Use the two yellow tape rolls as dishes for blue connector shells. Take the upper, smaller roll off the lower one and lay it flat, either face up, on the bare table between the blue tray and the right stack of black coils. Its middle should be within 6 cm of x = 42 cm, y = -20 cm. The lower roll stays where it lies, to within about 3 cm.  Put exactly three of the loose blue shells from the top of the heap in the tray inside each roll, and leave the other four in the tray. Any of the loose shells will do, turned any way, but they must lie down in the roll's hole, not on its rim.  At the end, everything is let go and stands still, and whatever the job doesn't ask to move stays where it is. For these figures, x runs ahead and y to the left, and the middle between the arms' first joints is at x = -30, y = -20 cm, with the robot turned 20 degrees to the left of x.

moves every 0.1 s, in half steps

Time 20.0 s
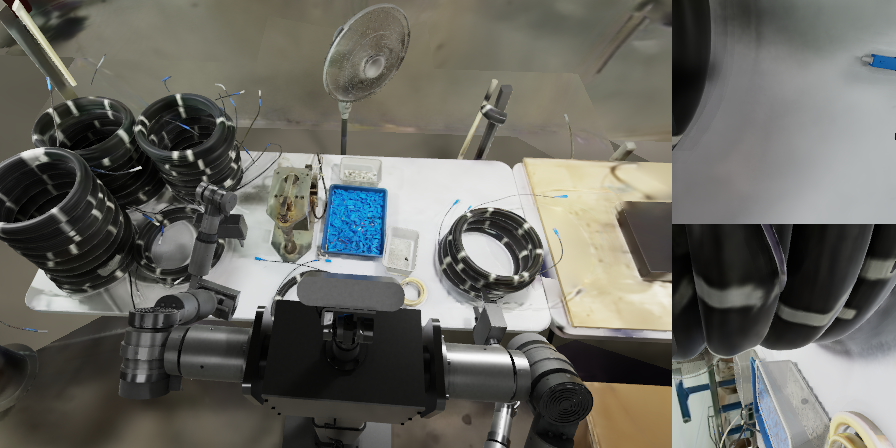C557 R620792368505534594498594466080e586758222 L413794416501600501600499495080e403772359

R494500503500498497500e500502503
R474498511500490494500e500508508
R449498524499480487500e495518518
R428496535500472480500e492528530
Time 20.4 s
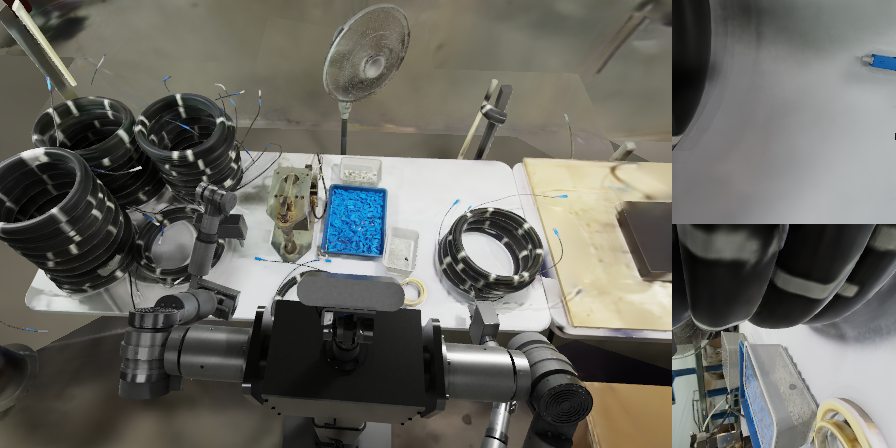C557 R613793371499536593510593465080e585761225 L413794416501600501600499495080e403772359

R410494542501464475500e491536539
R396496544501458469500e489542549
R389498546502452462500e487546559
R385502541501448458500e484548568
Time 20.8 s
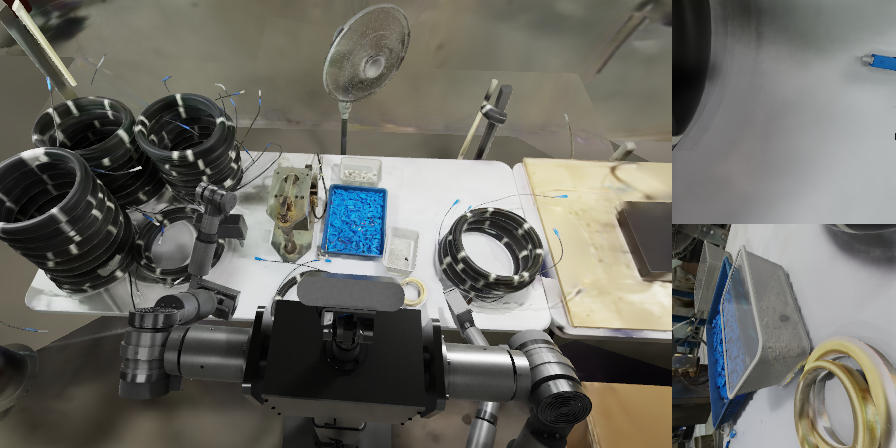C557 R591794379477540589545585473080e583769236 L413794416501600501600499495080e403772359

R389504537500448453500e483548577
R397508532500448450500e481546582
R410510525500446448500e481542587
R425512520498448449500e481538593
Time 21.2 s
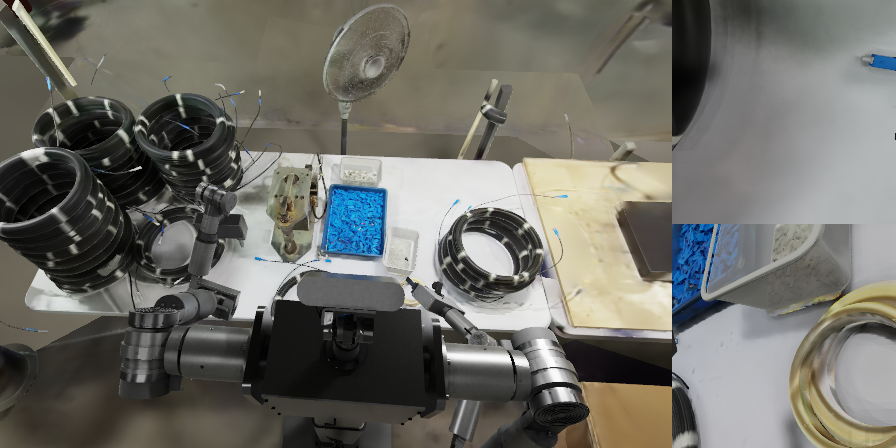C557 R572798384463552577577564493080e579777250 L413794416501600501600499495080e403772359

R443510516498450449500e481534596
R460510510495452449500e482528597
R476506507493458452500e482522597
R489498505493462455500e482514594
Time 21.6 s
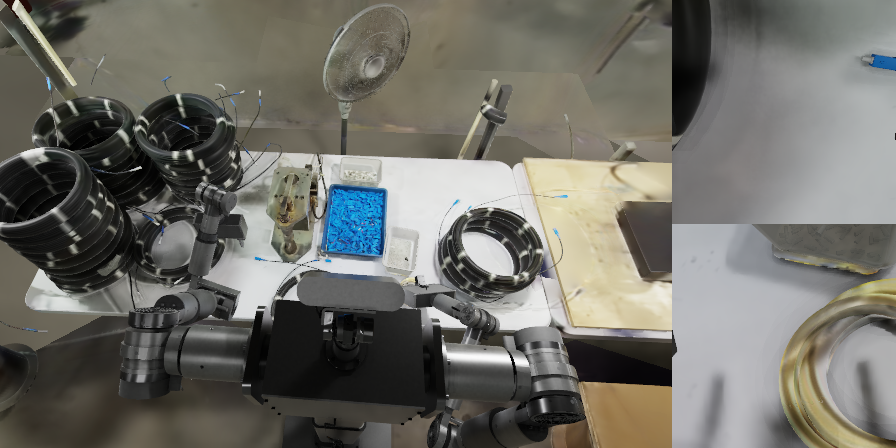C557 R564802384463574556593528525080e575783272 L413794416501600501600499495080e403772359

R499492501492466460500e482510589
R506488497491470464500e484504582
R510484493489474469500e487500576
R510480493491478476500e489498566
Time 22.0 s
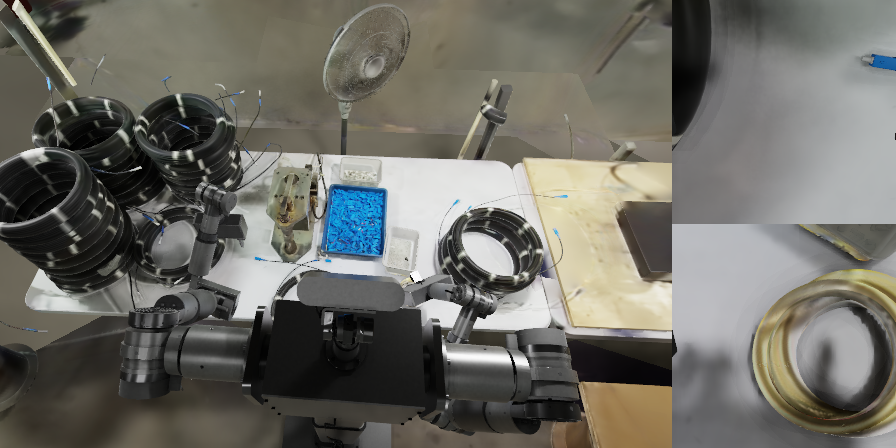C557 R565801382472586542589507544080e571784288 L413794416501600501600499495080e403772359

R510480493492484480500e492496555
R510482493493488484500e493496542
R506486494496490490500e496496531
R503492497497496494500e498498516
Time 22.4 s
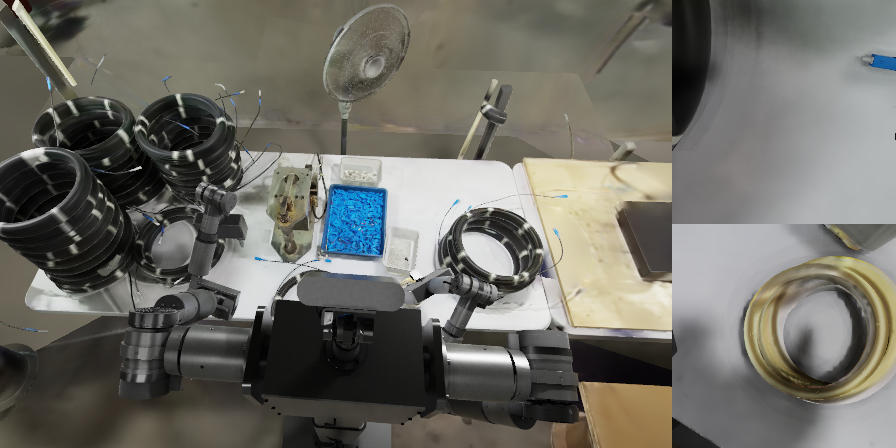C557 R567798380478591536586501551080e570783297 L413794416501600501600499495080e403772359

R501496499e500500506
hold
hold
hold
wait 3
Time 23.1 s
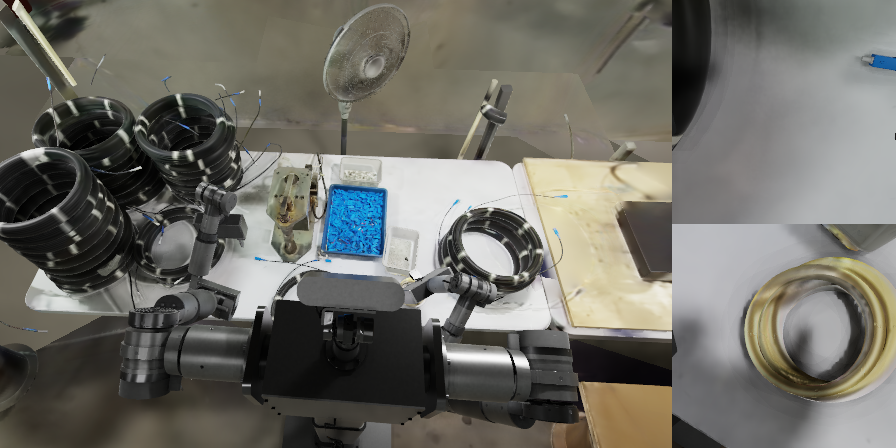C557 R567797380478591535586501552080e570783297 L413794416501600501600499495080e403772359

R497512497499500499460
R493524496497500497460
R489528494496500498466e540518490
R489528494496498498483e554522493
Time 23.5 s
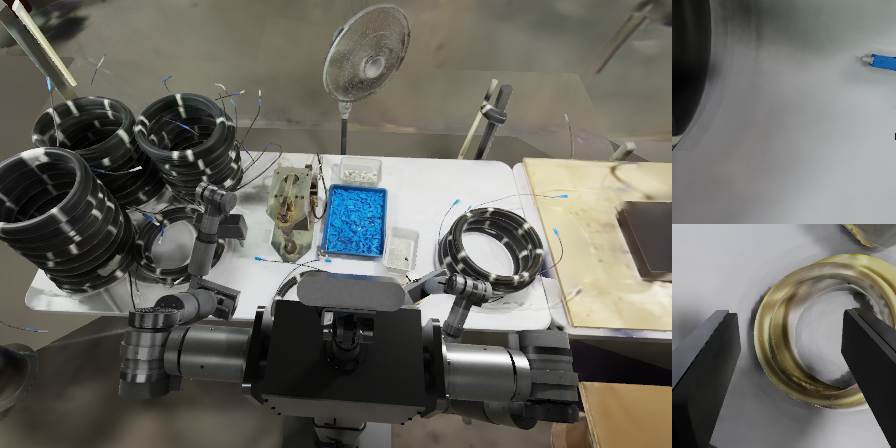C557 R565801380479592534586501551033e573784295 L413794416501600501600499495080e403772359

R499530496497498494493
R496522496
R492522494496500498500e541514499
R492526494e551516504
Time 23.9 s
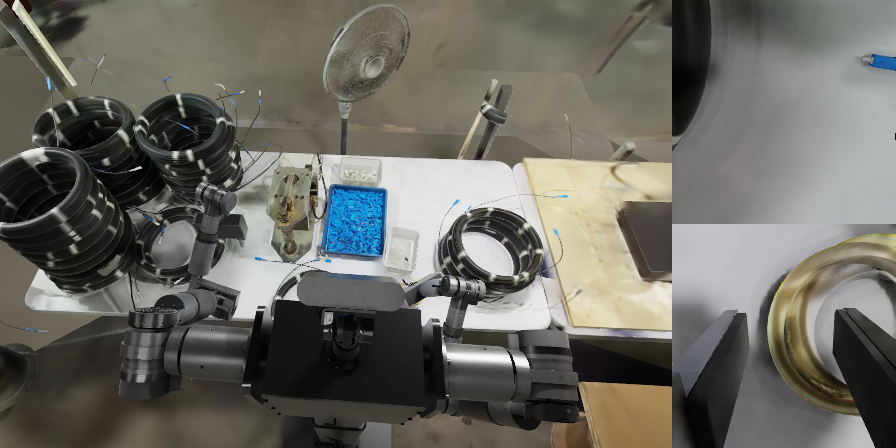C557 R563806379480593532586501551029e579787294 L413794416501600501600499495080e403772359

R500530497497498494500
R494528494496500496500
R489526494494500497500e524506499
R492520494e532508505
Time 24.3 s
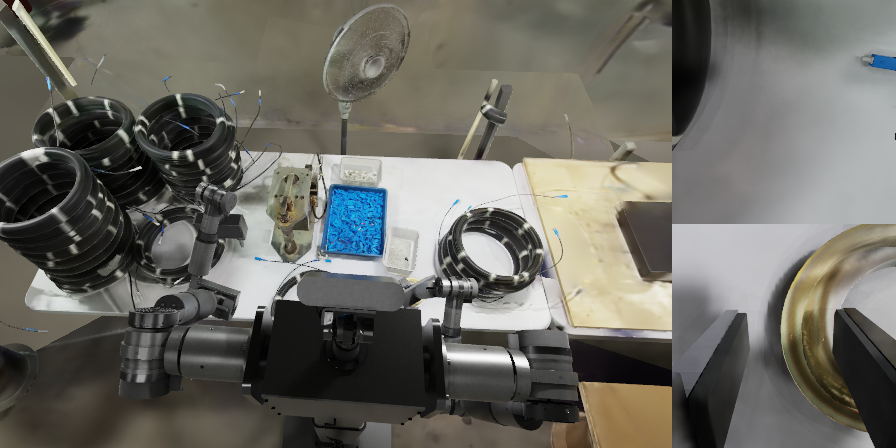C557 R561811377482594529586500551029e584788293 L413794416501600501600499495080e403772359

R501518499
R503518500
R501514499
R501510499e524506502
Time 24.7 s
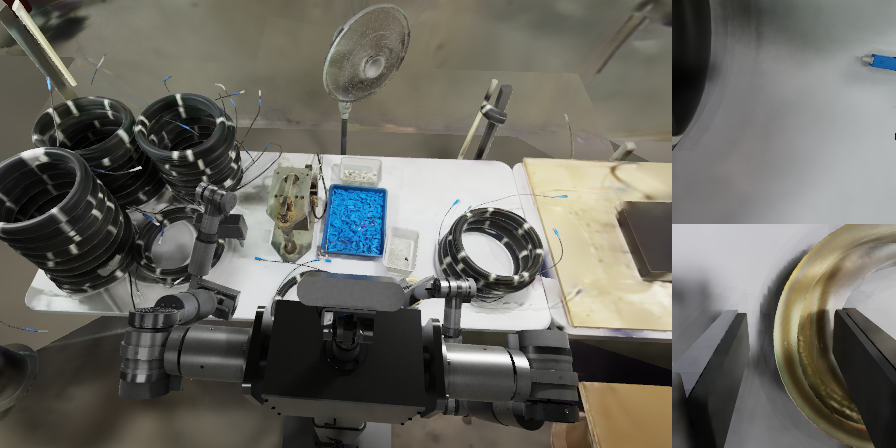C557 R561814378482594529586500551029e587789293 L413794416501600501600499495080e403772359

R500508500e527506505
R504508502
R503504500500500500471
R501500499500500500471
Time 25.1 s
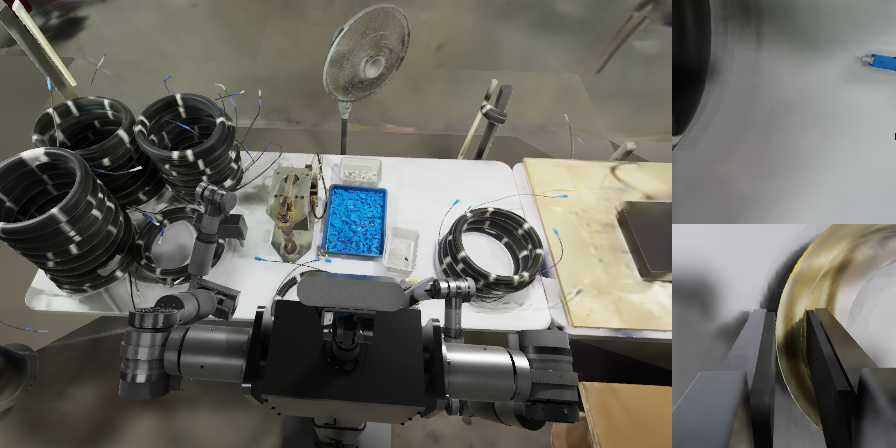C557 R561815378482594529586500552010e589790293 L413794416501600501600499495080e403772359

R500500500500500500490
R500500500500500500494
R500500500500500500494
R500500500500500500494
R500494500
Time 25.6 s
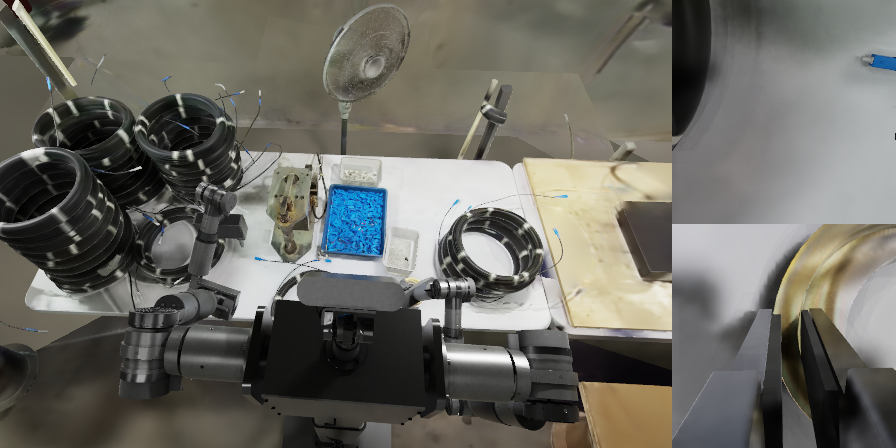C557 R561815377482594529586500552006e590790293 L413794416501600501600499495080e403772359

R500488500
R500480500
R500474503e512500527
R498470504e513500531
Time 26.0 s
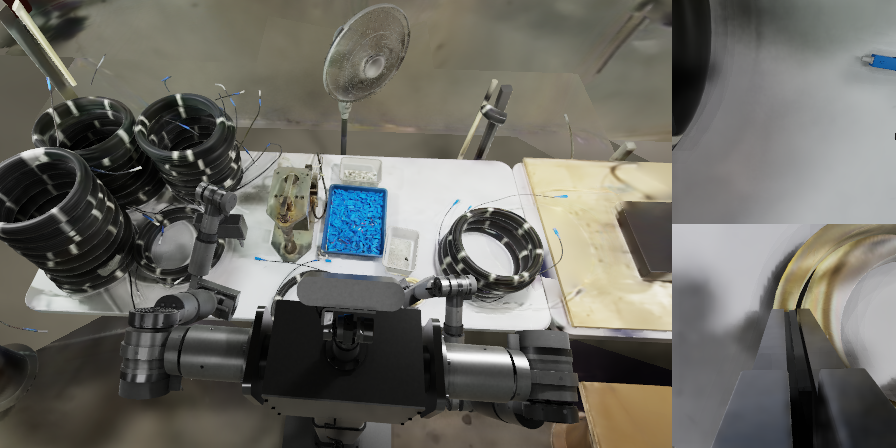C557 R561811377482594528586501551000e590790296 L413794416501600501600499495080e403772359

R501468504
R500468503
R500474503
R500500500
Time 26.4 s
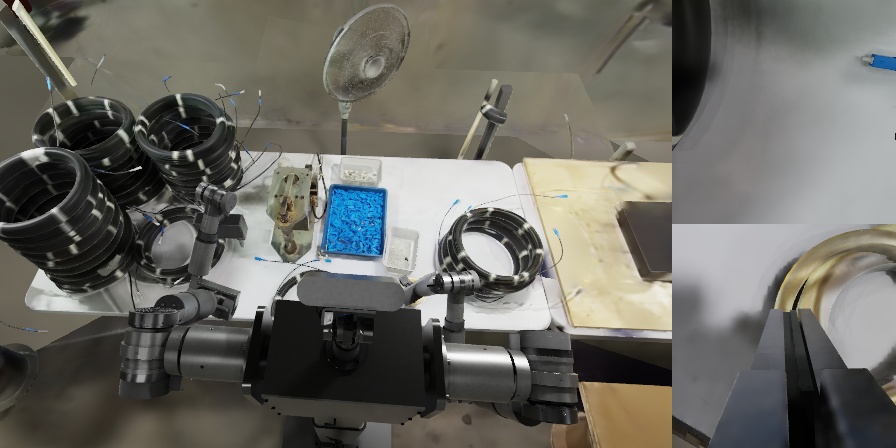C557 R561806377482594528585500552000e590789300 L413794416501600501600499495080e403772359

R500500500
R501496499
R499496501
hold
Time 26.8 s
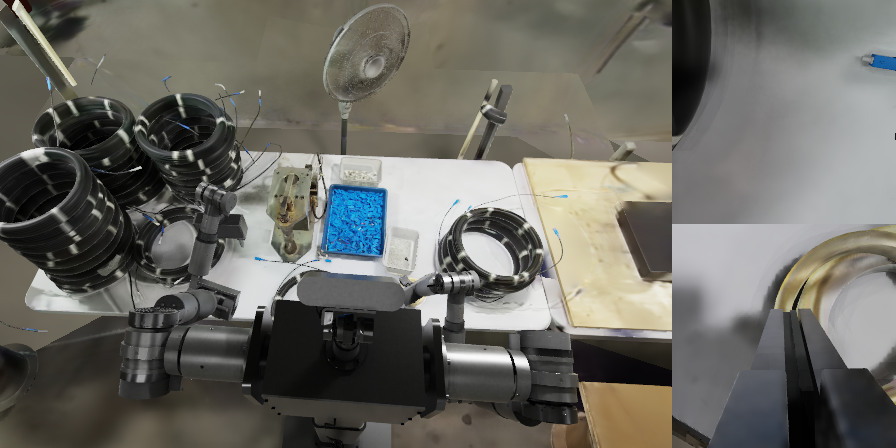C557 R561806377482594529585500552000e590789300 L413794416501600501600499495080e403772359

hold
R499512501500500500528
R496524501500500500528
R496530498499500499515
R494530497
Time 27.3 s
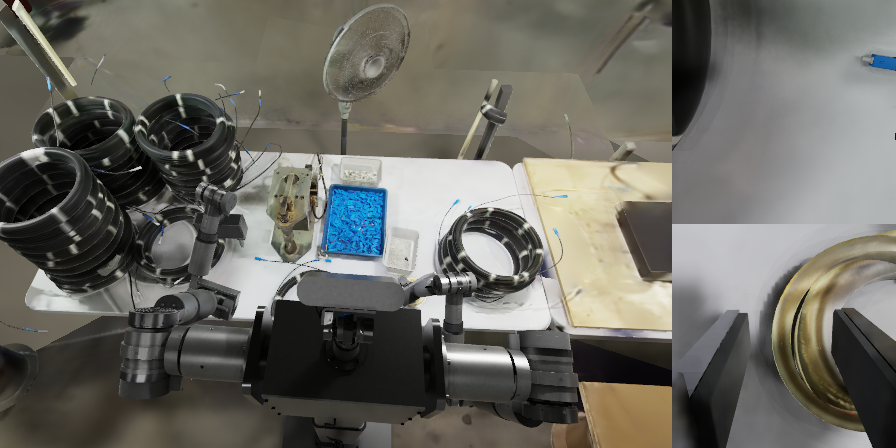C557 R560810378482594530586500552028e591790298 L413794416501600501600499495080e403772359

R496522498e517504492
R499518499e520504495
R503516500
R501514499
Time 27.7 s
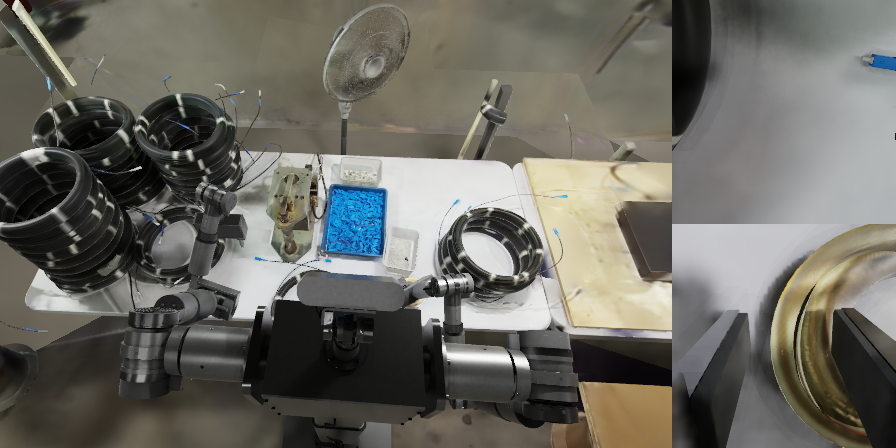C557 R560813379483594530586499552028e593790297 L413794416501600501600499495080e403772359

R500510497
R500506497
R500506500
R500504500500500500472
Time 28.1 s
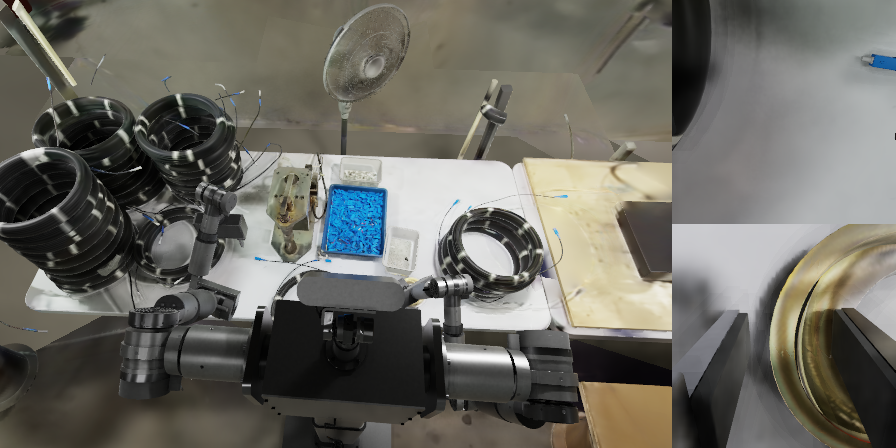C557 R560815379483594529586499552019e593790296 L413794416501600501600499495080e403772359

R500502497500500500472
R499500499500500500490
R500500500500500500494
R500500500500500500494
R500500500500500500494
R500494500
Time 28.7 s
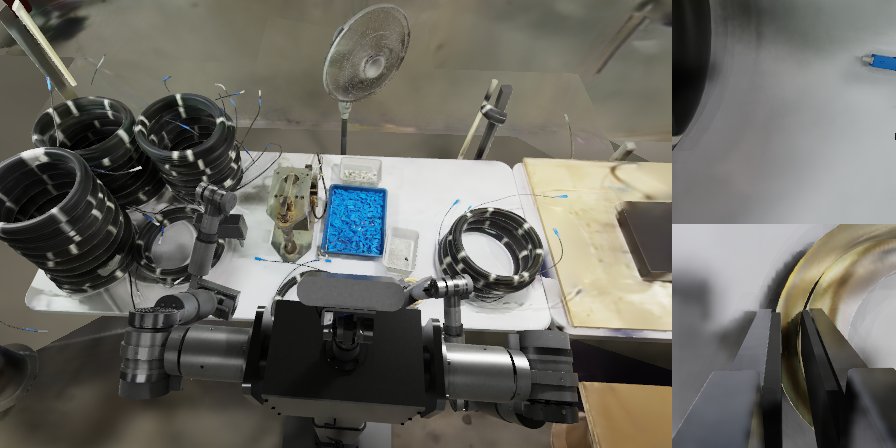C557 R560815378483594530586499552006e594790295 L413794416501600501600499495080e403772359

R500488500
R499480501
R500474503
R500468503
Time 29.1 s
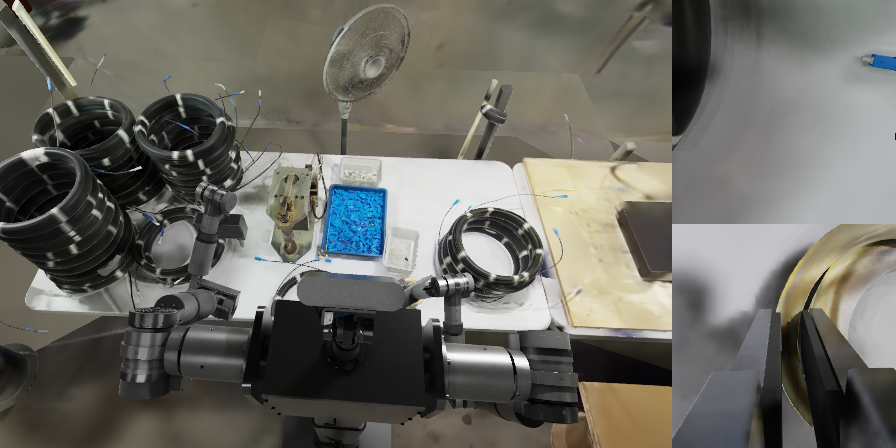C557 R560811377483594528585500552006e593790298 L413794416501600501600499495080e403772359

R500468503
R498470504e505498531
R498474504e509498530
R501474504
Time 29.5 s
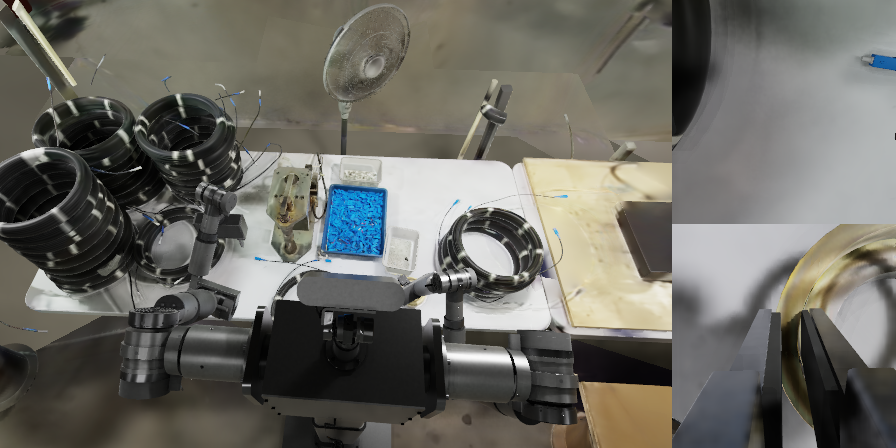C557 R560806377483594528586500552006e593789303 L413794416501600501600499495080e403772359

R501472504
R498468504
R498468504
R498468504
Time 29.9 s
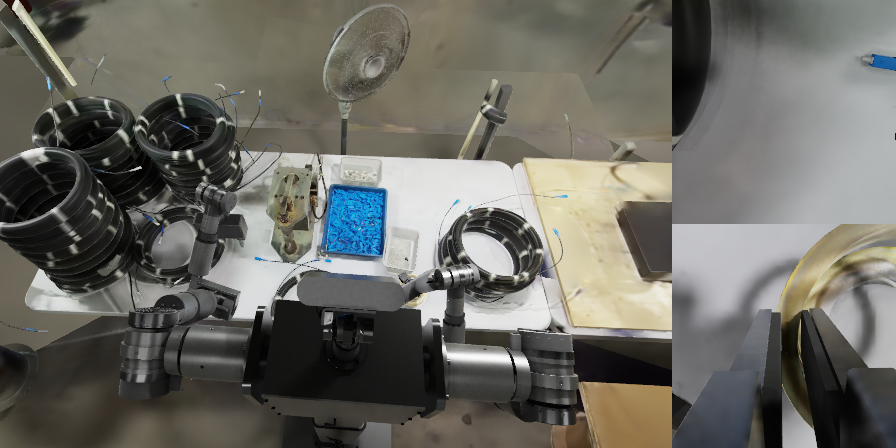C557 R560800377483594528585500552006e592788308 L413794416501600501600499495080e403772359

R500474503
R500486503e509498519
R500496503e511500512
hold
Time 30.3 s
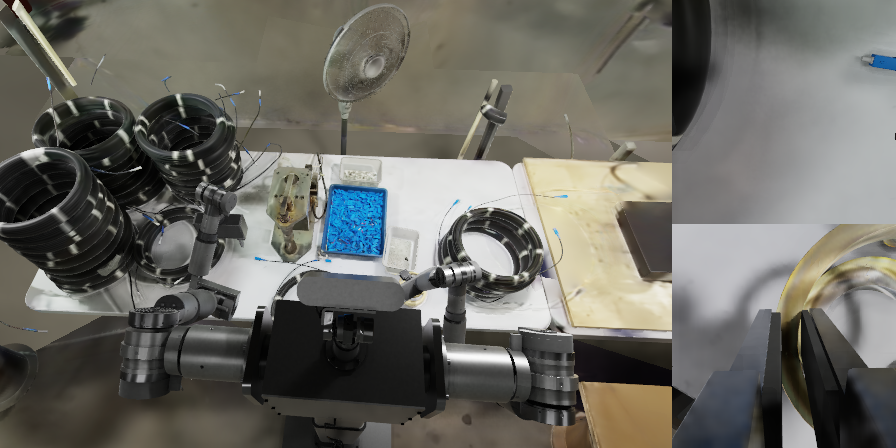C557 R560797378483594529586500552006e592788311 L413794416501600501600499495080e403772359

hold
hold
R501500510e500498506
R505502534500504500494e497494520
R513502565501510501494e494488537
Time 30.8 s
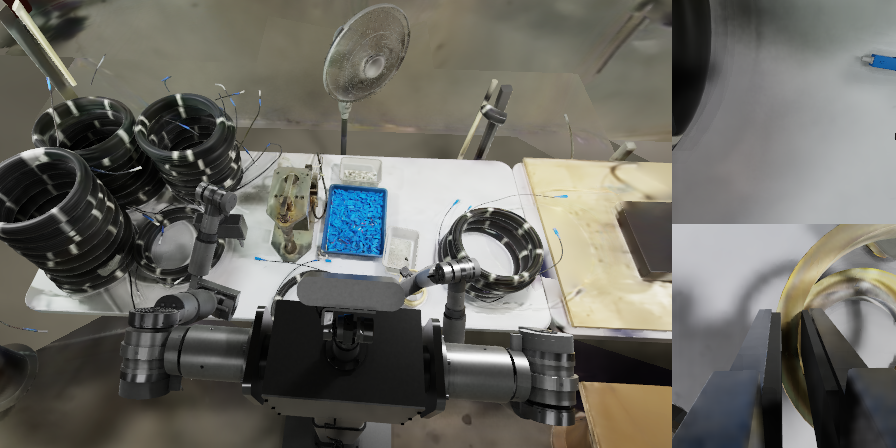C557 R560797381483594529586500551006e592787313 L413794416501600501600499495080e403772359

R520502597501514501494e492482552
R524502618501516501494e487474568
R525500634501516501494e486466577
R529500641500516500494e484460585
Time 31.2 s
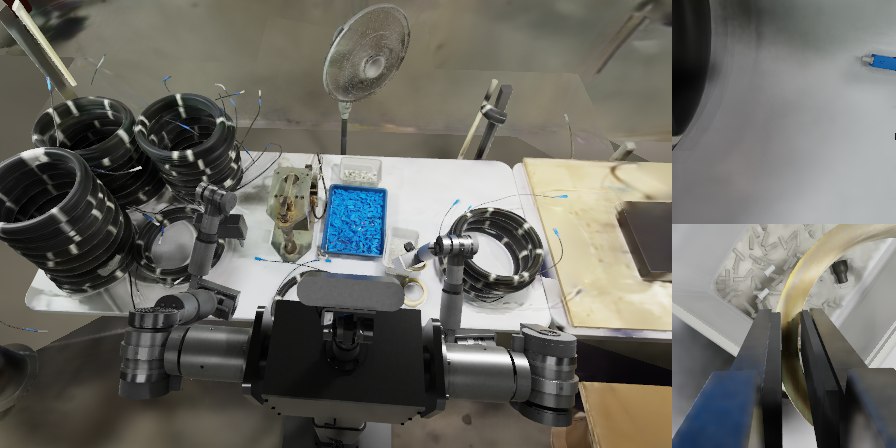C557 R567799408487594532592500539006e590782327 L413794416501600501600499495080e403772359

R528498642500516500494e484452587
R522496636500514503494e484448585
R518494626500512503494e484444582
R513494615500508500494e484442573
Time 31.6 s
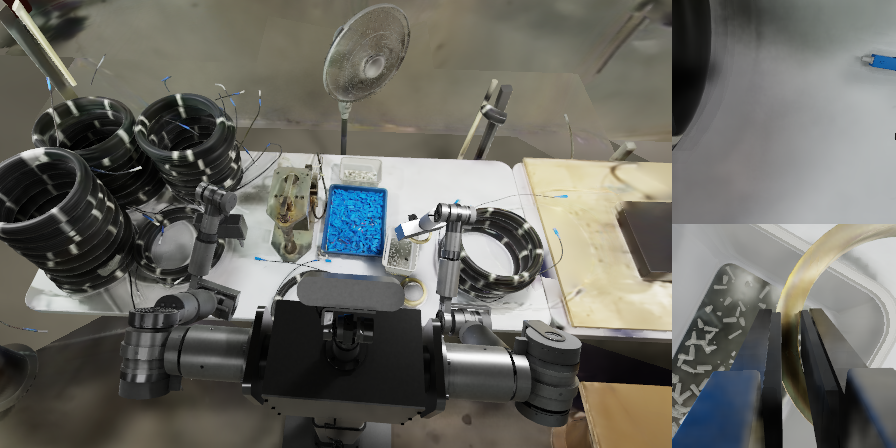C557 R572799435490594533595500530006e587772344 L413794416501600501600499495080e403772359

R503492599500504500494e486442566
R498492582e487446556
R496492565500502500494e489454546
R493492545e491464534
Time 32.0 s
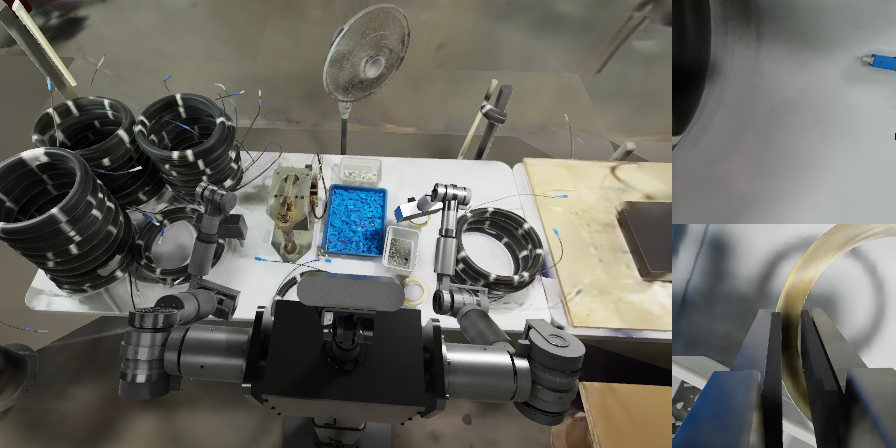C557 R572799450491594533596500528006e585763353 L413794416501600501600499495080e403772359

R492494527e495476521
R496496510e498488510
hold
hold
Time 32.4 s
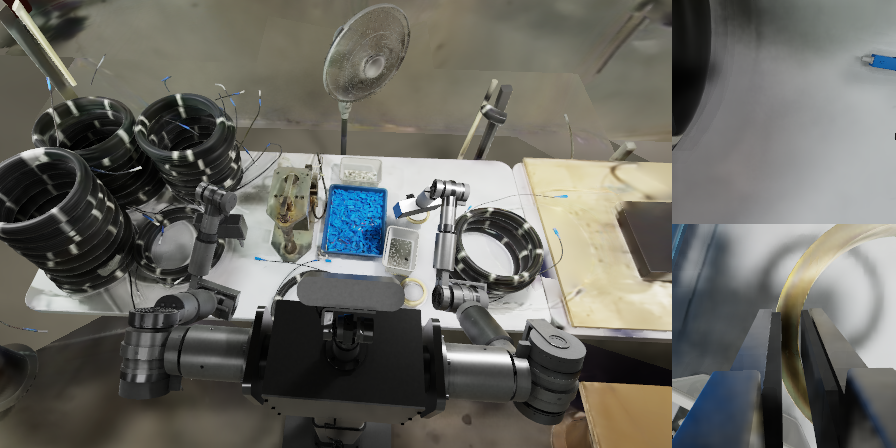C557 R572798453491594533596500528006e584760356 L413794416501600501600499495080e403772359

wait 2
R498512504
R497522508
R497528508
R497528508e520502506
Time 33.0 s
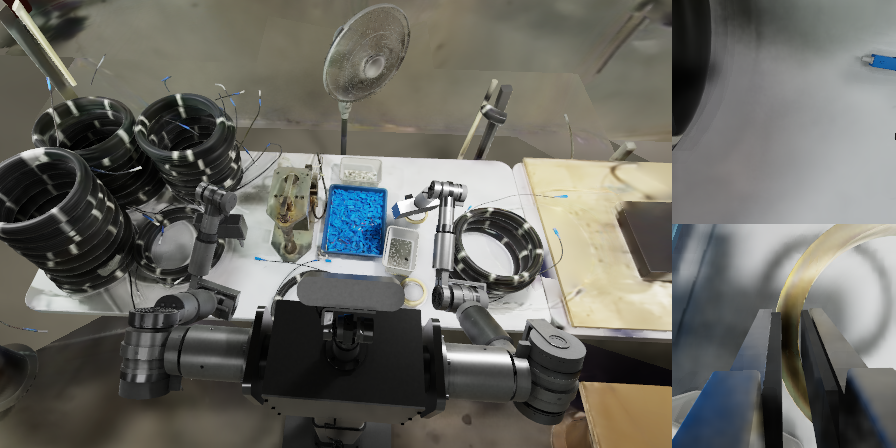C557 R570802455490594533596500528006e584760356 L413794416501600501600499495080e403772359

R497528508e522502506
R504530510
R501518507
R500516506
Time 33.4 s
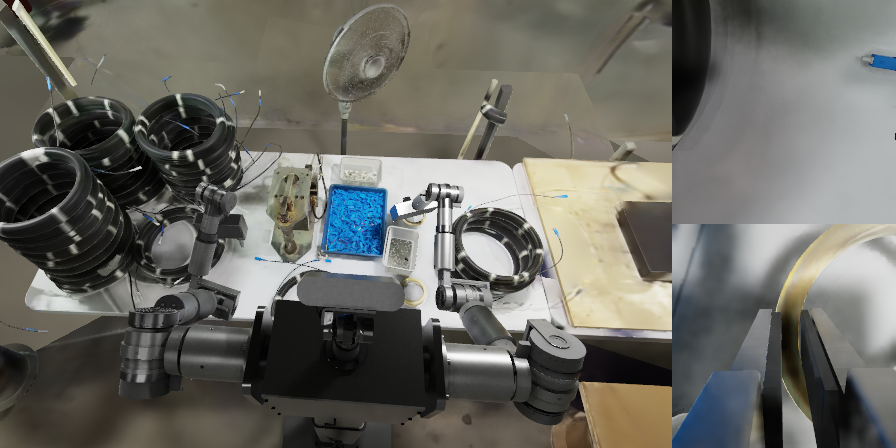C557 R570807456491594533596500528006e587761356 L413794416501600501600499495080e403772359

R498522510
R497528508
R497528508e517498506
R497528508e518498507
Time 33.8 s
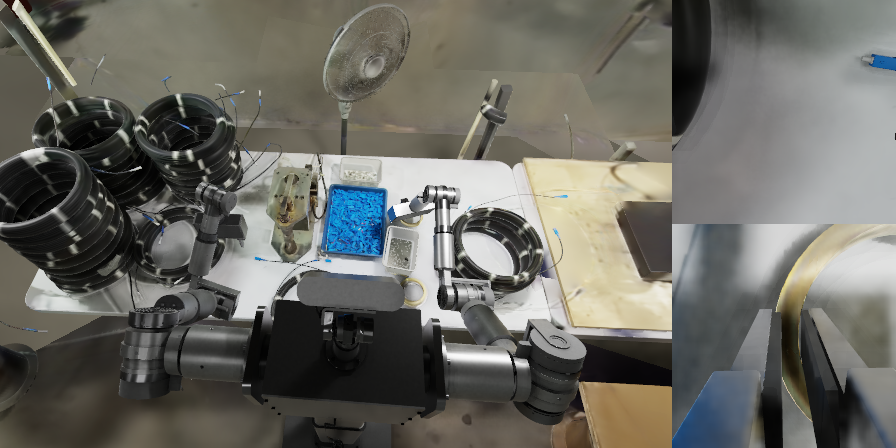C557 R569812458490594533596500528006e588761357 L413794416501600501600499495080e403772359

R504526510
R503516506
R501512501
R500514500
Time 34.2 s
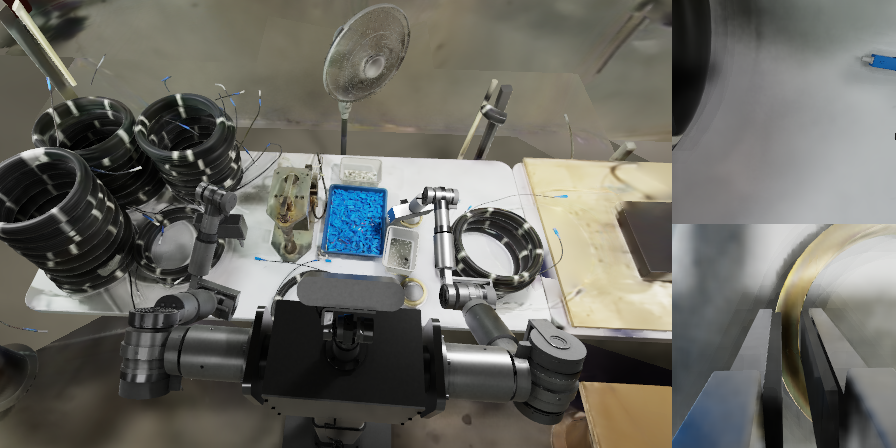C557 R569815460491594533596500528006e589761357 L413794416501600501600499495080e403772359

R501514499
R501510499
R500508500
R500508500e513500505
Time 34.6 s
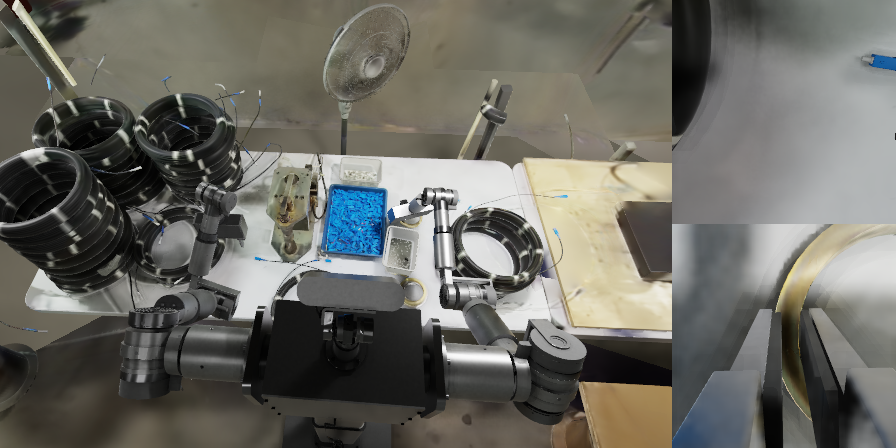C557 R569817460490594533596500528006e590761357 L413794416501600501600499495080e403772359

R501504499499500499517e513500505
R506502500499500499517
R501500501500500500508
hold
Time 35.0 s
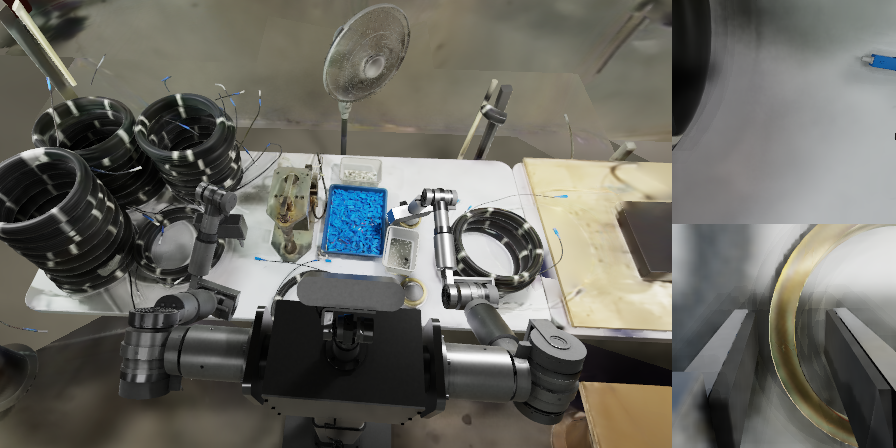C557 R569818459491594532596500528022e591761357 L413794416501600501600499495080e403772359

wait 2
R500488500
R501476499
R500470500
R499470501
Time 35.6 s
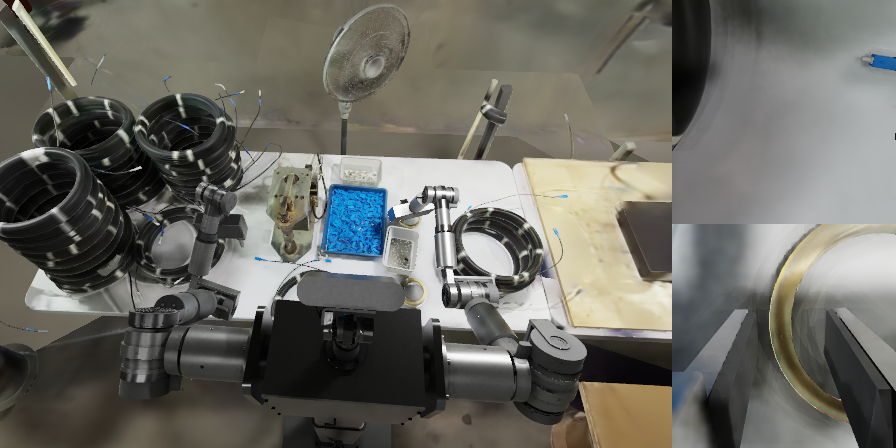C557 R569814459491594532596500528022e591760358 L413794416501600501600499495080e403772359

R500478503
R500478503500500500540
R499474501500500500540
R498470504500500500538
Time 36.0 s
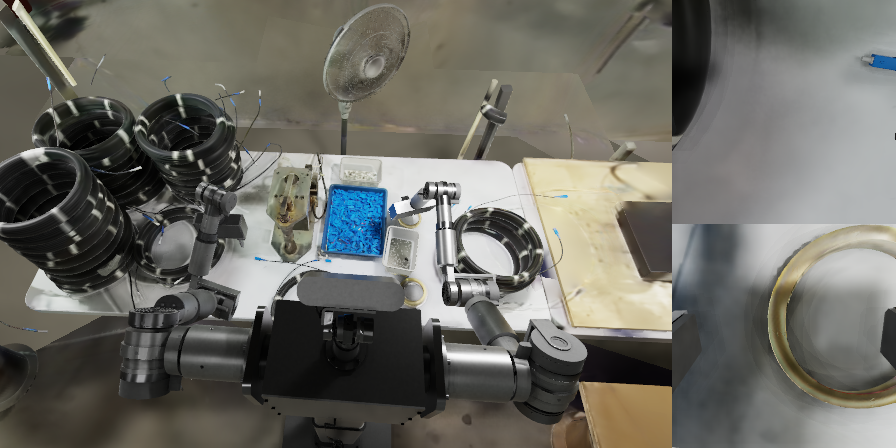C557 R570809459491594532596500528068e591759359 L413794416501600501600499495080e403772359

R498470504500500500517
R500480503501500501505
R499492501
hold
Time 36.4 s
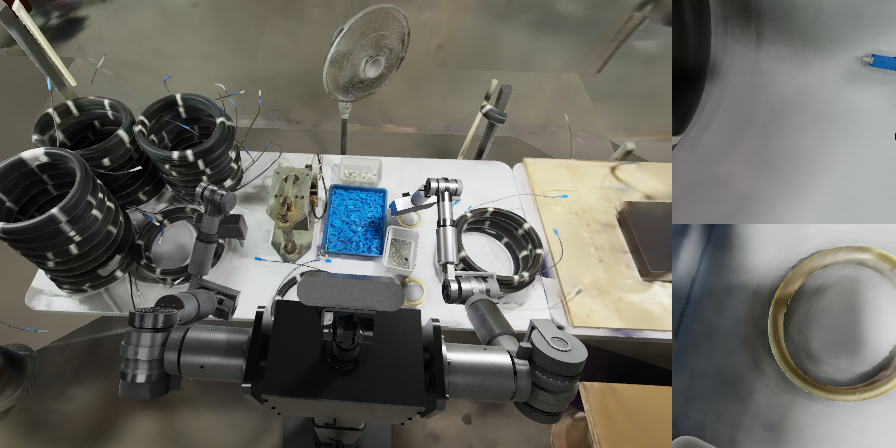C557 R570806460491594533596500528079e591757360 L413794416501600501600499495080e403772359

hold
hold
R475480499e490490507
R415434498e467466520
R354384493503502503500e440438533
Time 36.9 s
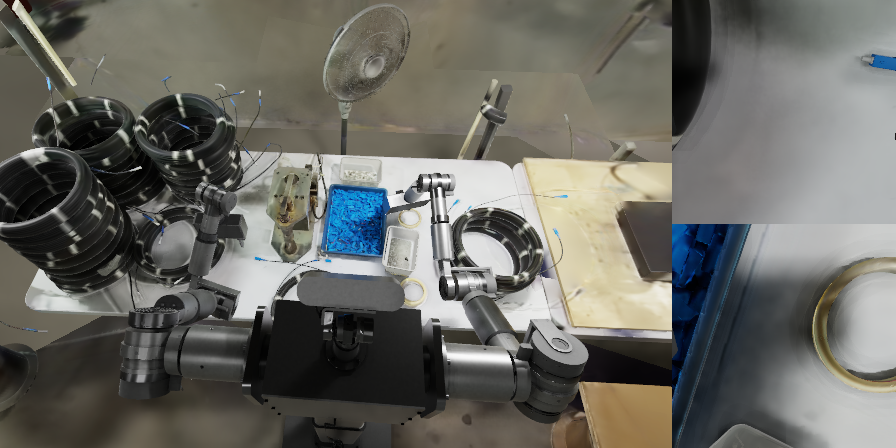C557 R559798459491594532597501526079e587754362 L413794416501600501600499495080e403772359

R331356482e426424532
R349368473504500499500e429426527
R400408479506502497500e452446516
R456458492e479476507
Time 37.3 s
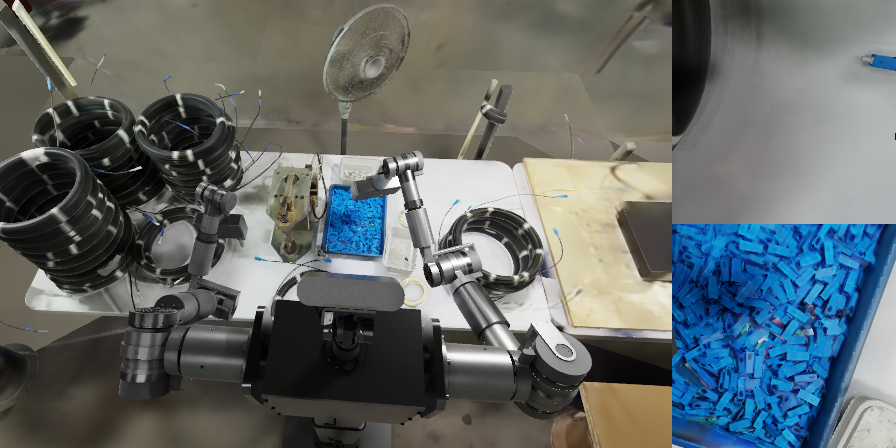C557 R533775455491593535597501525079e575742367 L413794416501600501600499495080e403772359

R489488500
hold
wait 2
R495518489496502498500e497502497
R478566460484508498500e492514489
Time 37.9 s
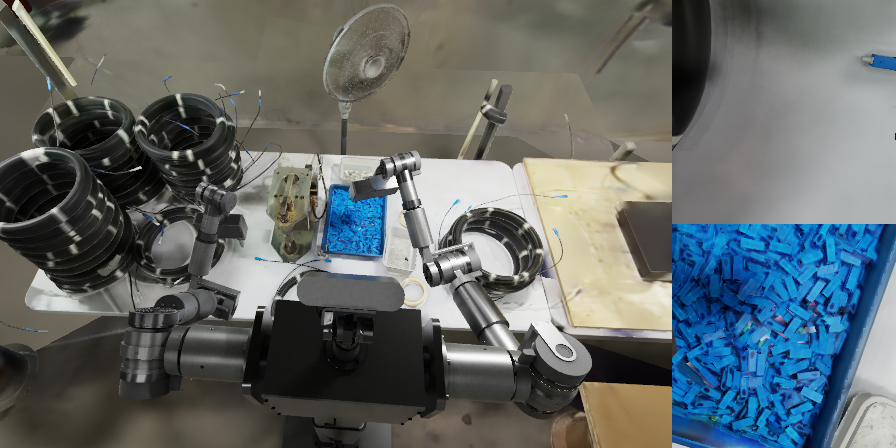C557 R532778453492594533597500522079e574742367 L413794416501600501600499495080e403772359

R465612426473516498500e486524480
R463636403468520495500e482532473
R470626405472520494500e484530474
R480584433480512494500e488520481
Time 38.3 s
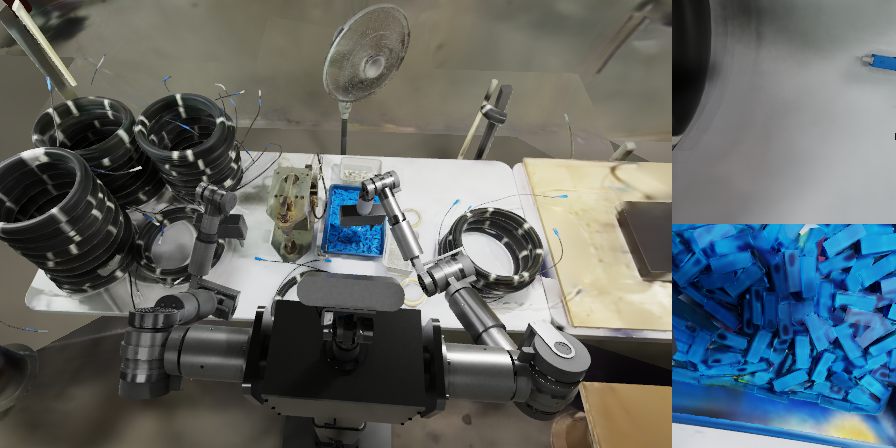C557 R526800437498599516600501509079e572747363 L413794416501600501600499495080e403772359

R494536470493504496500e495508491
R499508493
hold
hold
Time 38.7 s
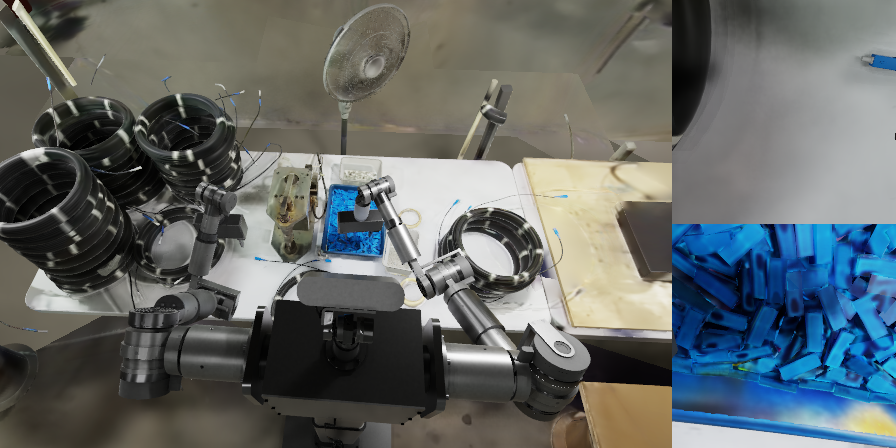C557 R525805433500599512600499507079e571748361 L413794416501600501600499495080e403772359

hold
R497510506500500500460
R495520513500500500460
R495524513499500501460
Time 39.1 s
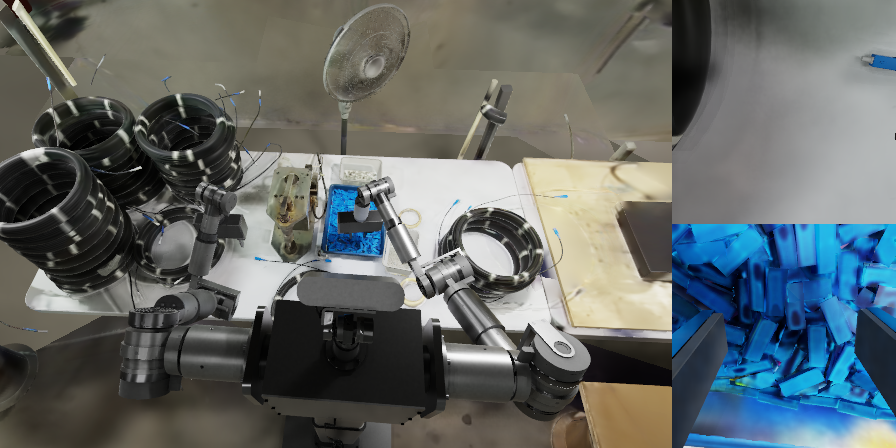C557 R525808434500599512600500507037e571748362 L413794416501600501600499495080e403772359

R497524511500500500474
R497520508499500499488
R497514506
R497512506
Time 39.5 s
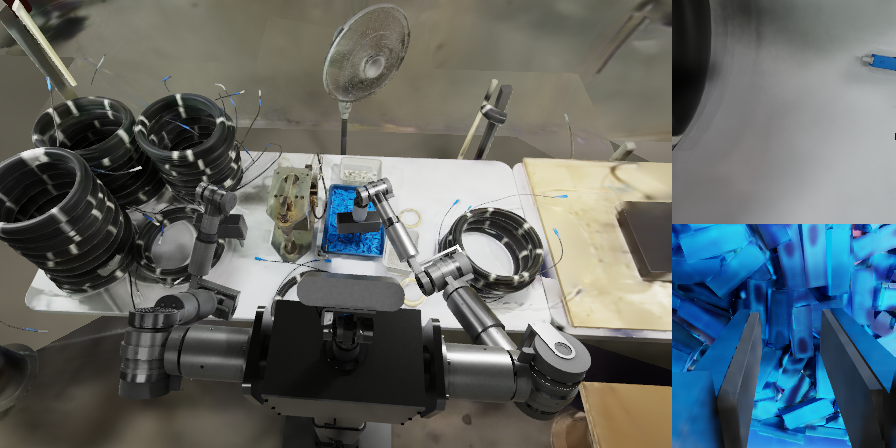C557 R524812436500599511600499507020e570746362 L413794416501600501600499495080e403772359

R498514504
R498514504
R498510504
R499508501
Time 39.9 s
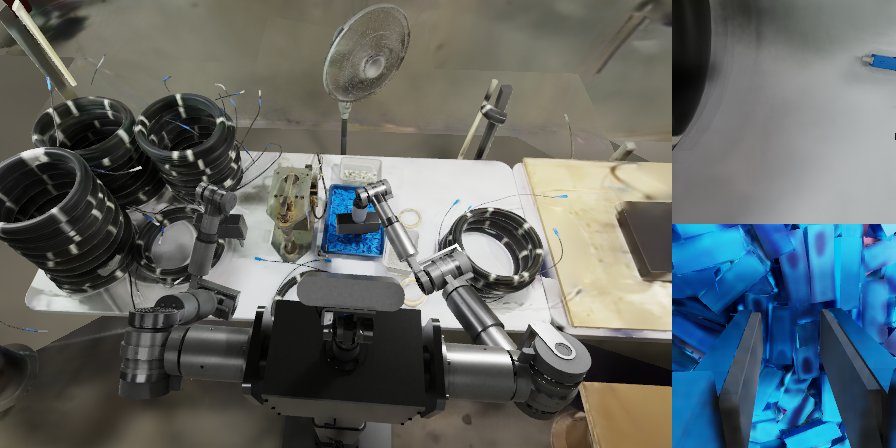C557 R524815437500599511600499507019e569745363 L413794416501600501600499495080e403772359

R499506501
R499504501
R500502500500500500480
R500500500501500501480
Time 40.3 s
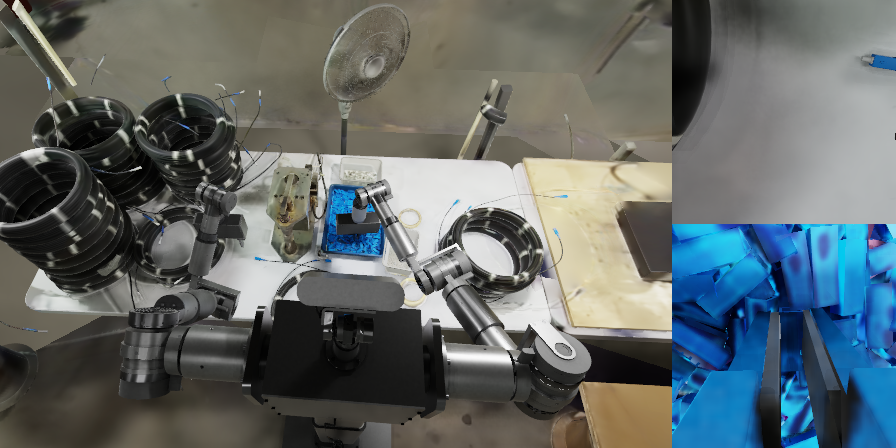C557 R524815438500599512600499507007e569745363 L413794416501600501600499495080e403772359

R500500500500500500494
R501500501500500500494
R500500500500500500494
R500496500
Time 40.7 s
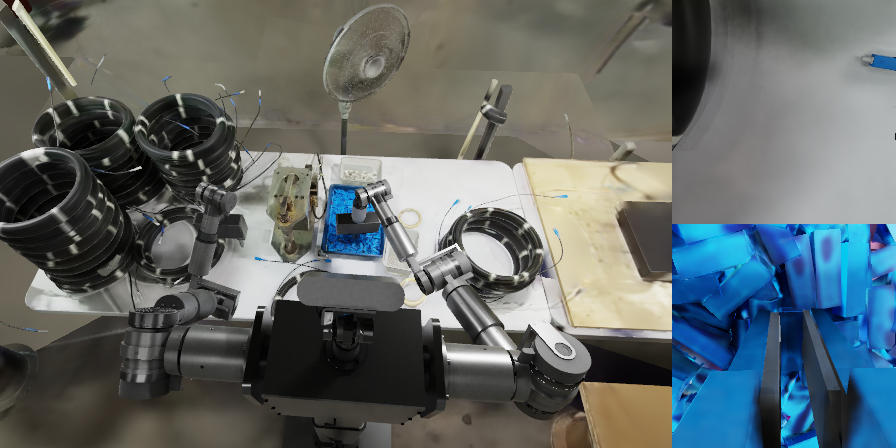C557 R524815437500599512600499507007e569745363 L413794416501600501600499495080e403772359

R500488500
R500480500
R499474501
R500470503
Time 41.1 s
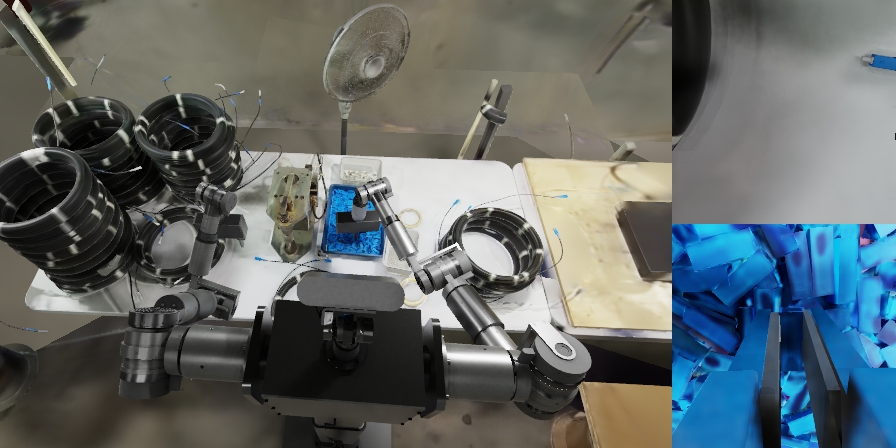C557 R524811437500599511600499507007e569744363 L413794416501600501600499495080e403772359

R500470503
R499470501
R500476500
R500488503
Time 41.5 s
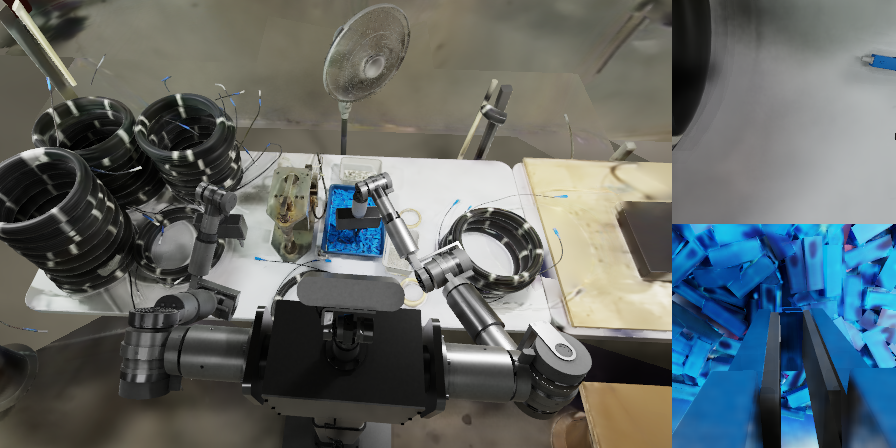C557 R524806437500599511600499508007e569743364 L413794416501600501600499495080e403772359

hold
hold
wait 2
R503498500e504504499
R510494502500504503494e513510499
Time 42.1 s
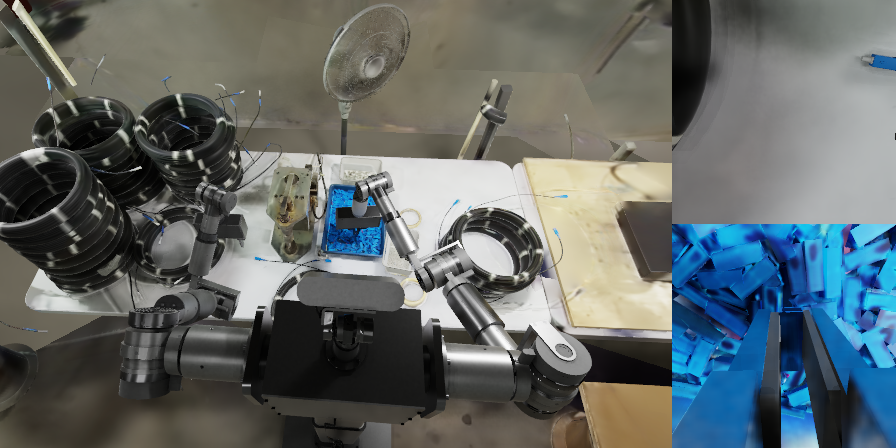C557 R524805437499599512600500507007e570743364 L413794416501600501600499495080e403772359

R521490502501508504494e524520499
R531486504504510507494e537528498
R541484499503512509494e548536498
R554484493503514509494e558540497
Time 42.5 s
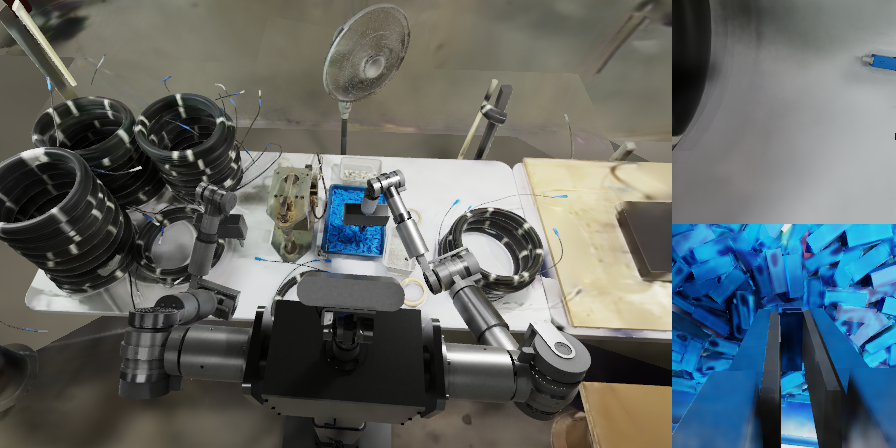C557 R530801437494599514600506499007e578748364 L413794416501600501600499495080e403772359

R561484486504514507494e567544492
R566486473503512506494e572548486
R569490459503510506494e577550482
R571494444503508503494e584552475
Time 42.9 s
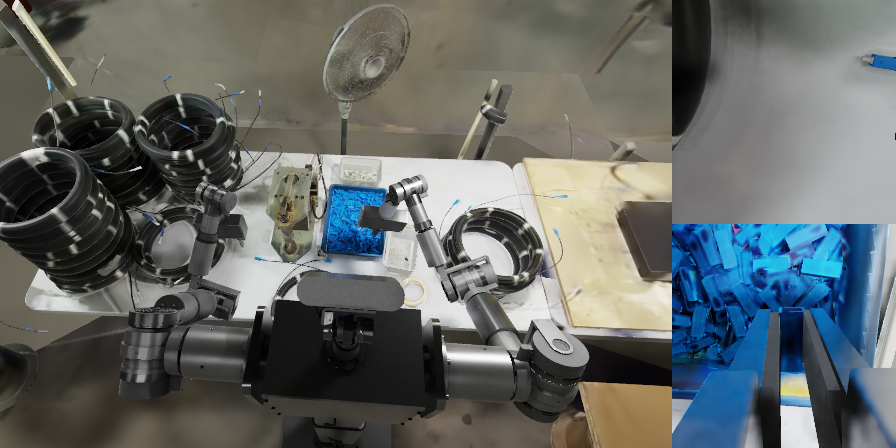C557 R542797430490598516599511491007e592758361 L413794416501600501600499495080e403772359

R574500427e587550469
R574504415e586546465
R573510405499500496493e586544459
R570516394497498494493e583540457
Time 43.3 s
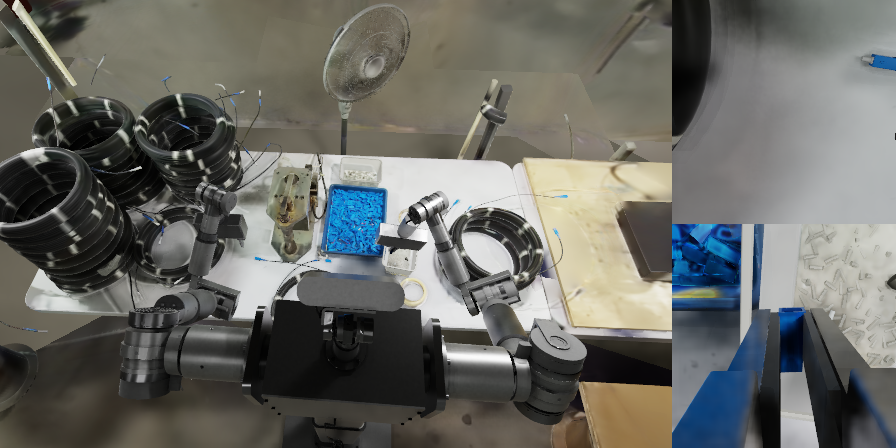C557 R554797414491598516599511490007e607766355 L413794416501600501600499495080e403772359

R567518391497496491493e579534455
R565520391496494490493e573530455
R559518397497494491493e565524458
R554516406497494491493e556518460
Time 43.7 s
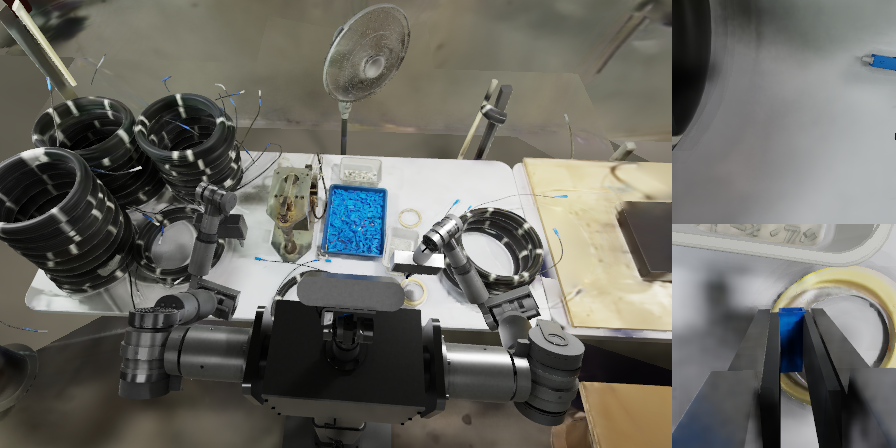C557 R567800390496599514600505494007e623772346 L413794416501600501600499495080e403772359

R547516422497494491493e545514468
R534512443497496491493e532508475
R521508467499498496494e517504486
R507502487e509502495
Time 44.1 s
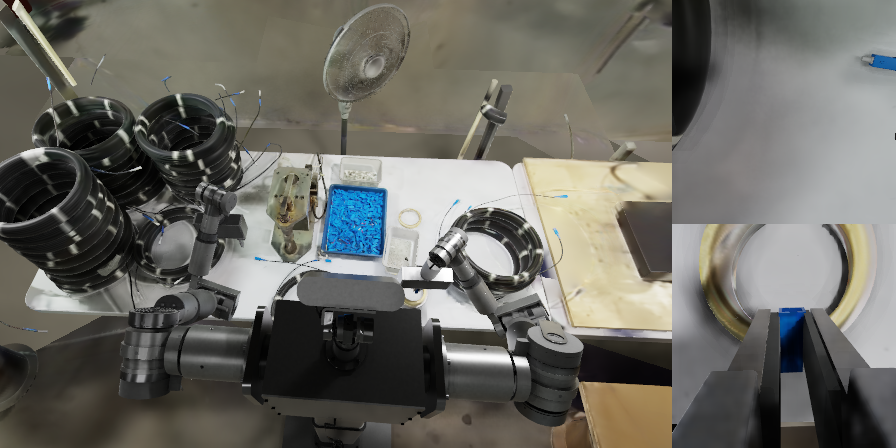C557 R573802380500599512600500497007e629774342 L413794416501600501600499495080e403772359

R503502497
hold
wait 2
R501512501
R500524503
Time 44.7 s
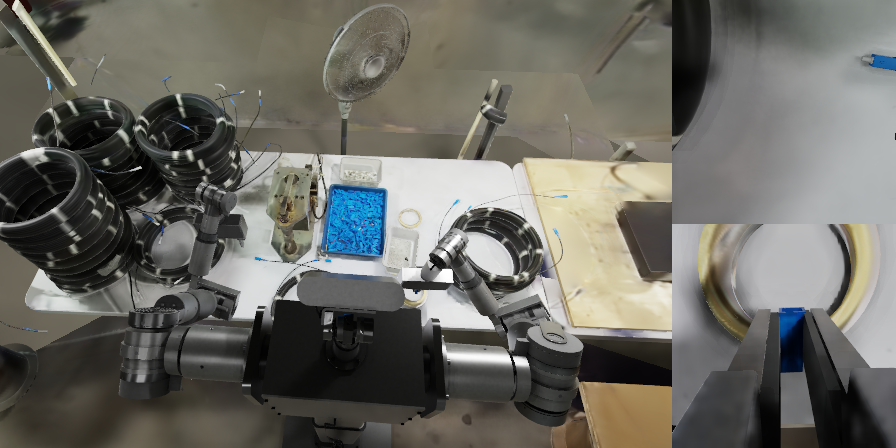C557 R573803380500599513600501497007e630775341 L413794416501600501600499495080e403772359

R501528501
R501530501
R501530501
R501530501e513500493
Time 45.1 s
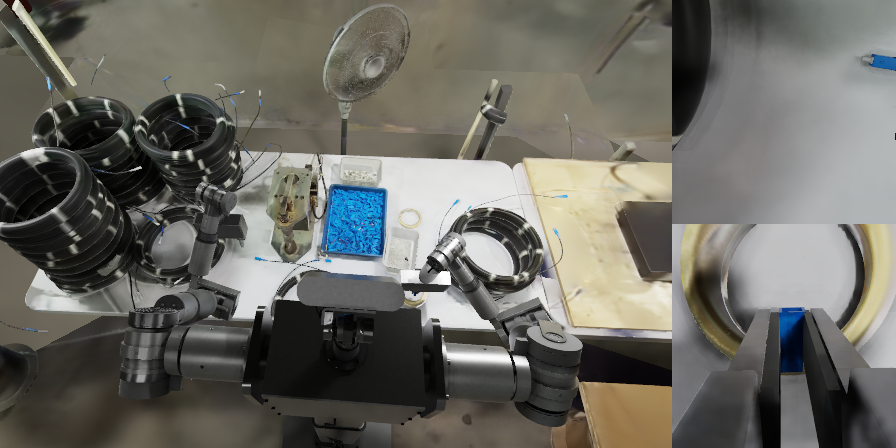C557 R573809380500599513600501497007e631776338 L413794416501600501600499495080e403772359

R503530503e513500493
R504526504
R501520501
R501518499
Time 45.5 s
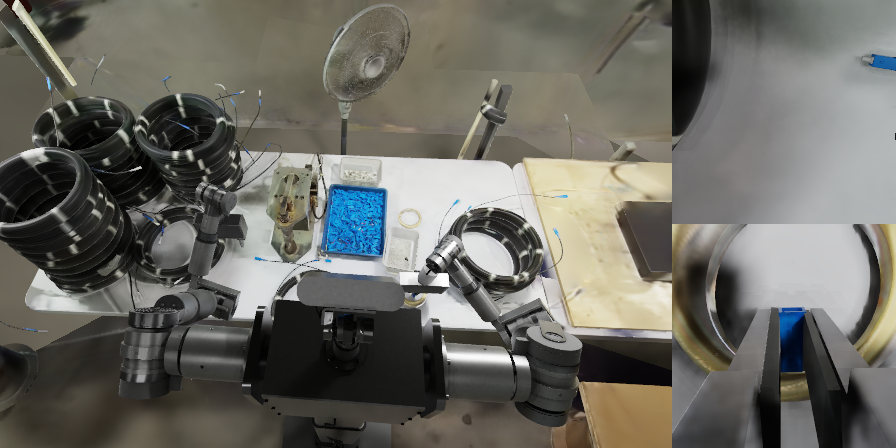C557 R573814381500599513600501497007e633776336 L413794416501600501600499495080e403772359

R501514499
R501510499
R500506500
R500506500
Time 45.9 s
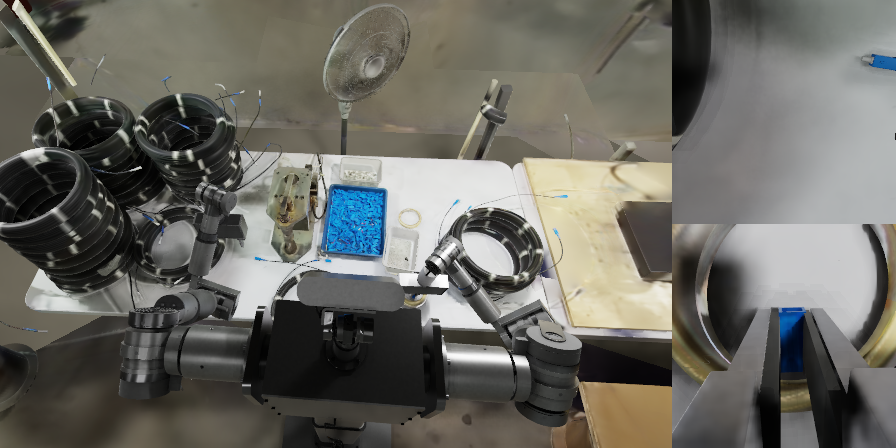C557 R573816381500599512600501497007e633777335 L413794416501600501600499495080e403772359

R500504500500500500514
R499502499499500499506
R500500500
hold
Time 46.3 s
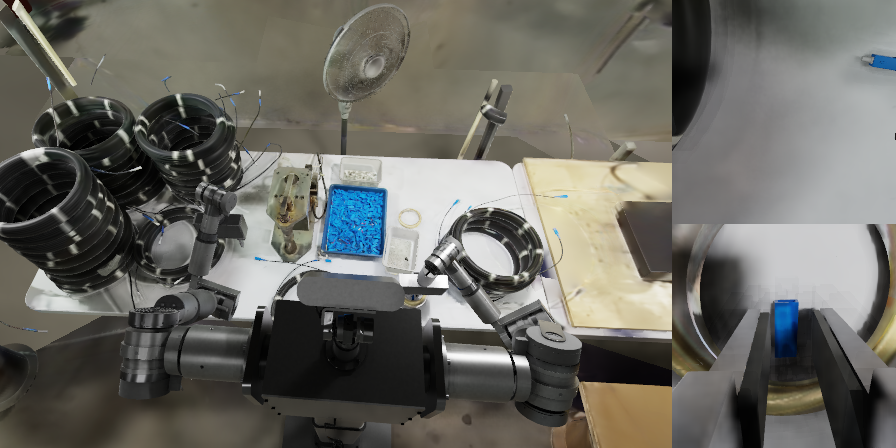C557 R573817381500599512600500497013e633777335 L413794416501600501600499495080e403772359

hold
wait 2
R500488500
R500476500
R499470499501498501519
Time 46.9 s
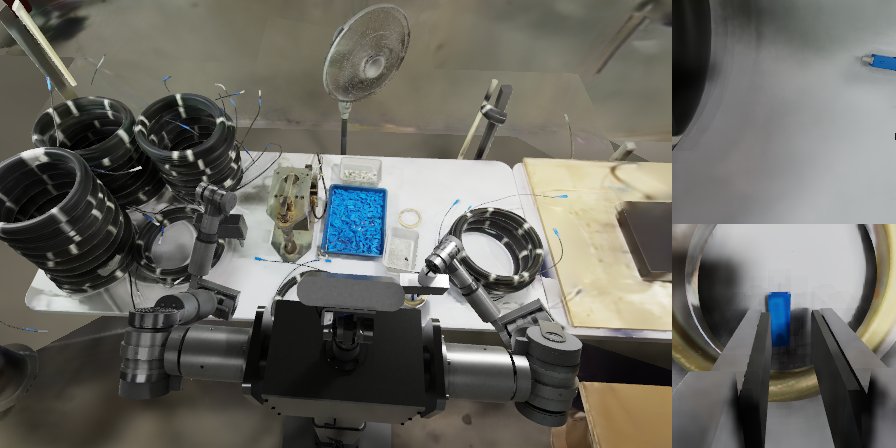C557 R574814380501599511600499497020e633776336 L413794416501600501600499495080e403772359

R499470499501500501519
R500472497500500500506
R499470499
R500472500
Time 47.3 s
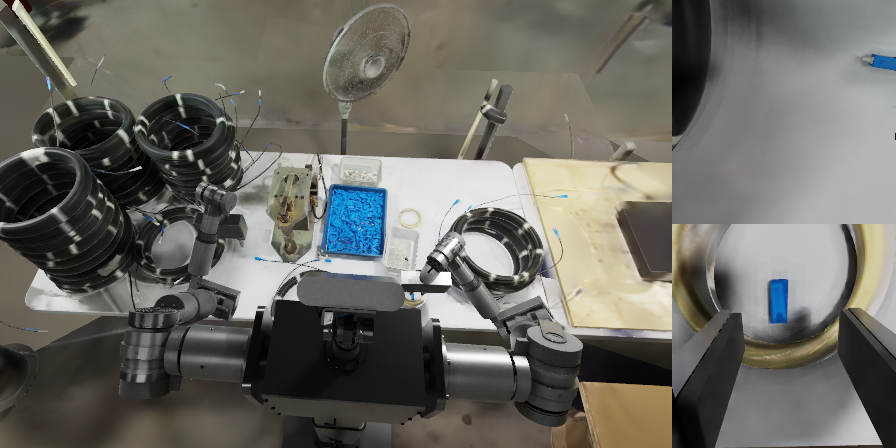C557 R574808379501599511600499497032e632775339 L413794416501600501600499495080e403772359

R499472499
R499470499
R499470499
R499470499e504482524
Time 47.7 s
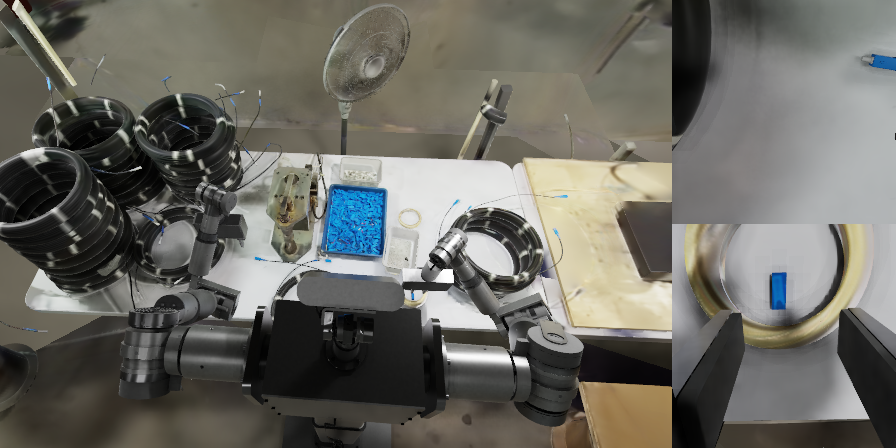C557 R574802378500599511600500497032e631773342 L413794416501600501600499495080e403772359

R499472499e506480527
R503484503
R500494503
hold
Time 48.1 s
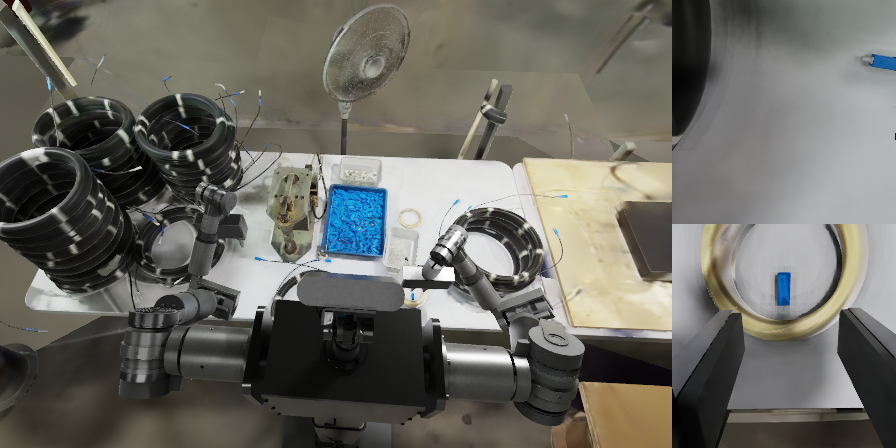C557 R573799379500599511600500497032e631771345 L413794416501600501600499495080e403772359

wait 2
R497500503e499500501
R488500514501496501500e491498505
R475498529500488503500e481496512
R461496543498482504500e468494519
R446496554500478506500e460490525
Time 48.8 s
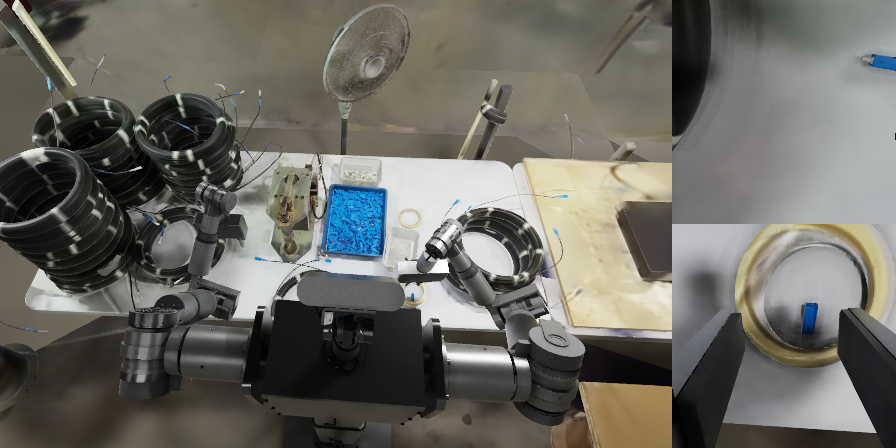C557 R568799385497599511600502508032e626770348 L413794416501600501600499495080e403772359

R438496562501476507500e453488529
R432494568501472507500e446484533
R425494572500466506500e438480534
R421496573500464506500e431476535
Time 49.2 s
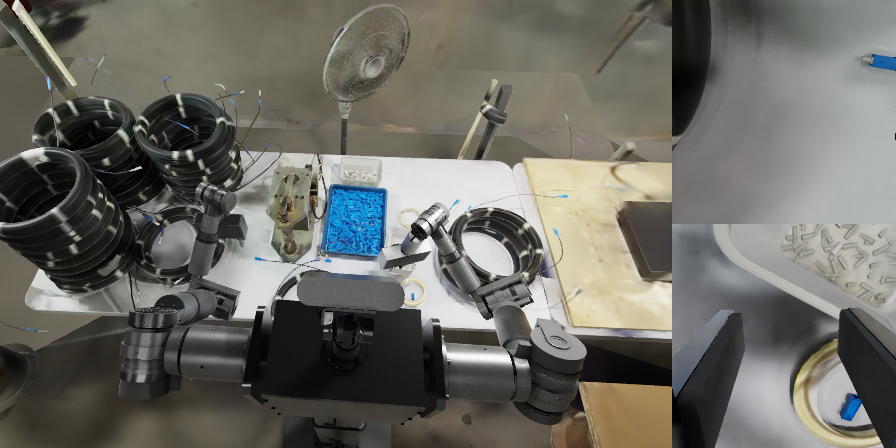C557 R554799400490599510595506531032e615767354 L413794416501600501600499495080e403772359

R416498572503462506500e430474534
R416500569504460504500e427470531
R417502563503460503500e426468529
R418504556503458500500e426466527
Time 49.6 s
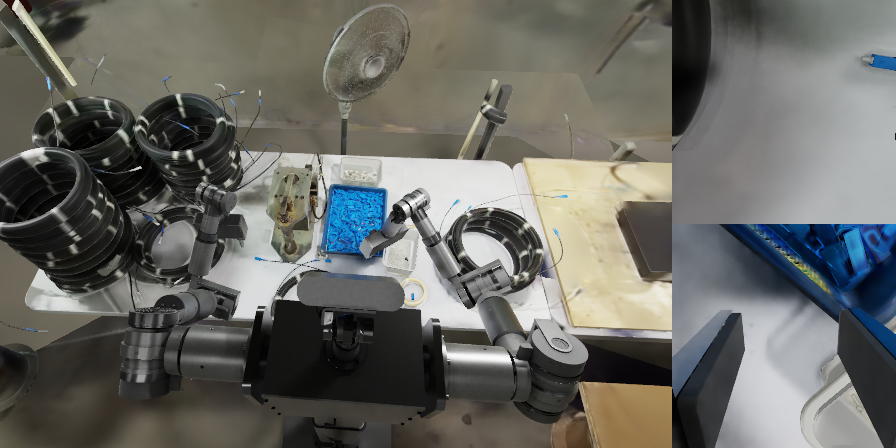C557 R537800414485599509581507559032e601761360 L413794416501600501600499495080e403772359

R421506548504458499500e427464522
R424508539504460499500e430466517
R433512531503462497500e435466513
R440512524503464497500e440468510
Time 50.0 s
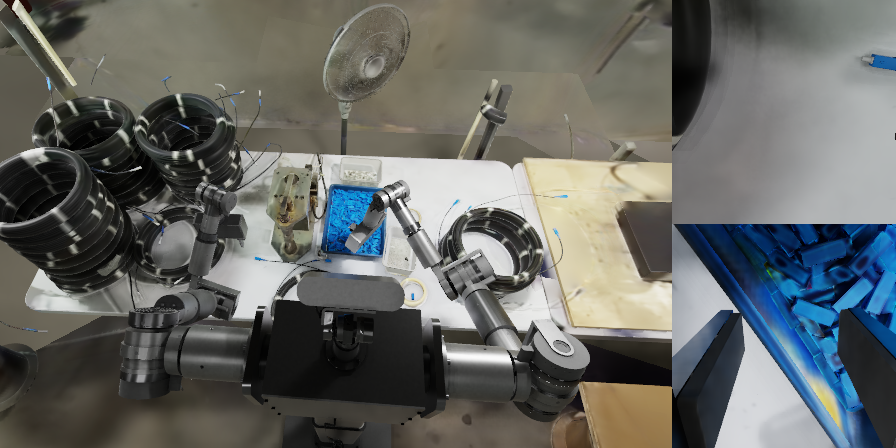C557 R525802422485599507562504578032e589755363 L413794416501600501600499495080e403772359

R447512517503466497500e448470506
R456512512502472496500e455474505
R464510506502478496500e462478503
R474506505503482497500e473484501
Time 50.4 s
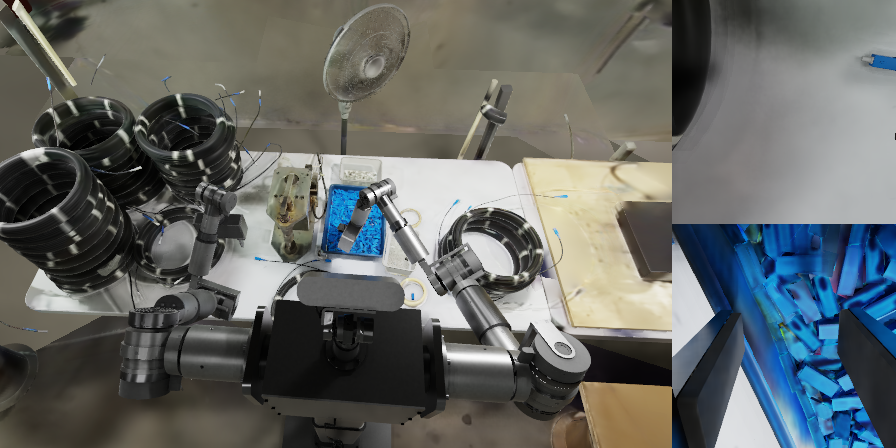C557 R515805425486599506543501590032e580750364 L413794416501600501600499495080e403772359

R484504501501490499500e486492500
R493502501e494496500
hold
hold
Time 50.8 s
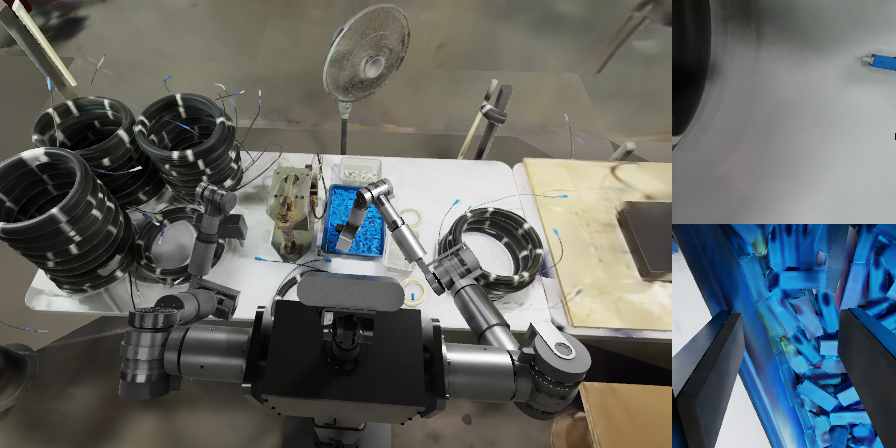C557 R514806425486599506541500591032e578749364 L413794416501600501600499495080e403772359

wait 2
R497510503
R494522506
R493526507
R491528505499500499500
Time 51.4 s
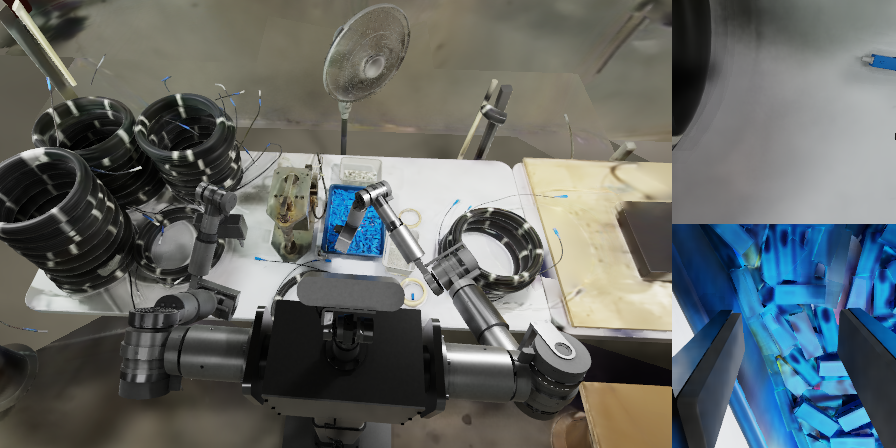C557 R513809427486599506541500591032e577749364 L413794416501600501600499495080e403772359

R494528506
R494526506500500497500
R494522506
R493518504
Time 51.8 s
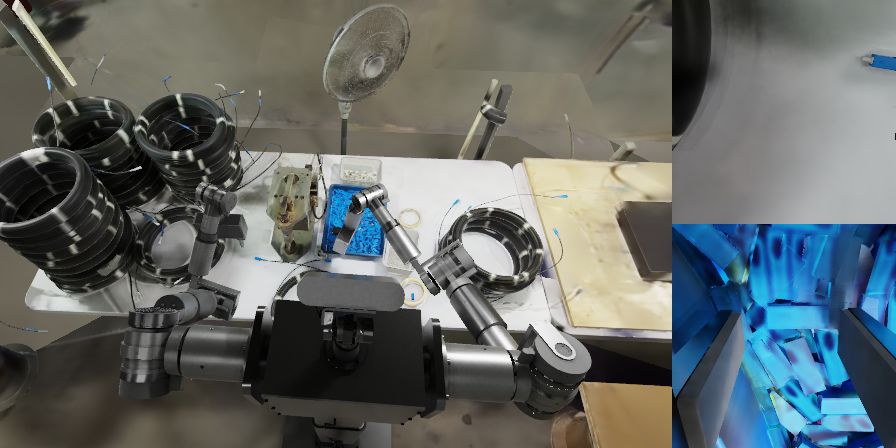C557 R512815428487599506541500591032e574747364 L413794416501600501600499495080e403772359

R494516503
R496512501
R497508503
R498506504e487496495
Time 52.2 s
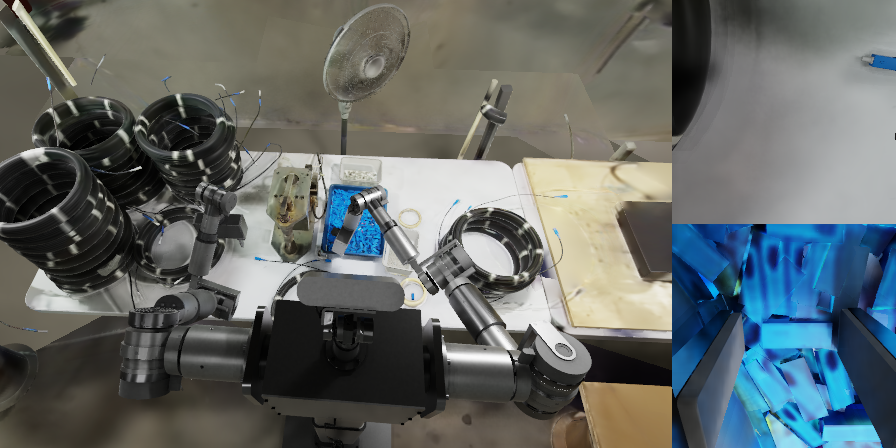C557 R511817429488599506540499591032e573746364 L413794416501600501600499495080e403772359

R499506501e487496495
R494502497499502501468
R499502499497502500468
R499500499500500500479
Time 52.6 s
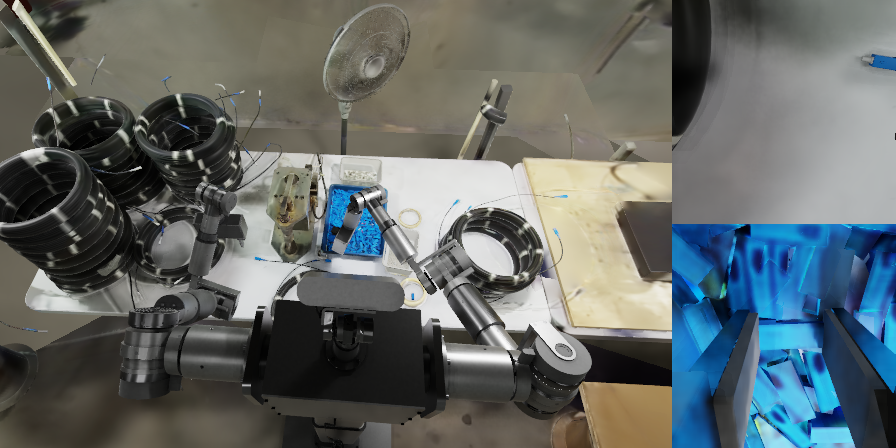C557 R511817430488599506541499591021e571746364 L413794416501600501600499495080e403772359

R500500500500500500479
R500502500500500500479
R500494500
R500488500
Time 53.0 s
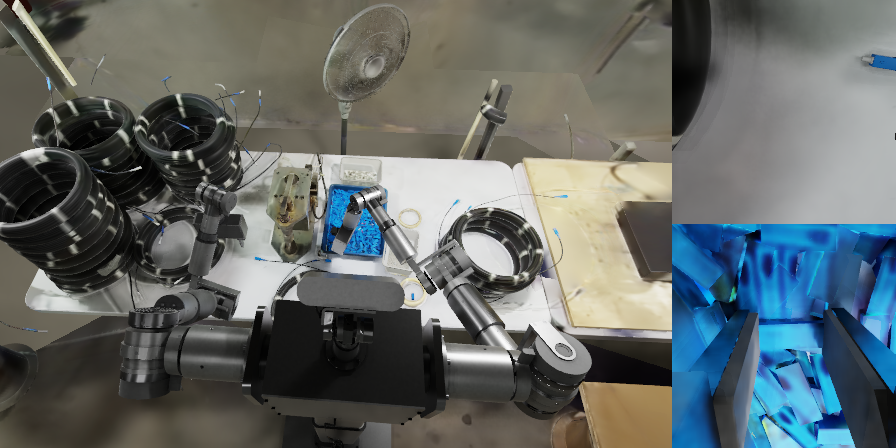C557 R510817429488599506541500591021e571746364 L413794416501600501600499495080e403772359

R500480500
R500472500
R501470501
R500470503
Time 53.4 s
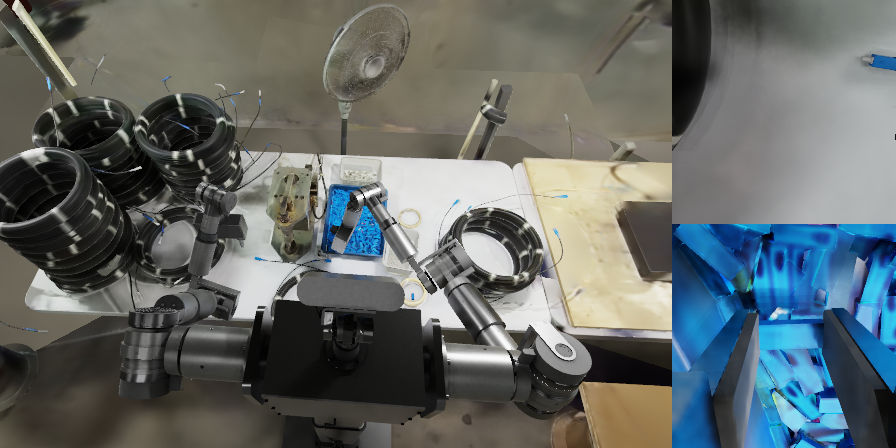C557 R511812428488599505541500591021e571745364 L413794416501600501600499495080e403772359

R500472503
R500470503
R500470503
R501476501
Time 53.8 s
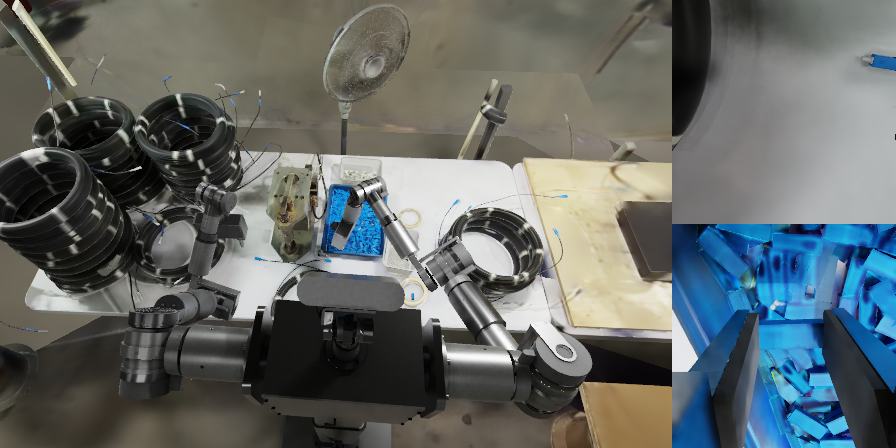C557 R511807429488599506541500591021e572744365 L413794416501600501600499495080e403772359

R501488501
hold
hold
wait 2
R501500499e503502500
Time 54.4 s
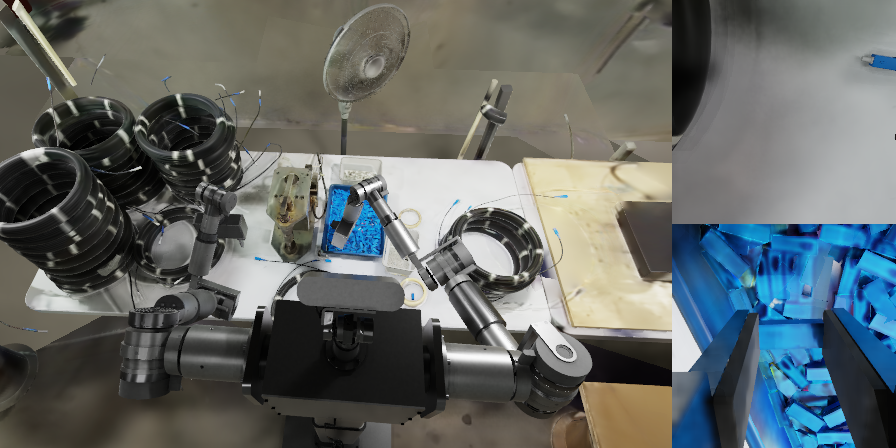C557 R511806429488599506541499591021e572743365 L413794416501600501600499495080e403772359

R509498497499500501490e511508500
R520494495497500506490e526520498
R534490489498502507490e541534497
R548490484497502508490e554544493
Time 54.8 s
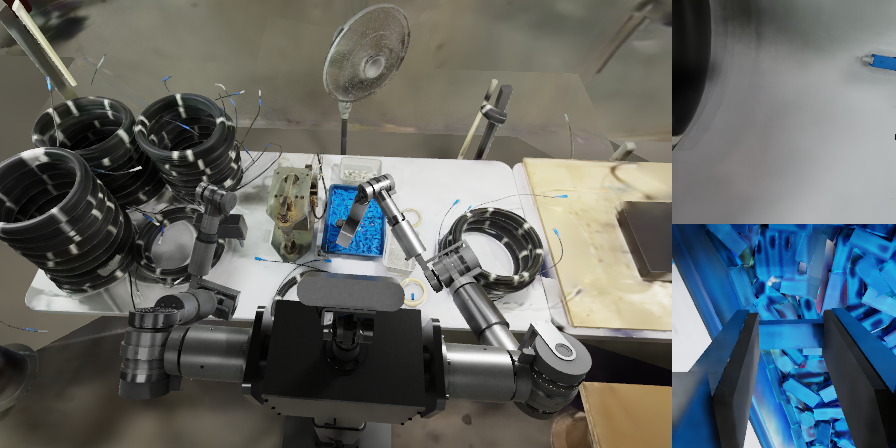C557 R515803428484599505541502591021e578747365 L413794416501600501600499495080e403772359

R560492479497502508490e563550487
R573492472500502508490e573554480
R584494461500500506490e581560475
R596498450498500504490e584558469
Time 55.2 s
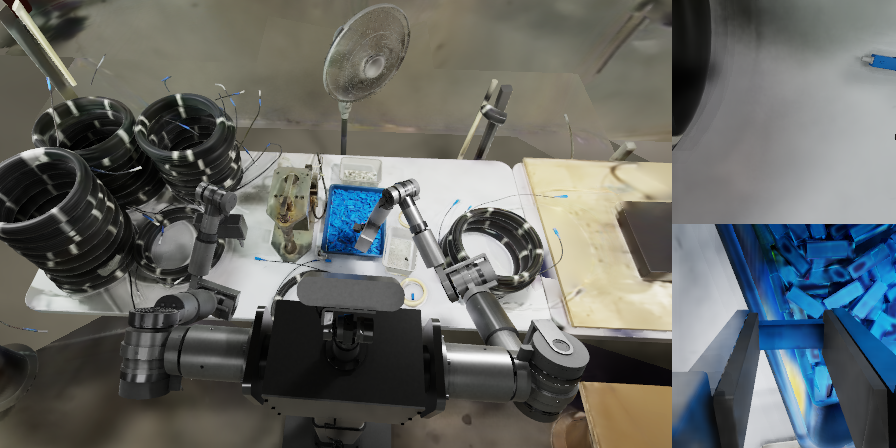C557 R530800420479598504541505591021e592758361 L413794416501600501600499495080e403772359

R602500441500500503490e587558461
R606504432501498499490e589556454
R606506423502496496490e586550451
R602506419503496494490e582544447
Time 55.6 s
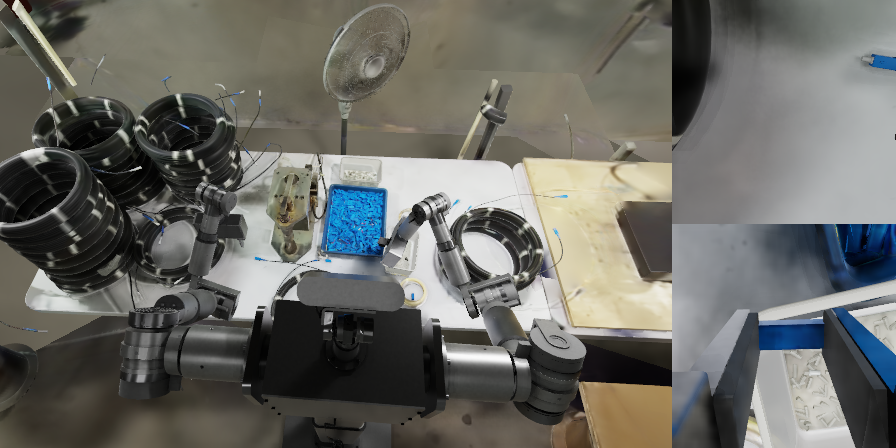C557 R551799406479598504538504592021e609768353 L413794416501600501600499495080e403772359

R597508416502496493490e578538445
R588508418502494490490e569532448
R578508425502494490490e560524453
R564506436502496493490e550518460
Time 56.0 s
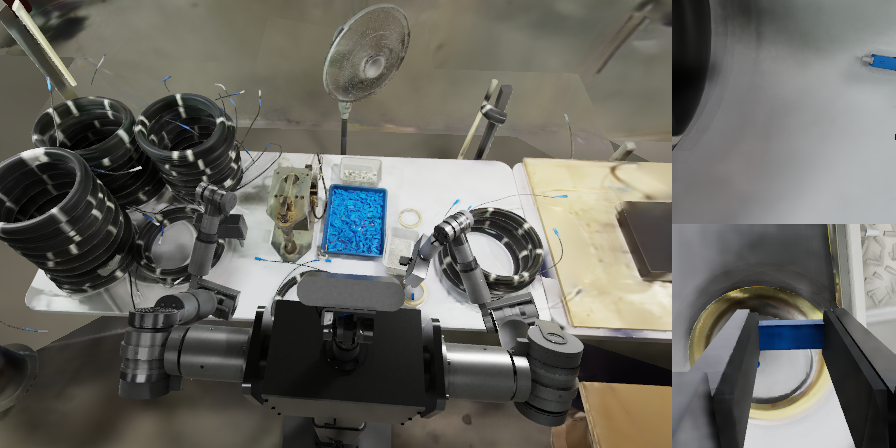C557 R567800390485599505535500594021e622774343 L413794416501600501600499495080e403772359

R548506452502498493490e538514467
R529504470e520508481
R512502486e509502492
R502502496
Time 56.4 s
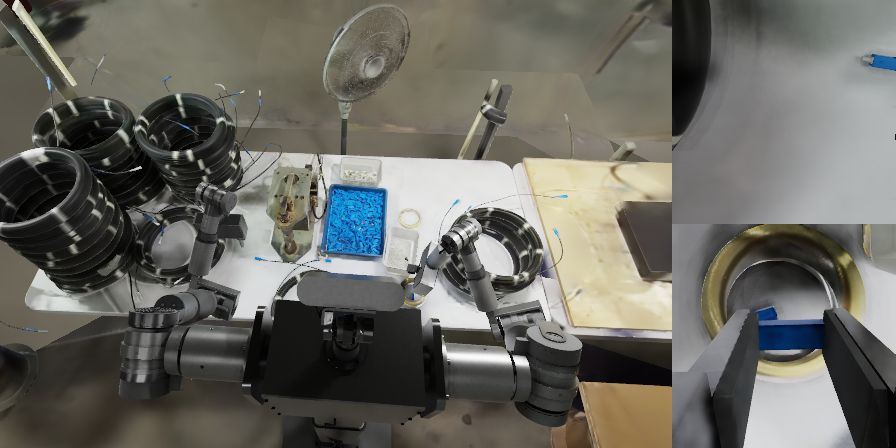C557 R572801385487599506534499594021e626776340 L413794416501600501600499495080e403772359

hold
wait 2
R499512499
R497524500
R496530498
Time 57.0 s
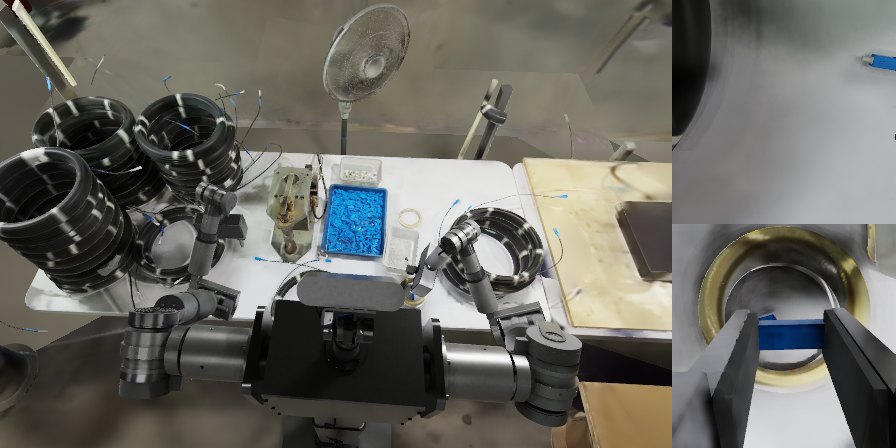C557 R571803385487599506534499594021e627777338 L413794416501600501600499495080e403772359

R496530498
R497522497
R497522497
R496526498
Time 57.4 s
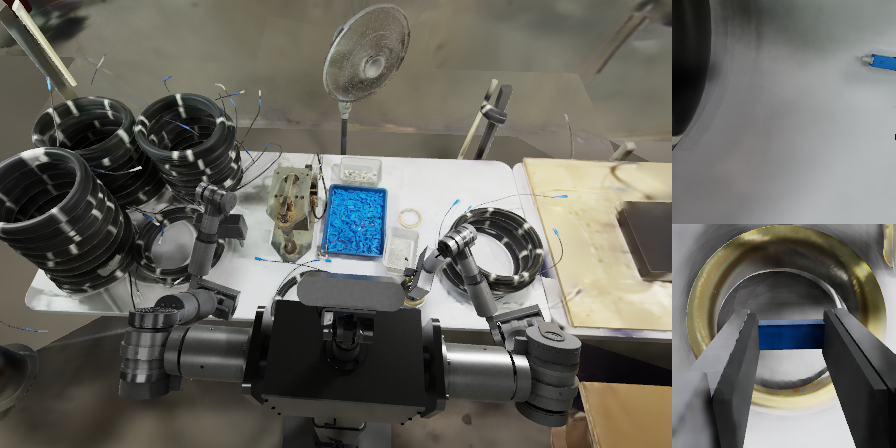C557 R571808385487599506534499594021e627778336 L413794416501600501600499495080e403772359

R496530498e509502492
R496530498e507502493
R499522499
R499516499
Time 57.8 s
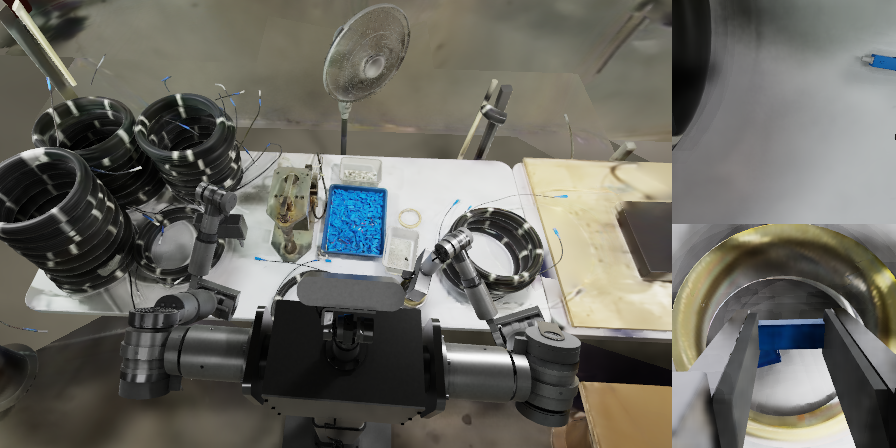C557 R570813385487599506534499594021e628779334 L413794416501600501600499495080e403772359

R500518500
R501514499
R500510497
R499506499
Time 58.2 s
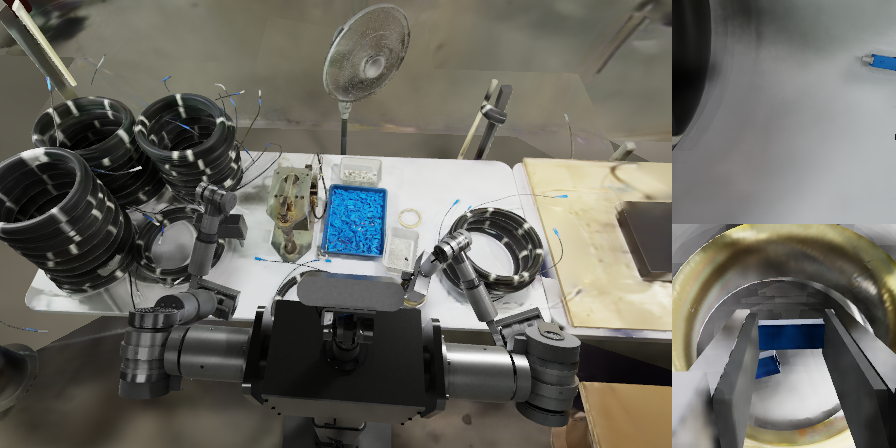C557 R570816385487599506534499594021e629779333 L413794416501600501600499495080e403772359

R501506499
R501504499500498500514
R501502499499498499506
hold
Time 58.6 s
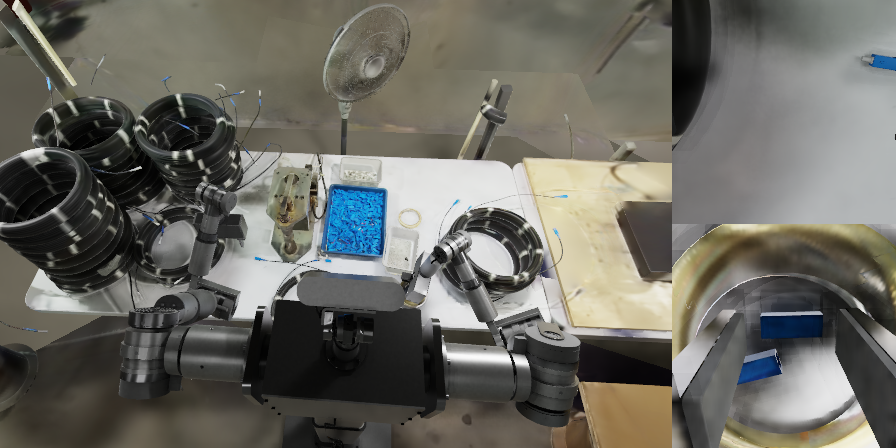C557 R570817385487599505534499594029e629780332 L413794416501600501600499495080e403772359

hold
hold
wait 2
R499488499
R499476499
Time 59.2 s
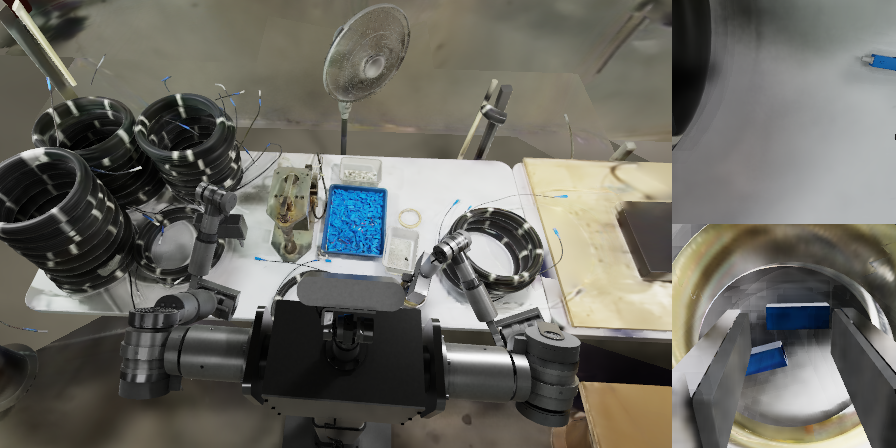C557 R571816384488599504533500594027e629779333 L413794416501600501600499495080e403772359

R500482503
R500482503501500501491
R503476500501500501491
R506472500
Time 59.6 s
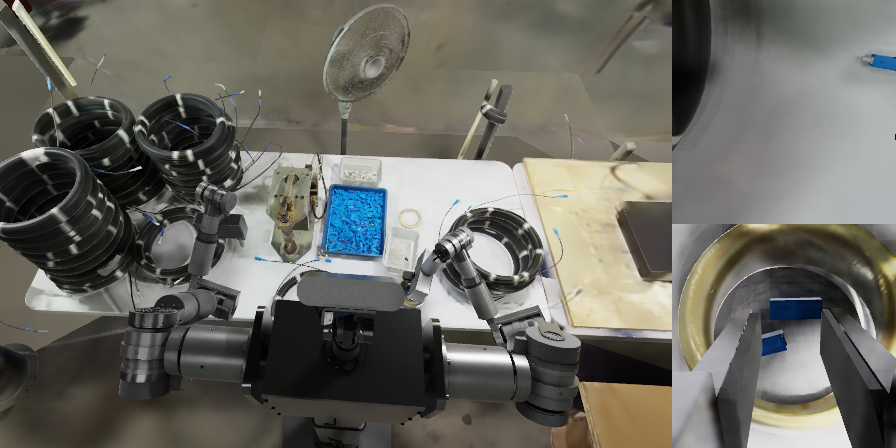C557 R571812384487599505533500594020e628778335 L413794416501600501600499495080e403772359

R506470500
R504472502
R503472503
R504470502
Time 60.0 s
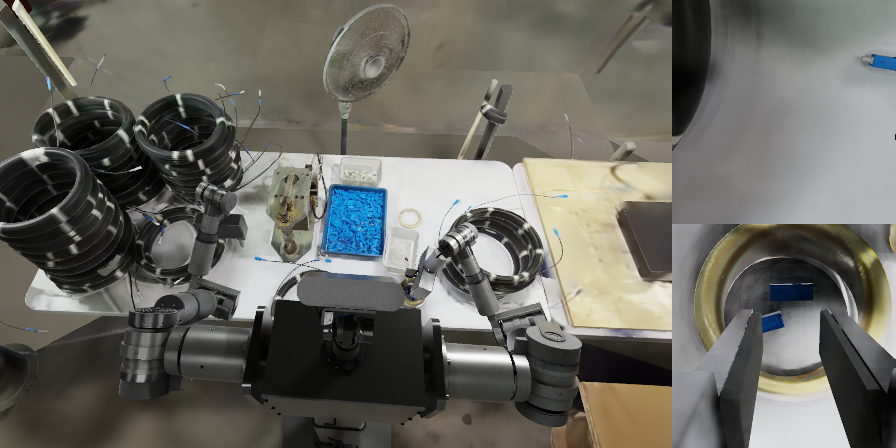C557 R572806384488599505533500594019e628777337 L413794416501600501600499495080e403772359

R504470502
R504470502
R503472500
R501484501
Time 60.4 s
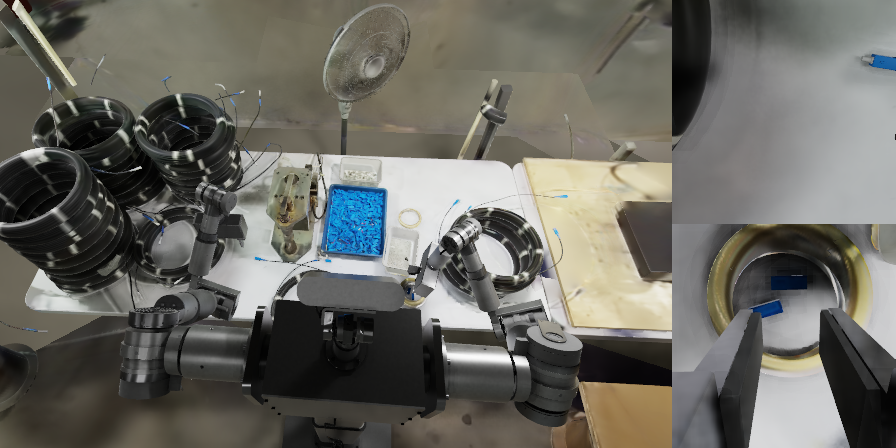C557 R573800384487599505533500594019e628775340 L413794416501600501600499495080e403772359

R500494503e508492509
Re510494507
hold
hold
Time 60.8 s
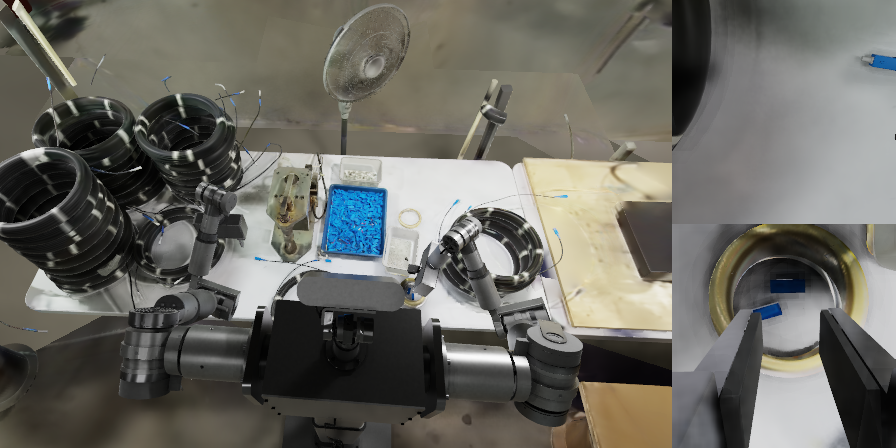C557 R572800384487599505533500594019e628774341 L413794416501600501600499495080e403772359

hold
R493500510500504500500e494498506
R472500540503516506500e479498512
R446498582507530513500e458494523
R424498614510540516500e438490531
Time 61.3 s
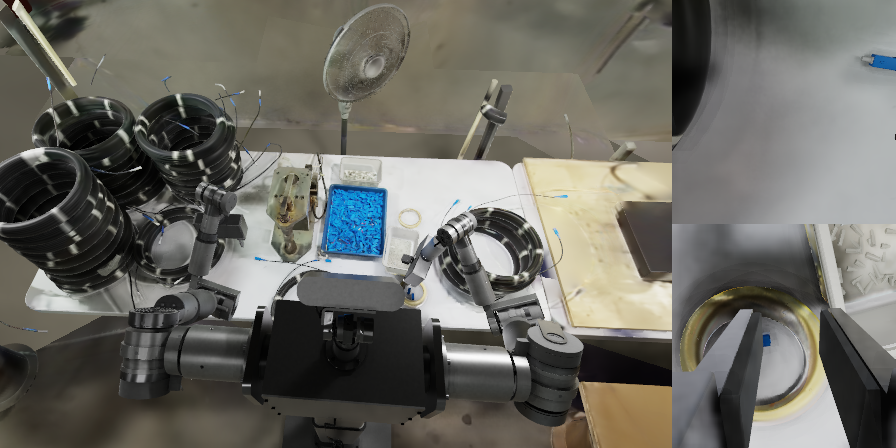C557 R567800393484598509545499589019e625774343 L413794416501600501600499495080e403772359

R408496638512548519500e421484539
R396496652512552519500e407478542
R393500655514554517500e399470542
R392502648514552517500e394466537
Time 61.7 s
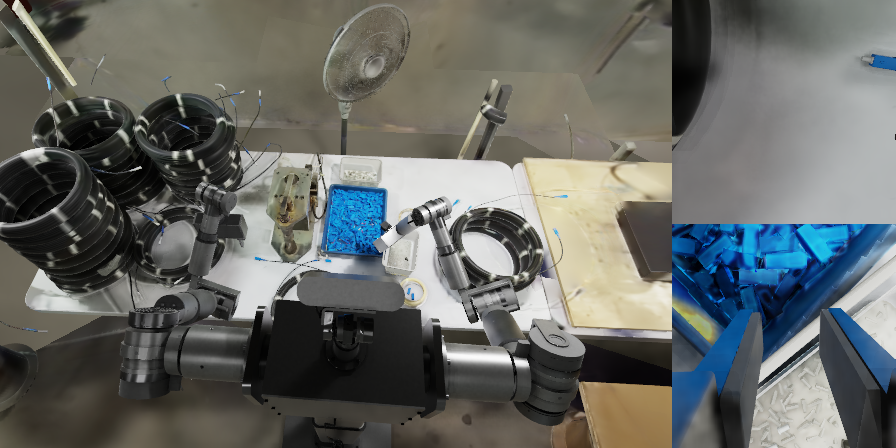C557 R546801429479593530580499560019e604769352 L413794416501600501600499495080e403772359

R394504632514546514500e393462530
R396504614515540510500e395458526
R399504591515534507500e402456519
R407504570514526506500e413460511
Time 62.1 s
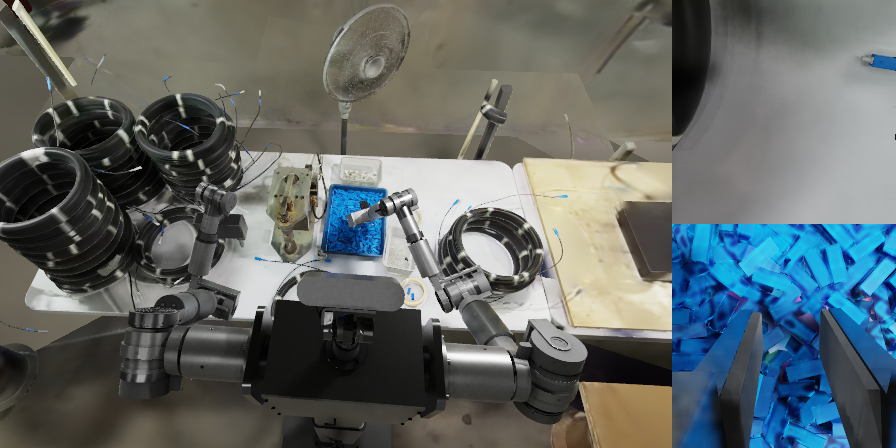C557 R527802453484587546594500534019e585761356 L413794416501600501600499495080e403772359

R420502549513518505500e428464505
R438500531508510503500e448472503
R461498515504504502500e469482502
R482498504e487494501
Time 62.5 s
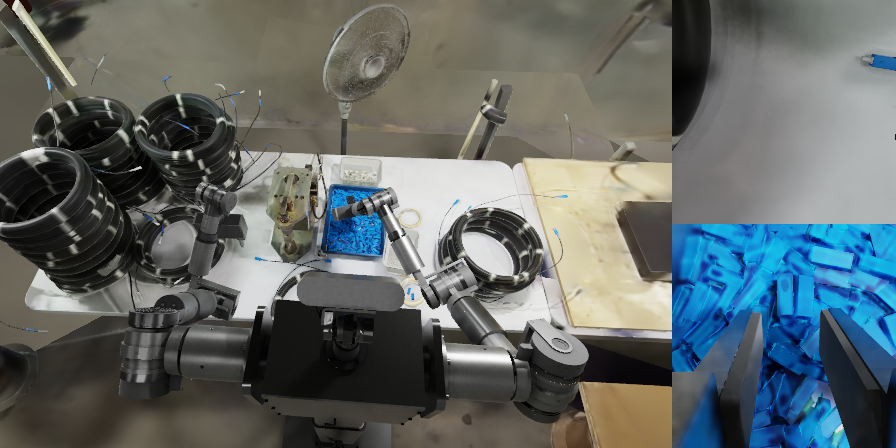C557 R517803459486585552596500527019e575756357 L413794416501600501600499495080e403772359

R494498500
hold
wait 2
R497510508
R495520515
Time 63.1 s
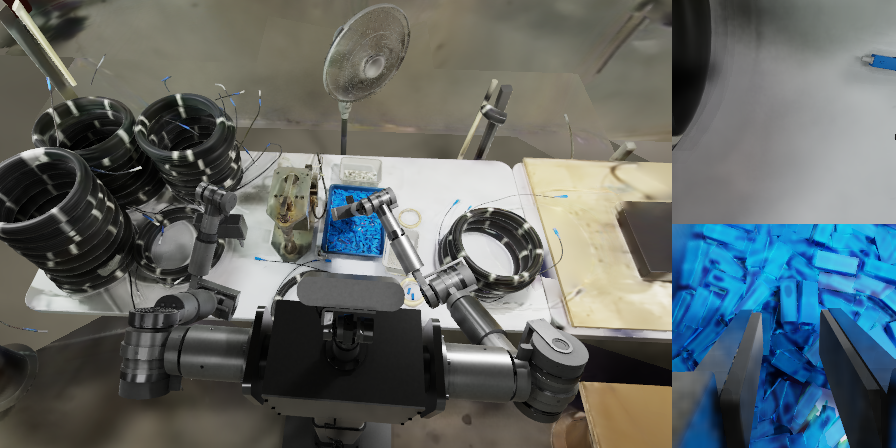C557 R516803459486584552596500527019e575756357 L413794416501600501600499495080e403772359

R497522517
R495520515
R495522515500498500500
R494522517
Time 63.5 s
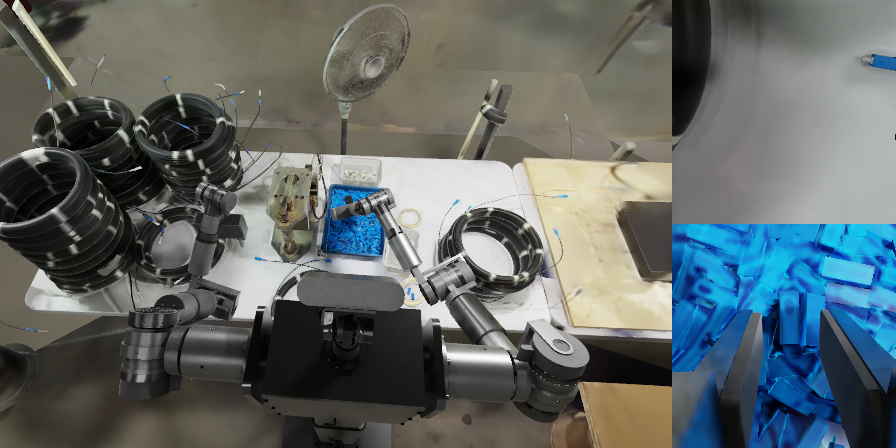C557 R515809463486584552596499527019e574753359 L413794416501600501600499495080e403772359

R497518514
R497514511
R498514510
R498510507
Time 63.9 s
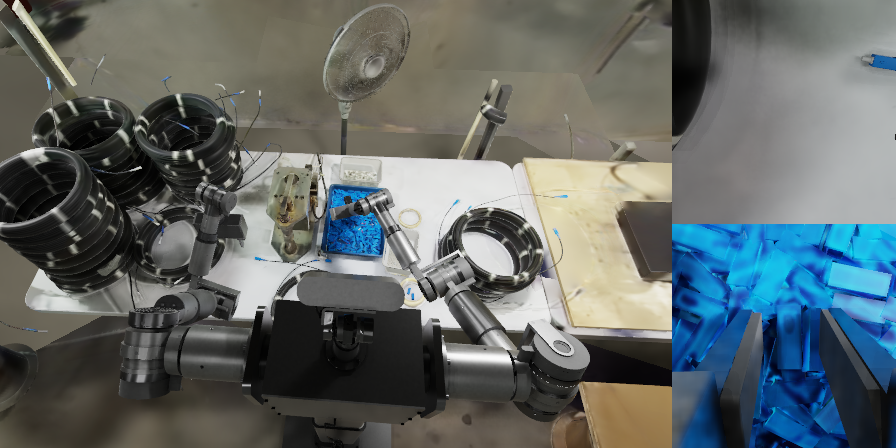C557 R515812466486584552596499527019e572751360 L413794416501600501600499495080e403772359

R497508506
R498506504
R500504503
R500502503500498500481
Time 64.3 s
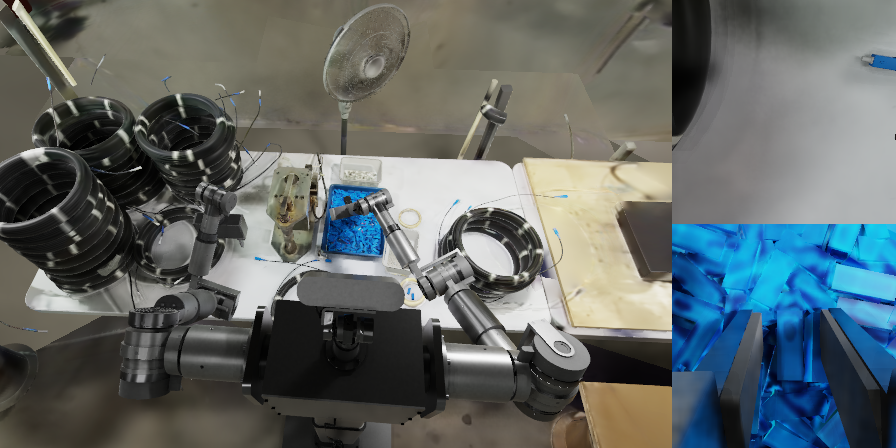C557 R515814466486584552596499528013e572750361 L413794416501600501600499495080e403772359

R499500501500498500481
R500500500500500500493
R500500500500500500493
R500500500500500500493
R500494500
R500488500
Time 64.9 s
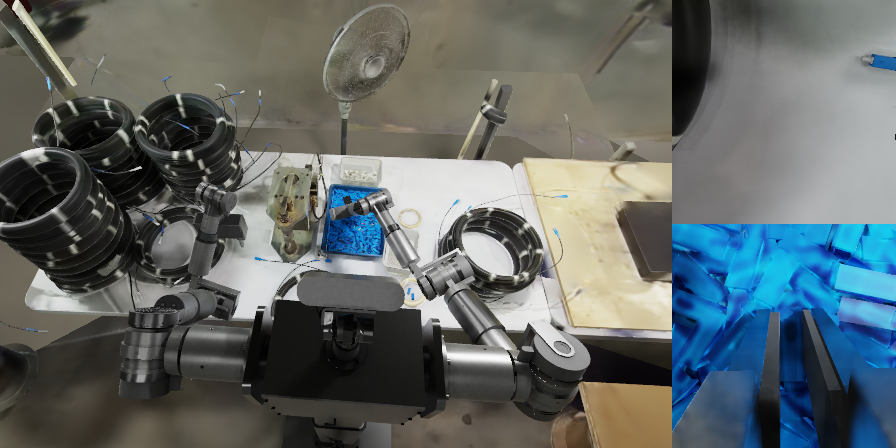C557 R514813466486585551596499528007e572749361 L413794416501600501600499495080e403772359

R500480500
R500472500
R500470503
R500470503
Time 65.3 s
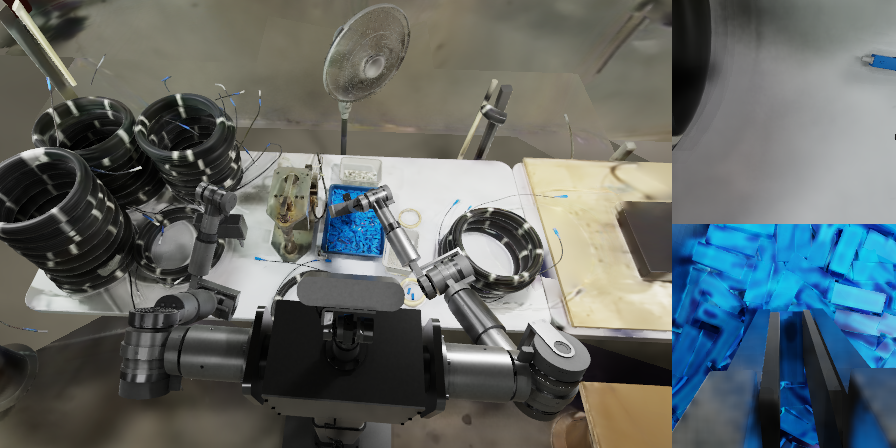C557 R514808466485585551596500528007e572749361 L413794416501600501600499495080e403772359

R501476501
R500488503
R500496500
hold
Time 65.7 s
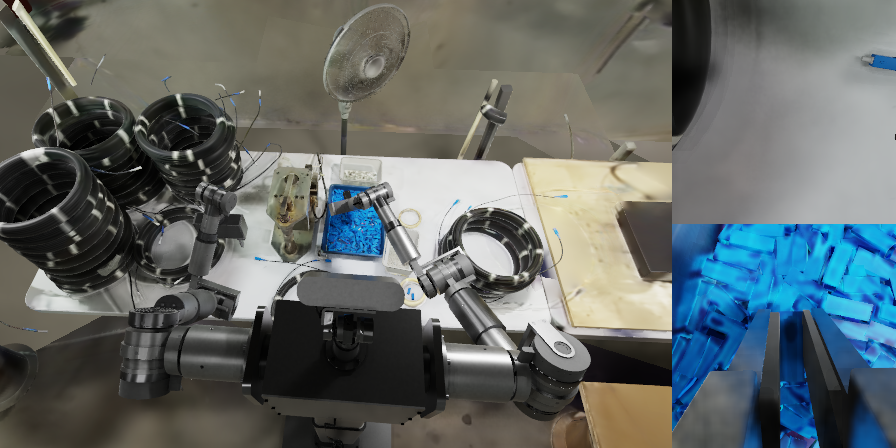C557 R514805466485584552596500528007e572748362 L413794416501600501600499495080e403772359

hold
hold
hold
R503500500e503502500
R511496497500504503493e511508500
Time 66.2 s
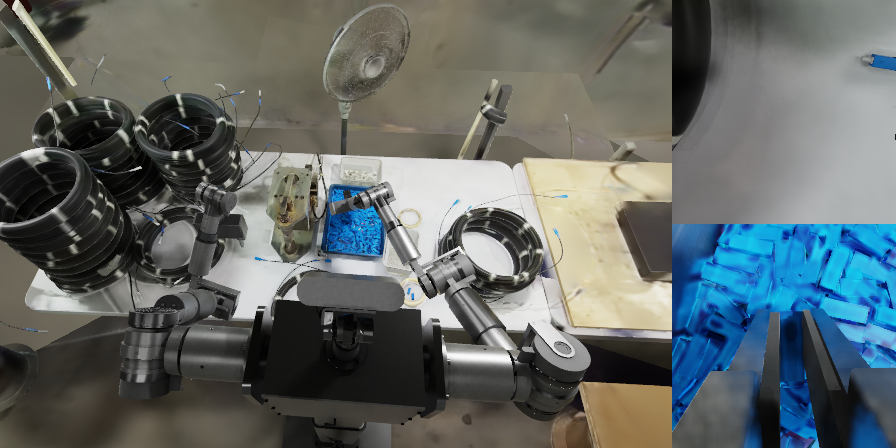C557 R514804467485584552596500528007e573749362 L413794416501600501600499495080e403772359

R526488495497510506493e521514499
R538486488494512508493e533520499
R547482483493514510493e544526500
R557480473491514511493e554532496
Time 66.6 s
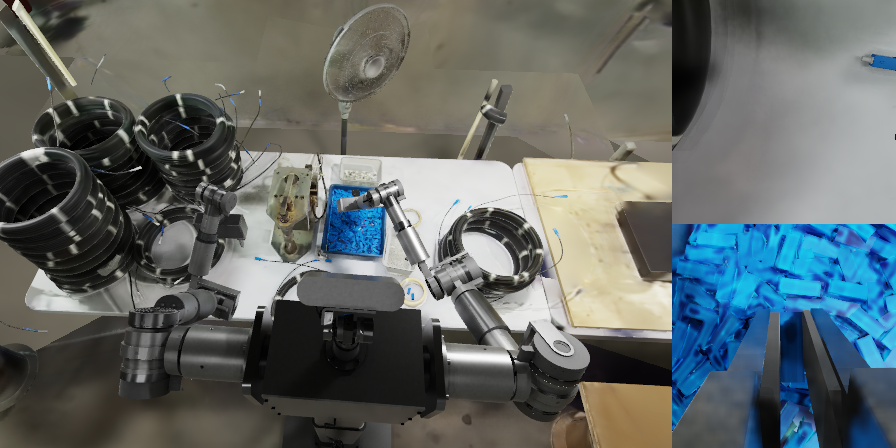C557 R521801464484585550598507519007e578752362 L413794416501600501600499495080e403772359

R563478462491514511493e562536493
R570482446490516510493e570540489
R574484432489514508493e575540483
R575490417487512507493e580540479
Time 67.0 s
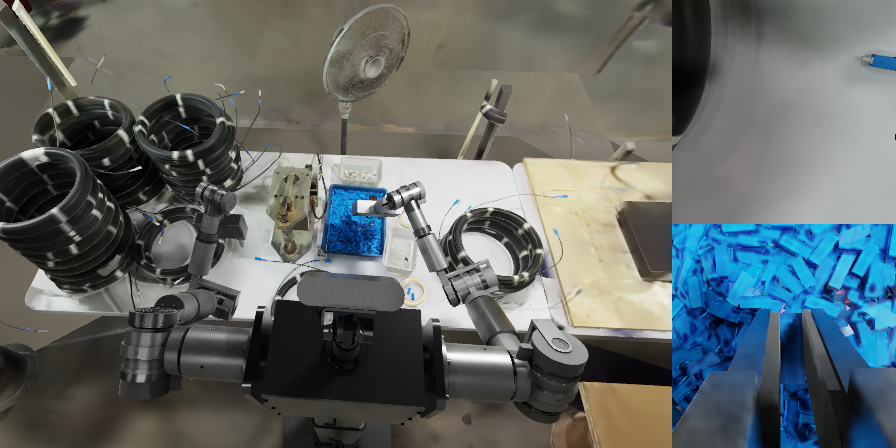C557 R535796450482588543598517507007e594761359 L413794416501600501600499495080e403772359

R577494401487510504493e583540474
R579500389486508500493e584538469
R579506377486506497493e583534468
R579508369487504493493e581530464
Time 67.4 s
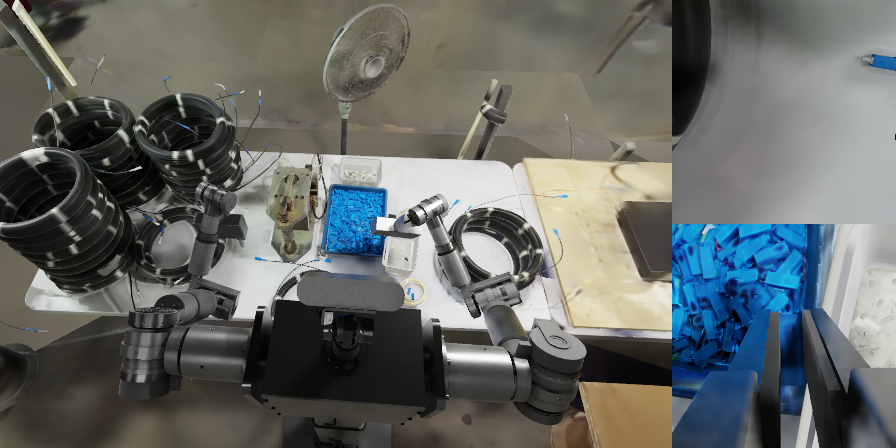C557 R550795426484592535598517499007e610768353 L413794416501600501600499495080e403772359

R581514365486504488493e579526461
R579516366488502487493e573522461
R575516373489500486493e567520460
R572516381489498486493e560516462
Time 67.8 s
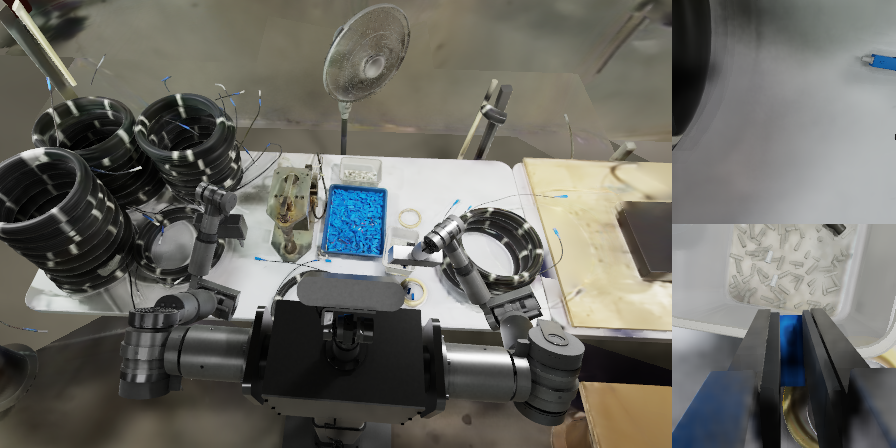C557 R565798398493596526600508496007e624772346 L413794416501600501600499495080e403772359

R563514395490498487493e552512464
R556512414493500487493e542508471
R541510436496500490493e532506478
R523506464e520504486
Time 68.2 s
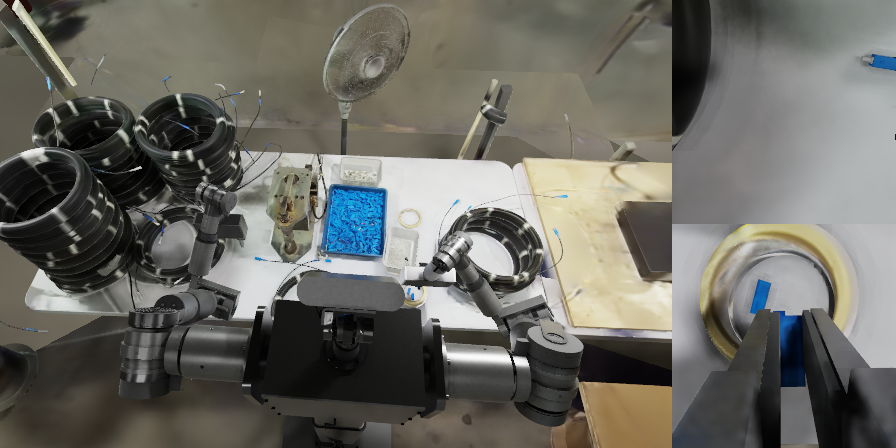C557 R575800382500598521600501496007e632774341 L413794416501600501600499495080e403772359

R510502485e509502495
R504502496
hold
hold
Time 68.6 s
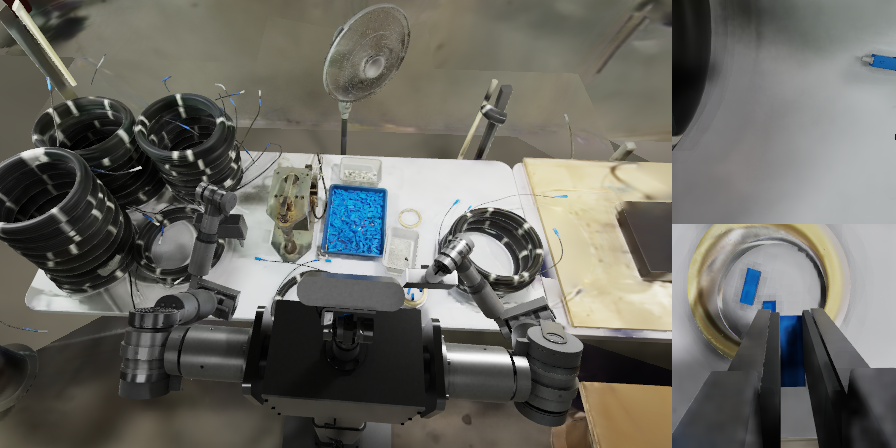C557 R576800381501598521600500496007e633774340 L413794416501600501600499495080e403772359

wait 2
R500512503
R500522506
R501528504
R501530504
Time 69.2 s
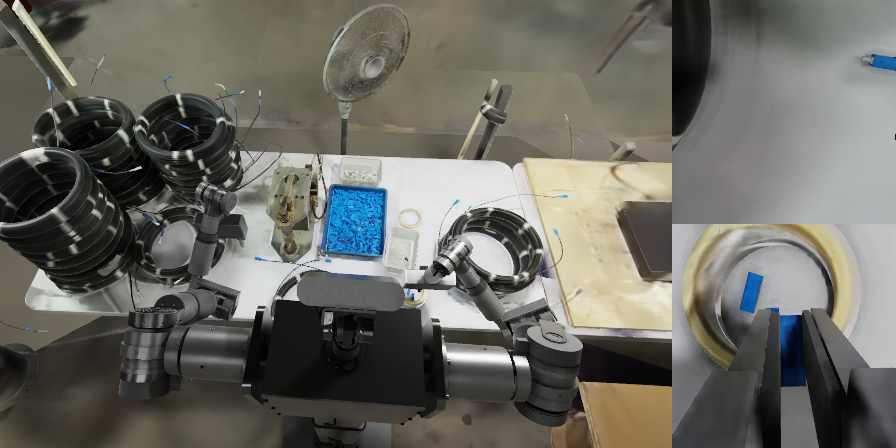C557 R576804382500598522600501497007e634775338 L413794416501600501600499495080e403772359

R500524503
R500522503
R501526504
R503530506
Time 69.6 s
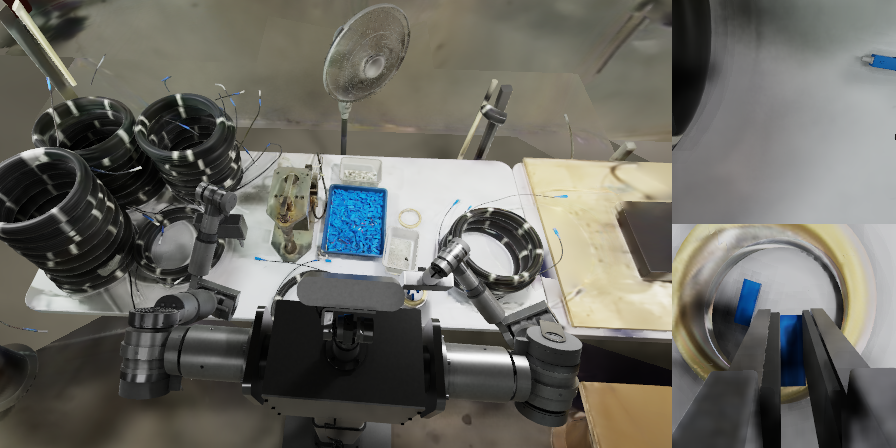C557 R575808383500598522600501497007e635776336 L413794416501600501600499495080e403772359

R501530504
R500522503
R501518501
R501518499
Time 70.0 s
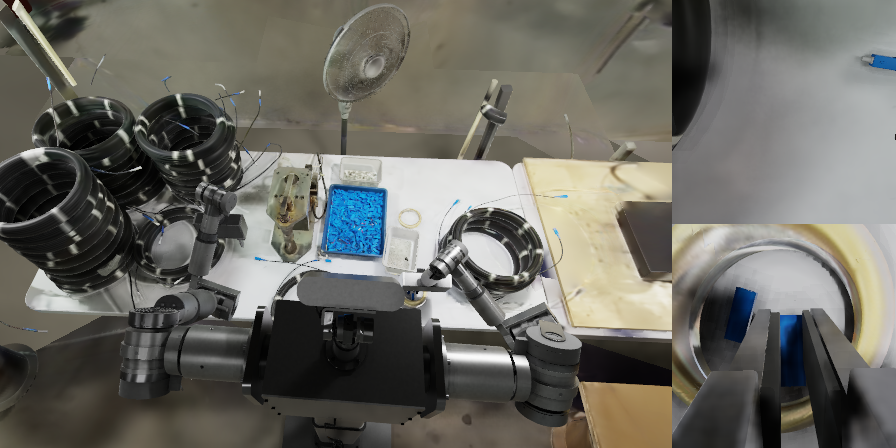C557 R575814384500598522600501497007e636777334 L413794416501600501600499495080e403772359

R500514497
R501510499
R500506500
R500506500
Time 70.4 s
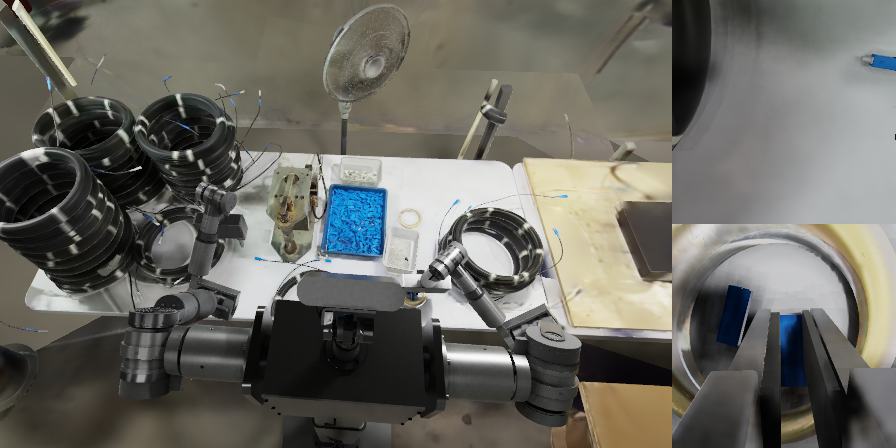C557 R576816384500598521600500497007e636777333 L413794416501600501600499495080e403772359

R500504500499498499514
R500500500499498499506
R500500500
hold
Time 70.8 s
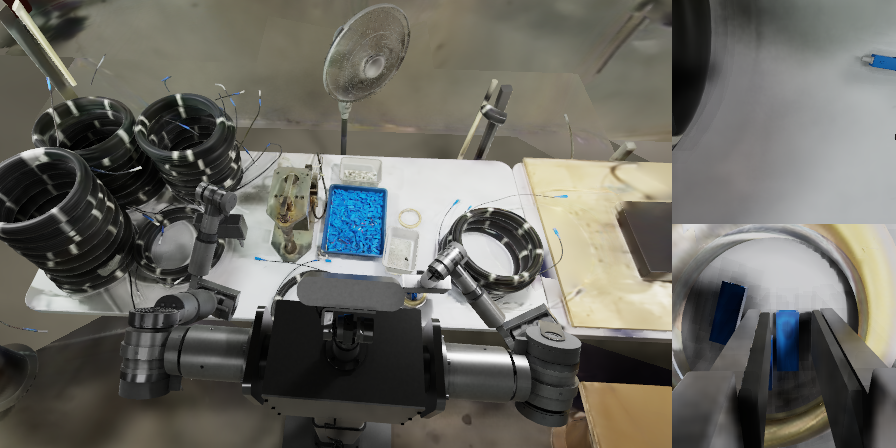C557 R576816384501598521600500497014e636777332 L413794416501600501600499495080e403772359

hold
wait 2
R500488500
R500476500
R500470500501502501520
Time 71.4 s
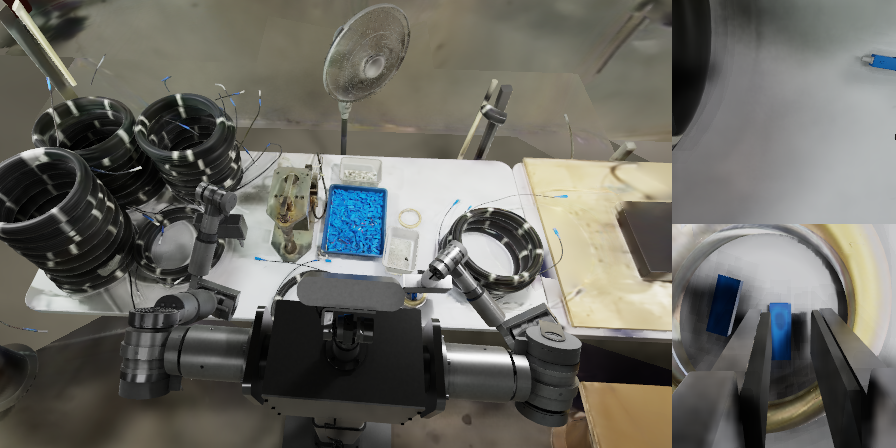C557 R577814383502598520600499497020e636777334 L413794416501600501600499495080e403772359

R497470497501502501520
R497472494500500500506
R499470496
R500476497
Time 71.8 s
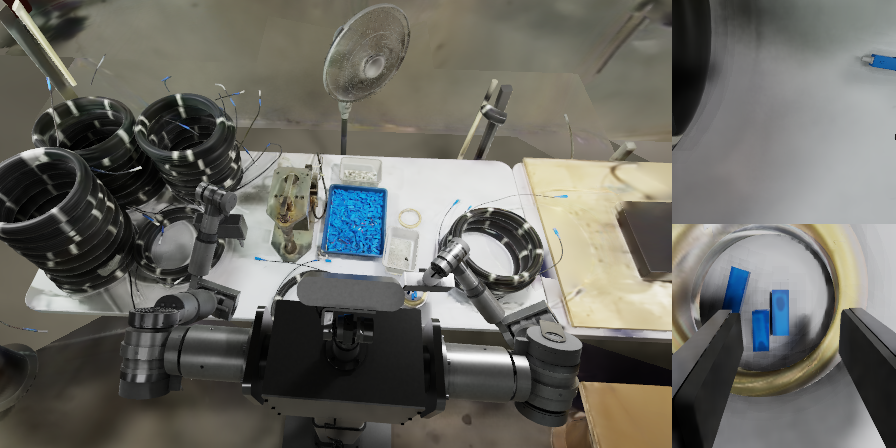C557 R576808382502598520600499497033e635776336 L413794416501600501600499495080e403772359

R499478496
R499474496
R499470496
R499470496
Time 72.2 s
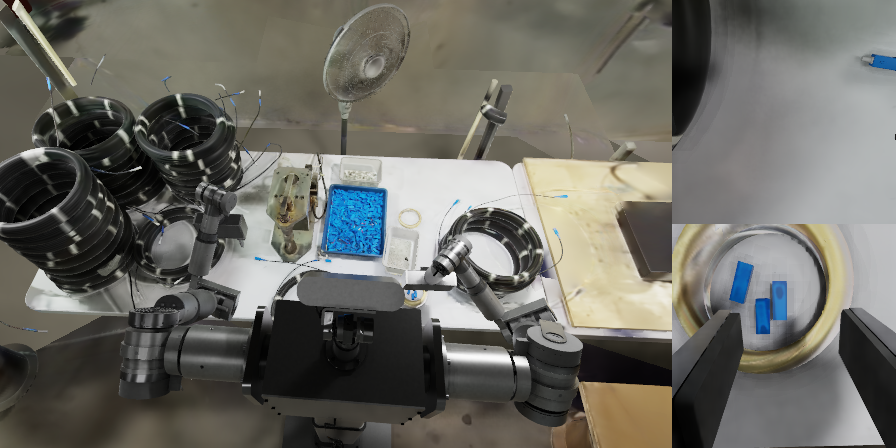C557 R577804381502598520600499497033e634775338 L413794416501600501600499495080e403772359

R499478496
R499490499e507490513
Re508492509
hold
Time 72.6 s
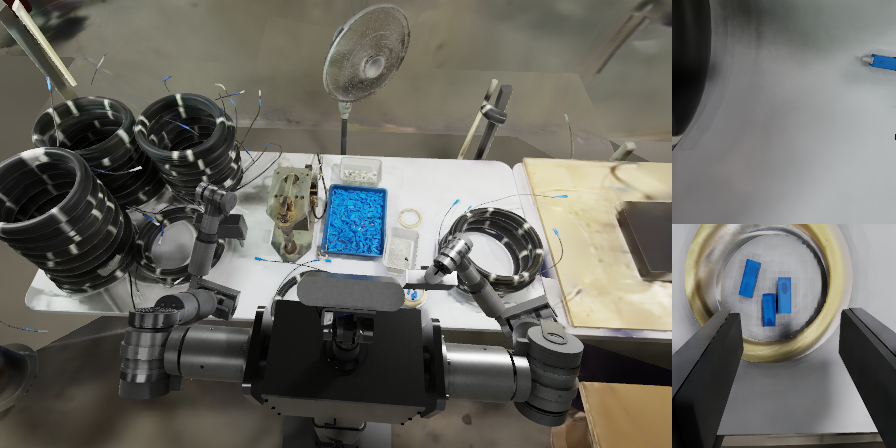C557 R576801380501598520600500497033e634773341 L413794416501600501600499495080e403772359

hold
hold
R497498506500498500500e497498503
R487498521500494500500e488496511
R474498542499488501500e478494521
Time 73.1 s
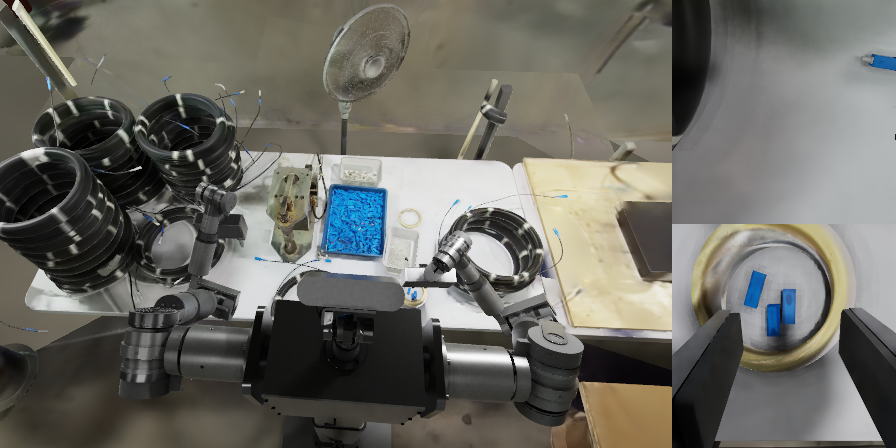C557 R575801382501598520600500499033e633773342 L413794416501600501600499495080e403772359

R463496560497480503500e465490530
R452494574497476503500e455486537
R446494582497474503500e447480543
R440494588497470503500e440476547
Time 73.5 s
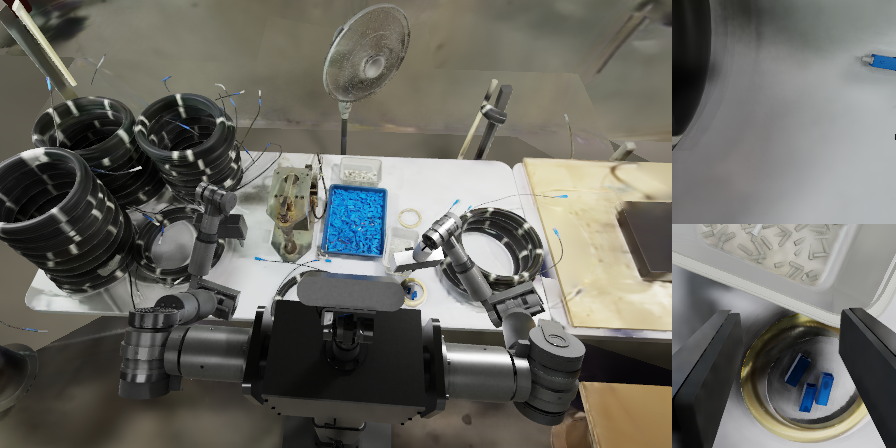C557 R566800397496598518598501517033e625770349 L413794416501600501600499495080e403772359

R437494588497466500500e437472547
R436496583497464500500e434468547
R436498578497464500500e435466542
R441500568499466499500e437466538
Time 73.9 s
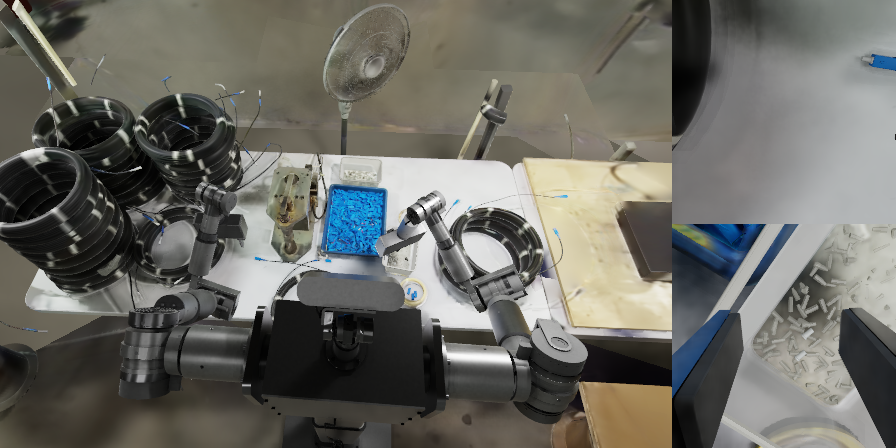C557 R553801416492599514589501546033e611763358 L413794416501600501600499495080e403772359

R446500557499468499500e440466533
R454502547497472497500e446468527
R461504537497476497500e454472522
R468502525499480499500e467478515
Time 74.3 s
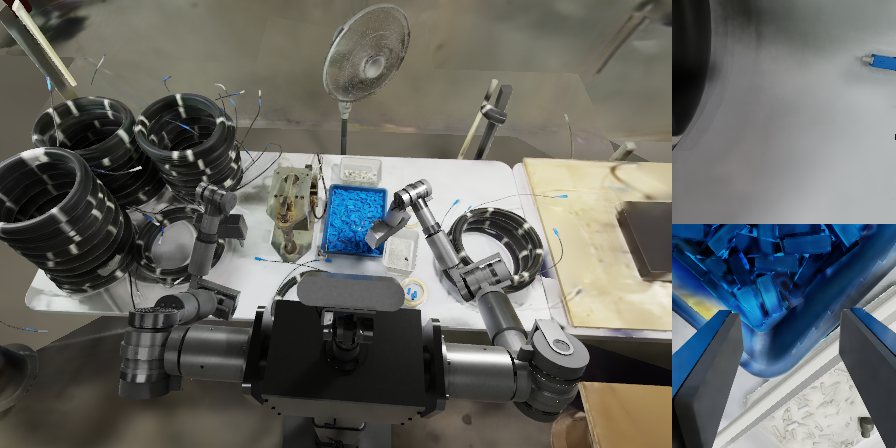C557 R545802425491599510578500563033e601758363 L413794416501600501600499495080e403772359

R481500512500490500500e483488508
R493500504e493496504
hold
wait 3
R497510506
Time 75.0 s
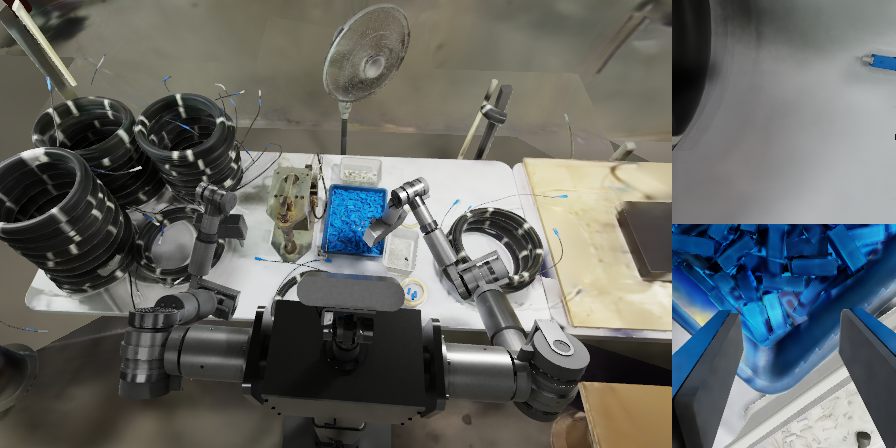C557 R543802427491599510576500565033e599756364 L413794416501600501600499495080e403772359

R494520511
R494526511499498499500
R494526511
R494518508e482506493
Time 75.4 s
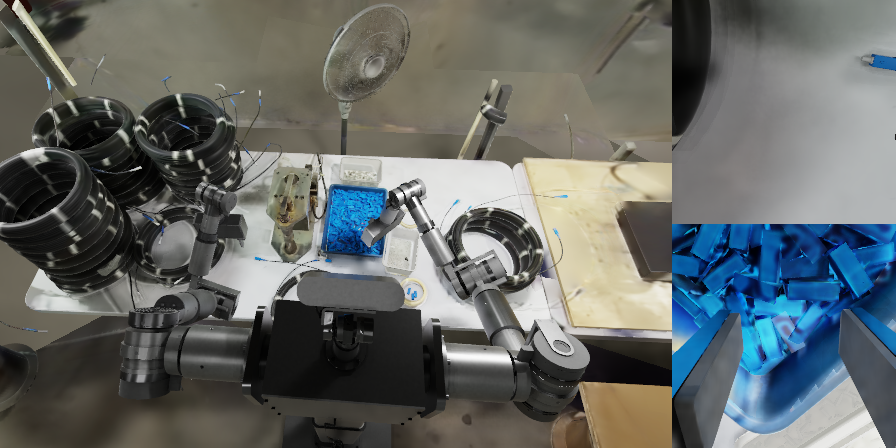C557 R542806430492599510576500566033e597756364 L413794416501600501600499495080e403772359

R494518508e480508491
R490520510
R491526508500498500500
R494526511
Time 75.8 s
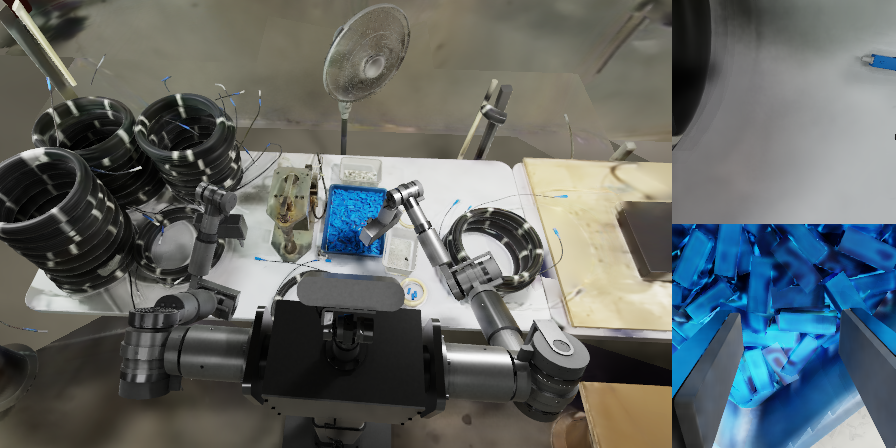C557 R540810432491599511575500566033e595756363 L413794416501600501600499495080e403772359

R496522507
R496518507
R496516507
R497512506
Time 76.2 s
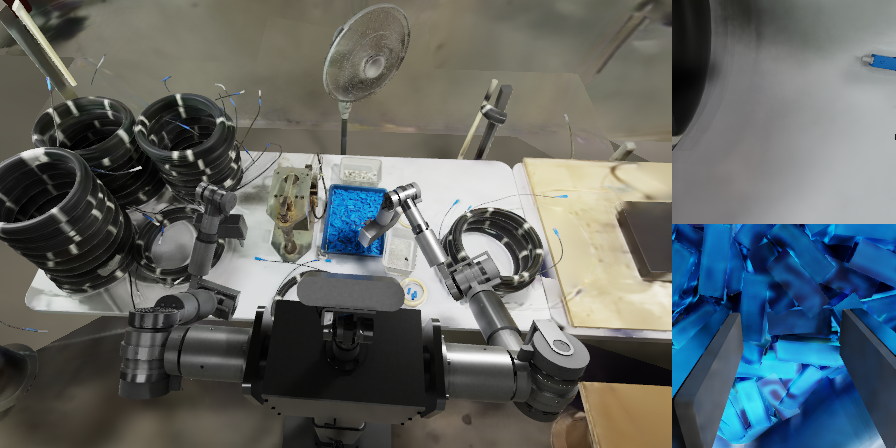C557 R540815433491599510575500566033e593756363 L413794416501600501600499495080e403772359

R498508504e486504494
R500506503e485504493
R494504503
R497504500499500501467
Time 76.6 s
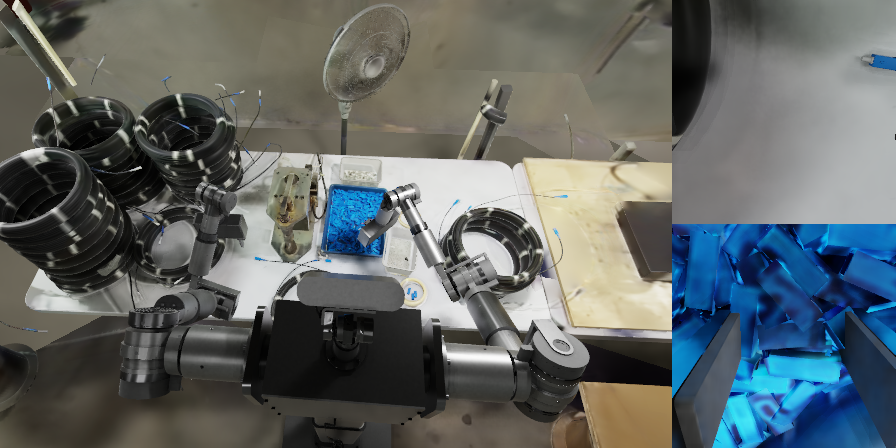C557 R540815434492599511575499566033e591757363 L413794416501600501600499495080e403772359

R499502499500500500467
R500500500500500500479
R500500500500500500479
R500500500500500500479
R500494500
R500488500
R500480500
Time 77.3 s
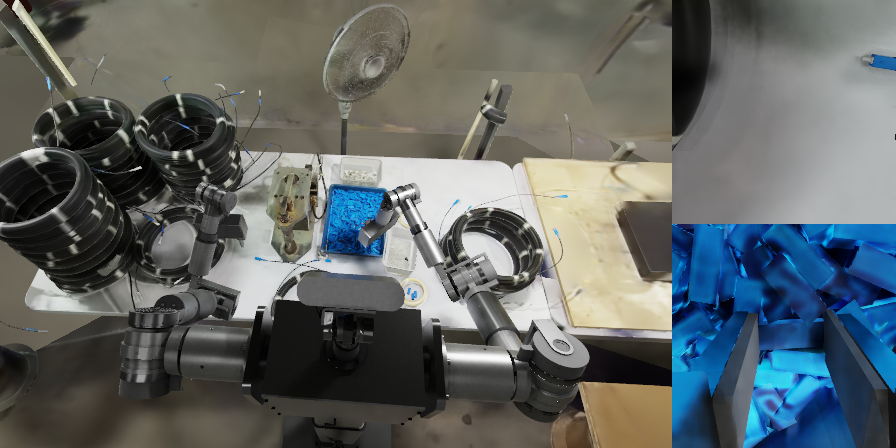C557 R540815434492599510575500566021e591756363 L413794416501600501600499495080e403772359

R500474500
R500470503
R500470503
R500470503
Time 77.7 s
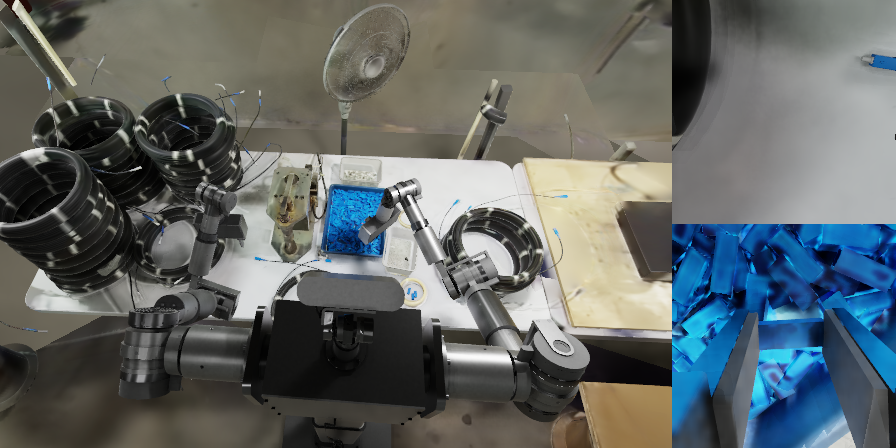C557 R540809434492599510575500566021e591755364 L413794416501600501600499495080e403772359

R500478503
R499478501e490498498
R500474500e489496500
R496470498
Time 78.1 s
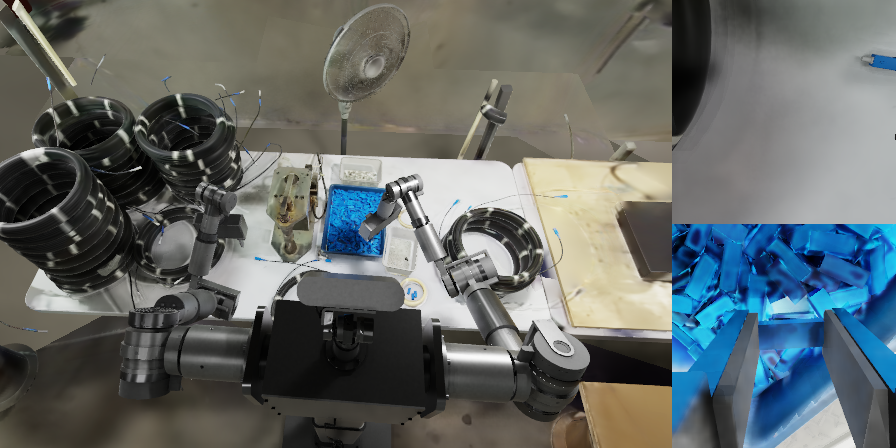C557 R540804434492599510575500566021e590753365 L413794416501600501600499495080e403772359

R499470501
R499470501
R499480501
R500490503
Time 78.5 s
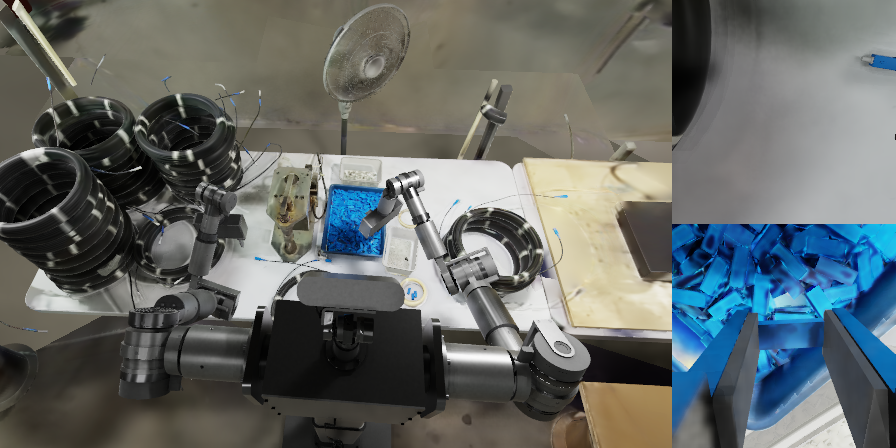C557 R540800434492599510575499566021e590752366 L413794416501600501600499495080e403772359

hold
hold
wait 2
R549504539501508501490e518494507
R662514614503522503490e553476524
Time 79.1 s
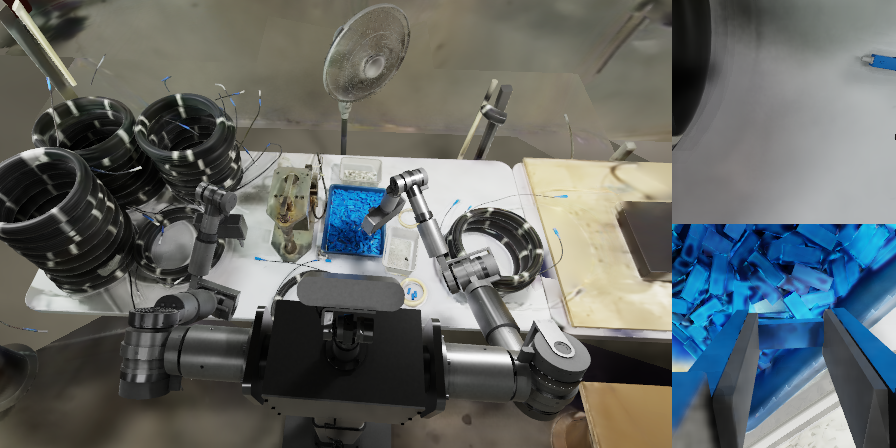C557 R542799437491599511575500566021e590751366 L413794416501600501600499495080e403772359

R751522644501532501490e584458536
R717518600499528501490e576462530
R601506539499514501490e538482514
R521500508
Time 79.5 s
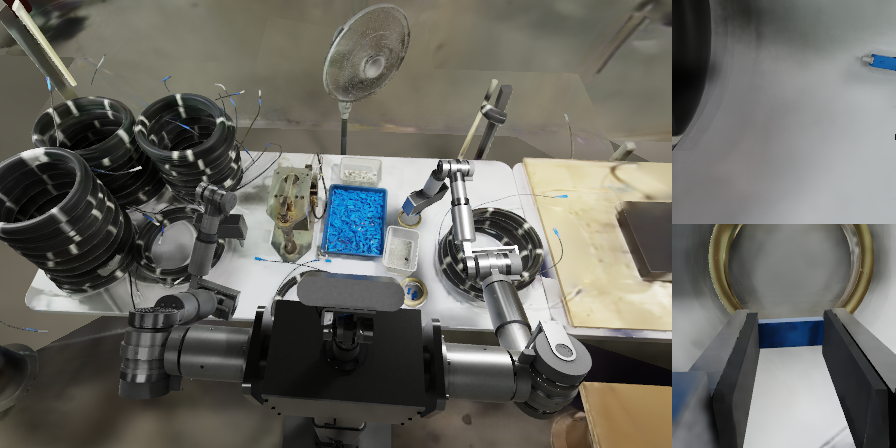C557 R580803457493599512585500552021e603745372 L413794416501600501600499495080e403772359

hold
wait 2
R499512501
R497524503
R497530503
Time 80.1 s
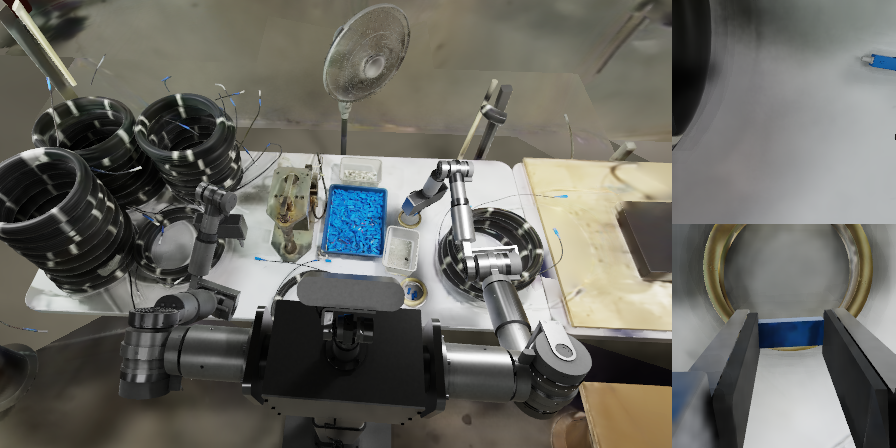C557 R580804458492599513586500552021e603745372 L413794416501600501600499495080e403772359

R497530503
R496528501
R494528503
R494530503
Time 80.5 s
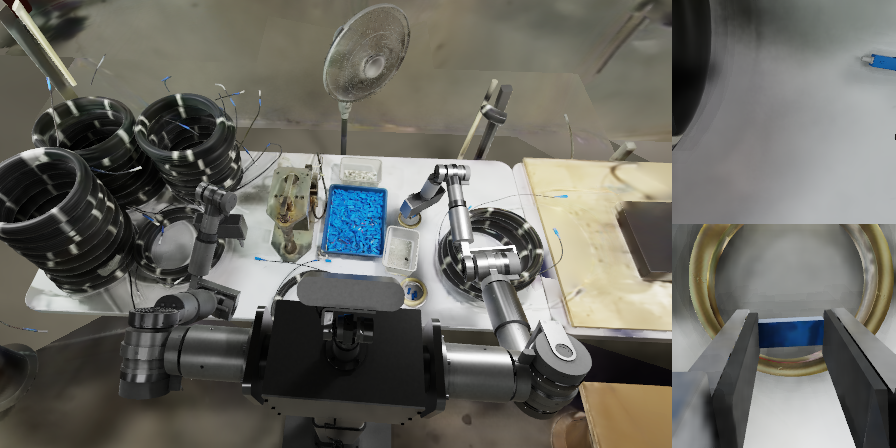C557 R579811460492599513586500552021e602745372 L413794416501600501600499495080e403772359

R496522501
R500518500
R500516500e487506495
R499514499e486506494
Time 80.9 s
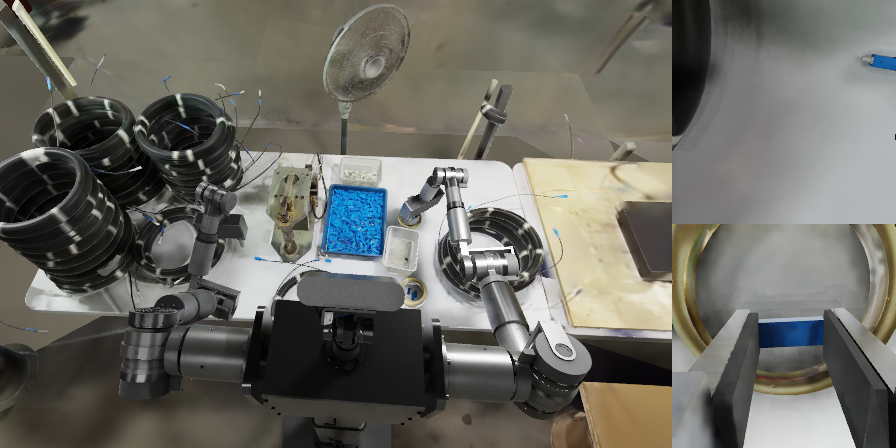C557 R580815460493599513585499552021e601745372 L413794416501600501600499495080e403772359

R492510497
R499506499
R500506500
R500504500500500500514
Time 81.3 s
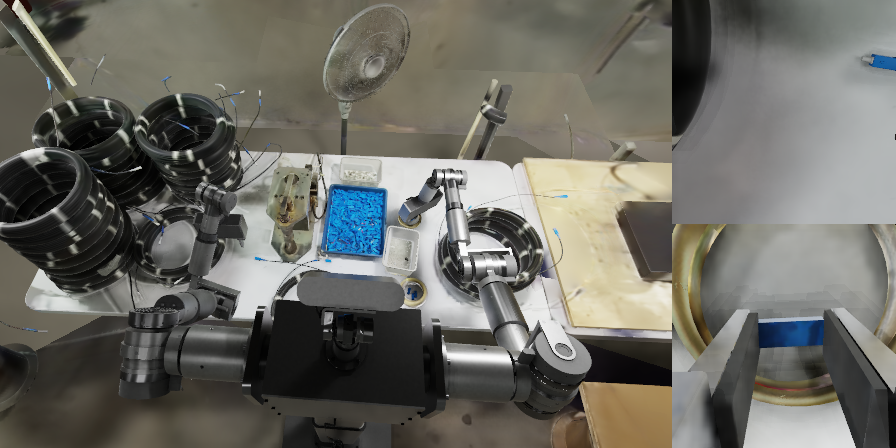C557 R579816460492599513585500552023e600745371 L413794416501600501600499495080e403772359

R500502500500500500506
hold
hold
hold
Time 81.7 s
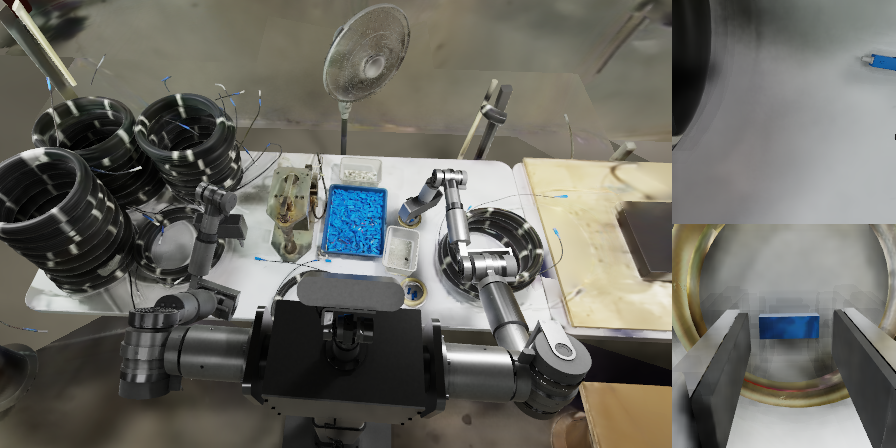C557 R579816460492599513585500552028e600745371 L413794416501600501600499495080e403772359

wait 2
R500488500
R500476500
R501470499500500500505
R503470497500500500505
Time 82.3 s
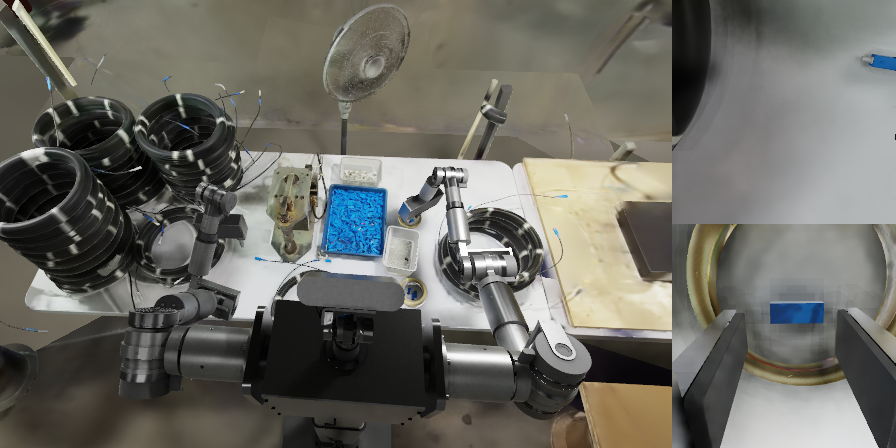C557 R579813458492599512585500552031e600745371 L413794416501600501600499495080e403772359

R506472497
R506472497
R506472497e492502497
R504472499e489502497
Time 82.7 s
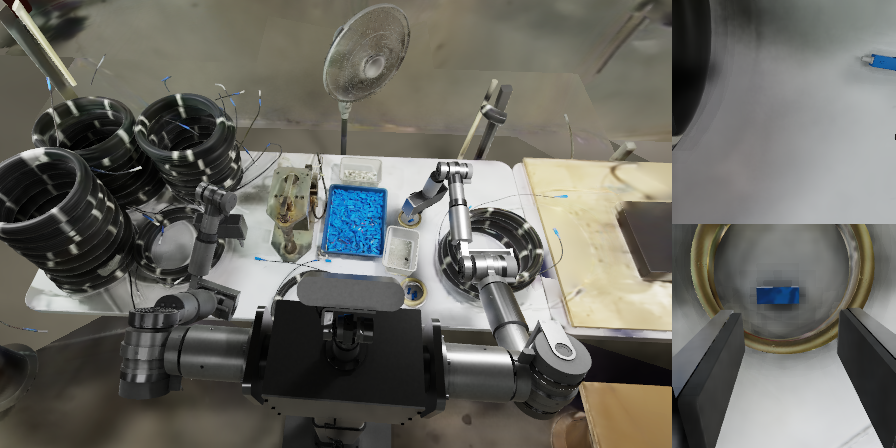C557 R581806458493599513585499552032e600745371 L413794416501600501600499495080e403772359

R494482500
R499496499
hold
hold
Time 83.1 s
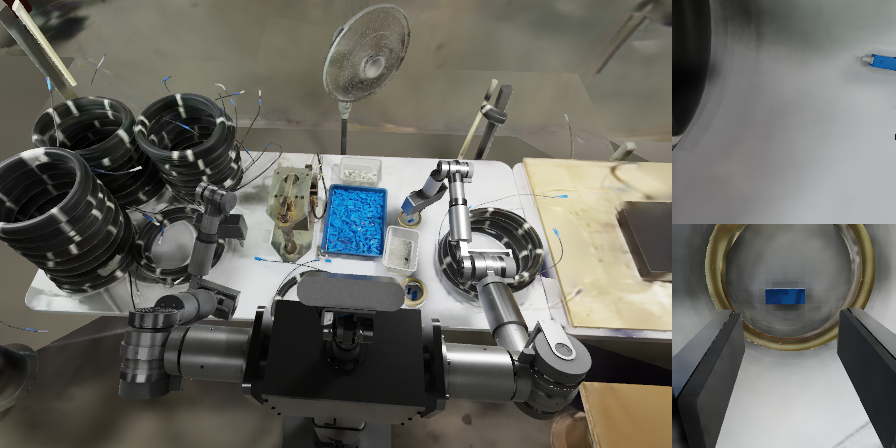C557 R580805458492599513585500552032e599745371 L413794416501600501600499495080e403772359

hold
R492502500e494504497
R465504498504506499500e480508494
R427506493506510497500e462516486
R393510486507512496500e444516482
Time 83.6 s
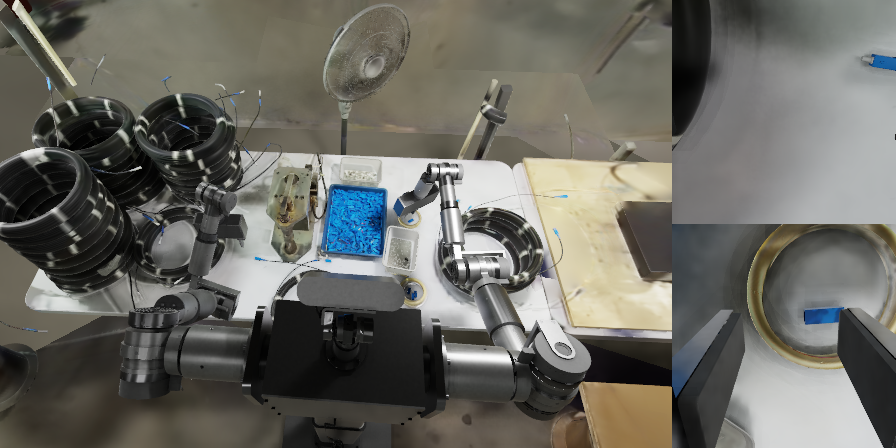C557 R571805458495599516589497546032e594747369 L413794416501600501600499495080e403772359

R366506481510516499500e430518476
R346502473513516502500e423520469
R335496464514516503500e422518464
R333492458514514506500e424516462
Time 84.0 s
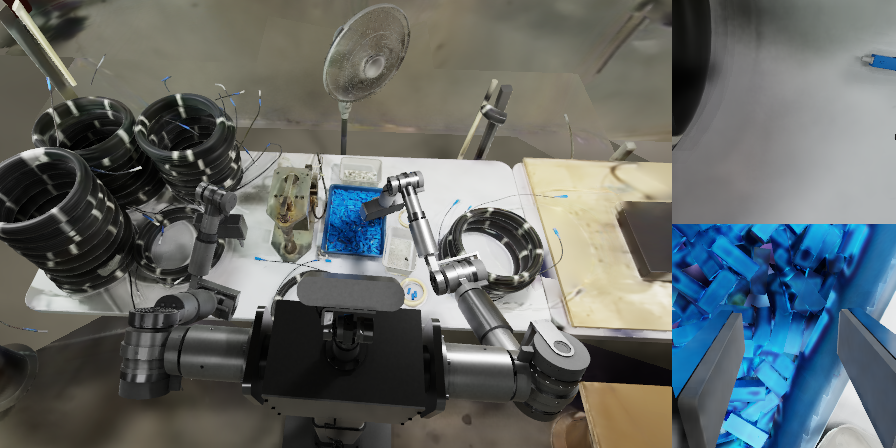C557 R540805452496597526595495532032e579750363 L413794416501600501600499495080e403772359

R341486455514512509500e430512462
R362484455513510510500e441510465
R392484459510506510500e455508471
R433490473506502506500e472504482
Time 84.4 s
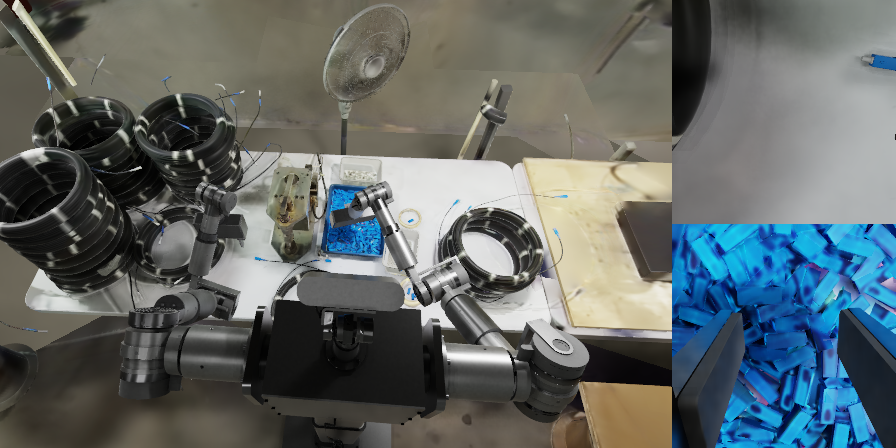C557 R517802445492594534597499525032e569752357 L413794416501600501600499495080e403772359

R473496490e489500494
R494500497
hold
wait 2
R498510504
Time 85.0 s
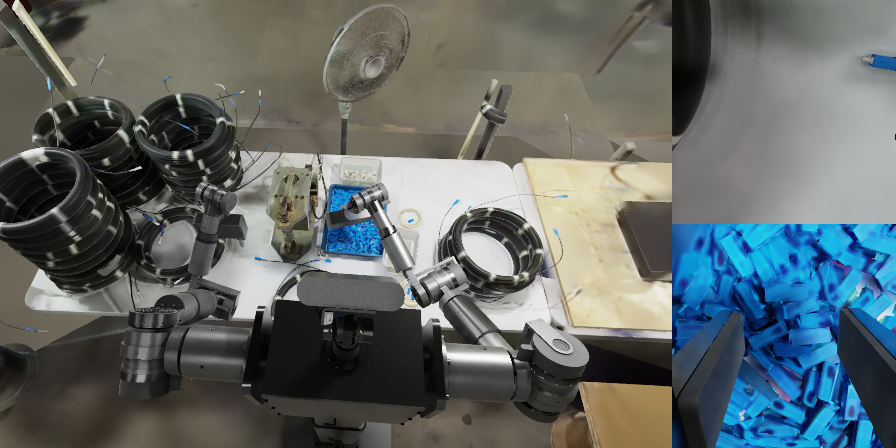C557 R513802444491594534597500525032e568752357 L413794416501600501600499495080e403772359

R497520511
R498526513
R498526513
R497524511
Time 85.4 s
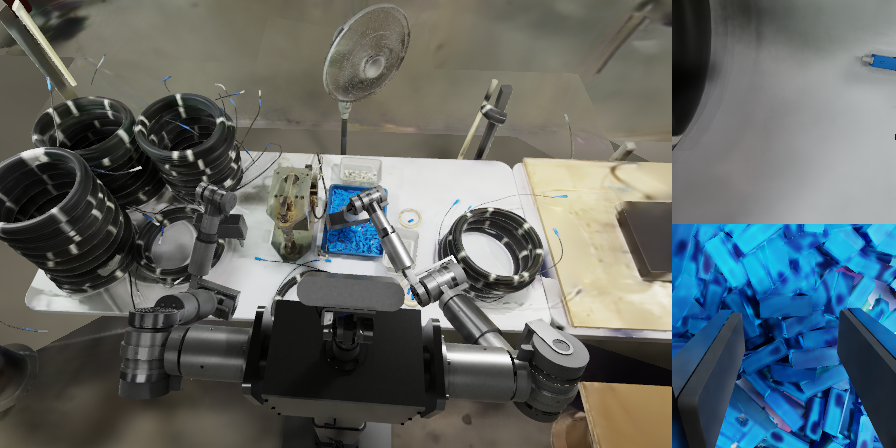C557 R513808446492593535597499525032e567751357 L413794416501600501600499495080e403772359

R495524513
R497520511e507488513
R498516507e507490513
R501514510
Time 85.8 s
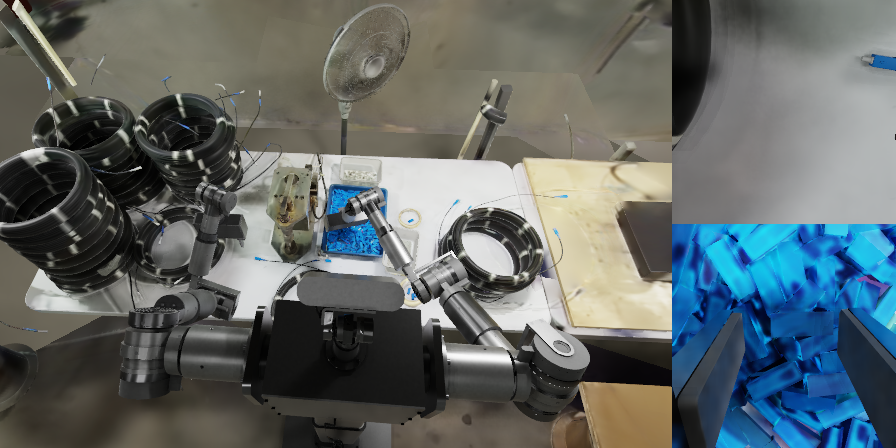C557 R511812448491593534597500526032e567749359 L413794416501600501600499495080e403772359

R501512507
R498508504
R498504504
R499504501
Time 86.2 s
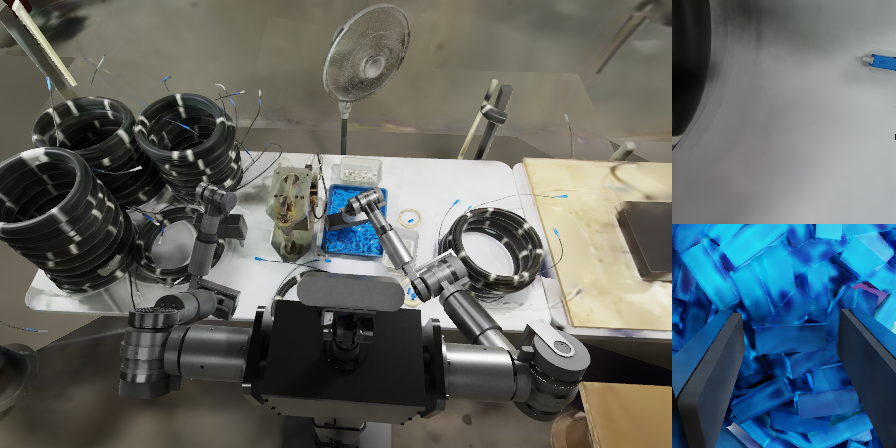C557 R512814449492594534597499525032e567748359 L413794416501600501600499495080e403772359

R499502501500500500468
R500500500500500500468
R500500500500500500479
R500500500500500500479
R500500500500500500479
R500494500
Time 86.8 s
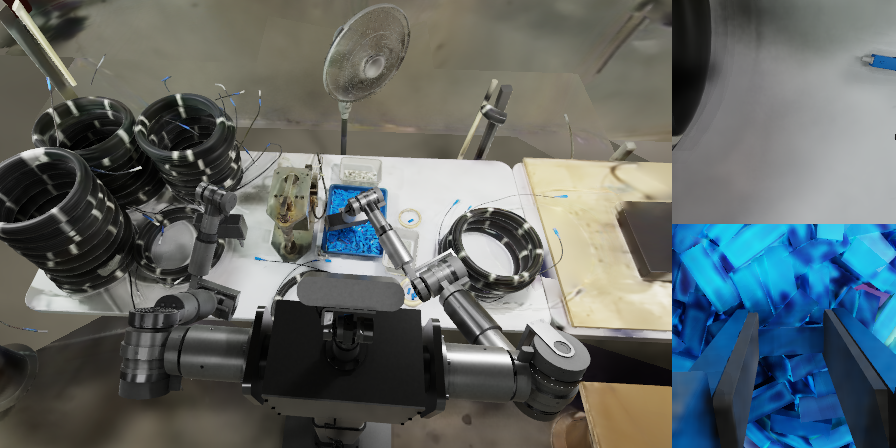C557 R512814449492594534597499525021e567748359 L413794416501600501600499495080e403772359

R500488500
R500478500
R499472501
R500470503
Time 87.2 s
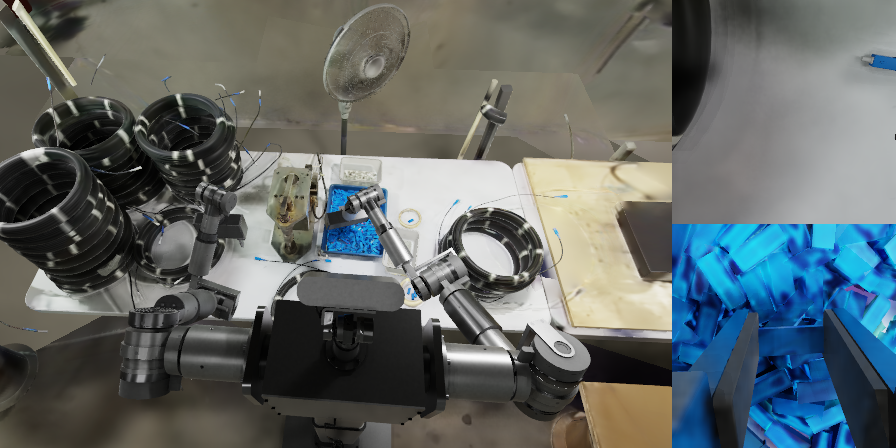C557 R512810449492594534597499525021e567747360 L413794416501600501600499495080e403772359

R500470503
R500470503
R499470501
R500476500
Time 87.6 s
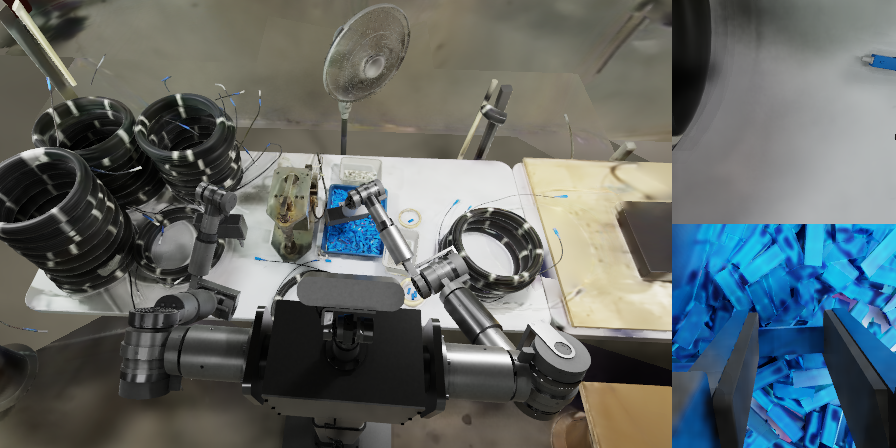C557 R512804449492594534597499525021e567746361 L413794416501600501600499495080e403772359

R500488500
hold
hold
hold
R520502509500498500490e514502506
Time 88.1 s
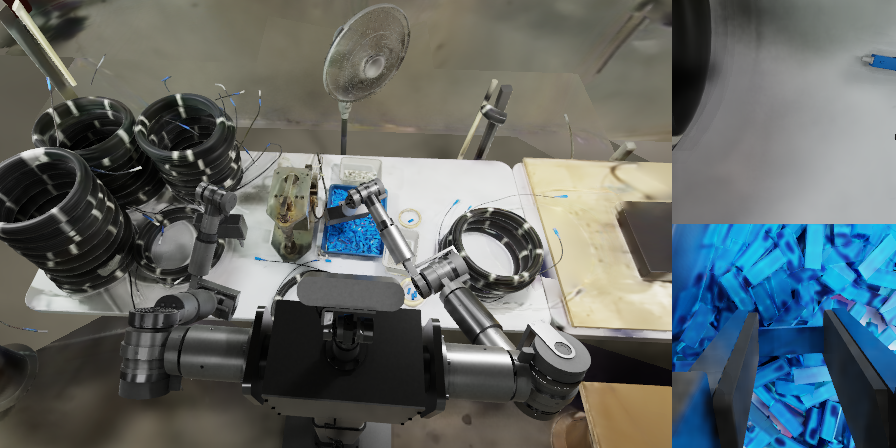C557 R512803449491594534597500526021e570746362 L413794416501600501600499495080e403772359

R569508528497492500490e552512520
R636516547497488500490e601520531
R694516558497484500490e642528533
R729514552497480497490e668526525
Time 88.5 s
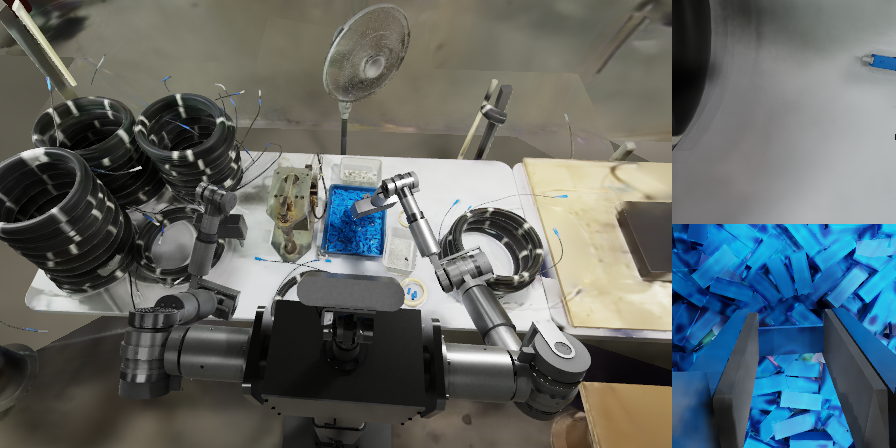C557 R539804458486594531592501539021e589750366 L413794416501600501600499495080e403772359

R737508536500480497490e674520511
R720504519503482497490e664516495
R678502504501484499490e635508487
R616500497500490497490e584502489
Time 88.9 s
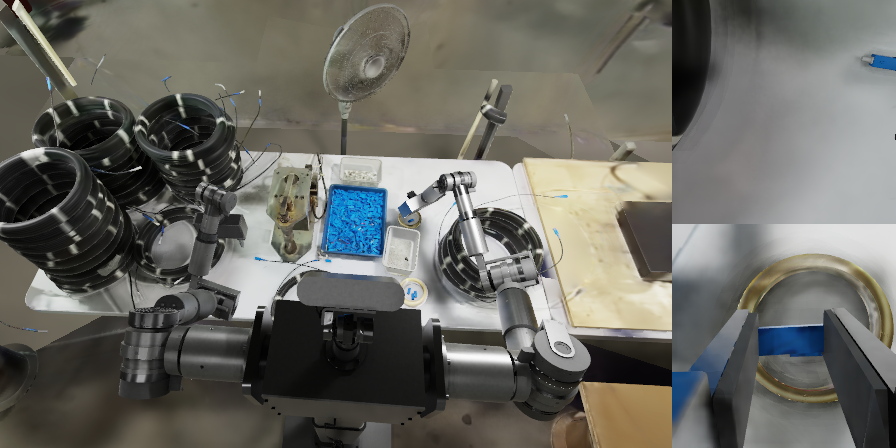C557 R577804461482594529586500551021e618753367 L413794416501600501600499495080e403772359

R555500500e534500495
R513500502
hold
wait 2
R497512503
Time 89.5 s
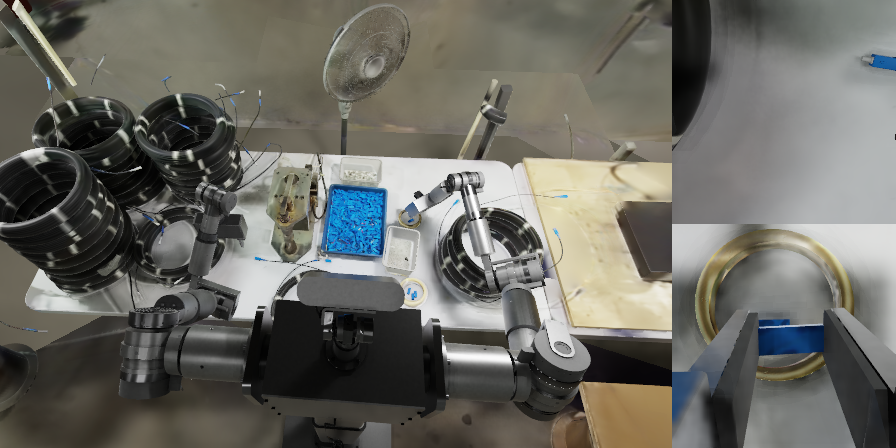C557 R581804461483594530585499552021e621753366 L413794416501600501600499495080e403772359

R493522507
R491528508
R491528508
R491526508
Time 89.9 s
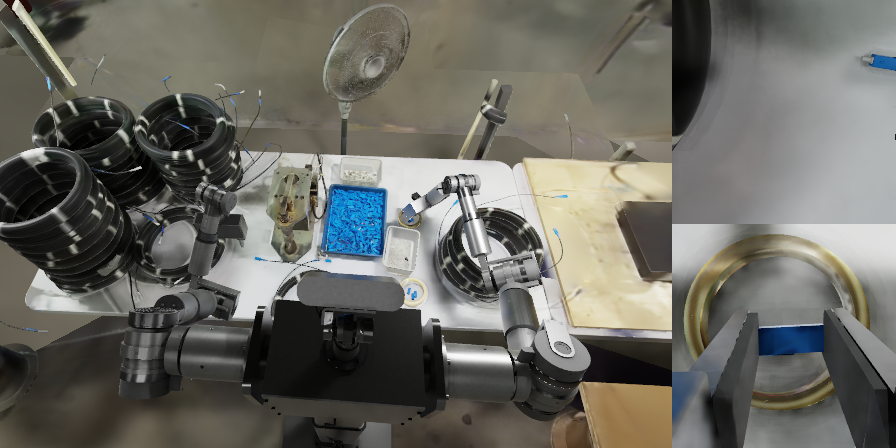C557 R579810463482594530585500552021e619753366 L413794416501600501600499495080e403772359

R491526508e473506498
R494520506e473506498
R489516500
R496516498
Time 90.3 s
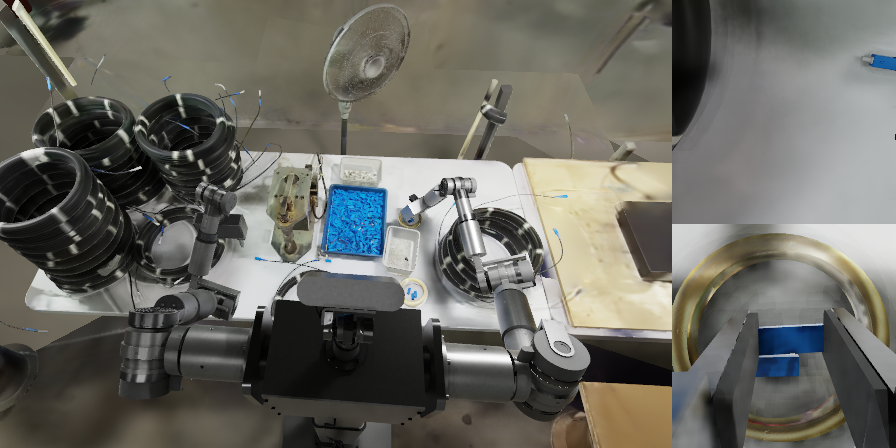C557 R578814464483594529585499552021e615754366 L413794416501600501600499495080e403772359

R499514499
R500510500
R500508500
R500506500
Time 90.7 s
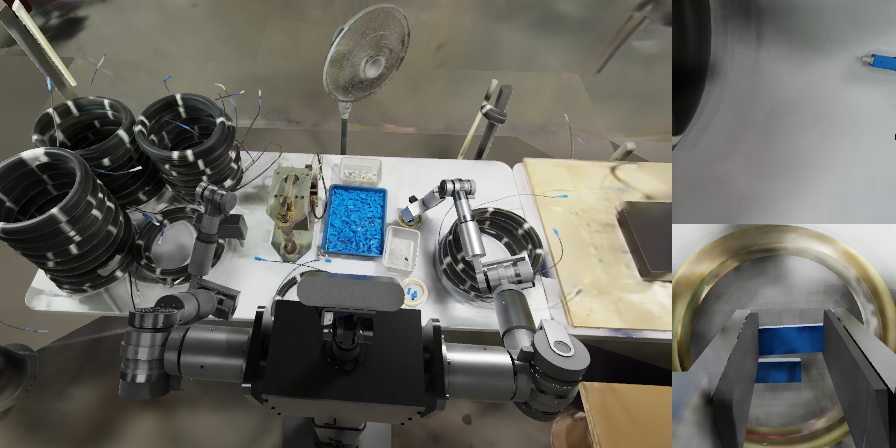C557 R578816464483594529585499552021e615754366 L413794416501600501600499495080e403772359

R500504500500500500514e489504497
R499502499500500500506e489504497
R494500497
hold
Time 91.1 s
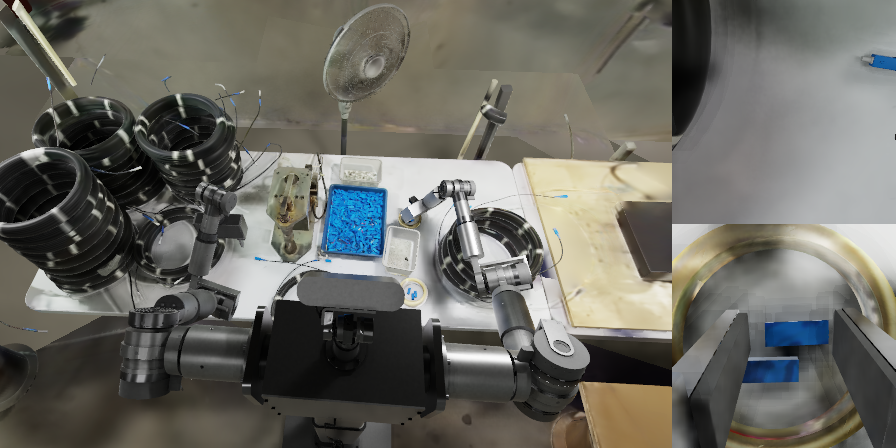C557 R579816464483594529585499552028e613755365 L413794416501600501600499495080e403772359

hold
hold
hold
R500488500
R500476500
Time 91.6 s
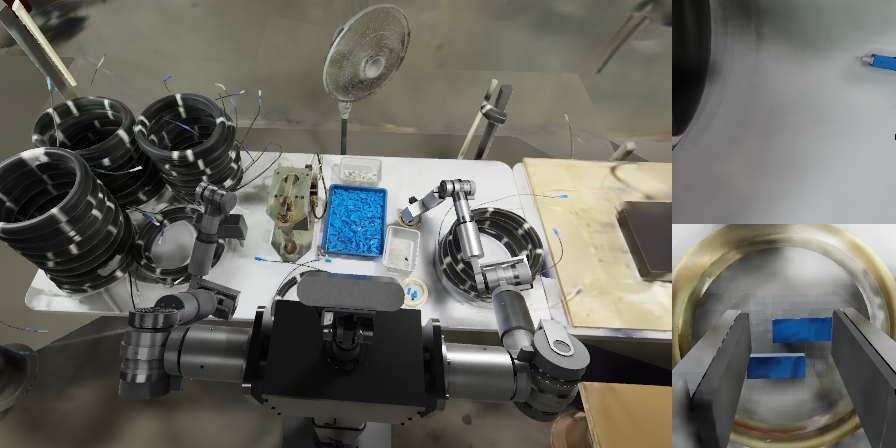C557 R578816463483594529585500552027e613755365 L413794416501600501600499495080e403772359

R501482501
R503484497500500500491
R506478492500500500491
R509474492
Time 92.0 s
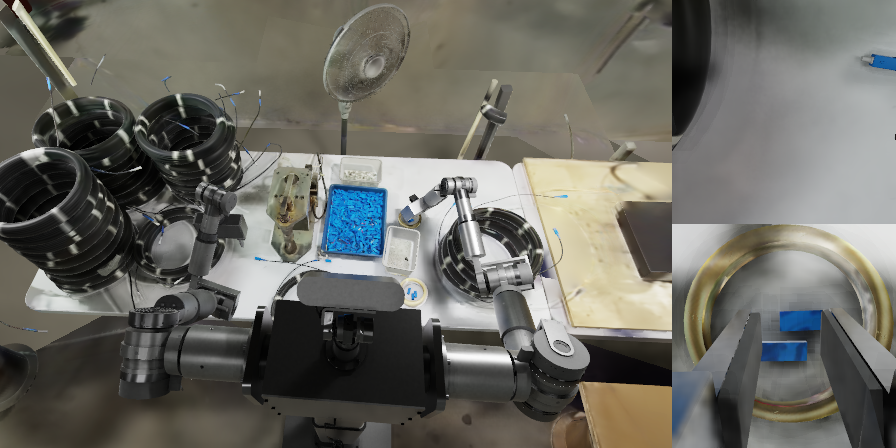C557 R578812462483594529585500553020e614755365 L413794416501600501600499495080e403772359

R510474493e497506494
R509474492e493506496
R504474490
R504480493
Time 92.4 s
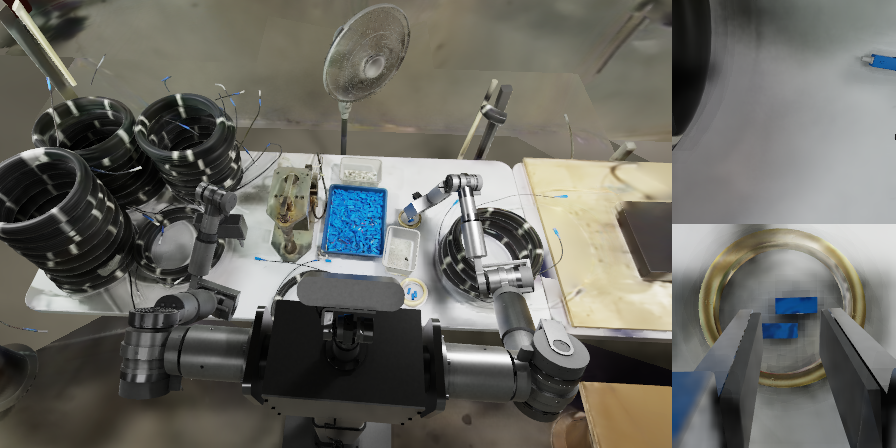C557 R580806461483594529585500552019e614755365 L413794416501600501600499495080e403772359

R503492497
hold
hold
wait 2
R481502507504502502500e492504497
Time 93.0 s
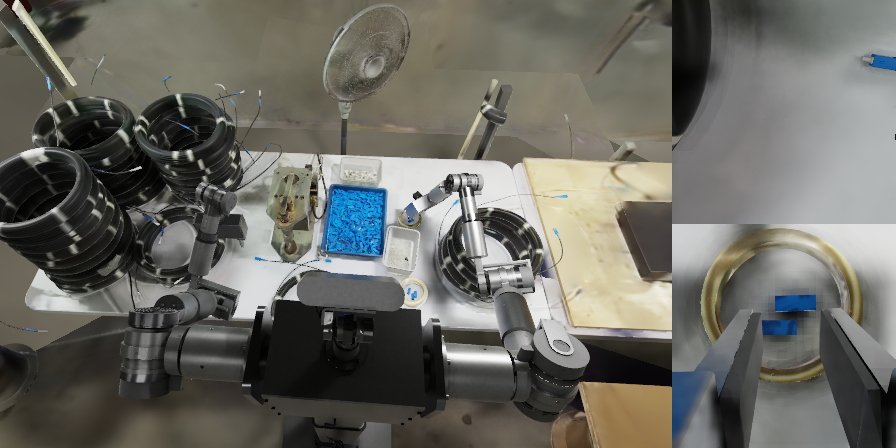C557 R580805461483594530586499552019e613756364 L413794416501600501600499495080e403772359

R430508523515502505500e469516491
R366508537527502510500e442528480
R315502533534502518500e423534471
R296488518535502522500e419536464
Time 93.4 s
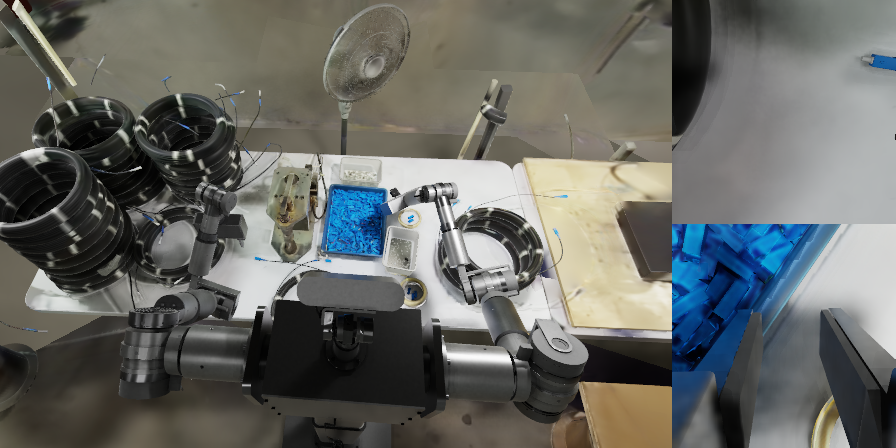C557 R552804469475583550588497548019e604760361 L413794416501600501600499495080e403772359

R316480502529500522500e430530465
R376482492518498516500e454518475
R448494492507498507500e480508488
R489500497
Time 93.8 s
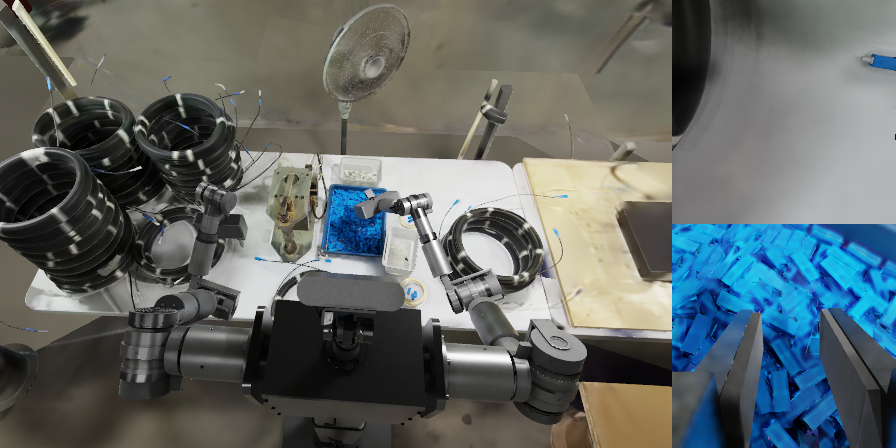C557 R531801468468574558588500548019e595764356 L413794416501600501600499495080e403772359

hold
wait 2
R496508507
R493518515
R493522518
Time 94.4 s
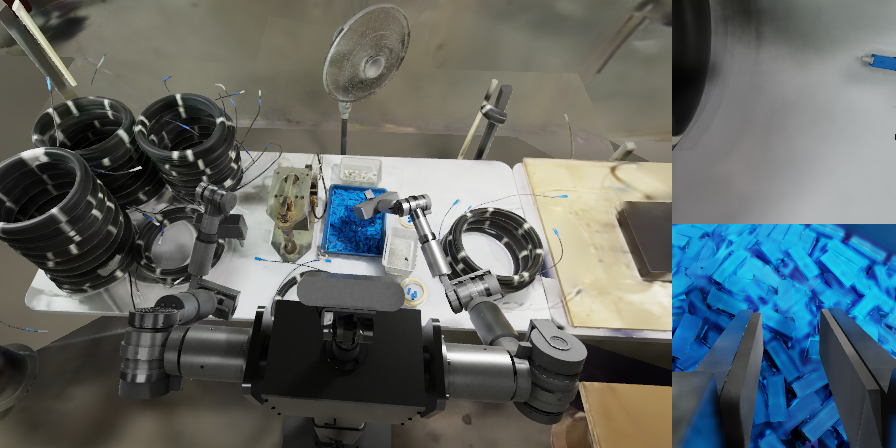C557 R531804470468574559588500548019e594763357 L413794416501600501600499495080e403772359

R490520518
R491514514
R494514514
R493518515500502500500
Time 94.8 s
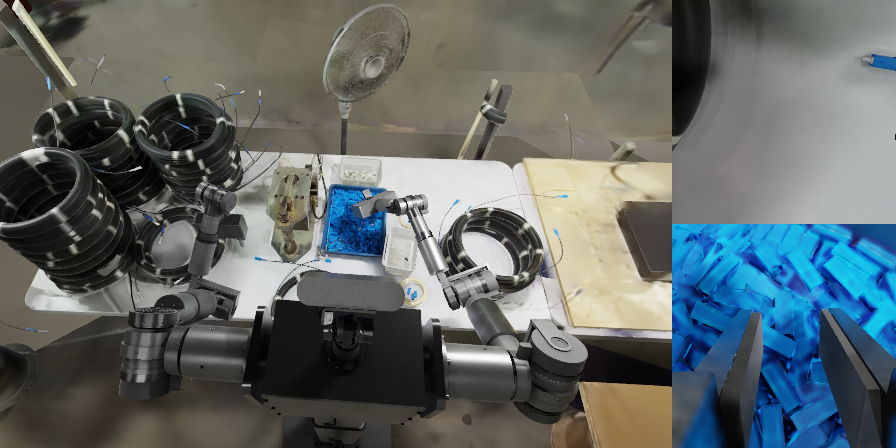C557 R530807473468574559588500548019e592761358 L413794416501600501600499495080e403772359

R491520517
R490518518
R493514515
R493512513
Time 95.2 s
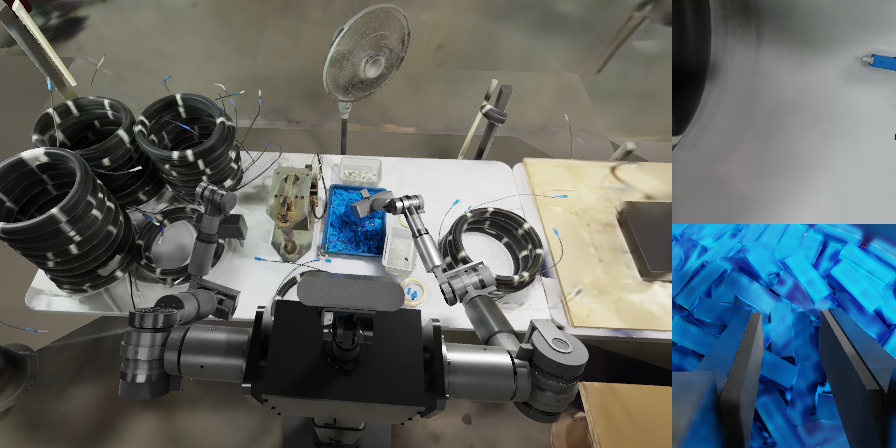C557 R528812477469575559588500547019e589758360 L413794416501600501600499495080e403772359

R493514513
R493512510
R494508506
R496506504
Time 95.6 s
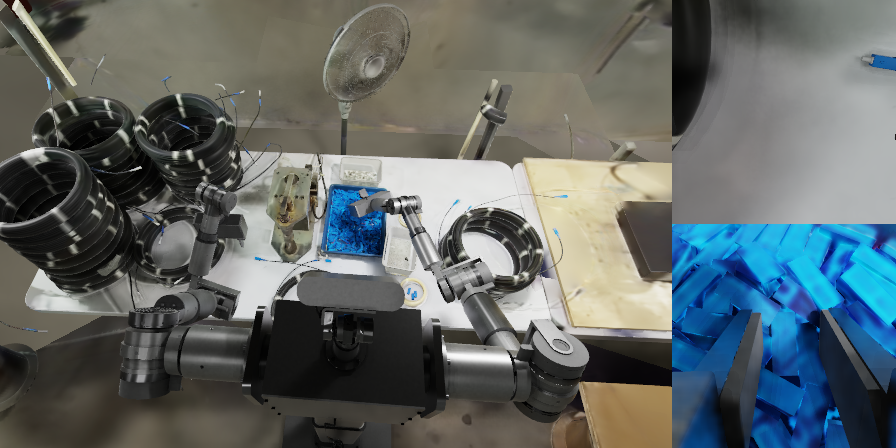C557 R527814478469575559588500547019e587756362 L413794416501600501600499495080e403772359

R497504506
R497502503500502500481
R499500501500502500481
R500500500500500500494
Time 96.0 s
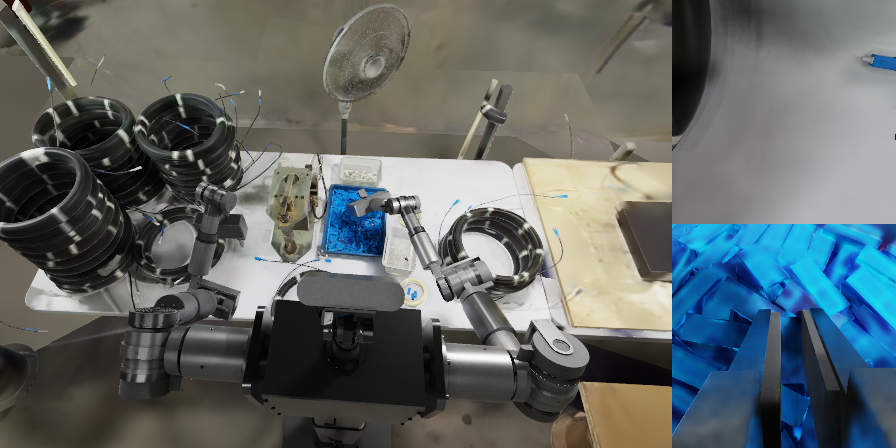C557 R526815479469575559589500546007e587755362 L413794416501600501600499495080e403772359

R500500500500500500494
R500500500500500500494
R500494500
R500488500
R500478500
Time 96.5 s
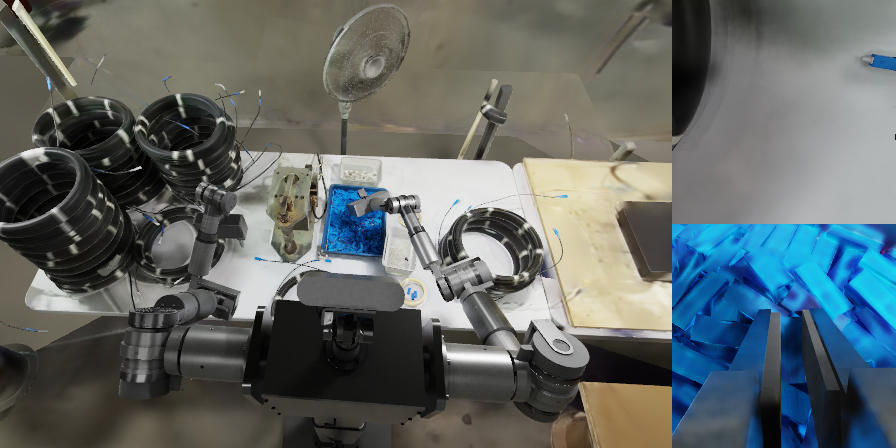C557 R526813479469575559588500547007e587755362 L413794416501600501600499495080e403772359

R500472500
R501470501
R501470501
R501470501
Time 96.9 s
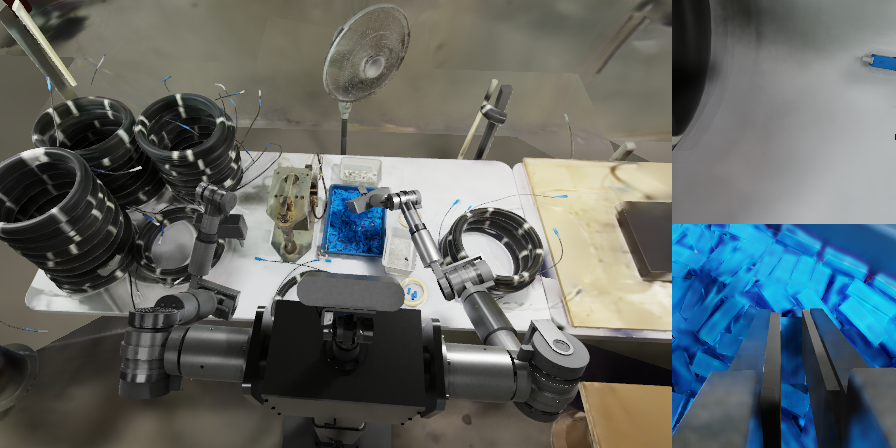C557 R526808478469575558588500547007e587755363 L413794416501600501600499495080e403772359

R500470503
R500476503
R501486501
hold
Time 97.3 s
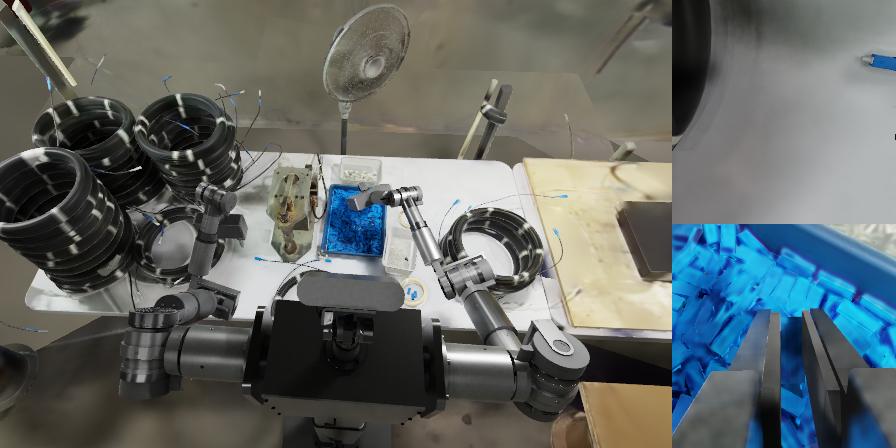C557 R526804479469575559588500547007e588754363 L413794416501600501600499495080e403772359

hold
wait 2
R503500500499502499494e499498501
R513500499494510500494e493496501
R524500496490518501494e487494498
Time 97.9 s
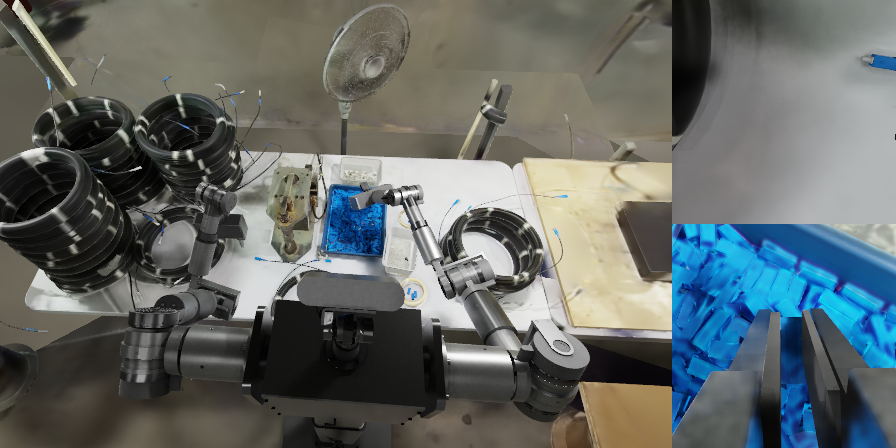C557 R529804479472577558591501542007e587754363 L413794416501600501600499495080e403772359

R537500492486528503494e482492498
R548498490482538504494e477490500
R560498484479546504494e473486501
R570500477477552502494e472486499
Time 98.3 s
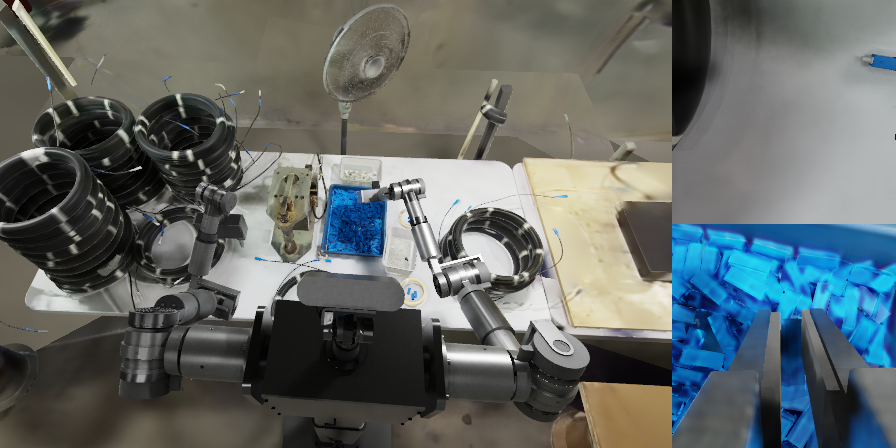C557 R539804477486583554598506517007e584752363 L413794416501600501600499495080e403772359

R578498472477556502494e472484499
R583498465477560502494e473486498
R583500457480562502494e476488498
R577500451483558500494e477490497
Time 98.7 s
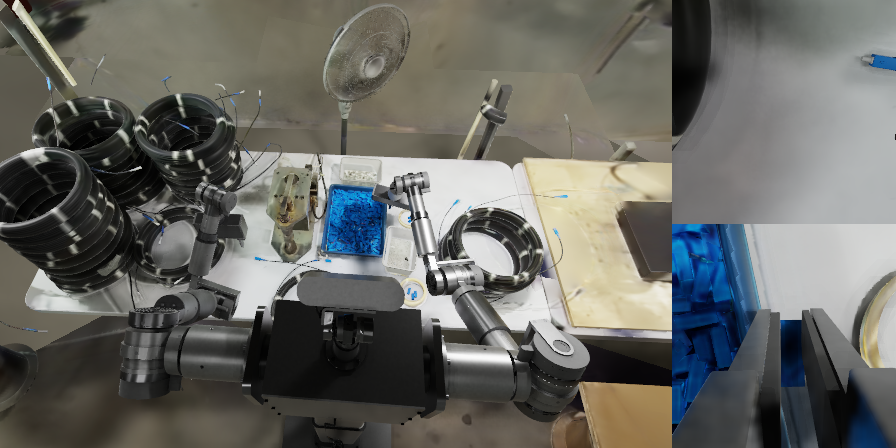C557 R558804469507591541595506471007e578749363 L413794416501600501600499495080e403772359

R570502452484554498494e480490497
R556502455487546498494e482490498
R540500464490534498494e487494498
R522500476494520500494e493496498
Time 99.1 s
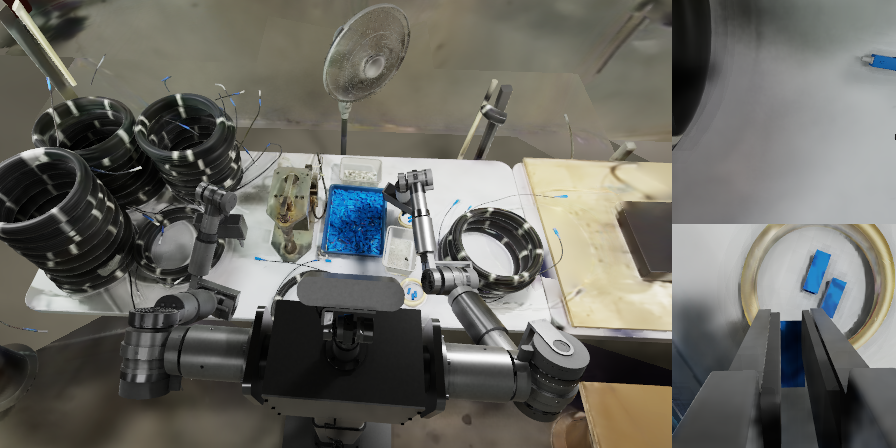C557 R571804460520594528580500440007e575747363 L413794416501600501600499495080e403772359

R509498492497508500494e496500498
hold
hold
hold
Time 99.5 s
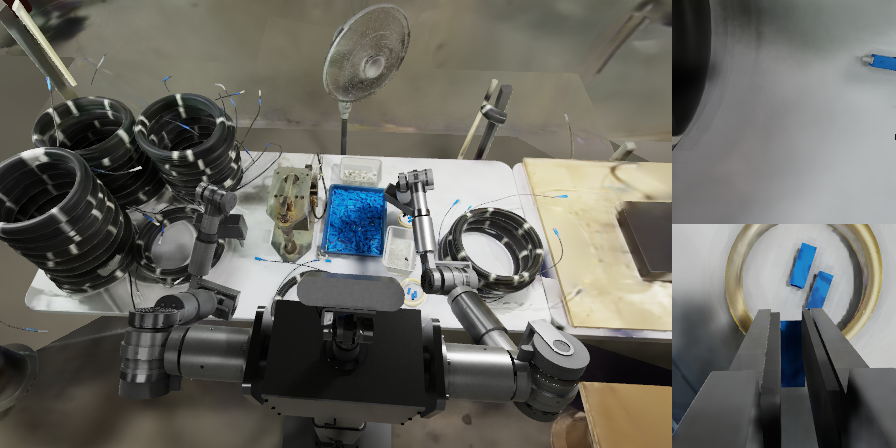C557 R572805459521594526578499438007e575747363 L413794416501600501600499495080e403772359

hold
R503510503
R505520509
R510524510
R513526510
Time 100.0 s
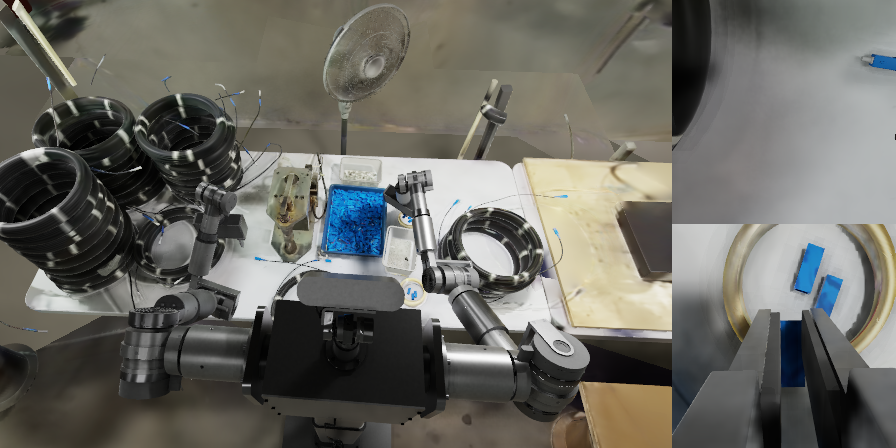C557 R573809460521594526578499438007e576746364 L413794416501600501600499495080e403772359

R513526510e521504508
R513524510e522504509
R515518510
R507516504
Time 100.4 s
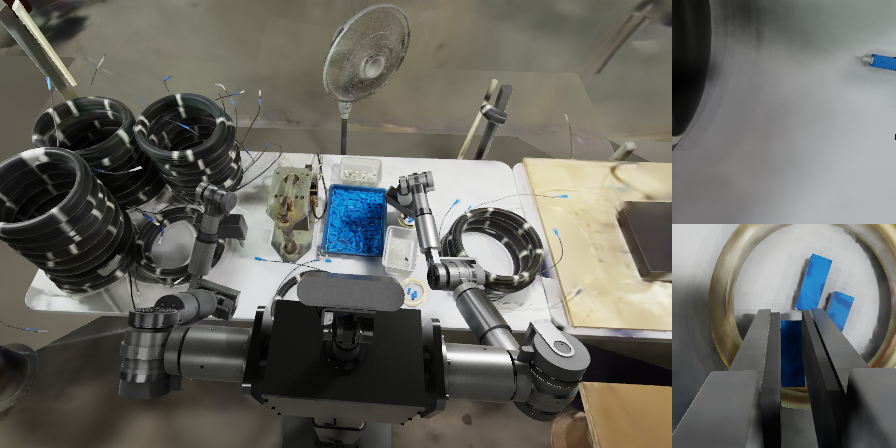C557 R574813462521594525578499438007e579746365 L413794416501600501600499495080e403772359

R503516500
R501512499
R501508499
R503506500
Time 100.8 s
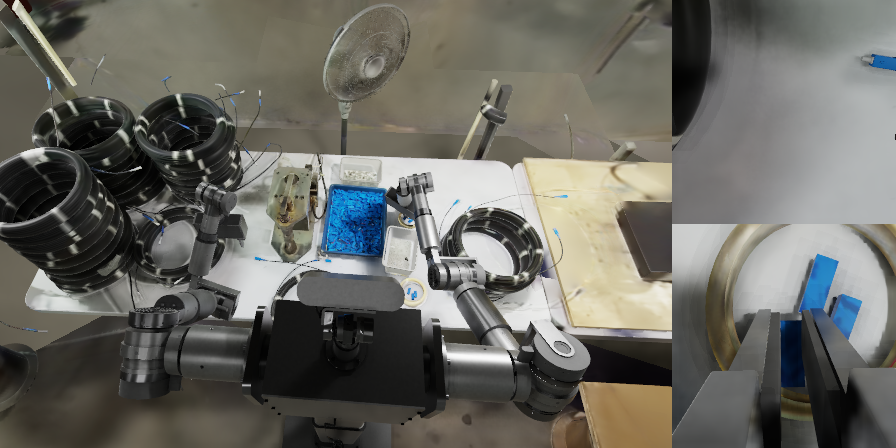C557 R575815463521594526578499438007e579746366 L413794416501600501600499495080e403772359

R500506500
R500504500500500500514
R501502499500500500506e507508499
Re507508499
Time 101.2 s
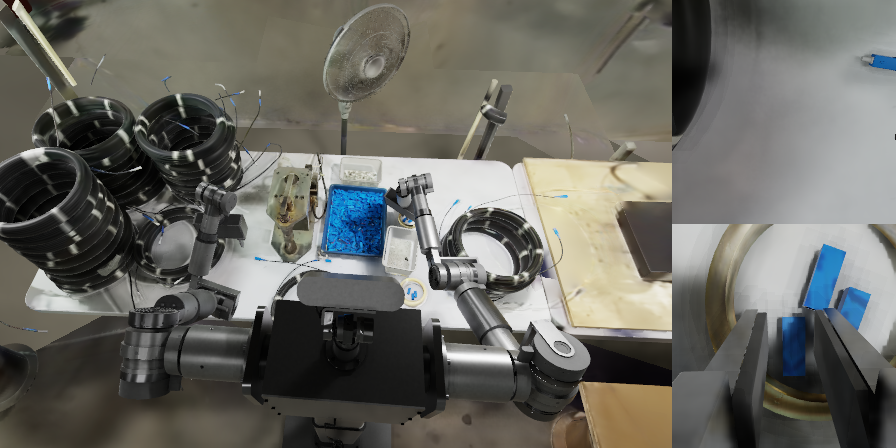C557 R574816462521594526578500438015e580746366 L413794416501600501600499495080e403772359

R506500500
hold
hold
hold
R501488501
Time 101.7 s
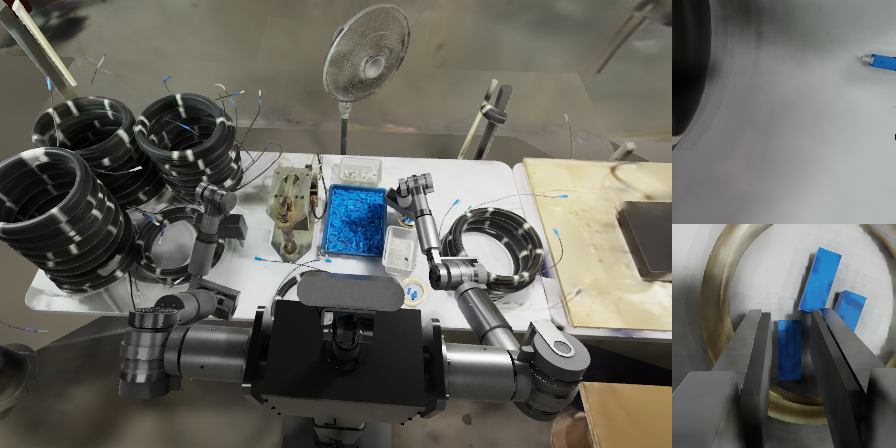C557 R575816462521594525578499438013e580746366 L413794416501600501600499495080e403772359

R501476501
R496472498501500499535
R493472493501498499535
R490474490501498501517
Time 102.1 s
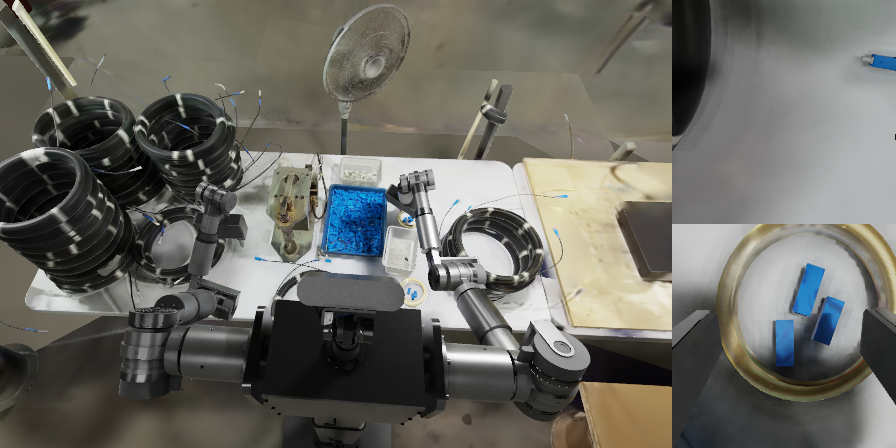C557 R575810462521594526578500438048e580747365 L413794416501600501600499495080e403772359

R490476490
R492476491
R492476494e506500503
R490476493e507500504
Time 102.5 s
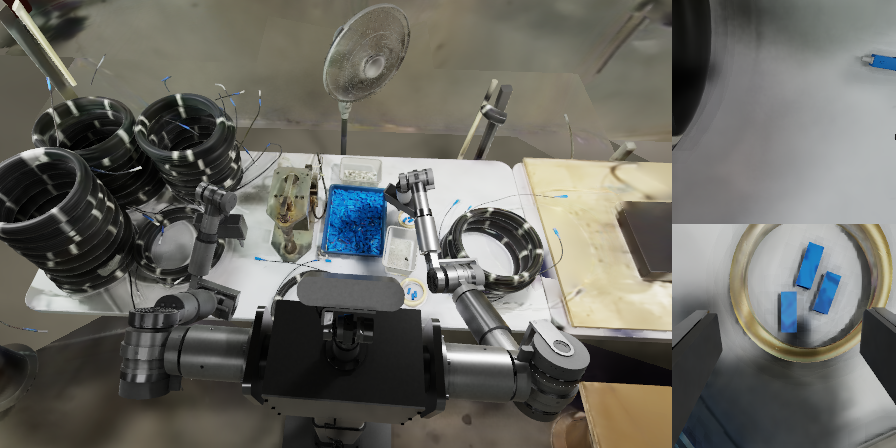C557 R572805459520594526578500438048e579748364 L413794416501600501600499495080e403772359

R496474493
R496472493
R493472493
R492474491
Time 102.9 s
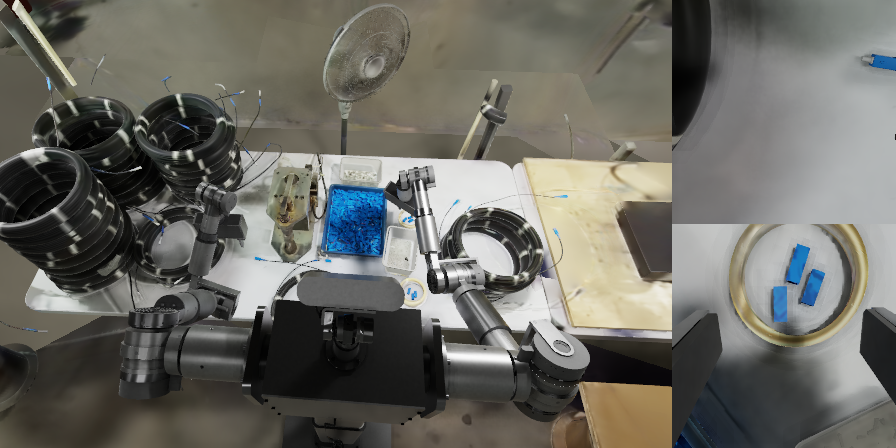C557 R572800457521594526578500437048e579748364 L413794416501600501600499495080e403772359

R492476491
R494486497
R497496500e508498506
Re510498504
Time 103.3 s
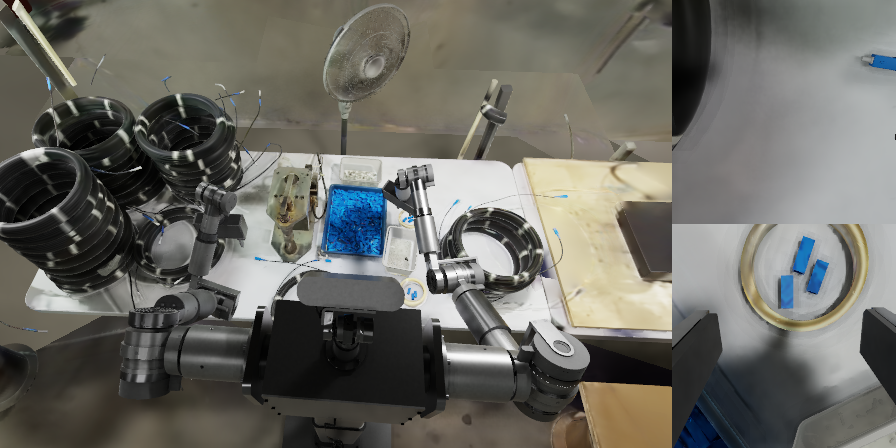C557 R570798457520594526578500438048e578748364 L413794416501600501600499495080e403772359

R504500502
hold
hold
hold
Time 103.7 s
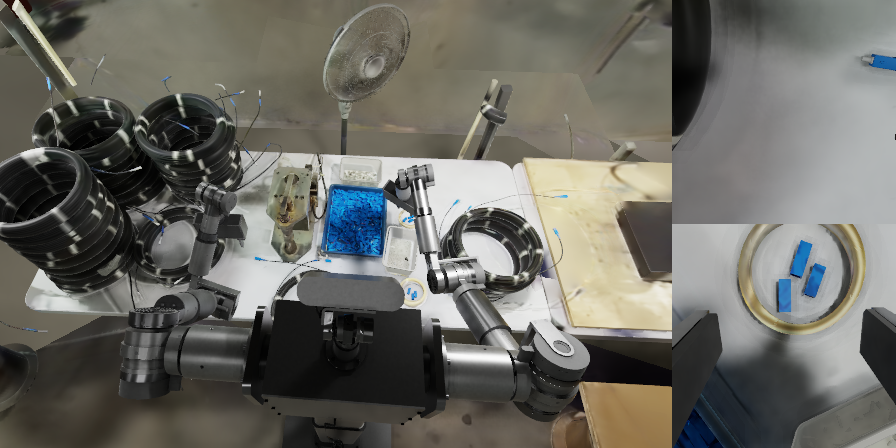C557 R570797457521594526578500438048e579748364 L413794416501600501600499495080e403772359

hold
hold
hold
hold
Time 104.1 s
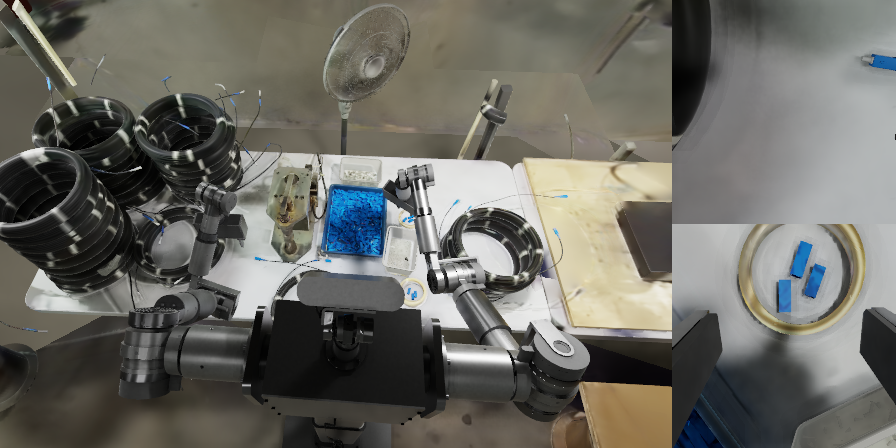C557 R570797457521594526578500438048e579748364 L413794416501600501600499495080e403772359

hold
hold
hold
hold
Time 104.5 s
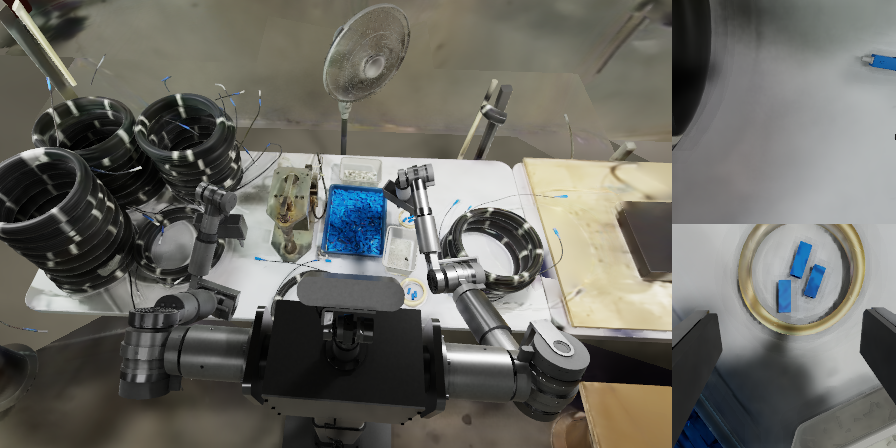C557 R570797457521594526578500438048e579748364 L413794416501600501600499495080e403772359

hold
hold
hold
hold
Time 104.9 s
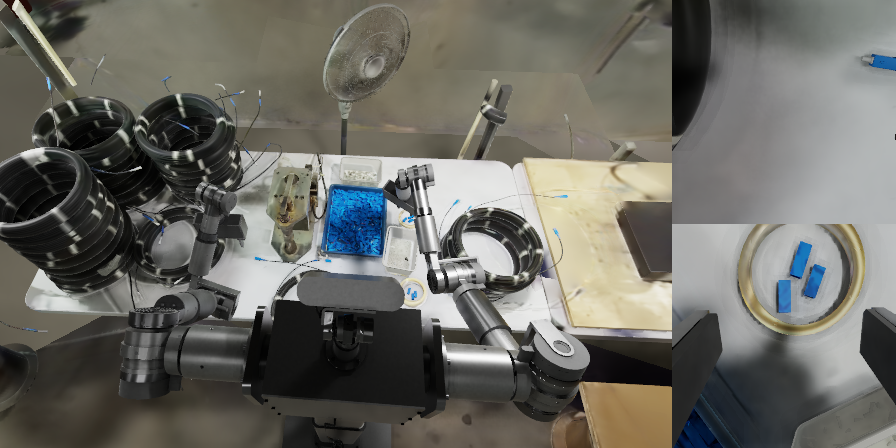C557 R570797457521594526578500438048e579748364 L413794416501600501600499495080e403772359

done
